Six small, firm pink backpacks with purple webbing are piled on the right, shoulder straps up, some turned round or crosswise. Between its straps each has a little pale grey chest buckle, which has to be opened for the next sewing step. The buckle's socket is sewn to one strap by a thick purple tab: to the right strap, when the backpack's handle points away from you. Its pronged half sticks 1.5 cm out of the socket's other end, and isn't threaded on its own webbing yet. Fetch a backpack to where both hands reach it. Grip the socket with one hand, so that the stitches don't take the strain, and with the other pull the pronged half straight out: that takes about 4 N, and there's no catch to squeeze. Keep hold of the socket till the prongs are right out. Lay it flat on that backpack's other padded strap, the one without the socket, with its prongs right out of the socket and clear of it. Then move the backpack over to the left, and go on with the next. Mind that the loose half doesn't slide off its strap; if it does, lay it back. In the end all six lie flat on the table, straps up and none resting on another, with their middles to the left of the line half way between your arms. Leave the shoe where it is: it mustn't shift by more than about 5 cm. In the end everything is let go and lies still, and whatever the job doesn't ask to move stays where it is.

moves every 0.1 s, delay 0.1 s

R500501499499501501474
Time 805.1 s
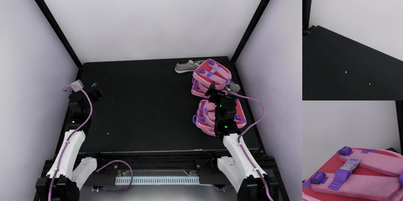C559 R577673375522508597594525477087 L410672378482527595592471526088

R500501498498503502474
R502503495494507505483
R504503491492511507500
R507501487489516509500
R510497484489520510500
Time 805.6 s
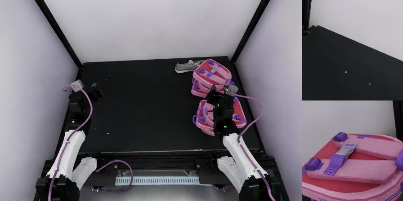C559 R576677374524517595592526472062 L410672378482527595592471526088

R512499481487522510500
R514505478485523510500
R513507479485522510500
R510505480487520510500
R507502481488518509500
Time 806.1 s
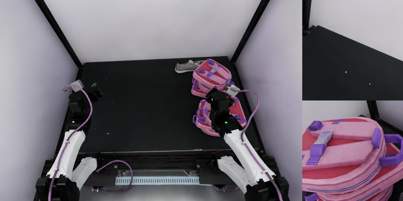C559 R577677369538535585582530451062 L410672378482527595592471526088

R505500482489517509500
R505497482490517509500
R505497482490517509500
R505497481490517509500
R504497481490517509500
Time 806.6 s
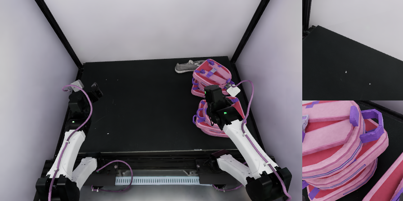C559 R576678365544553572569531435062 L410672378482527595592471526088

R504497480489517509500
R503497479488517509500
R503498478487518510500
R500499477487517511500
R498499476486518513500
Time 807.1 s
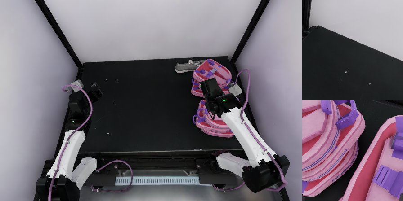C559 R576678361548567556552529420062 L410672378482527595592471526088

R498499476485518513500
R499497482487518512500
R501497487490518510500
R504505491490515506500
R506511494490512502500
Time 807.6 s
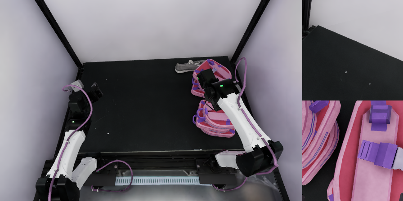C559 R574677359546581537532524409062 L410672378482527595592471526088

R506512494491508500500
R505508494494505499500
R505501494497503499500
R506498493498503498500
R506498494498503498500
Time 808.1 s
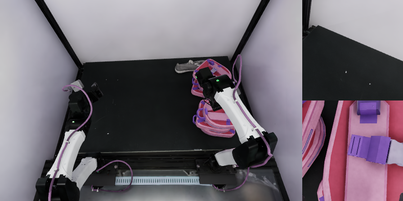C559 R574681358546584529526518405062 L410672378482527595592471526088

R506498493497503498500
R506498494497502498500
R506498494497502498500
R505498495498502498500
R504497497
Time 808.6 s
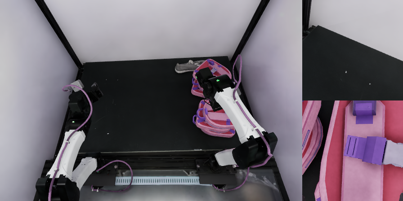C559 R574681357547584527525517405062 L410672378482527595592471526088

R503497500
R502497501
R502497502
R501498501
R501498501
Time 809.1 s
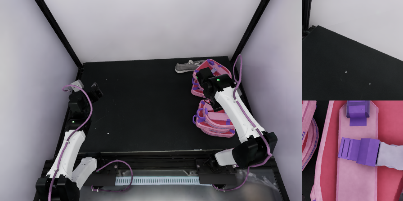C559 R575681357548584525524515404062 L410672378482527595592471526088

R501499501
hold
hold
hold
hold
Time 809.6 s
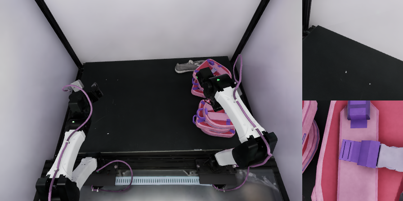C559 R575681357548584526524516404062 L410672378482527595592471526088

hold
R502506502496501499500
R504512504493503499500
R506520505490504498500
R507524505488505498500
R505524502489504498500
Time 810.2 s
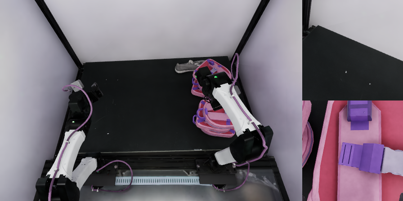C559 R576685359551584519522509403062 L410672378482527595592471526088

R504523500490503498500
R503519498493502499500
R504516496494501499500
R504514495495501499500
R503513495495501499500
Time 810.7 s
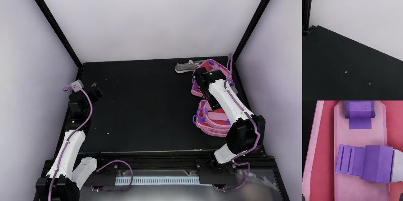C559 R577691360553584510519500402062 L410672378482527595592471526088

R502511496496501500500
R502509496497501500500
R502508496
R502507496
R502507495
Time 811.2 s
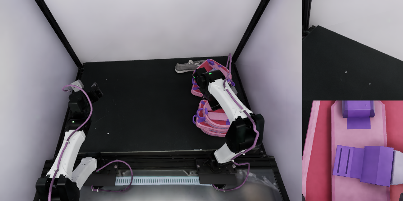C559 R578692360554584508519498402062 L410672378482527595592471526088

R501506496
R500504497498500500460
R499502499499500500460
R499501500500500500460
R499501500500500501460
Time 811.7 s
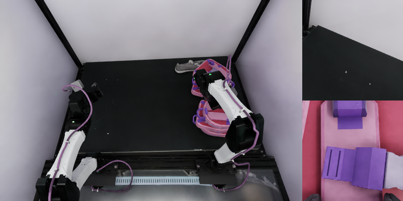C559 R578693359554584506518496402041 L410672378482527595592471526088

R499501500500500501460
R499501500500500500460
R498498500501500501490
R498495500
R496484500504499501490
R493473500506498502490
R492465501509498503490
R492458501510498503490
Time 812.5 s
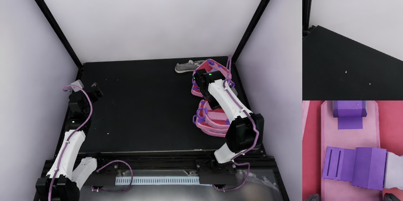C559 R578692359554584507518497402041 L410672378482527595592471526088

R493463498509497502490
R495470495506497501490
R497478494504497500490
R498481495503498500490
R498481496503498500490
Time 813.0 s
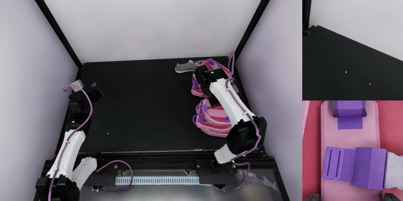C559 R577687360552585512518503402041 L410672378482527595592471526088

R498481496503498500490
R498483497503498500490
R499488497
R501494498
hold
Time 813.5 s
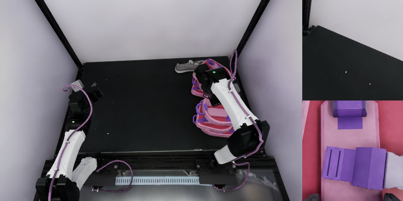C559 R576682359551585515519506402041 L410672378482527595592471526088

R501501502
R500501502
R500501503
R500501503
R500501502
R501502502
R500502502
R500502502
R500502502
R497501502500499500490 L502502501498501498460
R494501502500497500490 L503505502497501497460
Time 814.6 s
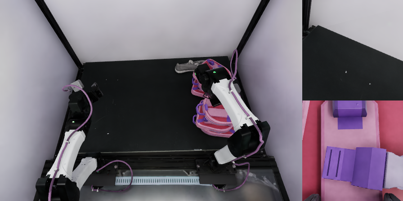C559 R576682359551585515519506402041 L410672378482527595592471526081

R477501501500491499490 L510516506489503490467
R461501501500485499490 L517525509482504483491
R440501501499477498490 L525534508473504475495
R429500501499473498490 L530540503468503470500
R423499502499470498490 L535544493463501467500
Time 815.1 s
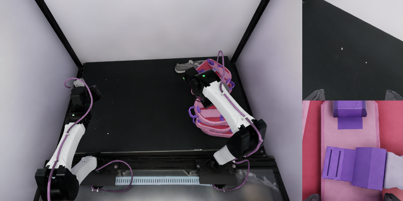C559 R561683359547585524539505408041 L414680381489546588588463530041

R421498501499469498490 L537548483459498465500
R419499502500468498490 L536543478458494466500
R416500505501467498490 L533537475458491468500
R413506508502467499490 L531529474459488471500
R411510510502467500490 L530524472459486473500
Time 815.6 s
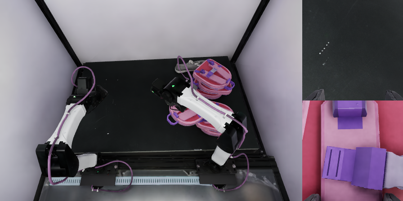C559 R530683359535585540571504429041 L424693380509577563572451550041

R412519512502468500490 L530520469458484475500
R412525513502468500490 L530516466456483477500
R414531513502469500490 L528512467456481480500
R415534513501470501490 L527508467456480482500
R423537514502474502490 L522507474462481487500
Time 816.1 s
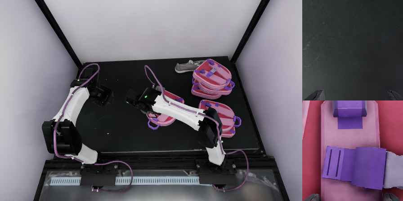C559 R494694361518584551594501466041 L433701374527594522545467583041

R429538514502478503490 L518508480466483490500
R446540513501485503490 L513508486475488494500
R458539513500490504490 L509507490481492497500
R471536511499493504490 L507503489487495498500
R478532509499496504490 L506499489491497499500
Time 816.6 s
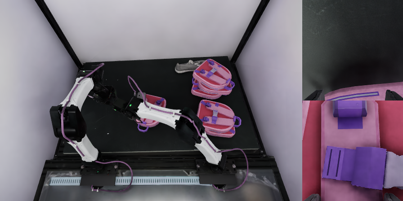C559 R475713364511584554599497485041 L438705373534594500529489595041

R484526507499497504490 L505497490494498498500
R488524505499498502490 L504497490494499499500
R492519504498498502490 L504497491495499499500
R495515502498498501490 L504497491495499499500
R496509502498498502490 L503498492495499499500
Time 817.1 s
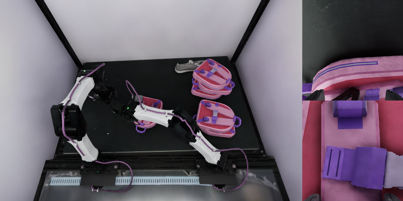C559 R471723366510584554599497487041 L438705372534594498527492596041

R496505501498498502490 L502498494497500499500
R497504501498498502490 L501499497
R498504500498498502490
R497504500498498502490
R497504500498499502490
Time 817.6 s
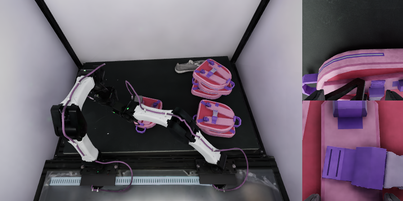C559 R470723366509584554599497488041 L439705370535593495526495596041

R498504499
R500504499
R501503499
R501503500
R500502499
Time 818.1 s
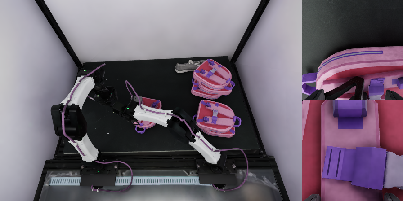C559 R470724366508584554599497489041 L439705370535593495526496596041

R500502500
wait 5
R500501499499500501514
R500501500499500501507
R500501499499500501506
R501498500
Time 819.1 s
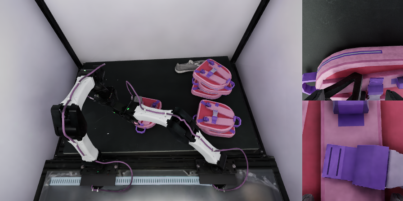C559 R469725366507585553599498490049 L439705370536593495526495596041

R502497500
R502497500
R502497500
R503492500501500500511
R502486500502500501511
R502474500503500503508
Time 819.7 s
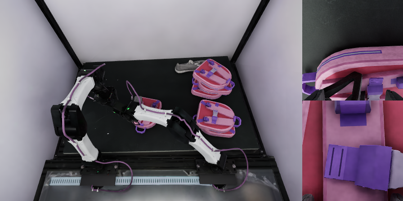C559 R469725366506585552599499489053 L439705370536593495526495596041

R502462500504500506500
R499460501505499507500
R497463502506498508500
R492473505507493508500
R488482508509488509500
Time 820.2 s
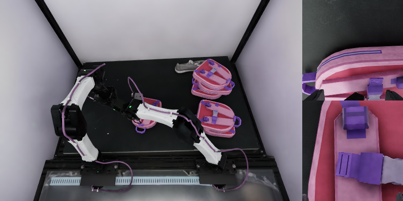C559 R469716366500583555599506490057 L439705370536593495526495596041

R491484507510482508500
R493481507511478508500
R495476506512475508483
R493473505513473509483
R492474504514471508488
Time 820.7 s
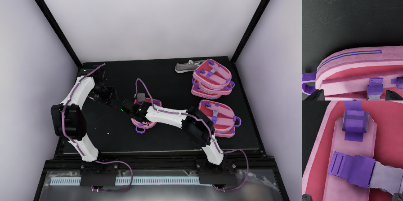C559 R472715366487580559599511508047 L439705370536593495526495596041

R492476502514470508500
R491476501515467508500
R492475500516464509500
R494474498517462509500 L504501501
R496473497518460509500 L509502502
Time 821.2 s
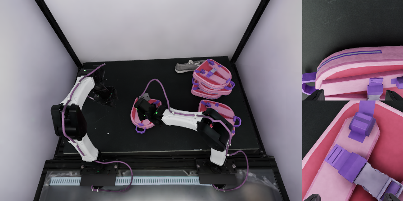C559 R477713365464573558591513540041 L439705370536593495526495596041

R498474496519460509500 L529504507501499500500
R500475495519460509500 L547507511502498501500
R501476494519461508500 L567508512503496500500
R501476492519461508500 L577509513504493499500
R501476492519462508500 L575509507503492498500
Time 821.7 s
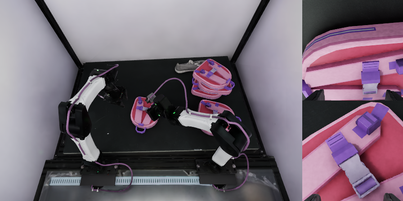C559 R485712364440564547569511572041 L456707371535593494532494595041

R503478491518463508500 L570509503502491498500
R505481495518467507500 L548513500499492500500
R507483498518470506500 L530518500497493502500
R502491503515477504500 L511515503497493502500
R496499508512482502500 L501510505498493502500
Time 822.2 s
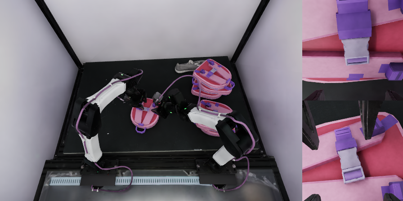C559 R493709365425556534543504590041 L479712369536593493532495595041

R485508507507485500500 L498503505500495501500
R478516507503488499500 L497500505501496501500
R477508508503490501500 L497500504501496501500
R479498506504492502500 L497500504500496501500
R483491503505493504500 L497500503500497501500
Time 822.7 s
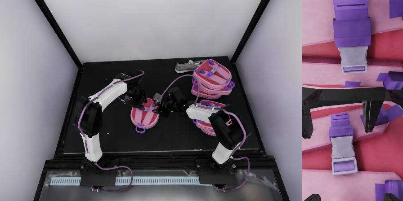C559 R492716367424559527535502594041 L480714370536593493529496596041

R484488502506493504500 L498500502
R485490501505493504500
R485490501505493504500
R485490501505494504500
R487491502504495503500
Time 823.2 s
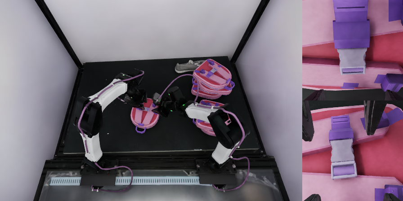C559 R491716368423558526533501594041 L479714370535594494527496596041

R490492500503496503500
R494495500502497502500
R498499500
hold
hold
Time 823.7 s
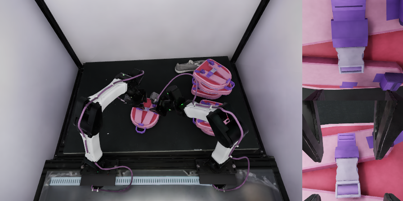C559 R488713368420554525528498596041 L480714370535593494527496596041

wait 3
R502502499500500499500 L502500499502500499500
R504503497501500498500 L504500498503500498500
R501508497500499498500 L504501497503500498500
R498512498499499497500 L503500496
R495517499498499497500 L502500496
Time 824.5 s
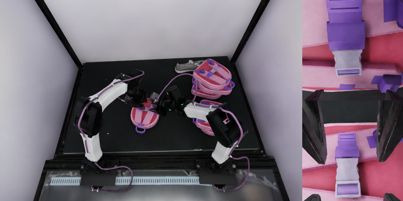C559 R488714368420555524528498596041 L480715371536593495527495596041

R492519500497498497500 L502500497501500500500
R490516503498498497500 L501505496500500501500
R489512505 L500511496498500501500
R491509504499499498500 L500516496496499502500
R493509502 L499521496495499503500
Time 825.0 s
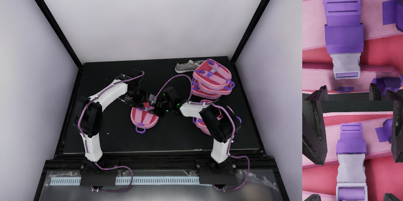C559 R484721368421558520525500597041 L480716371536593496526495596041

R496507502 L498523496495499503500
R498505501 L498519497495499503500
R499503501 L499514497497499502500
R500501502 L499511497497499501500
R500500503 L499507498
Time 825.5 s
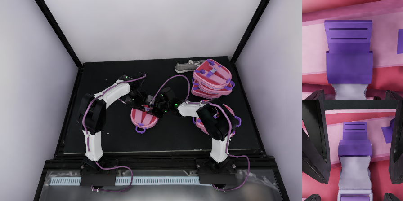C559 R483723368421559518524501597041 L480722371533594491526501597041

R500501503 L499504498
R501501503 L500504498
R501502502 L500503498
R501501501 L500503498
L500503498
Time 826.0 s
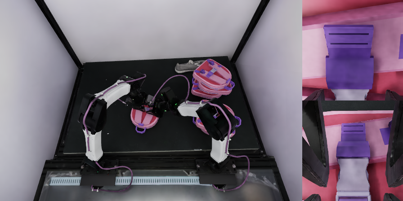C559 R483722368421559519524501597041 L480722371532594490526501597041

R501501500499500499460 L500503498499500501460
R501501500499500500460 L499503497499500501460
R501500500499500500478 L499503498500500501478
R500500499499499500479 L499503499500500500480
R500500499499499500479 L499503499500500500480
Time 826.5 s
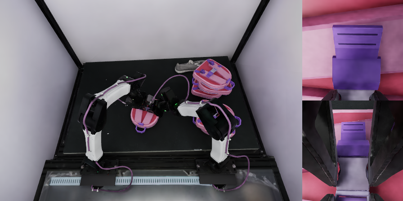C559 R483723369422559520525500597022 L479723370532594490525502597021

R500500499499499500479 L500502499500500500480
L500502499
L500502499
L499502499
L499502499
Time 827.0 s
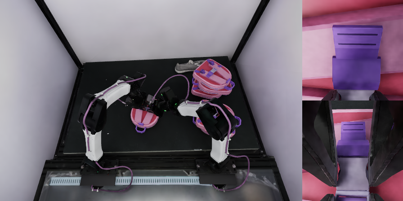C559 R483723369422560519525500597022 L479723370532594490525502597021

L500502499
L500502499
L500502499
L499502499
L500502499
L500502499
L500502499
L500502499
L500502499
R501500498 L499503499
R503500498 L499503499
R507500497 L498503500
R510500495 L498503499500500501490
R514500493 L498503499
R517500492 L499503499
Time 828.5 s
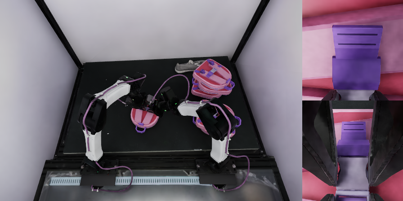C559 R483723369422559519524500597022 L480723370533594490526501597021

R521501491 L498503500
R523501490 L497503500
R523501491 L496503500
R520500494 L497503500
R516500495 L497503500
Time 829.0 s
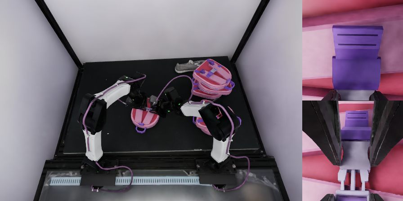C559 R487723368420558517522502598022 L480723370534594490526501597021

R514500496500503498490 L497503500
R512500497500503498490 L496503500
R511500498501503498490 L497503500
R511500499501503498490 L497503500
R511500499501504498490 L497503500
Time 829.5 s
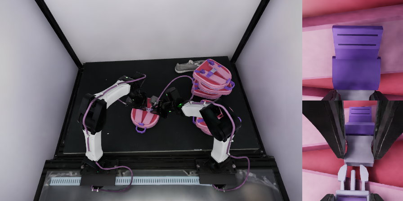C559 R488723367420558516521502598022 L480723370534594490526501597021

R510500500501504498490 L497503500
R506500502501503498490 L497503500
R503500504501503498490 L497503500
R502501504 L496503500
R502501503 L496503500
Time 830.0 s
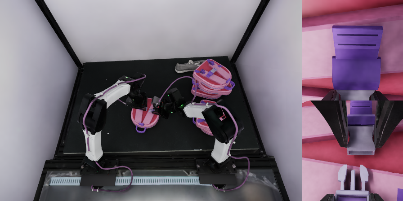C559 R491723366421559517522502597022 L480723370534594490526501597021

R501500502 L497503500
R500500501 L497503500
L497503500
L497503500
R499500501500500500516 L497503500500500503520
R499499501500500500516 L497503500500500503520
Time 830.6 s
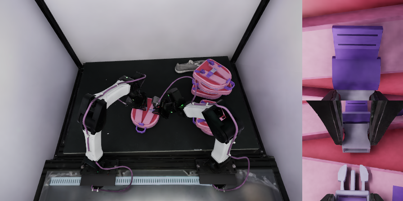C559 R491723366422559519524501597022 L480723370534594490526501597021

R499500501500500500515 L496503500500500503518
R499500500 L500498500
L501495500
L501495501
L501495501
R502495499501500501500 L501490501502500498500
R504490499502500502500 L500485501503500498500
R509480497504501503500 L500473501506500496500
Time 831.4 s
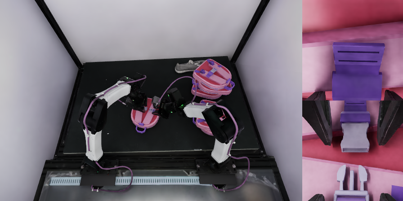C559 R491723366422559519524500597036 L479725370531595490525502597039

R514472495506502504500 L499461501509500495500
R515478493504502503500 L498460501510501495500
R513487493501501501500 L498465501510501496500
R524497496495502497500 L494479503513508503500
R538503496490504494500 L489491506517515510500
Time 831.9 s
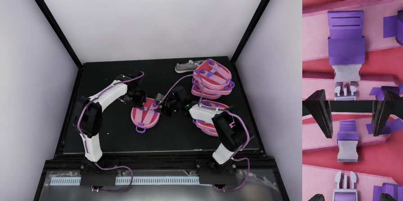C559 R495713367420555526527495596036 L478716372532595499525492597039

R554491507492507494525 L490492505522523513522
R561477515496509496525 L494488502526529514522
R563466522500509497516 L499483502528533513514
R561460526501509498500 L501480504530535513500
R560460527502508498500 L502480506530535513500
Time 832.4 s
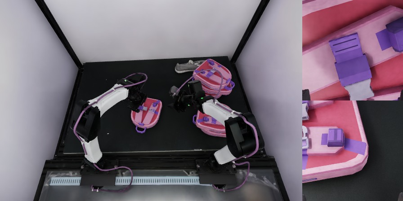C559 R518707375430561536544498590060 L474717371516598512552481583061

R560462526501508498500 L502482507530535513500
R560464525500508497500 L503481507530535513500
R560464525500508497500 L504480508531535513500
R560467526499509498500 L505479508531535513500
R560473527498509498500 L506478508532535512500
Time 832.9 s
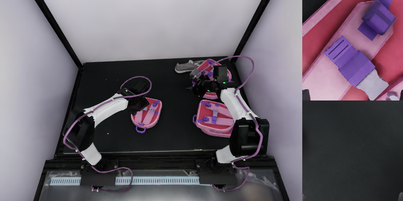C559 R546689390442562553561490578060 L473715368508594534584476549061

R561478527496510498500 L507478507531535512500
R561477528496510498500 L508478506531535512500
R561475529497510498500 L507481503527533511500
R562475529497511498500 L506486499524530510500
R558477530499510498500 L504496499516523509500
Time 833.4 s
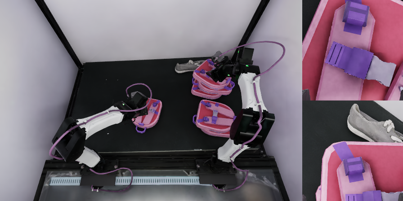C559 R573675404456562564574486565060 L472715365510584553599485505061

R555480530500509498500 L505504499510517508500
R539499524497506499500 L507503503506511504500
R527517518494503500500 L507501505505507502500
R512539509489500503500 L507499505504505500500
R504550504487499504500 L507497505504503499500
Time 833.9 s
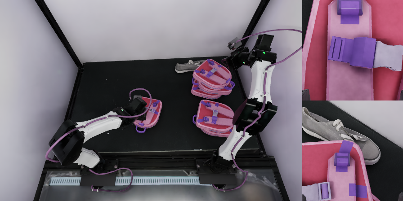C559 R591668414465563570581484556060 L471718363510582557599495489061

R502546502489499504500 L507496504503503498500
R501540501491499503500 L507496504503502498500
R501531501493499502500 L507496504503502498500
R502525501495499502500 L506497504503502498500
R502521501496499501500 L505497502502502498500
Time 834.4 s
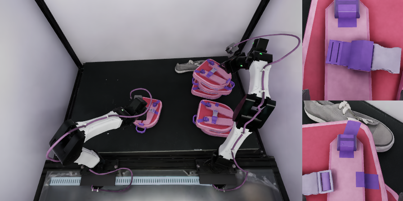C559 R591678415463568564582492557060 L471717364511581558599496487061

R501518501496499501500 L503499501
R501517501497499501500
R501517501497499501500
R501515501497499501500
R501511501
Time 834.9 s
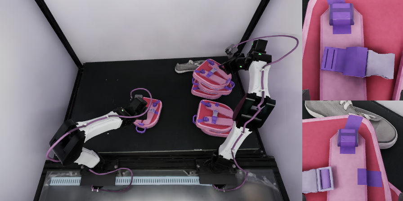C559 R591681415462569562582494557060 L472717365513580559599495486061

R501504501
hold
R499497500
R499497500
R499497500
R499497500
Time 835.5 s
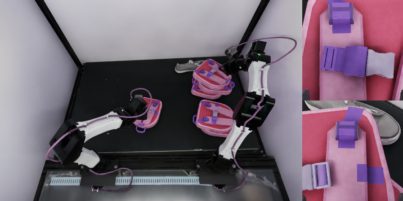C559 R592684415462570560581495558060 L472717365513580559599495486061

R499497500
R499497500
R499497500
R499498500
R499498500
R500500496500500500500 L496502500500498500500
R500504493498500501500 L492504501499496500500
R500511494497500501500 L492511502497496502500
R499515496496500502500 L494515505496496503500
R497519498495499502500 L496520506495496504500
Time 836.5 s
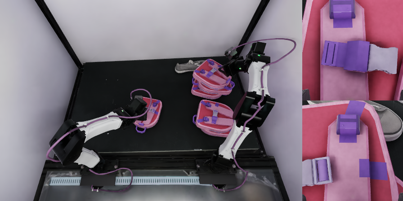C559 R592686414461571559582497558060 L472718364512581558599495486061

R497522501495499502500 L496522507495496505500
R496524502494499502500 L497515508496496503500
R496527503494499503500 L499507510498496501500
R495523502495499502500 L500501511500496500500
R495518502496499502500 L499501509500496500500
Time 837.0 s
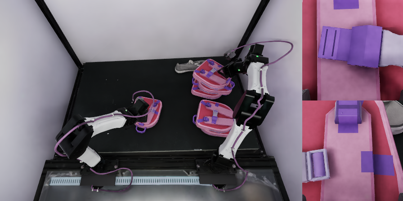C559 R592691414460573556582500558060 L471725364507584553599500486061

R495512502497499501500 L498501508500496500500
R496509502 L498501508500496500500
R496508502 L498501508500496500500
R496507502 L498501508500496500500
R496507502 L498501506500497500500
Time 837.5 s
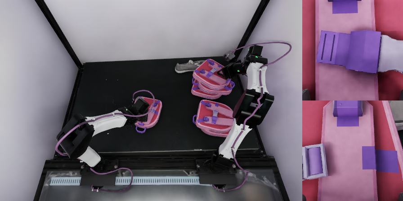C559 R592693414460573555582502558060 L472725364507584553599500487061

R497506501 L497501503
R497504501499499501460 L497501501500499500460
R497502501500499500460 L498501501499499500460
R497501500500499500460 L499501500499500500460
R499501501500500500461 L501501499499501500460
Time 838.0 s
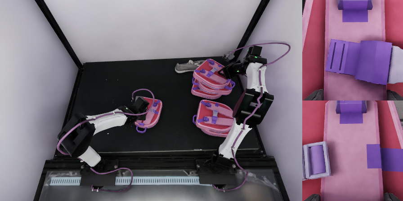C559 R592694414459573554581503558041 L471725366506584553599500490041

R499501501500500500460 L500501499500501500460
R499501501500500500460 L500501499500501500460
R498498500 L500498499
R498495500501499499490 L499496499
R495484499504499498490 L496485500499501501490
R493473498506499497490 L494474500
R492466498508498497490 L493466502
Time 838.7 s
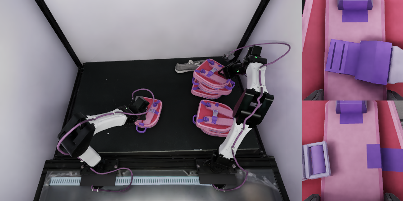C559 R591694414459573554581503558041 L470725366505585552599500490041

R491458497510498496490 L494460504
R493458496510499497490 L499462505504501498490
R495458495510499497490 L504465508506501496490
R497459495509500498490 L508469508508502495490
R499461495509500498490 L509472509508502494490
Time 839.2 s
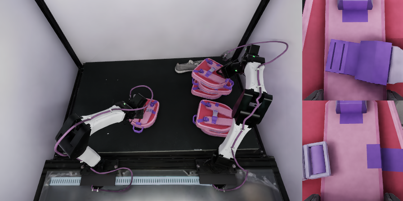C559 R589693415459574554580501559041 L467722365500589547599504491041

R499464496508500499490 L509471510509502494490
R499464496509500499490 L510471511509502493490
R499463496509500499490 L510471511509501494490
R499465497509500499490 L510474511508501494490
R499471498507500499490 L508481510507501495490
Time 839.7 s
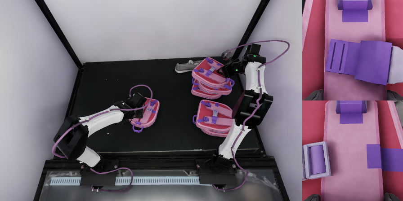C559 R589691414460573555580500559041 L467719365502588548599503490041

R499483499505499500490 L505491506504500498490
R500495501 L502499503
R500502503 L501502501
R499502503 L501502501
R500502503 L501502501
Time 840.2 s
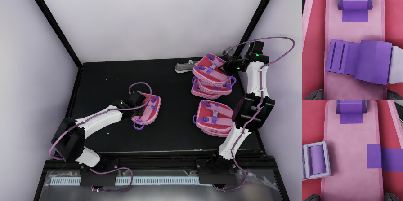C559 R588683413461571559580494559041 L469714367506585552599500489041

R500503503 L500502501
R501503503 L499502501
R501503503 L499502501
R502503503 L499503500
R502503503 L499503500
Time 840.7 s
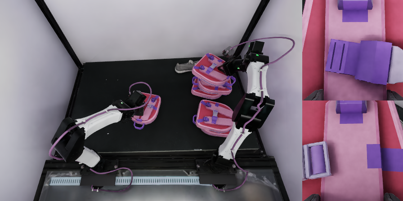C559 R588683413460570559580495560041 L469714367506584553599500490041

R502503502 L499503500
R502502501 L499503500
hold
hold
hold
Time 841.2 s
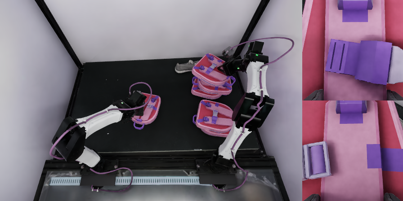C559 R588684413460570559580495560041 L469714367505585553599500490041

hold
R499499499500502500490 L497500501
R496499498 L495500503
R483499492500509499490 L482500512
R470499486500515499490 L470500521499500499490
R455498475499523498490 L453500533499500498490
R445487472502528496490 L444500538
R451482473504533495490 L442500539499504498490
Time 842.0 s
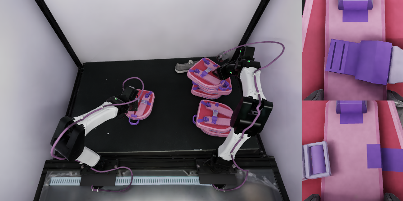C559 R578688408465572559585498553041 L457714376502584553600500497041

R463485474505538495490 L444501539498506497490
R471492476504538496490 L446501541498506497490
R474498476502537497490 L446499545499505497490
R472499476503535497490 L445496546500504497490
R472497475504533497490 L444495546500504498490
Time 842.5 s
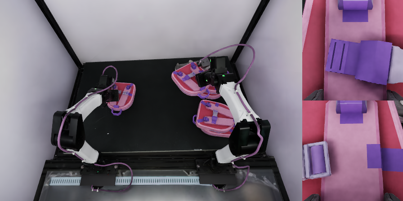C559 R554685396484574566595494530041 L428716392497586551600501505041

R473495472505533497490 L444496544500503497490
R475495470505532497490 L443498541498503497490
R476496468505533496490 L444501537497502496490
R476496467505534495490 L444502536495502496490
R471496468506534496490 L445501537496502496490
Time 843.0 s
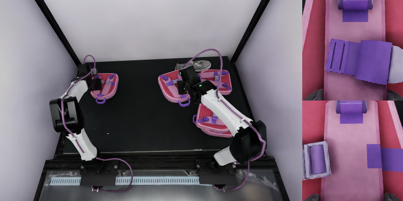C559 R533686384496575566599495511041 L400715411492586551599502513041

R465497472508534497490 L445500538497501496490
R461507472508534497490 L450500539501501497490
R460516470508534496490 L456500539504502497490
R460525470508533496490 L473509527504503497490
R460530472509533495490 L487517518503505496490
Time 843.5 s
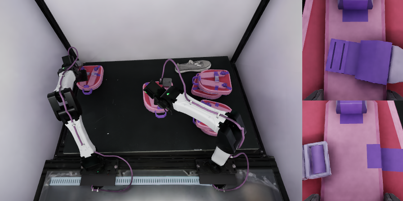C559 R506692370509579561599498488041 L373716429485584552598505520041

R460532480512529497490 L502522505500505495490
R459532488515526499490 L509521501500506495490
R474531496517519498490 L510513501501506495490
R487529503517514497490 L510508500501505495490
R506524507517510493490 L510506499501505495490
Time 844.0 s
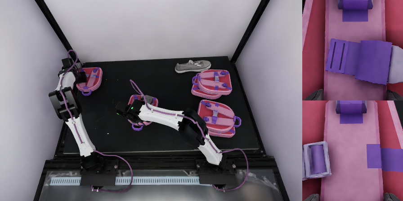C559 R481713359518583553594502465041 L370724431486585551598504520041

R515520510516507491490 L510506498501505495490
R521517510515505488490 L510506498500505495490
R526516509514503486490 L510505497500505495490
R526510508514503485490 L509504497499505495490
R526511505512502485490 L509504497499505495490
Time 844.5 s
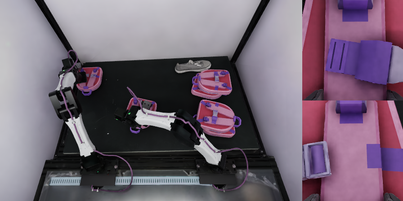C559 R479722359519581555592506460041 L370724431486584552598504520041

R525509503509502485490 L509504496499504495490
R525508503509502486490 L507504496499503496490
R525507502508502486490 L504503496499502497490
R524507501508502486490 L502501497
R524507501507502486490 L502500497
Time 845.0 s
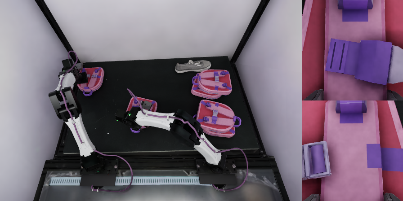C559 R479722360520579558591507460041 L372726431491585553599500516041

R524507501507502486490 L501500497
R524505502507502486490 L501500498
R520503502506501488490 L501500497
R516500502504501491490 L501500498
R511497502502500494490 L501500498
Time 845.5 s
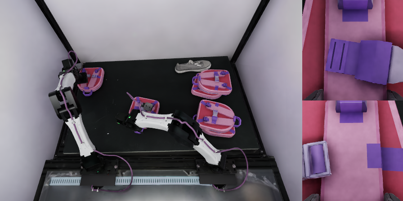C559 R483725360526575561591502459041 L372726431491585553599500516041

R507496502502500496490 L501500498
R506496502502500496490 L501500498
R505496502502500497490 L501500498
R504496502502499497490 L501500498
R504496503502499497490 L501500498
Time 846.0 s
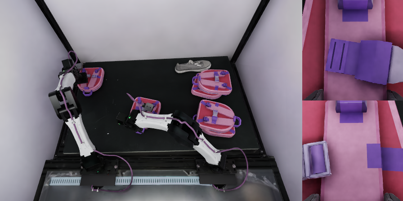C559 R484725360528574561591501458041 L372725431492585553599500515041

R503496503502499497490 L501500498
R503496502501499497490 L501500498
R502497502 L501500498
R500498502 L501500498
R499499501 L501500498
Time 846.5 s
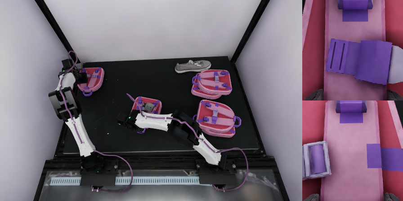C559 R485724360529573562591499458041 L372725431492585553599500515041

R498499501 L501500498
R498499501 L501500498
R498499501
R498499501
R498499501
R498499501
R498499501
hold
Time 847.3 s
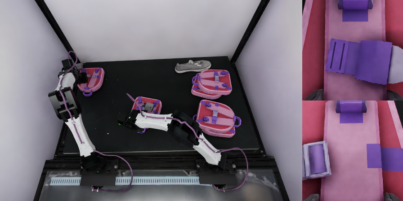C559 R486724360530572563591498459041 L373725431492585552599500515041

R498500500500500501514 L500501500500499500514
R498500500500500502507 L500501500500499500506
R499500500500500502506 L500501500500499500506
R496501500500501504500 L498500502
R495501499500501504500 L497500503
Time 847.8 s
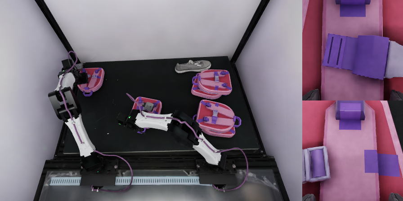C559 R487724361531571563591495460047 L373725430493586551599499515047

R495501499500501504500 L497500503
R495501499500501504500 L497500503
R495496499501501505511 L497495503502500502511
R495490499501501506511 L497489503503500502511
R496478498502501509508 L497477503505500503508
R497466498503500511500 L498465503507500504500
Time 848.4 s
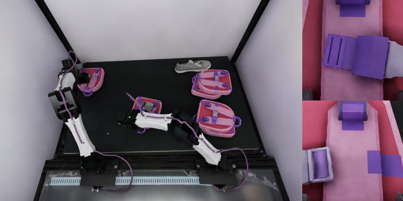C559 R486724361531571563591497459057 L373725430493586551599498516058

R495463499504500513500 L497463504508500504500
R494465500504499512500 L497465505507500504500
R489477503505494511500 L499478504505499501500
R487487505505489509500 L502491502502499499500
R489491504505484507500 L520496500500495492482
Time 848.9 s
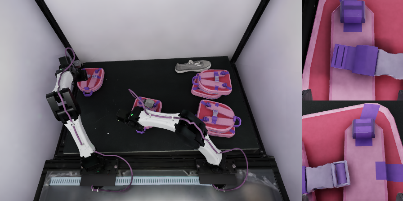C559 R484715362522571567592508461057 L373717430492583556599499516058

R489487505506481506500 L537498499499491486482
R490483505506478506482 L564497495496488479488
R490482505506477506482 L586495494495488475500
R490483505506476505488 L596492489494486472500
R488484504505474505500 L596492484492484472500
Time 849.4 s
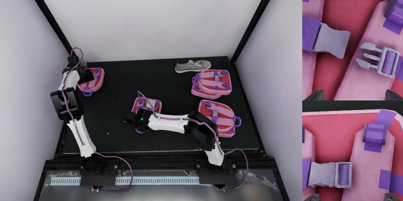C559 R485714362507568573598510481041 L391718428501586551595483527041

R486485503505473506500 L591493477489481472500
R485486501505471506500 L587494472487480473500
R484484500506469506500 L585496465484479474500
R482483499507467507500 L584496460482479475500
R481482498508464507500 L581496456480478477500
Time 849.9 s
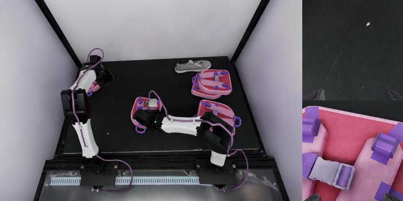C559 R487714362487565574599510509040 L426717419519590540579462548041

R481480497509461507500 L578496452478478479500
R483480496509460507500 L574496446476477482500
R485480495510459506500 L570496443475477484500
R486480493511459506500 L564497438474476486500
R487481492511459506500 L560497435473476488500
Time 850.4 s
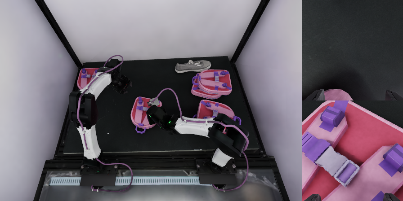C559 R489714363460563567589509545040 L456716400531592522556463574041

R487481491511460506500 L554497433472476491500
R488480490511461507500 L550497433472477494500
R488479489511461507500 L540501441476480497500
R489479487511461507500 L530505448479484499500
R491480487511462507500 L517510465484488501500
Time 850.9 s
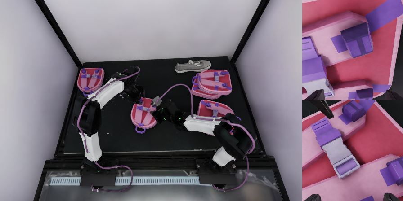C559 R491715363439560552568505573040 L477715377536593504534483592041

R493481487511463507500 L508513478487492502500
R496483491511466506500 L503511489491495502500
R497484496512470505500 L501510492493498501500
R491493501509476503500 L501509493494500501500
R484502506505480502500 L502509493495501501500
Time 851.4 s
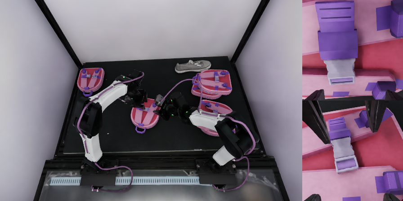C559 R495713365426556537544499590040 L480716372536593499526491596041

R476507505502484502500 L501509493495501501500
R474509503500486502500 L501509494495501501500
R478501499500489503500 L501509494496501501500
R481494497501490505500 L501508496497501501500
R484488495502491506500 L501505497
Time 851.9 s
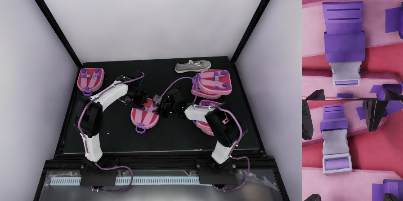C559 R492720369425560530536498593040 L480717371536593496526494596041

R485487494502491506500 L501502498
R485487494502492506500
R485487494502492506500
R486487494502492506500
R487488495502493506500
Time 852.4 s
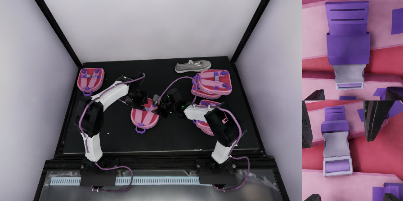C559 R491720368425559529534498594040 L480718370535593495526495596041

R489491495501494505500
R492494497501496504500
R495496498501498502500
R498497500
hold
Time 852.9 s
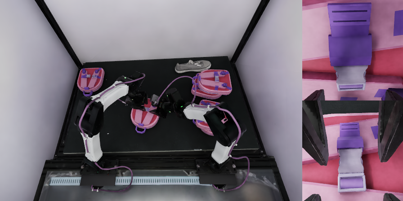C559 R488717367420555525529499596040 L480718370535593495526496596041

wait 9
R500501502 L500502500499500501500
R499502502 L499504500
R495506503499499499500 L499508500498500502500
R491510504 L499512500497500502500
R489514504498498498500 L499514500497500502500
R489519502497498497500 L498513500497500502500
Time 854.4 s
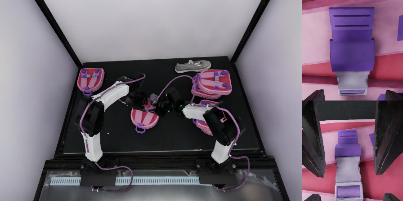C559 R486717368420555525528498596040 L480720370534594493526497596041

R492517501497498497500 L499508501
R494514501498499498500 L499506501
R497511500 L499504501
R498510498 L499503501
R499508499 L499503501
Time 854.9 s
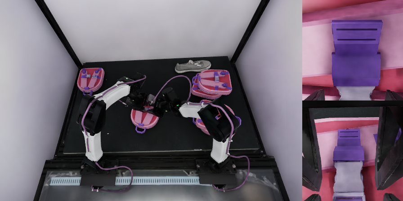C559 R483721369420556522527500596040 L480722369533594491526499596041

R499507499 L499503501
R500507500 L499503501
R500507500 L499503501
R500506500499500499460 L499501501500500501460
R500504500500500499460 L499500501500500501460
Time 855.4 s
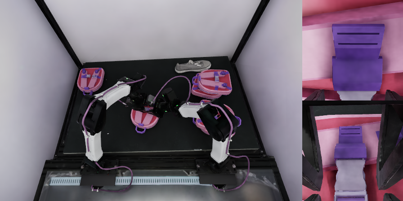C559 R483722368420557521526500596031 L480723369533594491526500596031

R500501501500500499478 L499500501500500501478
R499501501500500499480 L500500501500500500480
R500501501500500499480 L500500501500500500480
R500501501500500500480 L500500501500500500480
hold
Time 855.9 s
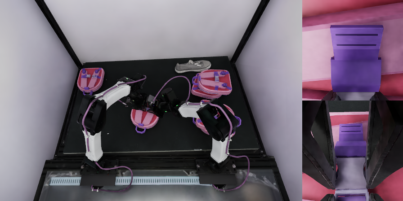C559 R483722368421557521526501597021 L480723369533594491526500596021

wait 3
R501501500 L500500501
R502501500
R507501498 L499500501500500501490
R511501497
R515501496
R517501493
R521501492
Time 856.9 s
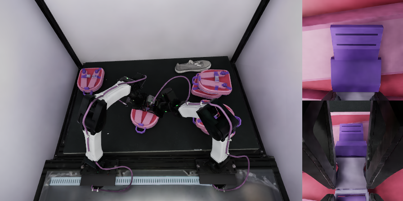C559 R483722369421557521525499597021 L480723370532594490526501596021

R525501491498499500490
R527501491497500499490
R527501491496501499490
R524501492496502498490 L497500500
R519501492496502498490 L497500500
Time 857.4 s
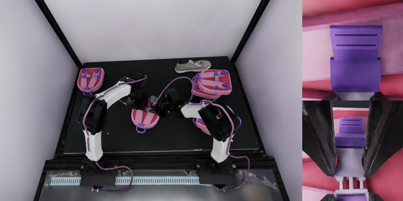C559 R487722368420556521524498597021 L481723369533594490527500596021

R516501492496502499490 L497500500
R516501493496502499490 L497500500
R515501493496502499490 L497500500
R515501493496502499490 L497500500
R513501493497501499490 L498500500
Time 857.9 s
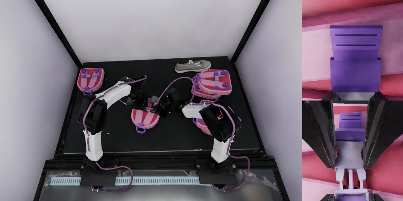C559 R489722368420556521525498597021 L481723370533594490527500596021

R507500495 L498500500
R501500495 L498500500
R498500496 L498500500
R498500497 L498500500
R498500497 L498500500
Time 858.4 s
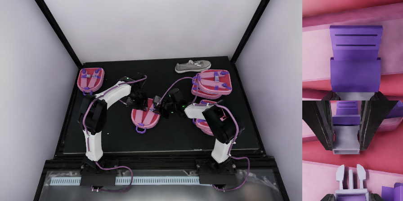C559 R492722367421557522526499596021 L481723370533594490527500596021

R498500497 L498500500
R498500497
R498500498
R498500498
hold
hold
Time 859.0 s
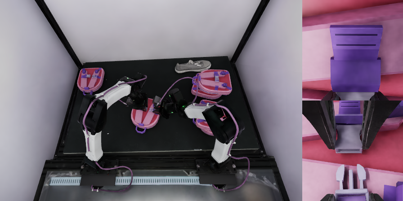C559 R492722367421557521526500597021 L481723370533594490527500596021

hold
R500500500500501500517 L499500499500500500520
R500500500500501500517 L499500499500500500520
R500500500500501500515 L499500499500500500518
R499498502 L505498499500500497500
R499499502 L507497500500500495500
R499499502 L507497500500500495500
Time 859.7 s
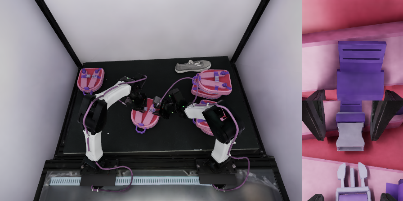C559 R492723367421557521526500597036 L478724369528596491527501596040

R502494501501501501500 L507492501502500495500
R504489500503501501500 L506486501503500495500
R509479499505502503500 L504474501506500494500
R513470498507503504500 L503462501509500492500
R514476498505503502500 L502463503510501493500
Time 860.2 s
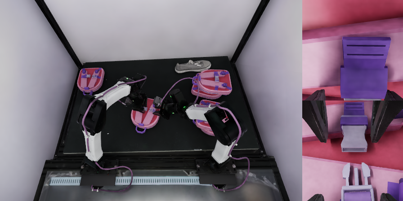C559 R493720365420556522526499597036 L478722369530595492527500596040

R514486498502503500500 L501470505510501496500
R527499495496503494500 L496485508513508503500
R540509487492502489500 L491495511518514510500
R552504486493503488524 L491495510524523514521
R556497485495503488524 L494491508528528516521
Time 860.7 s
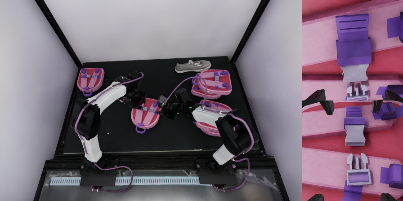C559 R500714363422557525529497596040 L476716370529596501532489594043

R556494485496502489516 L500486506530532516514
R555494484496501489500 L502484506531534516500
R554495483496500489500 L501485507531534516500
R553493482496500489500 L500485509532534516500
R551489484497499490500 L501485509532534516500
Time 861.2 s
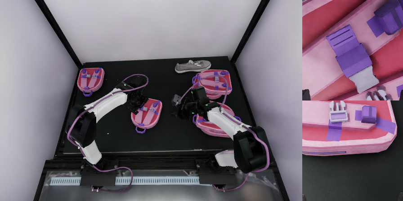C559 R522709360431566530535494593060 L474715368515597520567475570061

R550484486498499491500 L503483510532534516500
R550481488499499491500 L505481510533534515500
R551480487499498491500 L506480510533533515500
R553480485499498491500 L507481508533533515500
R554479485499498490500 L508480508532533514500
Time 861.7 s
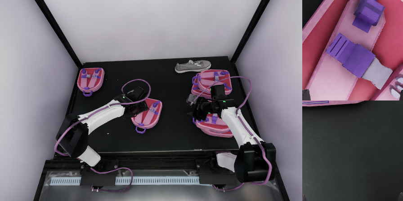C559 R543703357442574534539490591060 L472714365510590542592476529061

R557479484499498490500 L507484504528531513500
R560477483499498489500 L505488501524529513500
R566476487500499488500 L505497501517522511500
R571476490501500487500 L505506502511516510500
R565484495500501489500 L507505505507509506500
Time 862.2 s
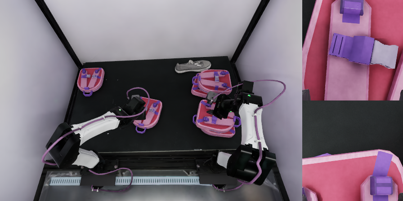C559 R568693356454579541544480588060 L471715362513582555599489492061

R558491498499501491500 L508502507506505504500
R537510498494500497500 L509499507505503502500
R522524498490499502500 L508497507505502501500
R510529496488498504500 L508496507505502500500
R505527495488499505500 L508495507505501499500
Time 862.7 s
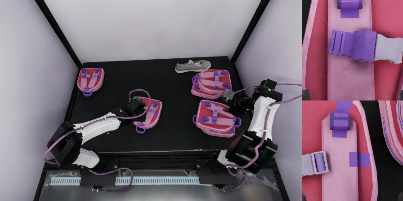C559 R585693357461582542545478586060 L470718361512582555599494487061

R503520494491499504500 L508495507505501499500
R502514493493500503500 L507496506504501499500
R502510493494500502500 L505497504503501500500
R502509494495500502500 L503497503
R503508494495500502500 L502498501
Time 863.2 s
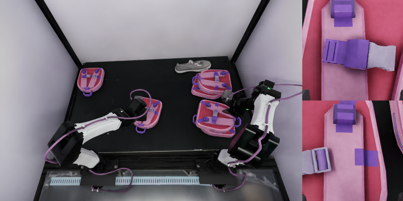C559 R585697357459583537545483588060 L472717363513580558599495485061

R503509494495500502500 L501498501
R502508494495500502500
R501505495496500501500
R499502496
R499500498
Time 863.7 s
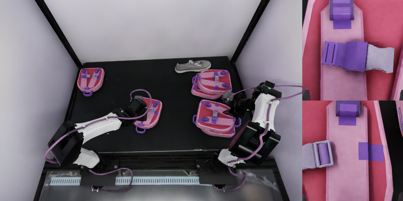C559 R586699356458584534545486588060 L472717363513580559599495485061

hold
hold
hold
hold
hold
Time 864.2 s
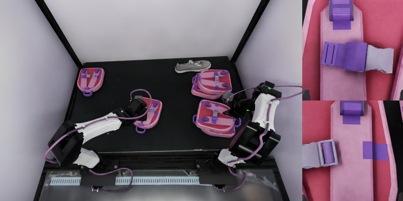C559 R586699355458584533545488588060 L472716363513580559599495485061

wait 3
R499501504500501501500 L496503501499498500500
R498503506499501502500 L493505504498497500500
R497503507 L493513505497496502500
R498503507 L494519506495496504500
R497504507499501502500 L496521506495497504500
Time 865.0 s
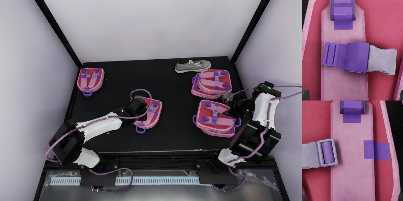C559 R586700355457584532546490588060 L472718364512581558599496485061

R497507507498500502500 L496520506495497504500
R496514507496500503500 L496514505496497502500
R496519508495499504500 L497510505497497501500
R495520507495499504500 L497505504499497500500
R495521505495499504500 L497503502
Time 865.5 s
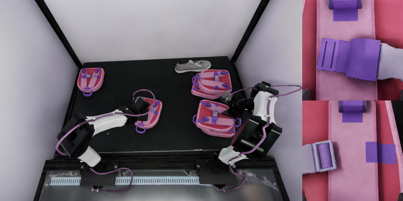C559 R586704357453584527545497589060 L472725365507584553599501487061

R494517504496499503500 L496501502
R494513502496500503500 L496501502
R495508502498500502500 L497501502
R495506502 L497501502
R496504501 L497501502
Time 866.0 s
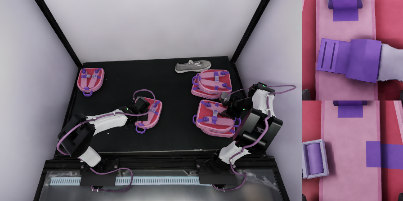C559 R585709357451584522545502590060 L472725365506584553599501487061

R496503501 L497501501
R496503501
R496502501
R496502501499500501460 L500501499500500500460
R497501501499500501460 L499501499500500500460
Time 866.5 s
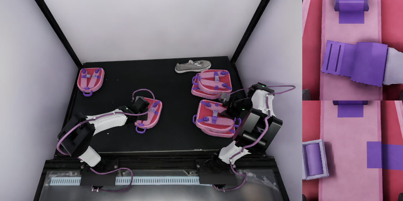C559 R585710358451584523545502589053 L471725366506584553599500489054

R497501499499500501460 L499501499499501501460
R498501499499500501460 L500501499499501500460
R498501499499500501460 L500501499499501500460
R498501499499500501460 L500501499499501500460
R497498499 L499498499
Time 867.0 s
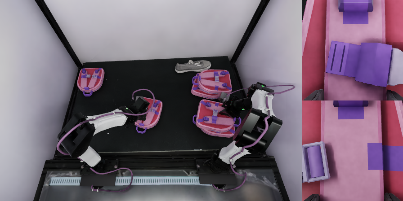C559 R585710358451584523545502589041 L471725366506584553599500489041

R497496499500500500490 L499495499
R494484499502499499490 L497485500499501501490
R491473499505499498490 L495474501498501501490
R490465500506499497490 L494466504
R491458500508499496490 L496459506500501500490
R494463501508500497490 L501462507503501498490
R497469502507500498490 L506466507505501496490
R499477502505501499490 L508472507506501495490
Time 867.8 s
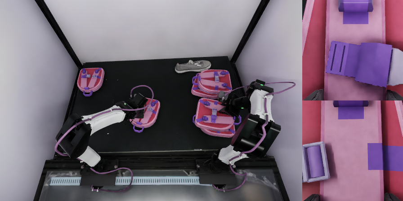C559 R582704358453585525542497591041 L468721365501588548599504490041

R499481503504501500490 L508475507506501495490
R500481504504501500490 L509475509506501495490
R500481504505500500490 L510474509507501494490
R499482503505500500490 L510476509507501495490
R498487502504500500490 L508482507505501496490
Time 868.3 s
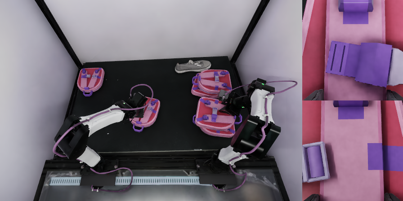C559 R582702358454585526543496590041 L468718366503587550599503490041

R498493500 L505492504503501498490
R498497501 L503499502
R499500502 L501503500
R499500503 L501503500
R499500503 L500503501
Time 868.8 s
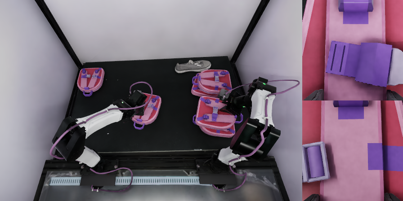C559 R582699358455585527543493590041 L469714367505585553599501489041

R500500503 L500503501
R500500502 L499503500
R500501502 L499504499
R501501502 L499504499
R501501501 L499504499
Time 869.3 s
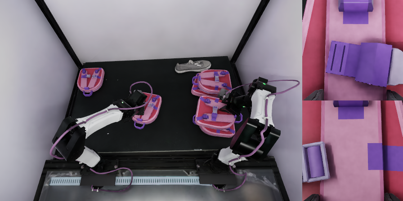C559 R581699358454584528543493590041 L470713368506584553599500489041

R501501501 L498504498
R501501501 L498504498
R498501502500501500490 L496504501
R495501502500503500490 L495504504
R485501504500509500490 L487503518499498500490
R474502504500515500490 L478502532499497500490
R465502504500522499490 L466501550499495500490
R464502504500529499490 L462497562499495499490
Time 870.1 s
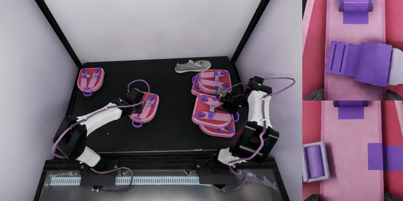C559 R576698360455584532548493588041 L464716372503585552600501492041

R472503509500536496490 L463492570500496498490
R480505514500542494490 L462491572501497497490
R482505515501543494490 L461492569500497498490
R481504516503543495490 L459495566499496499490
R479501515505542496490 L458495566499496499490
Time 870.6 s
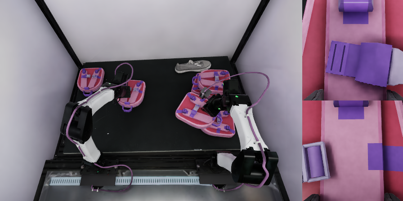C559 R558699359467585540571494570041 L445716398496586551600502505041

R477499515507541497490 L457496564498495499490
R475497516509540498490 L460495564500495498490
R475496517510540499490 L464494563503496498490
R473495518511541499490 L472502549504498498490
R472495519511541499490 L479510536504499498490
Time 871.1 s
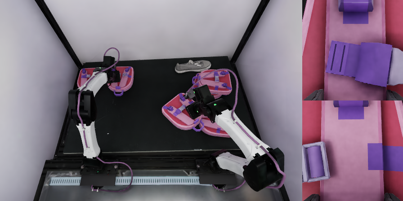C559 R540701356481588544588495547041 L427716426490584553599502516041

R466490521512542498490 L486518517501500498490
R462484521514542499490 L492520509500501498490
R459482520514542499490 L496513505
R459485516513542498490 L498508503501501498490
R461486515512541496490 L499505502
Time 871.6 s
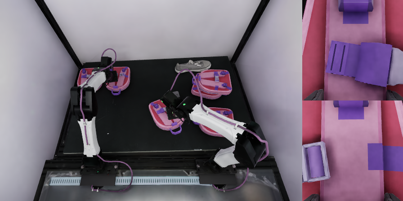C559 R518703355498590543599495515041 L421724430489585551598503517041

R463486515513540495490 L500503501
R466485516514537495490 L499502501
R468484517515535495490 L500502501
R466488521517530499490 L500502501
R463492526519526502490 L500502501
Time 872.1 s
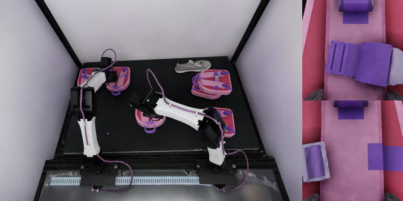C559 R494704355513591538597495478041 L421725430489585552599502517041

R473505526519519501490 L500503501
R481513526519514500490 L499502501
R497521523518509497490
R504523522518506496490
R509525520517504495490
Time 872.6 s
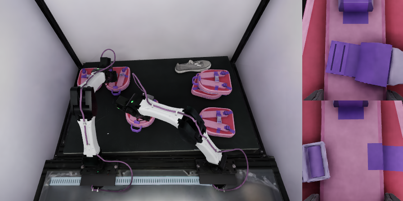C559 R481713357515592537592501461041 L421725431491585552599501517041

R512526518516503493490
R512520518516502492490
R512516517516501492490
R513510517515501491490
R514509515513501492490
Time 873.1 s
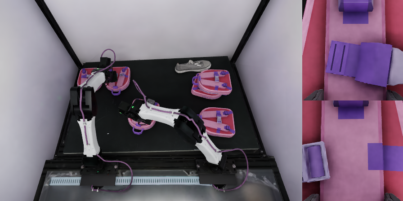C559 R483722357517590540591500460041 L421725431491585552599501517041

R513507513511501492490
R512506512510501493490
R512505511509501493490
R512505512509501493490
R512505511509501493490
R512505511509501493490
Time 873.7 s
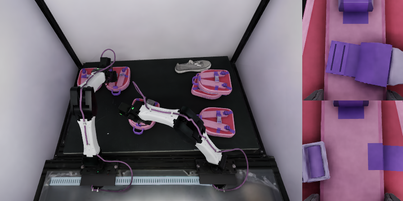C559 R483723358518589542592501460041 L421725431491585552599501517041

R511504510508501493490
R510502509507501494490
R509500507505501495490
R508499506504501495490
R507498504503501496490
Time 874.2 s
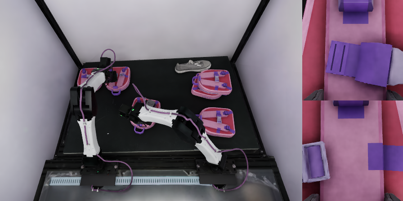C559 R484725360520586547591501459041 L421725431491585552599501517041

R506497503502500496490
R505496502501500497490
R505497502501500497490
R505497502501500497490
R505496502501500497490
R505497502501500497490
R504497502
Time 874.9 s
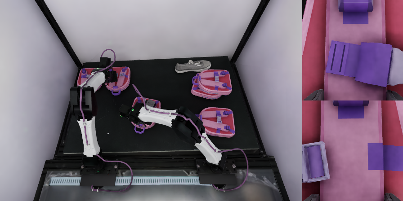C559 R485725360522585548591500459041 L421725431491585552599501517041

R502497501
R500498501
R499498501
R498499501
R498499500
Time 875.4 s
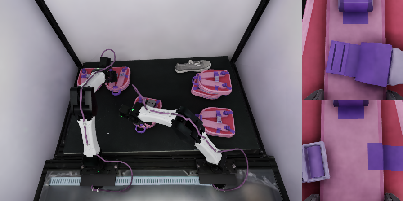C559 R486725361524584549591498458041 L421725431491585552599501517041

R498499500
R498499500
R498499500
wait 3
R498499500500499501514 L501500500500500500514
R498499500500499501507 L501500500500500500506
R498499500500500501506 L501500500500500500506
R497500500
R497500499 L500501498
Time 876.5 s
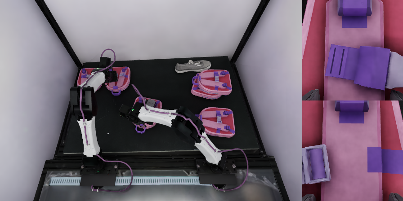C559 R486724361525583549591497460047 L421725431491584553599500516047

R496500499500501503500 L500501498
R497500499500501503500 L500501498
R497495499500501504511 L500496498500500500511
R497490499501500505511 L500491498501500499511
R497477499502500508508 L499478498503500499508
R498465499504500510500 L500466498506500499500
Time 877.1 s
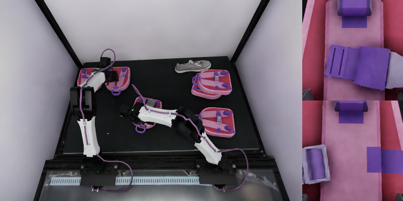C559 R486724361525583549591497460057 L421725431491584553599500516057

R496463500505500511500 L500463498506500500500
R495468501505499511500 L500462498506500500500
R491481505506493510500 L499471497505500500500
R486490508508487509500 L499481496
R489492507509481507500 L499487495501500500482
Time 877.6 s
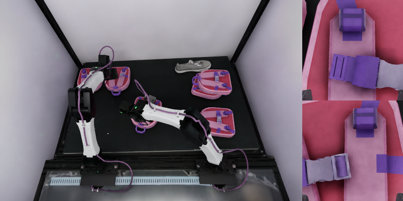C559 R484714362515583554592509462057 L421718432491582557599499516058

R490488507510477506500 L499488495501500500482
R492485506511474506482 L500488494501500500488
R491483506511473506482 L501488493500499499500
R490485505511472506488 L510491481495494496500
R488486504511470507500 L519496468490488492500
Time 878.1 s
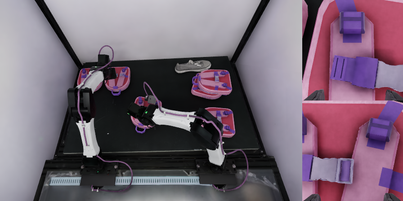C559 R486713363499578563598513487041 L421717432491582557599499516041

R487487502511468507500 L535499449483480485500
R485486500511466507500 L549498435478473480500
R482483499512464508500 L559497424474467476500
R480482497512461509500 L562497419471464473500
R483483495513459509500 L562494423472462472500
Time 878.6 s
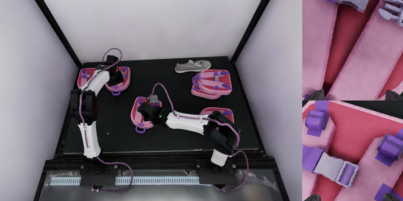C559 R487713363476572565597513521040 L437717415498592538592487538041

R484482494514457508500 L562491428473462473500
R487482493516457508500 L563488433474463473500
R488482492516457508500 L564488435475464474500
R489482491516457508500 L563489435475464475500
R490482490516458508500 L561492434474465476500
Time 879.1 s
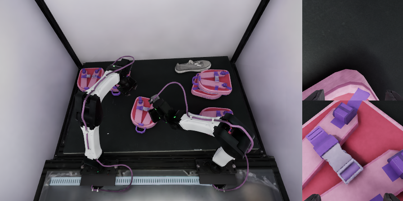C559 R490713363450565557581512558040 L462714394518597515564477573041

R490482489516459508500 L552497436474468480500
R491483486516459508500 L544501440476471484500
R493483487516461508500 L528509453479477491500
R495485489516463507500 L516516464482483497500
R496490495514469505500 L507515478487488499500
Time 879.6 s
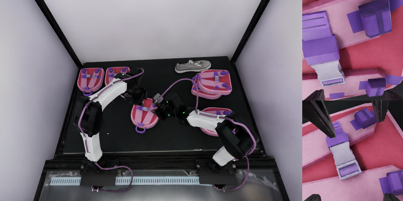C559 R493711365430558542554505584040 L479714374534594500535487593041

R496496500513475503500 L502513485491492501500
R487507502507480502500 L500511487492495501500
R477513504503484502500 L500508488493497501500
R473508503502486503500 L499508488494498501500
R475503500501488504500 L499508488494498501500
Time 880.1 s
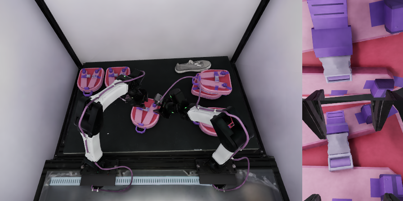C559 R494717368426559532538498592040 L481716373536593499528491596041

R480495496502490506500 L499508489494499501500
R482490495503491506500 L499507489495499501500
R484490493502492506500 L499505492496500501500
R485490493502492506500 L498505493497500502500
R485490493502492506500 L499502496
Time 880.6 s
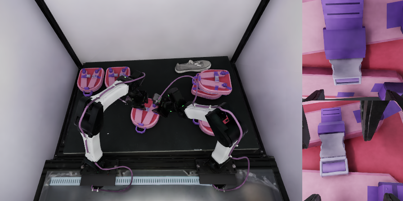C559 R492719369426560530536498593040 L481717371536593496527494596041

R485491492502492506500 L499502498
R486491493502493506500 L498502499
R488492495502494505500 L498502500
R493494497502496504500 L499501501
R497496500 L499501501
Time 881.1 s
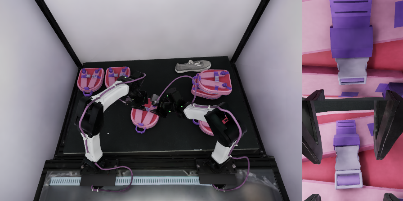C559 R489717368421556526530499595040 L481717370535593495527495596041

L499501501
L499501502
R502502500 L499501502
R502503500 L499501502
R502503500
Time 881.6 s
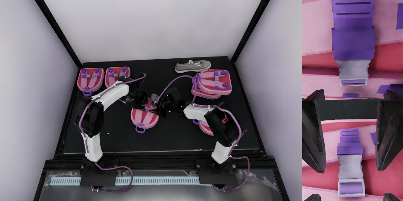C559 R488716367420554525529498596040 L481718370535594494527496596041

R502502500 L500499502
R502502500
R502502500
R502502500
R502502500
R501504500 L500501501
R500505501499501498500 L500503501499500500500
R496509502498500498500 L499508502498500500500
R493513503498499497500 L498512501497500501500
R490514504498499497500 L498512502497500501500
R488511504499498498500 L498510502
R489507503 L498506503499500501500
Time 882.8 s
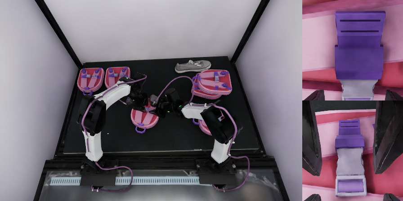C559 R486721368421556523528500596040 L481722369533594491527500596041

R491505504500499499500 L498503503
R493502503 L498501504
R494500503 L498499504
R496500502 L499498504
R496500502 L498498503
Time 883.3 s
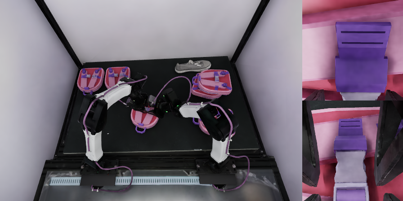C559 R484723368421557521527501596040 L481724369532594489527502596041

R496500502 L498498503
R497500501 L498499503
R497500501 L499499502
hold
R500500501500500499460 L500500500500500500460
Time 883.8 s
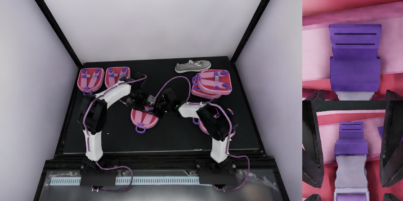C559 R483723369421557521526500596040 L480723370533594490527501596041

R501500501500500499460 L500500500500500500460
R501500500500500499478 L500500500500500500478
R501500500500500499480 L500500500500500500480
R501500500500500499480 L500500500500500500480
R501500500500500500480 L500500500500500500480
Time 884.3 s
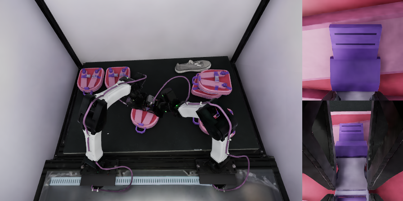C559 R483723369421557521526500597021 L480723370532594490527501596021

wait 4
R502500500
R504500499 L499500500
R508500498
R511500496 L498501500
R514500494
R518500492
R522500491
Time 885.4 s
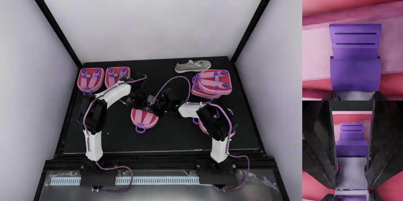C559 R484723369421557522525499597021 L480723370533594490527501596021

R524501491 L498501501
R523501492497500500490 L496501501
R518500492 L498501500
R514500493 L498501500
R511500492 L498501500
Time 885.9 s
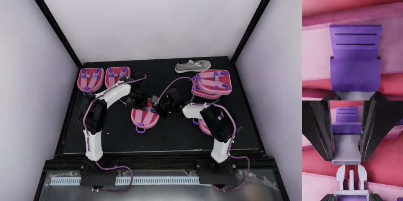C559 R489723368421557523527498596021 L480723370533594490527501596021

R507500491
R506500491
R506500491497499500490
R506500491497499500490
R505500492
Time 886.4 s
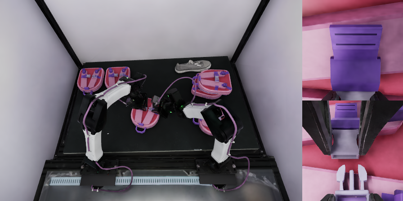C559 R490723368422558523527498596021 L480723370533594490527501596021

R503500495
R501500498
hold
hold
hold
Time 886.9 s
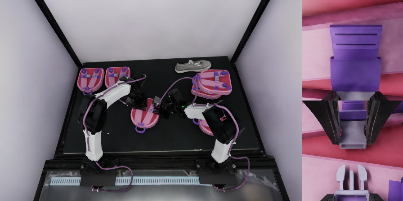C559 R492723366421558521526501597021 L480723370533594490527501596021

hold
R500499500500500501517 L500500499500500501520
R500499500500500501517 L500500499500500501520
R500499500501500501516 L500500499500500501518
R499499501 L502499498
L503499497
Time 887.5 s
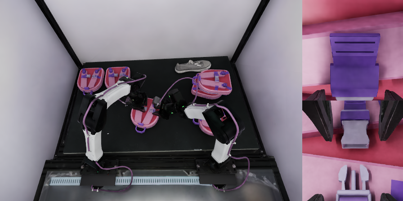C559 R492723366421558520526501597037 L479724370531595491527500596039

L504499497
L503499498
R502495501 L503493499501500498500
R504489500503502501500 L502488499502500497500
R509480499505502502500 L502476499505500496500
R513471498507503504500 L501464499509500494500
R514475504505506502500 L501462502510501495500
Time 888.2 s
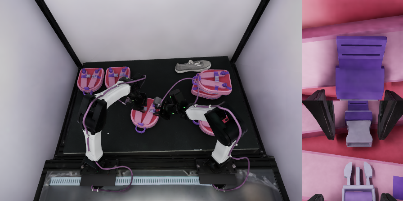C559 R493720365420556522526499597037 L479723370531595491527500596039

R514486508503508499500 L500467504511501496500
R526501524495521492500 L495481509515508504500
R542513539488535486500 L490491512519514511500
R559505554485546486481 L490492510525522515522
R566490564487552488481 L493489508528528515522
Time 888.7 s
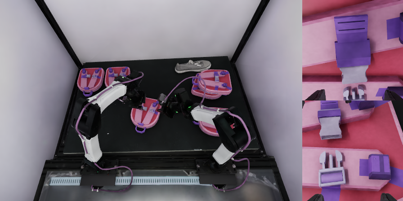C559 R502717370428560535542498591034 L476716371528596501532490594043

R572475565491555491488 L498484507531532515514
R577470558492556492500 L500481510532534514500
R582468547493557493500 L501482511533534515500
R586466540494557494500 L501482511533534515500
R584462531497554497500 L502482512533533515500
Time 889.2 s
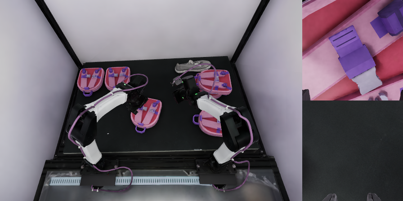C559 R526710392465571561586500550019 L474715368514597519567476570061

R581457526499551499500 L503480513533533514500
R565463520501541501500 L504478513534533514500
R550470517502532502500 L506477513534534514500
R532487510500521501500 L507477511534534513500
R519500506498514500500 L508477511534534513500
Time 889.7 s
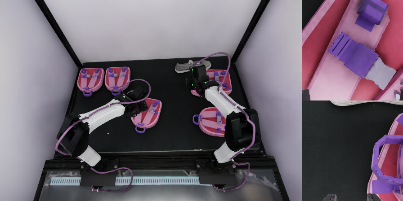C559 R549699401496572569600501504019 L472715366509591541593477530061

R511501505498510499500 L506482507529531512500
R508500506499507498500 L505485503525528511500
R507499507500506498500 L505494504518521510500
R507498508500506498500 L505503504511515508500
R507498508500506498500 L507501508508509505500
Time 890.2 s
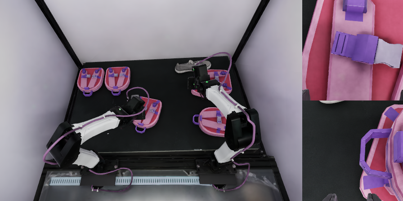C559 R551699401499574568600502499019 L470716362512583555599490492061

R507498508500505498500 L508498509507505502500
R506498506501504498500 L508496509506503501500
R504499503500503498500 L508495509506502500500
R503499501 L508494508506501499500
L508494508506501499500
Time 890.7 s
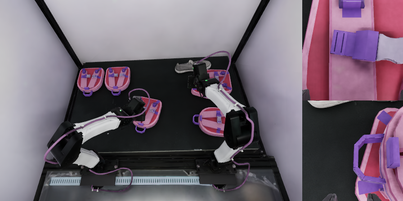C559 R553699403504573568600500495019 L470718362512583555599495487061

L508493508506501498500
L507494508505501499500
L504496506504500499500
L503498503
L502498502
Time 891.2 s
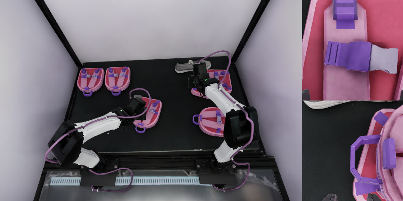C559 R553699403505573568600499494019 L471717364513580558599495486061

hold
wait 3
R499502502 L496503500499498500500
R499504503 L494505501498497500500
R499509508501500501500 L493513502496497502500
R500513513 L494520503494497504500
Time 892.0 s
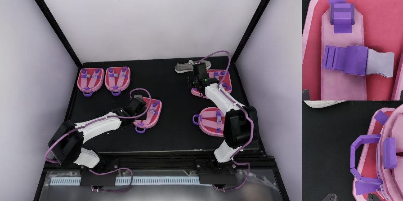C559 R553700403505574567600499494019 L472717364513579559599495486061

R501515518502501501500 L495523504494497505500
R501516521502502501500 L496520506494497504500
R502514523503502502500 L499511507497497502500
R502510525505502502500 L500504508498497500500
R503509524505503502500 L500501507
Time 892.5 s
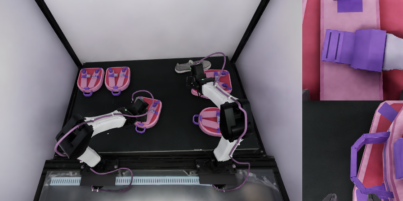C559 R553709407506576565600498493019 L471725364507584553599501487061

R502509523505503502500 L499501505
R502509520504502502500 L498501504
R503509518503502502500 L498501503
R503506514502502501500 L498501503
R502505510 L498501503
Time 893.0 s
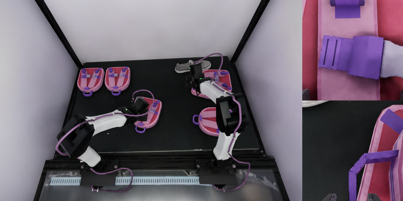C559 R554714413507575565600499490019 L471725365507584554599501487061

R500503506 L498501502
R501502504
R501501503 L499501498
R500501503 L500501498
R500501503 L500501498
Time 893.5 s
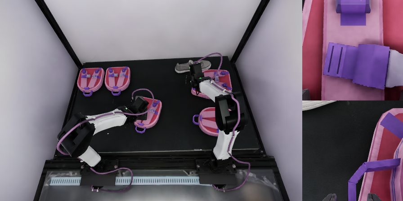C559 R554715415508575565599499490019 L470725366506584554599500489061

R500501503 L500501497
R500501503501500501482 L500501498499500500460
R500501502501500501482 L500501498499500501460
R499501501500500501491 L501501498499501500460
R499503499499500501492 L501501498499501500460
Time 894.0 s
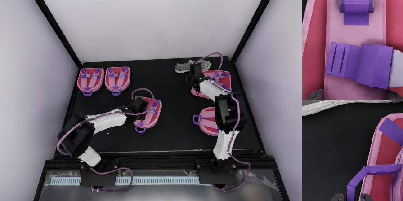C559 R555714416508574567599499489009 L470725366505584554599500490041

R498503498499500501492 L501501498499501500460
R498503498499500501492 L501501498500501500460
R498500498 L500498498
R497497497500499501492 L499495498
R495485497503499502492 L496484497499501501490
R493474495505498502492 L493474496
R492467495507498502492 L492466497
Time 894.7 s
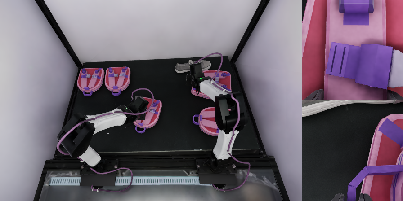C559 R555714416508574567599499489009 L470725366505585552599501490041

R492459494509498502492 L492460500
R493460495509499502492 L496463506505500498490
R494466495508499501493 L502465512508500496490
R495474495506498500493 L505469515510500495490
R496477496505498498493 L507471516511500495490
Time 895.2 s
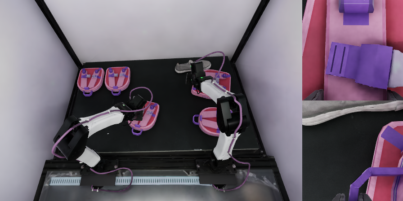C559 R554710416505572569599504488008 L466722361501590544599504489041

R496477496505498498493 L508471518512500494490
R496477496505498498493 L509470519512500494490
R497478497505498498493 L509470519512500493490
R499481499505498498493 L509472519512500494490
R501487502504499498494 L507479516510500495490
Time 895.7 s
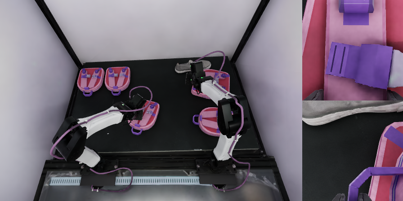C559 R552706414504571570599505490007 L467718362503589546599502489041

R502496502502499498494 L504489511506499498490
R502501503 L501498506503499500490
R502501503 L499501503
R502501503 L499503501
R502501503 L499503500
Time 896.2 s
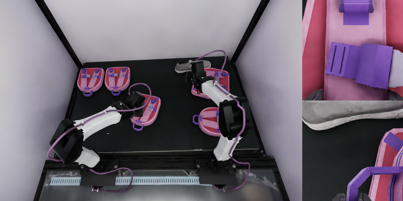C559 R552704414504570572600504491007 L468714366506585553599500489041

R502501503 L499504499
R502501502 L499504499
R502501502 L500504499
R502502501 L500504499
R501502501 L500504499
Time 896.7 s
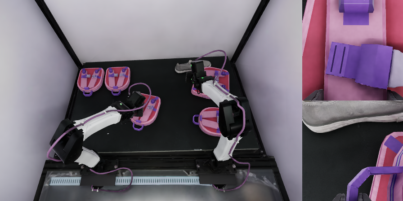C559 R552703414504569573600504492007 L468713366506584553599500489041

R501503500 L500503499
R501503500 L500502499
R501503500
R501503500
R500503500
R499500499
R498497498498500499494
R496487496495498498494
R493478493492497497494
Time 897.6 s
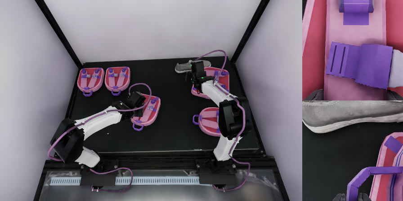C559 R552703414504569572600504492007 L468714366506585553599500489041

R491469495493496497494
R488465497495495497494
R490477496496496498494
R494488494496497498494
R497495494496499499494
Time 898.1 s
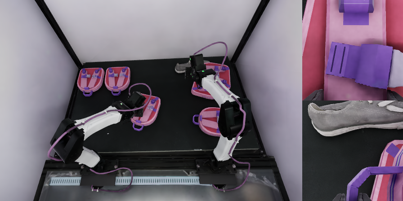C559 R550695414503571570600501495007 L468714366506585553599500489041

R498496496497499499494
R497493498
R497492499
R497491500
R497492500
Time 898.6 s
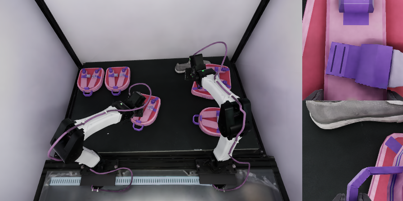C559 R550695413503573568600500495007 L468714366506585553599500489041

R497495500
hold
hold
hold
hold
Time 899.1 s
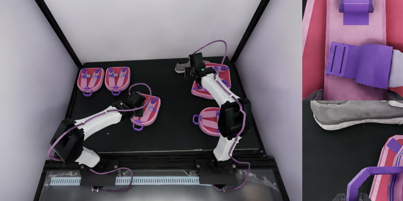C559 R549694413503574568600500496007 L468714366506585553599500489041

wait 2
R498499499500499500494 L496501499
R496499497501498500494 L493501499
R482499485501491499494 L477501497499499500490
R469499474501484498494 L461501495
R451499456501475497494 L440501492499498499490
R439494444503468498494 L431496490500500497490
R433489439504464499494 L432495490500502496490
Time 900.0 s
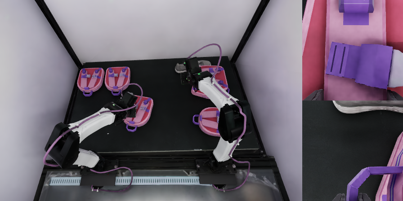C559 R540697405497576565599495511007 L454716365501586551600501495041

R431488438505462499494 L437497490500506495490
R433492439504462499494 L442500491500507496490
R435497438503463498494 L444502491500507497490
R435499439503464498494 L446501492501507498490
R434498439503464499494 L447500494502507498490
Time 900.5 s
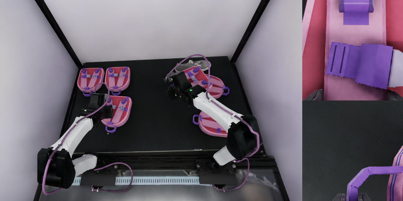C559 R515694381472575560584489553007 L423714363499585552600498505041

R432500440504464500494 L447500494502506498490
R432504441505464501494 L447500495503506498490
R433516442505465502494 L443500496503505499490
R434525443505466502494 L440500498502505500490
R436537446504468502494 L437496505505504502490
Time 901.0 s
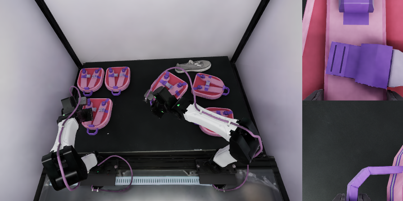C559 R489696358451574546553483583007 L395715359493586551599499514041

R438547449502469501494 L435492511508503504490
R450553457501475501494 L451500513509503503490
R460553465501480501494 L464509513508504502490
R475547477500487503494 L487516511506506500490
R485542486500492503494 L501520508505507497490
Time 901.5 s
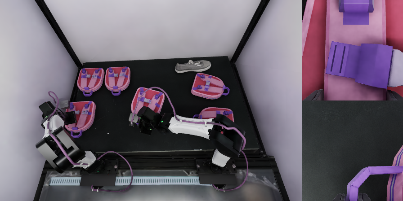C559 R471715340443577529522480595007 L371720357486586549598504522041

R494534492499495503494 L508516506505506496490
R498530494498497503494 L512516502504506495490
R499522494498497503494 L512510502504505495490
R500517493498497503494 L511507502503505496490
R500511493498497503494 L511507501502504495490
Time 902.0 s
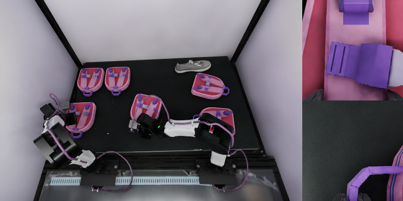C559 R470728338444579527518480596007 L370724358487585550598504520041

R500507493498497503494 L511506501502504495490
R499505493497498503494 L511506500502504495490
R500506493497498503494 L511506500502504495490
R500506493497498503494 L511506500502504496490
R500506493497498503494 L509504500501503497490
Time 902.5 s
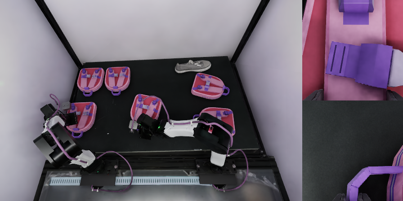C559 R470728338444578527518479596007 L371725359488585552598502519041

R500505494497498502494 L506503499500502498490
R500503496 L503501499
R499500498 L503501499
L502501499
L502501499
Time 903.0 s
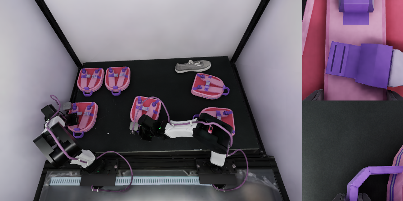C559 R470730336442578524516482597007 L372725359491584553599500517041

L502501499
L502501499
L502501499
L501501499
L501501498
L501501498
L501501499
R501500500500501500514 L502501499500500499514
R501500500500501500510 L501501499500500499506
R501500501500500500508 L501501498500500499506
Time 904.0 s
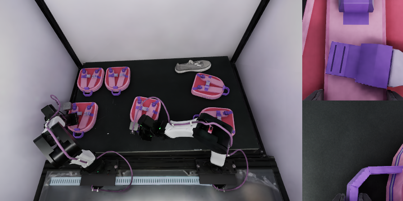C559 R469729337441577524516482597012 L372725359491584553599500516046

R504504498 L500501498
R505505497498500497500 L499501498
R505505495498499497500 L499501498
R505505496498500497500 L499501498
R505502496 L499496498500499502511
R504499496499500499500 L499490498502499503511
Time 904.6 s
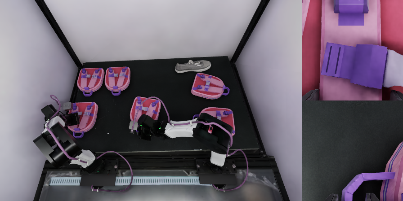C559 R469729337440576525517481597017 L373725359492584554599499516049

R502485496501499503500 L499478498505499507508
R501471496503499506500 L498466499509499510500
R500457495505499510500 L497467501509499509500
R498449494506498512500 L498475502507498506500
R498456492504498511500 L512491508501492492500
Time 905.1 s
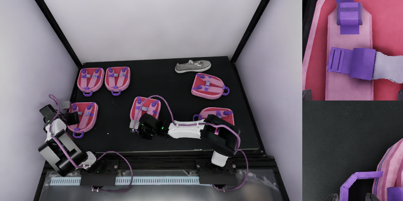C559 R469720337436572527518479596017 L374717358487580559599504516058

R497465490503497509500 L527499514498487479500
R495479489498493508500 L545497528495483470482
R493489488494490508500 L554492541494480465482
R503494507492491511500 L563489544491478464488
R513494526491493514500 L569489541487475464500
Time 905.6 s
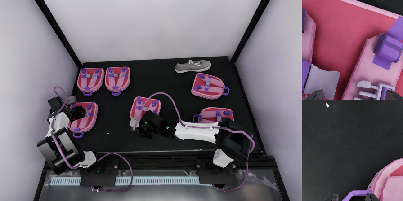C559 R468708335427563525516480597017 L388717366504584554594479526041

R531494551492499515524 L575490533483473466500
R540490561494501517524 L579491528480472468500
R544492557497503515515 L582493520477471471500
R545497552499505512500 L583494514474471474500
R527509536498502507500 L584494506472470478500
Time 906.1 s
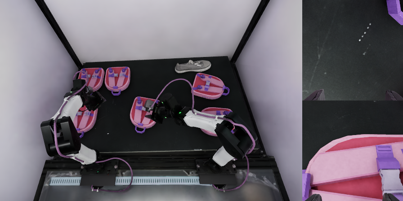C559 R485708358421555528529492596039 L420714379526589537573456553041

R510519524496499503500 L584494500471470482500
R492526512495495501500 L584495491470470486500
R484524507495494500500 L583496485469470489500
R482507507499494502500 L581497478469471493500
R484495507502495504500 L580498475470472497500
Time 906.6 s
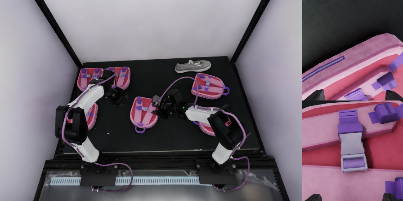C559 R491718366423558527533499595039 L454713377537592514547469582041

R487491505502495504500 L569502476475477500500
R489493503502496504500 L558506479480481502500
R490494502501496503500 L534510487486486503500
R490496502501496503500 L517511495490490503500
R491496501501496503500 L506506501495493503500
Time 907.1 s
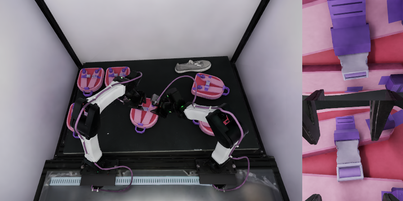C559 R489717367422557527531498595039 L479716369537593496531492595041

R494497500501497502500 L503501503498496502500
R497498499 L503498504500497501500
R498498499 L502497504
L502497504
L502497504
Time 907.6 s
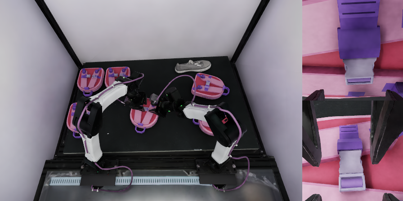C559 R487716367420555525529498596039 L479717369536593494527496596041

L501498504
L500500502
hold
L499502500
hold
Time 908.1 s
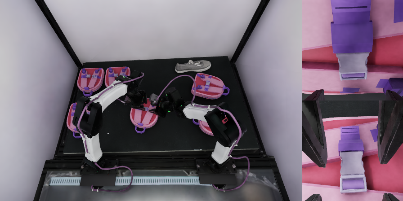C559 R487716367420555525528498596039 L480717370536593495526496597041

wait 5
R499502501 L500502500
R498503502 L500503500499500500500
R495507503499499499500 L498508501498500501500
R492512504 L498513501497499502500
R491516504498498498500 L497515501496499502500
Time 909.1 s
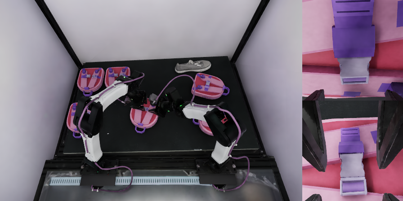C559 R486716368420555524528498596039 L480718370535594494526497597041

R490518503498498497500 L496515502496499502500
R491515503499498497500 L496511502497499501500
R492512503 L496507503
R496510502 L497503502
R499509502 L498501502
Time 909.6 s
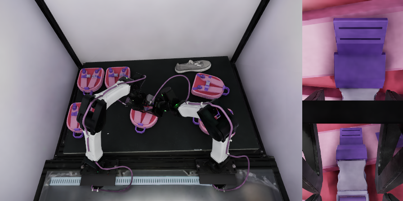C559 R482721369421557521525499597039 L479723369532594489526502597041

R500507502 L497501502
R501505502 L497501502
R501504502 L497501503
R501503502 L497501502
R501503502 L497501502
R501503502 L498501502
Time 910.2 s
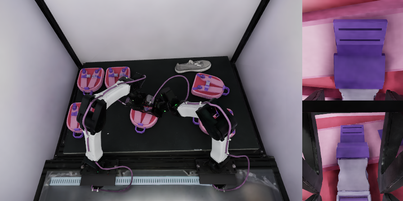C559 R482722369421558520525500597039 L479723369533594490525502597041

R501503502500500499460 L499501501500500500460
R500501501500500499460 L499501500500500501460
R500500501500500500478 L500501499500500501479
R501500500500500500480 L500501499500500500480
R501500500500500500480 L501501499500500500480
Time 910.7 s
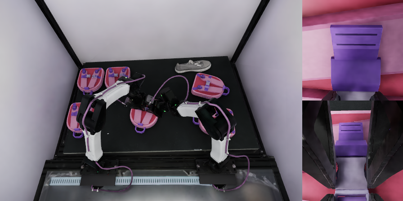C559 R482723369421558521525499597021 L479723370533594490525502597021

R501500500499500500480 L501501499499500500480
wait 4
R501500499 L500501500
R502500499 L499501500
R506500497 L499501500500500501490
R510500496
R514500494 L498501500
R518500493
R522500492
R525501491
R524501492 L497501500
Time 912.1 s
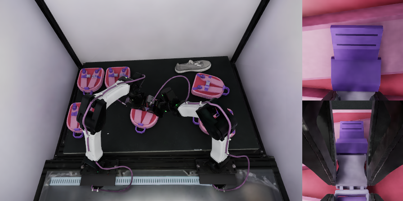C559 R484723369421558520524499597021 L479723370534594489525502597021

R520500492 L497501500
R515500493 L497501500
R513500494 L497501500
R512500494 L497501500
R510500493 L498501500
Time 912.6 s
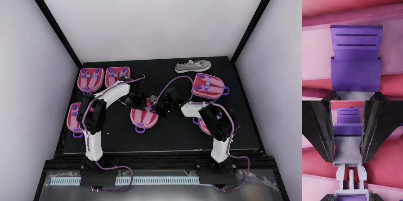C559 R487723369421558520524499597021 L479723370534594490525502597021

R509500492 L497501500
R509500492 L498501500
R507500494 L498501500
R504500496 L498501500
R501500497 L498501500
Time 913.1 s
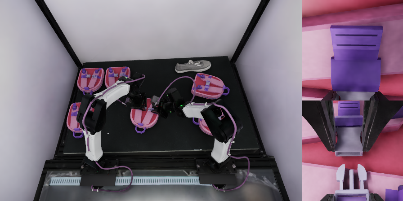C559 R490723368421558521525499597021 L479723370534594490525502597021

R500501497 L498501500
L498501500
L498501500
L498501500
L498501500
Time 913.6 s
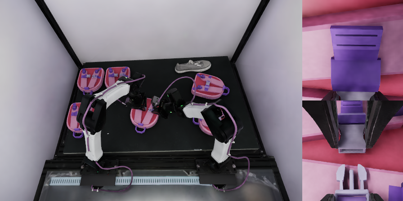C559 R490723367421558520524500597021 L479723370533594490525502597021

L498501500
R500500501501500500517 L498501500500500502520
R500500501501500500517 L498501500500500502520
R500499501501500500515 L498501500500500501518
L506496499499501496500
L505496498499501496500
L505496498499500497500
R502495500 L505491499501500496500
R504490499502501501500 L505486499502500495500
R509480498504502502500 L504474499505500494500
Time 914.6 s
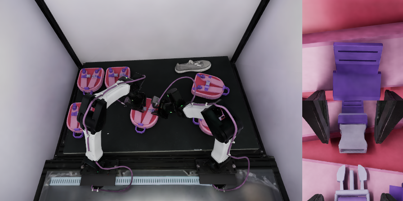C559 R490722367421558520524500597037 L477724370529595490524502597039

R514473497506503503500 L503462499508500492500
R513479499504503502500 L501461500510501493500
R511489501502502500500 L500464503511502495500
R517506513496502493500 L496477507515508502500
R526518522492503487500 L491488510519514509500
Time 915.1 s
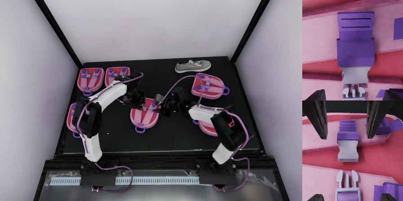C559 R494713366419553526526494596037 L477717370532595497525495597039

R537514544493505485524 L492489508524522512522
R542508560495506486524 L496485507528528513522
R550508563495506486516 L502479505531533512514
R555508560494505486500 L505477507532534511500
R560508551493504486500 L504478508532534512500
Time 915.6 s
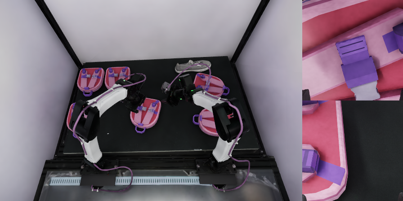C559 R509713387430564532535492593060 L472717369515598510552484584061

R564508546492504486500 L505479510532534512500
R569509537491503487500 L506479510532534512500
R573510533490503488500 L507477510532535512500
R577511525489503489500 L508475510533534511500
R578511519488503490500 L510474510534534511500
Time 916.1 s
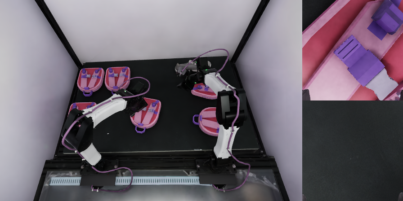C559 R535710409441572536542488590060 L470716367506595532584478550061

R579510509487502491500 L511475509533535510500
R579509503487502492500 L512475508532535510500
R580509497488501493500 L510479504528532509500
R581509493488502494500 L509483501524529509500
R573512492490502495500 L509493500517522507500
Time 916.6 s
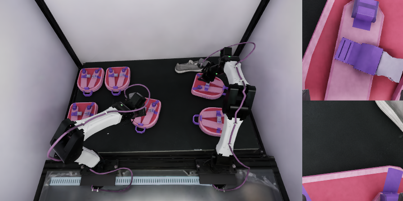C559 R568708418450579537547489587060 L469715364508585552599487507061

R565514493492502496500 L509501502511516506500
R542524492491501498500 L510500505508510502500
R524530494491500499500 L511497507506506499500
R507530494491499500500 L512494507506504497500
R501524495492499500500 L512493507506503496500
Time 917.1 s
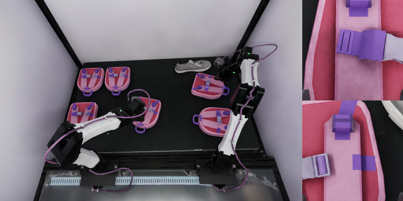C559 R590711419455581536551490586060 L468718362508583555600497491061

R499516497494499500500 L512491507506502496500
R498512497495499500500 L511492507505502496500
R499511498495500500500 L511492506505502496500
R499512498495500500500 L511492506505502495500
R498512498495500500500 L511491506505502495500
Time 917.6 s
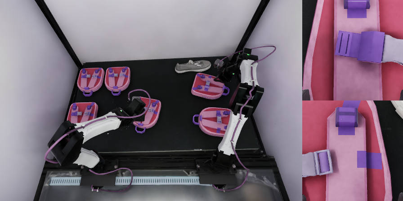C559 R590713418454582535550492586060 L468718362508582556599497490061

R499511498495500500500 L508493504504501496500
R499508497496500499500 L505495502503501498500
R499503498 L502497501
L500498500
R499498500 L499498500
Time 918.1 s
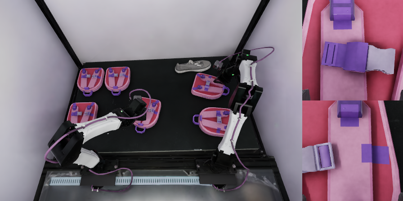C559 R591716418454584531550496586060 L471717364512580559599494488061

R499498500 L498498500
R499497500 L498498500
R499497501 L499499500
R498497501
R499497501
R499497501
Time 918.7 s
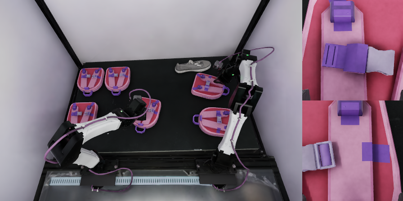C559 R591716417455584530550496586060 L471717364512579560599494488061

R499497501
R498500502500500501500 L496502501499498500500
R497502502 L494505502498497500500
R496510503498501502500 L494512504496497502500
R495519503496500502500 L495519504495497504500
R495525503495500503500 L495525505493497505500
R495531503494500503500 L497527505493497506500
R496529501494501503500 L498519506494497504500
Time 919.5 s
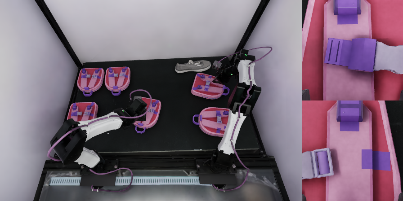C559 R589718419454584529549497587060 L470721364508582557599498489061

R497524500495501503500 L500512507496497502500
R499516501497501502500 L501505508498497500500
R499512502 L501503507
R500510502 L501502507
R500509502 L501501507
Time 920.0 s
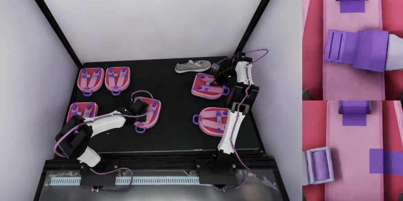C559 R589724418453584526549501587060 L469725364505584554599501489061

R500509502 L501501507
R500509501 L501501505
R499509500 L501501502
R499508500
R499506501499501501460 L500501499499500500460
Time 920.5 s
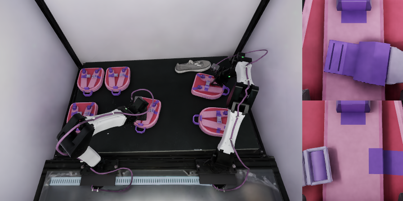C559 R589725419453584525549501587060 L469725366504584554600500491061

R500503501500501501460 L500501499499500500460
R500501501500500501460 L500501498499501500460
R499501501500500501460 L501501498499501500460
R500501501500500500460 L501501498499501500460
R500501500500500500460 L501501498499501500460
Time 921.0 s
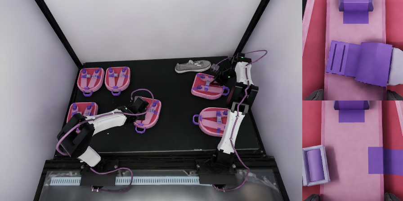C559 R589726419453584525550502587041 L469725366504584554600500492041

R499498500 L500499498
R498495500501500500490 L499496498
R496483499503499500490 L496485497
R494472498505499499490 L493475496498501501490
R492465497506499498490 L492467497
R491457496507499498490 L493460499502501500490
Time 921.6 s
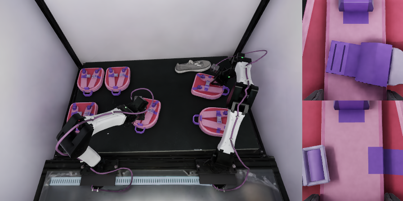C559 R589726419453584525550502587041 L468724365503586550600502492041

R492457497507498498490 L498464504505501498490
R494458499507499498490 L502469507507501496490
R497461499507500499490 L505476509507501496490
R499463498506500499490 L506479509507501495490
R499464498506500499490 L507479510508501495490
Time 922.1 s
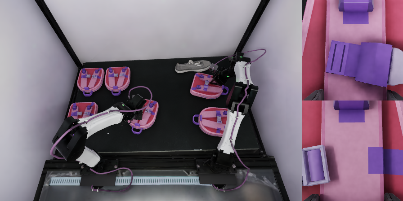C559 R587724418453585525548501587041 L465720362500588547600504492041

R499464498506500499490 L508478511508501495490
R499466498506500499490 L507479511508500495490
R499472498505500499490 L507483511507500496490
R499483498 L504490508505500497490
R499494499 L502497505503499499490
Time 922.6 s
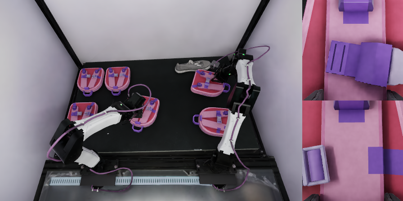C559 R586715418454584530548495587041 L467715364504586551600501491041

R499504499 L500500503
R499507499 L499501501
R499506500 L498502501
R500503502 L498502500
R500502502 L499502500
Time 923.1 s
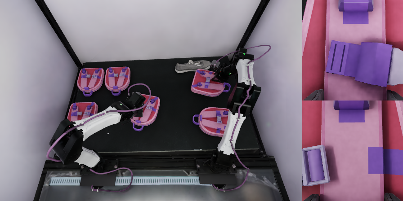C559 R586714417454584530548496587041 L467714365505585553600500491041

R500502502 L499502499
R500502502 L499503499
R500502502 L499503499
R500502502 L500503498
R500502502 L500503498
R500502502 L499503498
R500502502 L500503498
R500502502 L500503498
R500502502 L500503499
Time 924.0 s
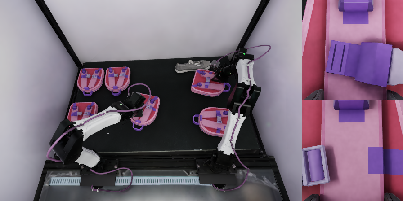C559 R586714417454584530548495587041 L467714366504584553600500492041

R498502501 L496502498
R495501501500502501490 L492502498
R487501499501506500490 L476503495499497501490
R478501497501510500490 L460502492499495501490
R467494496503515499490 L439499488499492500490
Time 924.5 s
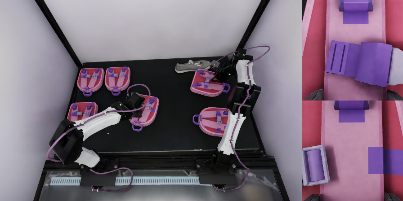C559 R585718417454584530551498586041 L464715365502585553600501494041

R464477502508519496490 L429496486499491499490
R467466508512526492490 L428495487500493498490
R471466512514532491490 L432498488500495498490
R469473506511537491490 L444506492501497499490
R464481499509541493490 L454513496502499499490
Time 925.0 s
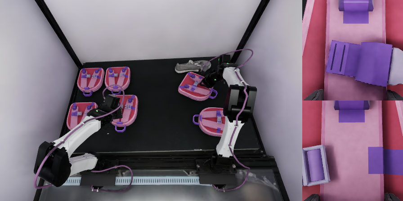C559 R567718412462585537568498573041 L435713362493583556599499514041

R456484491507542495490 L471523497500502500490
R450483486507542496490 L483527498499503499490
R451480484509542496490 L495525498499505499490
R454479483510542496490 L500523498498505498490
R460480478511543496490 L502517498498505498490
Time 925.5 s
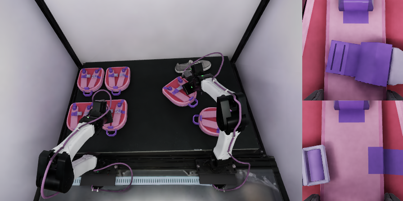C559 R541719400481588543589497545041 L421722359487584553598502520041

R463480474511543496490 L503511499498505498490
R466481467511542496490 L505505501499505498490
R467481462510541496490 L506504501500504498490
R470480461510539495490 L506504501499504498490
R470478464510538495490 L505504500499504498490
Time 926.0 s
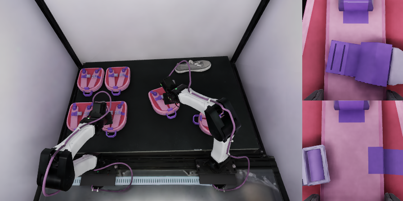C559 R516720382499590544599495513041 L420724358487584552598502520041

R471476472512537495490 L505504499499504498490
R473482475512535494490 L505504499499503498490
R477487477511533494490 L503503499499502498490
R479488480511531494490 L502502499
R475492490514527497490
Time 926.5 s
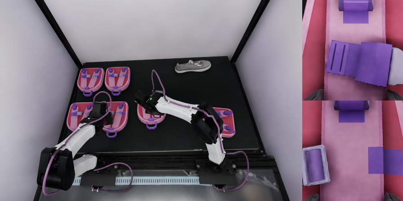C559 R495717365511591541598497481041 L422725358490585553599501517041

R472496498516523499490
R483505505516516498490
R494511509515511495490
R509510513514507492490
R513508515513505491490
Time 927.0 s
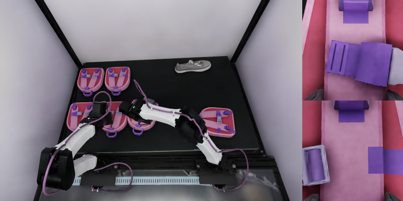C559 R482722357515591540593501463041 L422725358491585553599501516041

R515507515511503491490
R516507514510502490490
R516507512510501490490
R516506512509501490490
R516506512509501490490
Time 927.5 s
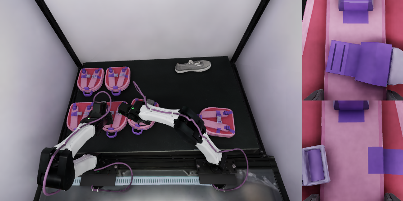C559 R482723358516589542592503461041 L422725358491585553599501516041

R516505511508501491490
R516505511508501491490
R515504510508501491490
R513502509507501492490
R510500508505501494490
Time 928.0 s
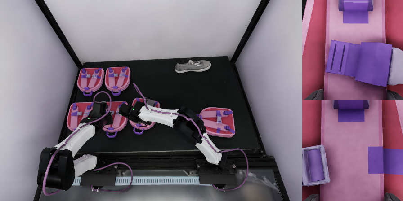C559 R483724359519587545592501460041 L422725358491585553599501516041

R508498506504500495490
R508497504503500496490
R507496503502500496490
R507497503502500496490
R507497503502500496490
R507497503502500496490
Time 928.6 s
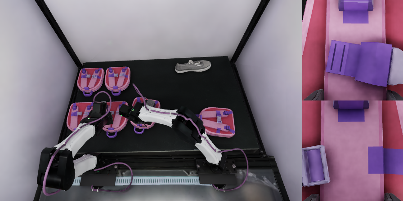C559 R484725360520586547592501460041 L422725358491585553599500516041

R506497502501500497490
R504498501
R502499500
R502499500
hold
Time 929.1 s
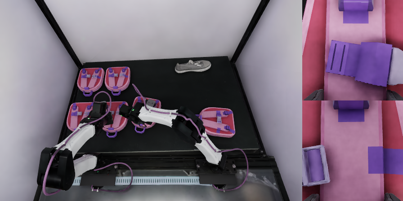C559 R485724361522584549591500460041 L422725358491585552599500516041

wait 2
R501499500499500500514 L500501499500500500514
R501499500499500500507 L500501499500500500506
R501499500499500500506 L500501499500500500506
R495501499
R491501497499499504500
R491501497499499504500
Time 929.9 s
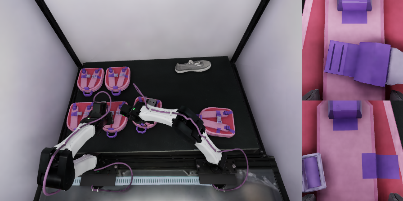C559 R488724362526583549591496459047 L422725358491585552599500516047

R491501497499499504500
R491496497500499505511 L499495500501500500511
R491490497501499506511 L499489500503500500511
R492478497502499509508 L499477500507500499508
R493466498503499511500 L500466500510500499500
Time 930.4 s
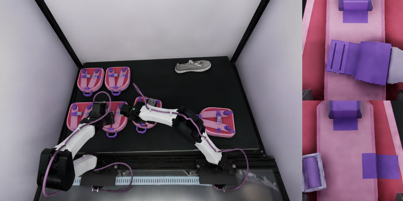C559 R488724362526583549591496459057 L422724358491584553599500516057

R491463499505499513500 L500469500509500499500
R488464501505498513500 L500477500506500499500
R483474504507492513500 L500487502
R479482508509486512500 L500491503
R481486507510480510500 L501491504501500500482
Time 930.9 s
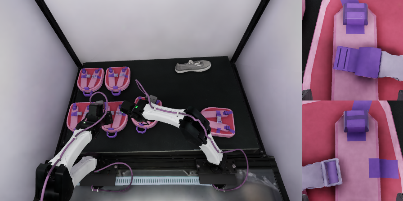C559 R487716363517582554592506462057 L422717357492580560599497516058

R481481507511476510500 L501490505502500500482
R482477507512474510482 L501490505502500500488
R482475506512472511482 L501490506
R482476507512471511488 L502490506
R481477507511470511500 L502494504501500499500
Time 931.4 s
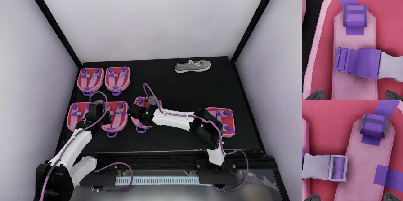C559 R487716362500578562599509489041 L422716358492579561599497516041

R480477507512469511500 L514496505496496491500
R479476506512468511500 L525497506492492482500
R478475503513465512500 L545496510484485471500
R477472502514462512500 L559496509478480462500
R479472501515459512500 L570498504470473458500
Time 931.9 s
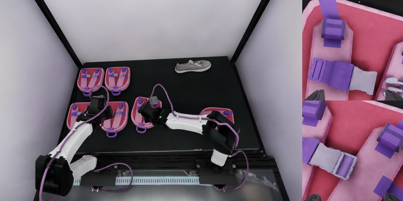C559 R488715362476574564597511523040 L429712363500583555595483525041

R480471500516458512500 L573502497463467457500
R482471499516458512500 L573504492459464462500
R484471497517458512500 L572505490457463467500
R485471496517459512500 L570506489456462474500
R486471495517459512500 L569507488455462479500
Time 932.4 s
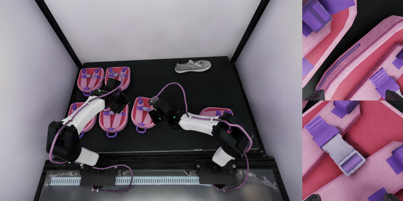C559 R490715362450567554579510561040 L455710369526593527565462566041

R486471494517460512500 L562511489459465486500
R487471493517460512500 L555514490463469491500
R490472495517463511500 L537520490471477497500
R493473497517465510500 L524524491478484500500
R493480503516472507500 L510520489484491502500
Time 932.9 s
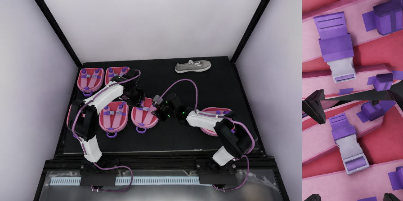C559 R492714363430560539551505586040 L477713373536593503532484593041

R491488509514478505500 L504513488489495501500
R481499510508483504500 L503506488492498501500
R473503512505486504500 L503503488494499500500
R472496510504489506500 L502503489495500500500
R474490507504490507500 L502504489495501500500
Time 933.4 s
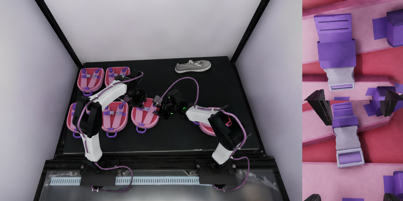C559 R493720366426561529536500593040 L479717373535594499526491596041

R478482504505492508500 L502504490495501500500
R480478504505493509500 L501504492496501501500
R482478502505493509500 L500504495
R482479501504493509500 L499503497
R483480501504493509500
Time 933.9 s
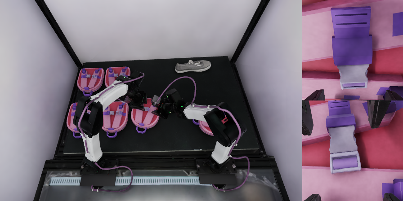C559 R491721367426562527534499594040 L479718370535594495526496596041

R483480501504494509500
R485481501504494508500
R488486500503496506500
R492492499502497503500
R496497498
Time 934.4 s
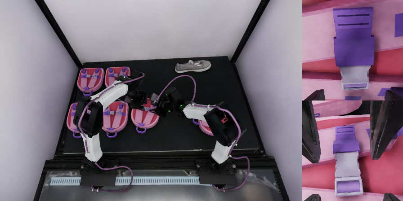C559 R487716368421555526530498595040 L479718370535594494526496596041

hold
R501502500
R502502501
R502502501
R502502501
R502502501
R501502501
R501502501
R502502500
R502502500
R502502500
R503503500 L502502500499499500500
R505504501501500498500 L504503500
R502509502 L504508500498498501500
R498513502500499498500 L504513500496498502500
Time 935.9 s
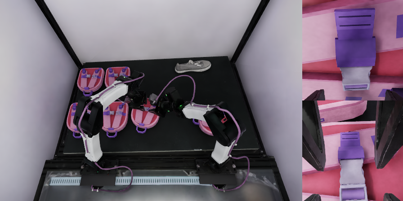C559 R486716368420555525528498596040 L479718370535594494526496596041

R494516502498499497500 L503516500496499502500
R492514505 L502517501496499502500
R491507505500499499500 L502511502497499501500
R491505503 L503506503
R493503502 L503504503
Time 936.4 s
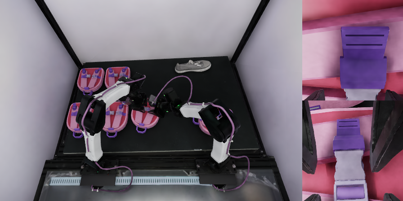C559 R485722369422558522527500596040 L479722369533594490525501597041

R495502501 L503502504
R496499501 L503501504
R497499501 L503501504
R497499501 L503501504
R497499501 L503501504
R497500501 L503499504
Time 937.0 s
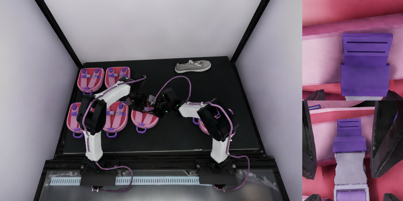C559 R484723369422558522526500596040 L479724369532594489525503597041

R498500501 L503498503
R499500501500500500460 L502497502501500500460
R500500501500500500460 L501499501501500500460
R501500501499500500478 L501499500500500500479
R501500501499500500480 L501499500500500500480
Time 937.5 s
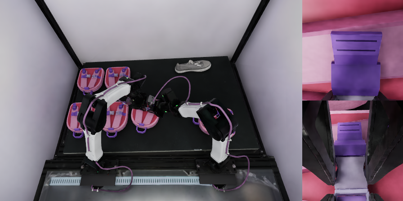C559 R484723369421558522526499597021 L480723370532594490524502597022

R501500501499500500480 L501499499500500500480
R501500500499500500480
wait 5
R501500499 L501499500
R502500498 L500500500
R506500497
R510500496 L499500500500501501490
R514500494500499500490
R518500493
R521501492
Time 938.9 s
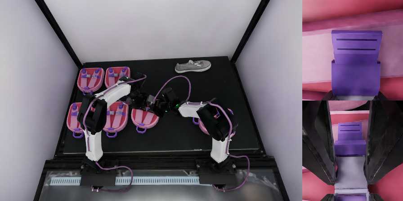C559 R484722369421558521525499597021 L480723370532594490524502597022

R524501491 L497501501
R523501493 L495501502
R523502494 L494501502
R520503495 L492502502
R518503495 L491503502501499503490
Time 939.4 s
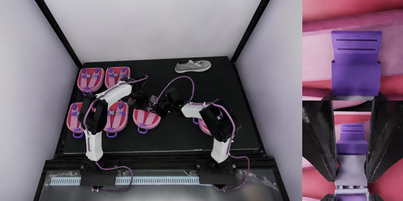C559 R487722368420557520524499597021 L482723369534593489526502597022

R515502495 L493502502
R511500495 L497501500
R510500494
R510500495 L500500498
R508500496 L500500498
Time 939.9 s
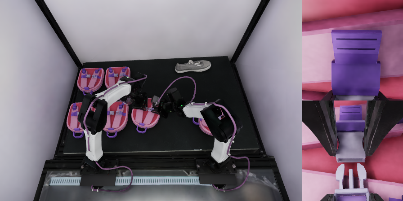C559 R490723367421558520525499597021 L480723370532594490525502597022

R505500498 L500500498
R501500500
hold
hold
hold
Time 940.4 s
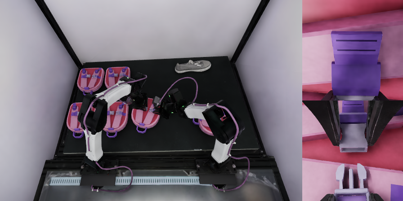C559 R492723366421558521525500597021 L480723370532594490525501597022

hold
R500499501500500500517 L500500499500500500520
R500499501500500500517 L500500499500500500520
R500499501500500500515 L500500499499500500518
L501498500
L502497501
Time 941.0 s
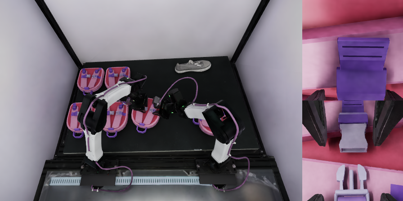C559 R492723366421558521525499597037 L480724369531594490525502597040

L502497501
L502497502
R502494500501501501500 L502492502502500499500
R504490499502501501500 L502486502504500498500
R509480498505502503500 L502474503507500496500
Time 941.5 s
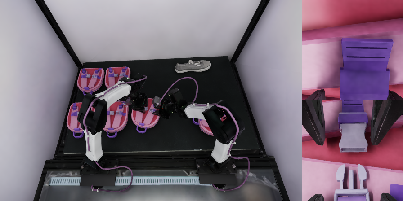C559 R492722367421558521525499597037 L479724369531594489525503597040

R513474495506503504500 L501463503510499495500
R514479498505505503500 L499467503510500496500
R511485503505506502500 L496478502508501499500
R518494511501519502500 L491495505511507507500
R529501515498531502500 L486505508516513514500
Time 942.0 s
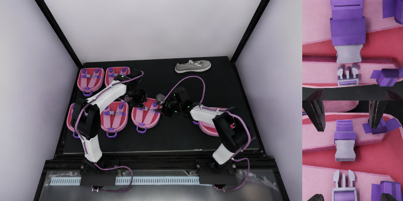C559 R496713367420553529530492595037 L480712371536593500525490596040

R541503511494540504524 L487505506521521518521
R546499509493545507524 L490501504525526519521
R549498504492547509516 L496496502528531518514
R550500501491548510500 L498493504529532517500
R549501499491548510500 L498493506530532517500
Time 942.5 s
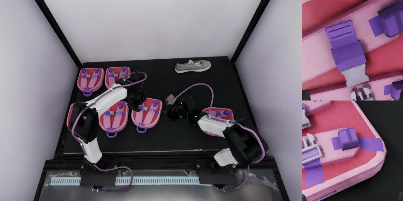C559 R512715367439556556567499574060 L476713370520597512551479583061

R548502497491547509500 L499492508530532517500
R547505493490546508500 L500493507531533518500
R549508490489546508500 L501491507531533517500
R550510487488546508500 L502490508532532517500
R551512485488545507500 L503488509532532516500
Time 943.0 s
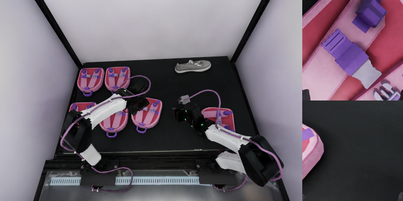C559 R528712366468556576594512531060 L474712367511593534583473548061

R549512484488545507500 L505488508532532516500
R548510484489544507500 L506489506531532516500
R545505486490544507500 L504493502527530515500
R542497489492544508500 L502497499523527514500
R540493491493544508500 L501506499515520512500
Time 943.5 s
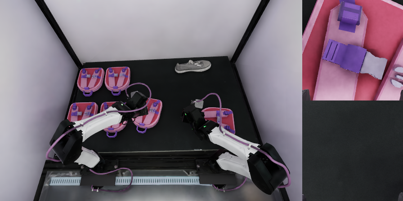C559 R544714360501567575596520481060 L473712364513584553598482505061

R541495490493544507500 L502514500509514511500
R542499488491544506500 L505512504506508507500
R545501487490545506500 L505510505505504505500
R546500487490546505500 L505508505504502503500
R545499487490546505500 L505506505504501502500
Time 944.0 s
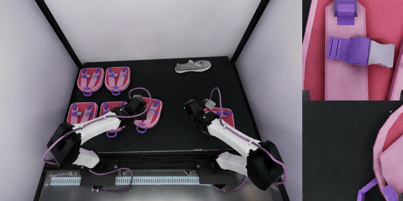C559 R556712358526575560573526437060 L472715362513582556599492489061

R544499487490545504500 L504506504504500501500
R543499487491545504500 L504505504504500501500
R539498492493541504500 L504506504503500501500
R535498496494538503500 L504504504
R525507499493529501500 L503501504
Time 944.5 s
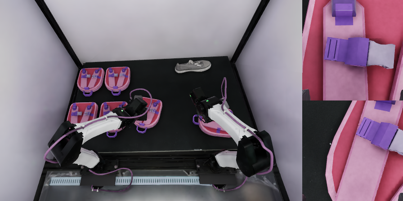C559 R572709357545583534529523407060 L472716363512581557599494488061

R517517500491521499500 L501499502
R509521497490512499500
R505519496491507498500
R502510497495505499500
R501505498497503499500
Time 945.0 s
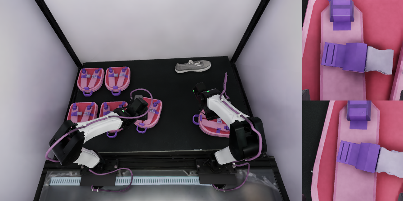C559 R578714358550585518510515402060 L473716364512580559599494488061

R501503498497503499500
R501503498497503499500
R501503498497503499500
R501503498497502499500
R501503499498502499500
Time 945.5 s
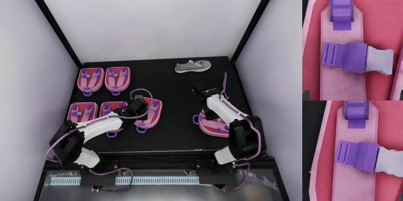C559 R578714358550585517509514401060 L473716364512580559599494488061

R501502498
hold
hold
hold
hold
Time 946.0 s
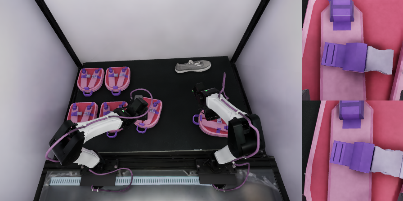C559 R578715358551585515507513401060 L473716364512580559599494488061

hold
R501502504498501499500 L497502501499499500500
R501504507496503498500 L494504503499497500500
R503511508494503498500 L494511505497497502500
R505518505492503498500 L495519506496497504500
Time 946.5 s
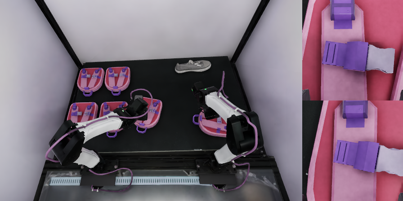C559 R577716359551585512506510401060 L473716363512580559599494488061

R506521500492503497500 L495524507495497505500
R505521500492502498500 L496525508494497505500
R504517500494501498500 L498517509496497503500
R504513501496501498500 L500510510498497502500
R503508502 L502503510
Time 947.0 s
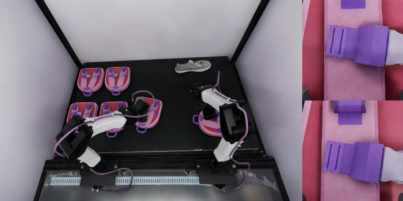C559 R579724359554584500503498400060 L471725363505585553599501489061

R502505503 L502501509
R501502503 L501501508
R501501503 L501501507
R501501502 L501501508
R501501502 L501501507
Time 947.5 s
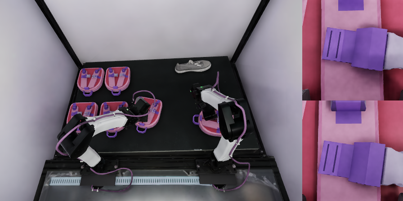C559 R579725359554584499503497400060 L471725364505585553599501489061

R501501502 L500501507
R501501502 L498501504
R502501501500500499460 L498501502500498500460
R502501500500500499460 L499501501500499500460
R502500499499500500460 L499501500499499500460
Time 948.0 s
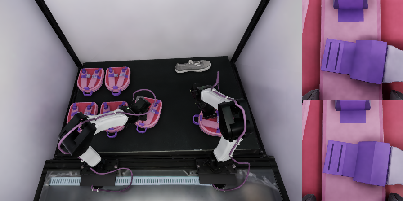C559 R579726360554584500503498400044 L472725366504585553600501491044

R501500499499500500460 L500501499499500500460
R501500499499500500460 L500501499499500500460
R501500499499500500460 L500501499499500500460
R501497499 L500498500
R500494499501500500490 L499495500
R497483499503499501490 L498485501
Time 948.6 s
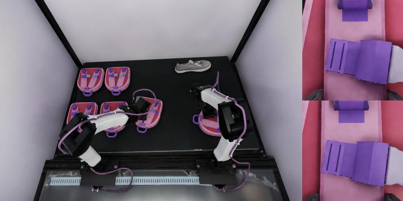C559 R579726360554584500503498400041 L472725366504585553600501491041

R494472499506498501490 L497474502498500501490
R493464499508498502490 L499466505499500500490
R491458500509498502490 L502460507
R492464499507498502490 L506465508504502496490
R492475499504498501490 L508470507505502495490
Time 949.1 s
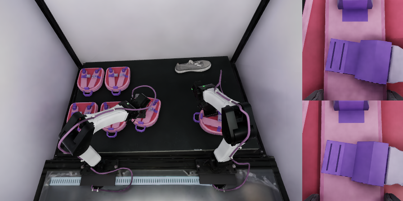C559 R579719361553585505502504400041 L469721366499588548600505493041

R493484496502497500490 L508475506506503495490
R494487496 L508475506506502495490
R494487497502497500490 L510474508507502494490
R495487497 L510474509508502493490
R495487497 L511473509508503493490
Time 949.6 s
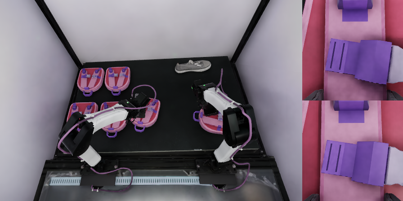C559 R579717361553585506502506400041 L469721365498588547600506493041

R496488497 L511475509508502493490
R498492498 L510480509507502494490
R499497499 L508489506504501496490
L504498503
L502503500
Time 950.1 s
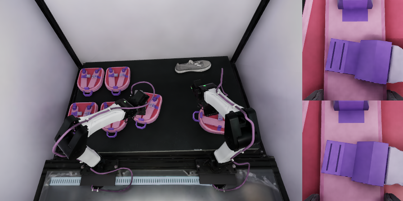C559 R578714359553585508504507400041 L471714368504585553600500492041

R500500502 L501503500
R500500503 L501503500
R500500502 L500503500
L500503499
L500503499
L500503499
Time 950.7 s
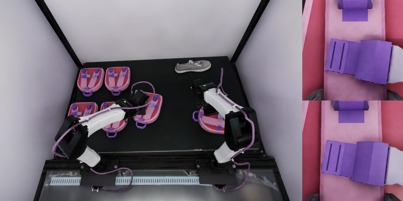C559 R577714360552585509504508400041 L471714368505585553600500491041

L500503499
L500503499
L500503500
L499503503
L500502506
L500500523500498501490
L501498540500496500490
L499497561500493501490
L496499571499492502490
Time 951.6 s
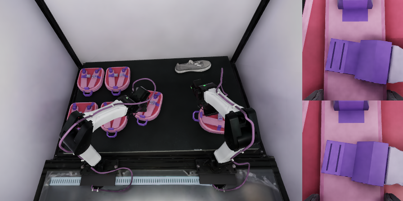C559 R577714360552585509504508400041 L472715376503585552600500494041

L493502571497492503490
L491504566494492504490
L490505557493492505490
L491504552493493505490
L493504547494494504490
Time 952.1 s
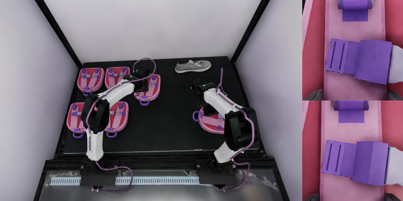C559 R577714360552585509504507400041 L472715407496585552600501507041

L494503545495494503490
L495504545499495501490
L496505546503495499490
L492514531502497499490
L489520519
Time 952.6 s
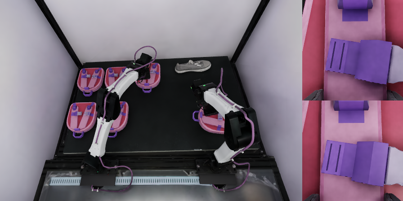C559 R577714360552585509504508400041 L474717429493584555599499514041

L486523503498499501490
L487522497497499502490
L490518495497499501490
L492509495
L494501499
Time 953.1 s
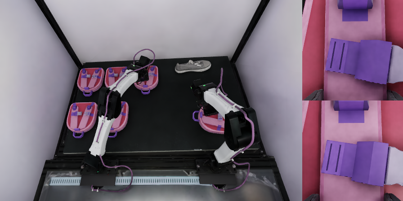C559 R577714360552585509504508400041 L471725431491585552599501515041

L494501498
L494500496
L494500496
L493500496
L493500496
L494500496
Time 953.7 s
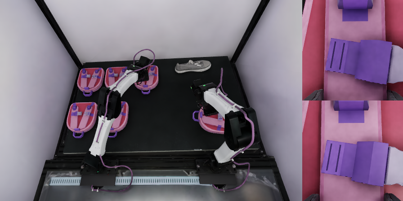C559 R577714360553585509504508400041 L471726431492584553599500515041

L494500497
L494500497
L494500497
L495500497
L496500497
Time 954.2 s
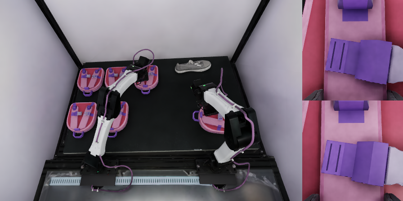C559 R577714360553585509504508400041 L470726431493584553599499515041

L497500496
L498500496
L498500496
L498500497
L499500497
L499500497
L499500498
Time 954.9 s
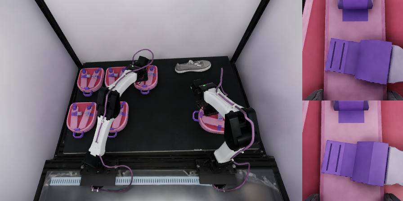C559 R577714360553585509504508400041 L469726431492585553599500515041

hold
hold
hold
hold
R497500500499499500490 L501500500500500500514
R494500500499498500490 L501500500500500500506
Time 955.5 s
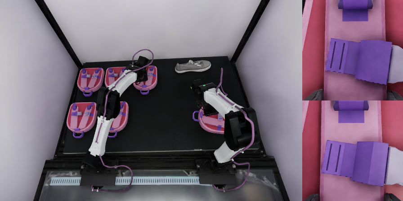C559 R577714360553585509504508400041 L469726431491585552599501515041

R477500502499491500490 L501495500501500500518
R462499503499486499490 L503489502503501499508
R440498504499477499490 L503476502505501498507
R428497506498473499490 L504465503507501497500
R421495507498470498490 L505467502506501496500
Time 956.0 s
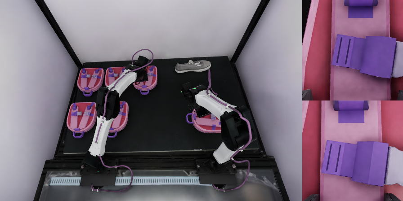C559 R564715361551584517523506403041 L468723429491585551599501516058

R420494508498468498490 L505475500504501495500
R420494507498467497490 L500492484494497488500
R421495506497466497490 L495505469484493481500
R420494508497465497490 L481505452477484475483
R419495508497465497490 L470497444474477472483
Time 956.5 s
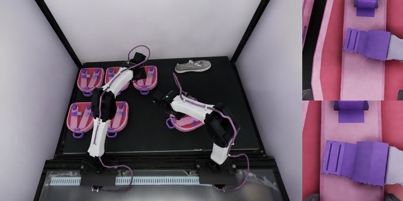C559 R530715362540584536561505421041 L466716424496588547597493521055

R417495508497464497490 L466490435473471471488
R415495508497463497490 L468486431472468470500
R415495508497462497490 L475487425471466470500
R415495507497462497490 L481488421469464471500
R416495509498465500490 L485489420468463473500
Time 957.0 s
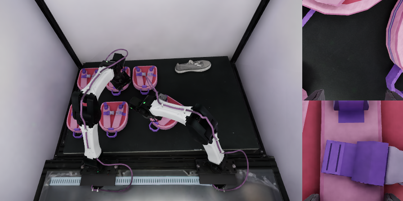C559 R497715364525584548589500455041 L448709400512597521576478562041

R417495510500468502490 L487488420468462474500
R432504509500475503490 L489492431472466479500
R446511507500480504490 L490497440475469483500
R468519503499487503490 L497504461481479488500
R482521501498491503490 L501510476486487492500
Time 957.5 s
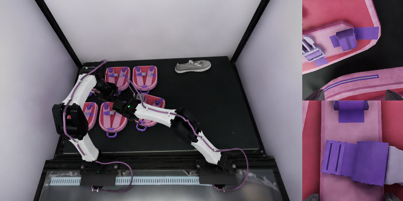C559 R473719366512583555599497484041 L439703375529596501536488593041

R488516499497494504490 L506511489491494494500
R493514497497495503490 L507510494494497495500
R493509497497496503490 L507508496495499495500
R492506498497497503490 L507508497496500496500
R492503498497497504490 L507508497496500496500
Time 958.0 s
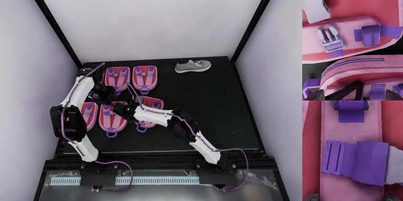C559 R472724366511583555599495487041 L438703371532595498527493596041

R491502498497497504490 L507508498497500496500
R491502499497497504490 L506507498497501496500
R491502499497497504490 L504506500498501497500
R492502499497497504490 L503505502
R492502498497498504490 L501505502
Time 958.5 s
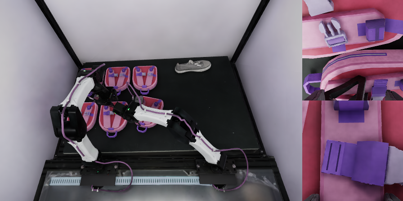C559 R472725367511583555599495489041 L439704370535593496526495596041

R493502498497499504490 L500505502
R496501499498499503490 L500503502
hold
hold
R502501497
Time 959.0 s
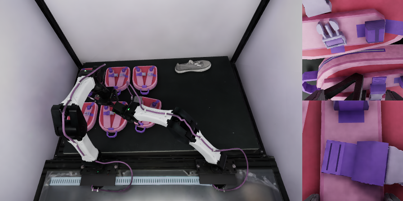C559 R469725366506584554600499490041 L440705370536593495526495596041

R502501497
R502501497
R502501498
R502500498
R502500498
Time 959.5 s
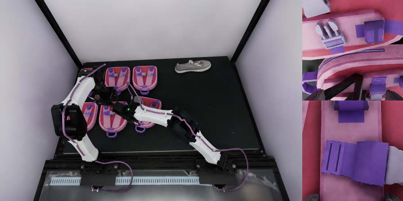C559 R469725366506584554600499491041 L440705370536593495527495596041

R502500498
R502500498
R502500499499501499514
R501500498499501499507
R502500499499501499506
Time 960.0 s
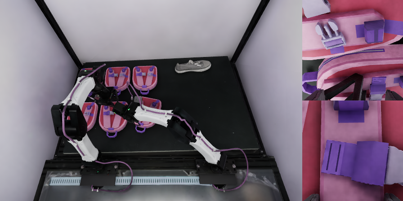C559 R469725366506584554600499491045 L440705370536593495527495596041

hold
hold
hold
hold
R500494501501501501511
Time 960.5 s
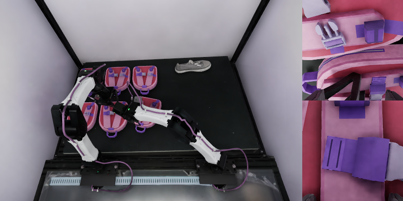C559 R469725366505585552600499491047 L440705370536593495527495596041

R500489501503501502511
R499477502504501504508
R498465503506501508500
R496461505507500509500
R493460508508499511500
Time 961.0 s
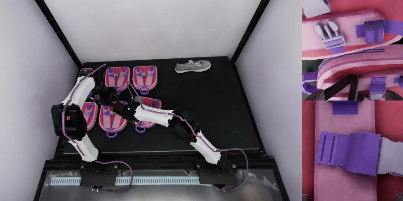C559 R470723365506586551600499491057 L440705370536593495527495596041

R489468510510494512500
R486478512512489512500
R490483511513483510500
R491480512514480510500
R495476512515477510483
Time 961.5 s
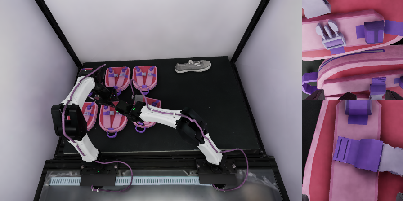C559 R470718364493583555600507501057 L440705370536593495527495596041

R497472514516476511483
R498472514517475511488
R496473513517473511500
R495473511518470512500
R495473509519468512500
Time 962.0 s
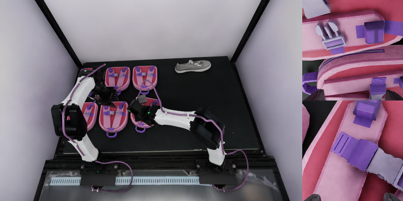C559 R474716363472578556595512530041 L440705370536593495527495596041

R498472507520466512500
R500470505521464512500
R503471504521464512500 L504501501
R506472504522464511500 L508502502
R507473503522465511500 L528506507501499501500
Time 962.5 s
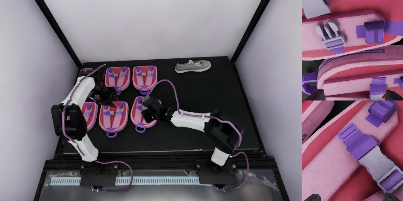C559 R480715362447570548576514564041 L440705370536593495527495596041

R507474502522465511500 L547510512503498501500
R507475501521466511500 L570513514504497500500
R508476500521467510500 L581513515505494498500
R511478503521471509500 L580513509504493497500
R513481506521475507500 L578511504504492497500
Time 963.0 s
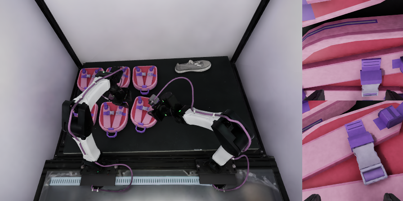C559 R488713362428561533548510587041 L461710371534594494531495595041

R507490512518481505500 L558513501501493498500
R501499516515486503500 L541517500498494500500
R490507515510489501500 L521513504498494500500
R483514515506492500500 L509507507500495500500
R483505515507494502500 L506497509502496499500
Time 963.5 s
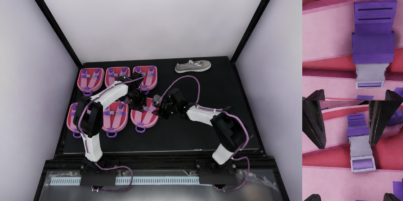C559 R491716364423558524532503595041 L479719368534594491529499596041

R486496513507496503500 L505494508503497498500
R490490510508497504500 L504493507503498498500
R490487510508497505500 L505493507503498498500
R491489510508497505500 L504494506502498498500
R491489509508498504500 L504494506502498499500
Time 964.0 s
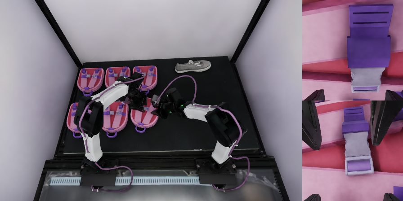C559 R490719366423560522531504595041 L479719368534594492527498596041

R491489510508498504500 L504494505
R492489509507498504500 L503494505
R493491508506499504500 L503495504
R496494505504499503500 L502497502
R498497502 L501498500
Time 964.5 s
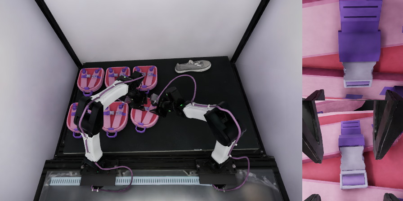C559 R488717368421556524529500596041 L480718370535594494525497597041

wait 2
R501502499
R502502499
R501502499
R501502499
R501502499
R501502499
R501502499
R501502499
R500503499 L500501500
R499505499 L499503501
R496509501498499498500 L499508501498500501500
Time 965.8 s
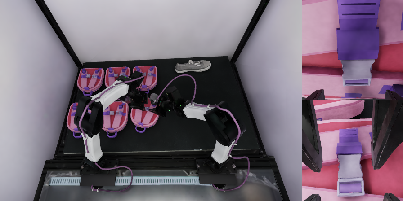C559 R487716368420554525528498596041 L480718370535594494525497597041

R492513502498499498500 L498513502497500501500
R490513503498498498500 L497516503497500502500
R488511502499497498500 L497519503496500502500
R488507502 L497517503496500502500
R489504502 L497514503497500501500
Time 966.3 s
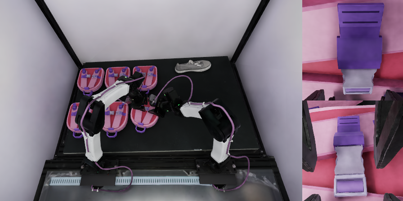C559 R485722369421558522527501596041 L480720370534594492525499597041

R492502501 L498510503
R494500501 L497508502
R496500501 L497508502
R496500501 L497508502
R496500501 L497508502
R496500500 L497507502
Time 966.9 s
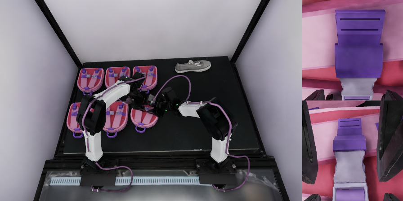C559 R484723369421558521526501596041 L480722370533594491526500597041

R497500500 L497505502
L498501502
R500500501501500499460 L499500502501500500460
R500500502500500499460 L500499500500500500460
R501500502500500499478 L500499500500500500478
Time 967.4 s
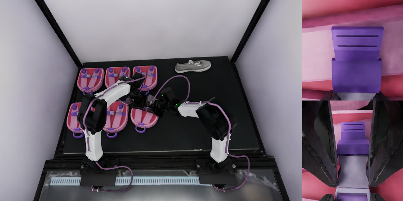C559 R483723369421557520525501597022 L479723371533594490526501597022

R501500501500500499480 L501499500500500500480
R501500501500500499480 L501499499500500500480
R501500500500500500480 L501499499500500500480
hold
hold
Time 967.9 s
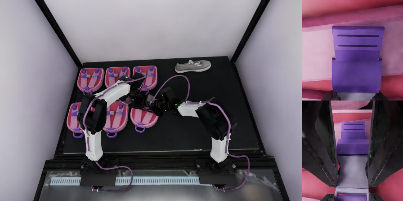C559 R483723369421558520525500597021 L479723371532594490526501597021

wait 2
R502500500 L500500500
R503500500
R507500498 L499500500500500501490
R511500496
R514500495
R518500493
R522501492
R525501491
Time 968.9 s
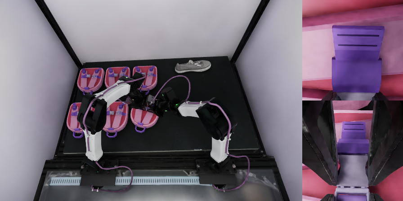C559 R483723369420557520524499597021 L480723370533594490526501597021

R524502492 L497501502
R523502494497501499490 L494501503
R517501494 L496501502
R513501495 L497500501
R512501495 L498500500
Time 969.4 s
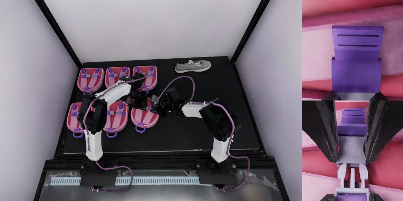C559 R488723369420557520524499597021 L480723371533594490526501596021

R510500494
R510500494
R510501494
R508500494
R504500496
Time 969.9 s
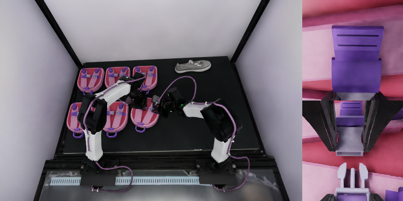C559 R490723368421558520525500597021 L480723371532594490526501597021

R501500497
hold
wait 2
R499500499500500500517 L500500500500500500520
R499500499500500500517 L500500500500500500520
R499500500500500500516 L500500500500500500518
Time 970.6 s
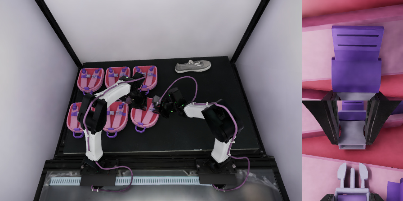C559 R491723367421558520525501597029 L479723371532594491526501597030

hold
L503500498
L503499498
L503500498
R501495499501501500500 L502494498502501499500
R504490498503501501500 L501489499503501498500
R509480497505502502500 L500477499506500497500
R512470498507503504500 L500465499509500495500
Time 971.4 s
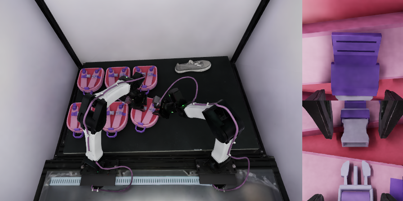C559 R492722366421558520525501597037 L479723371532594491525501597040

R509470502507502505500 L498465499509501496500
R506476505505501506500 L494474498508501498500
R502478517501498510500 L473490503507504506500
R500476527499496515500 L453500508508506512500
R507470551500497518500 L428498515509507517500
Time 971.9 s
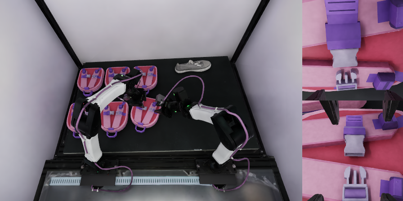C559 R495714366418552523525498597037 L477713373534594500527490596040

R512465571502499520500 L413493517511508518500
R523466581504501519500 L406488513510510519500
R532469581505503518500 L405487507509511520500
R535477570505504514500 L406488498505513521500
R534484560504505511500 L408489492503513522500
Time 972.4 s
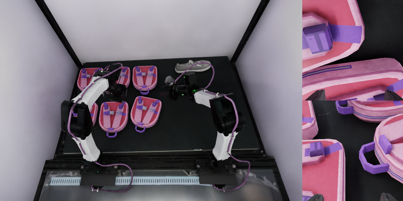C559 R505705393411535528530502595037 L445710380516598510533485593040

R522489540503503507500 L409489484500514522500
R512491526503501505500 L410488478498514522500
R503493515502500503500 L417487473496513520500
R499493510502499503500 L423487471495512518500
R500495510 L440490473495510513500
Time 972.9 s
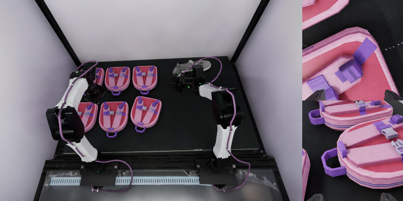C559 R513703404410530532534503594037 L411705376495599511544493590040

R500496510 L455492477496507510500
R500497510 L474496483497506506500
R500496510 L487498488498504504500
R501497509 L494500492498503503500
R501497506 L496501494499502503500
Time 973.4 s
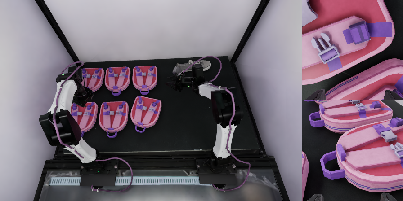C559 R512703406409528532534503594037 L398703371488599508549499587040

R501497503 L496500494
L496501495
L496500495
L497500496
L497499498
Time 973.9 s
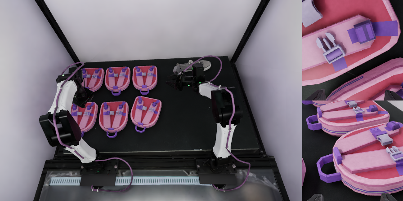C559 R513702407409527532534502594037 L398703370487599507550501587040

L498499499
hold
hold
hold
hold
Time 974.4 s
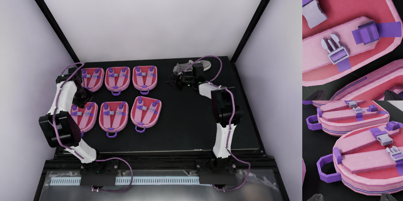C559 R513702407409527532534502594037 L397703369485599507550502586040

hold
hold
hold
hold
hold
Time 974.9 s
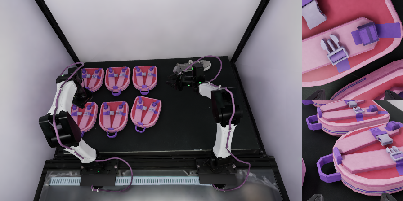C559 R513702407409527532534502594037 L397703369485599507550501586040

hold
hold
hold
hold
hold
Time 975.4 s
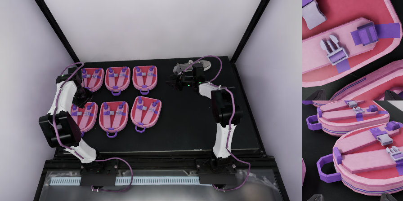C559 R513702407409527532534502594037 L397703369485599507550501586040

done
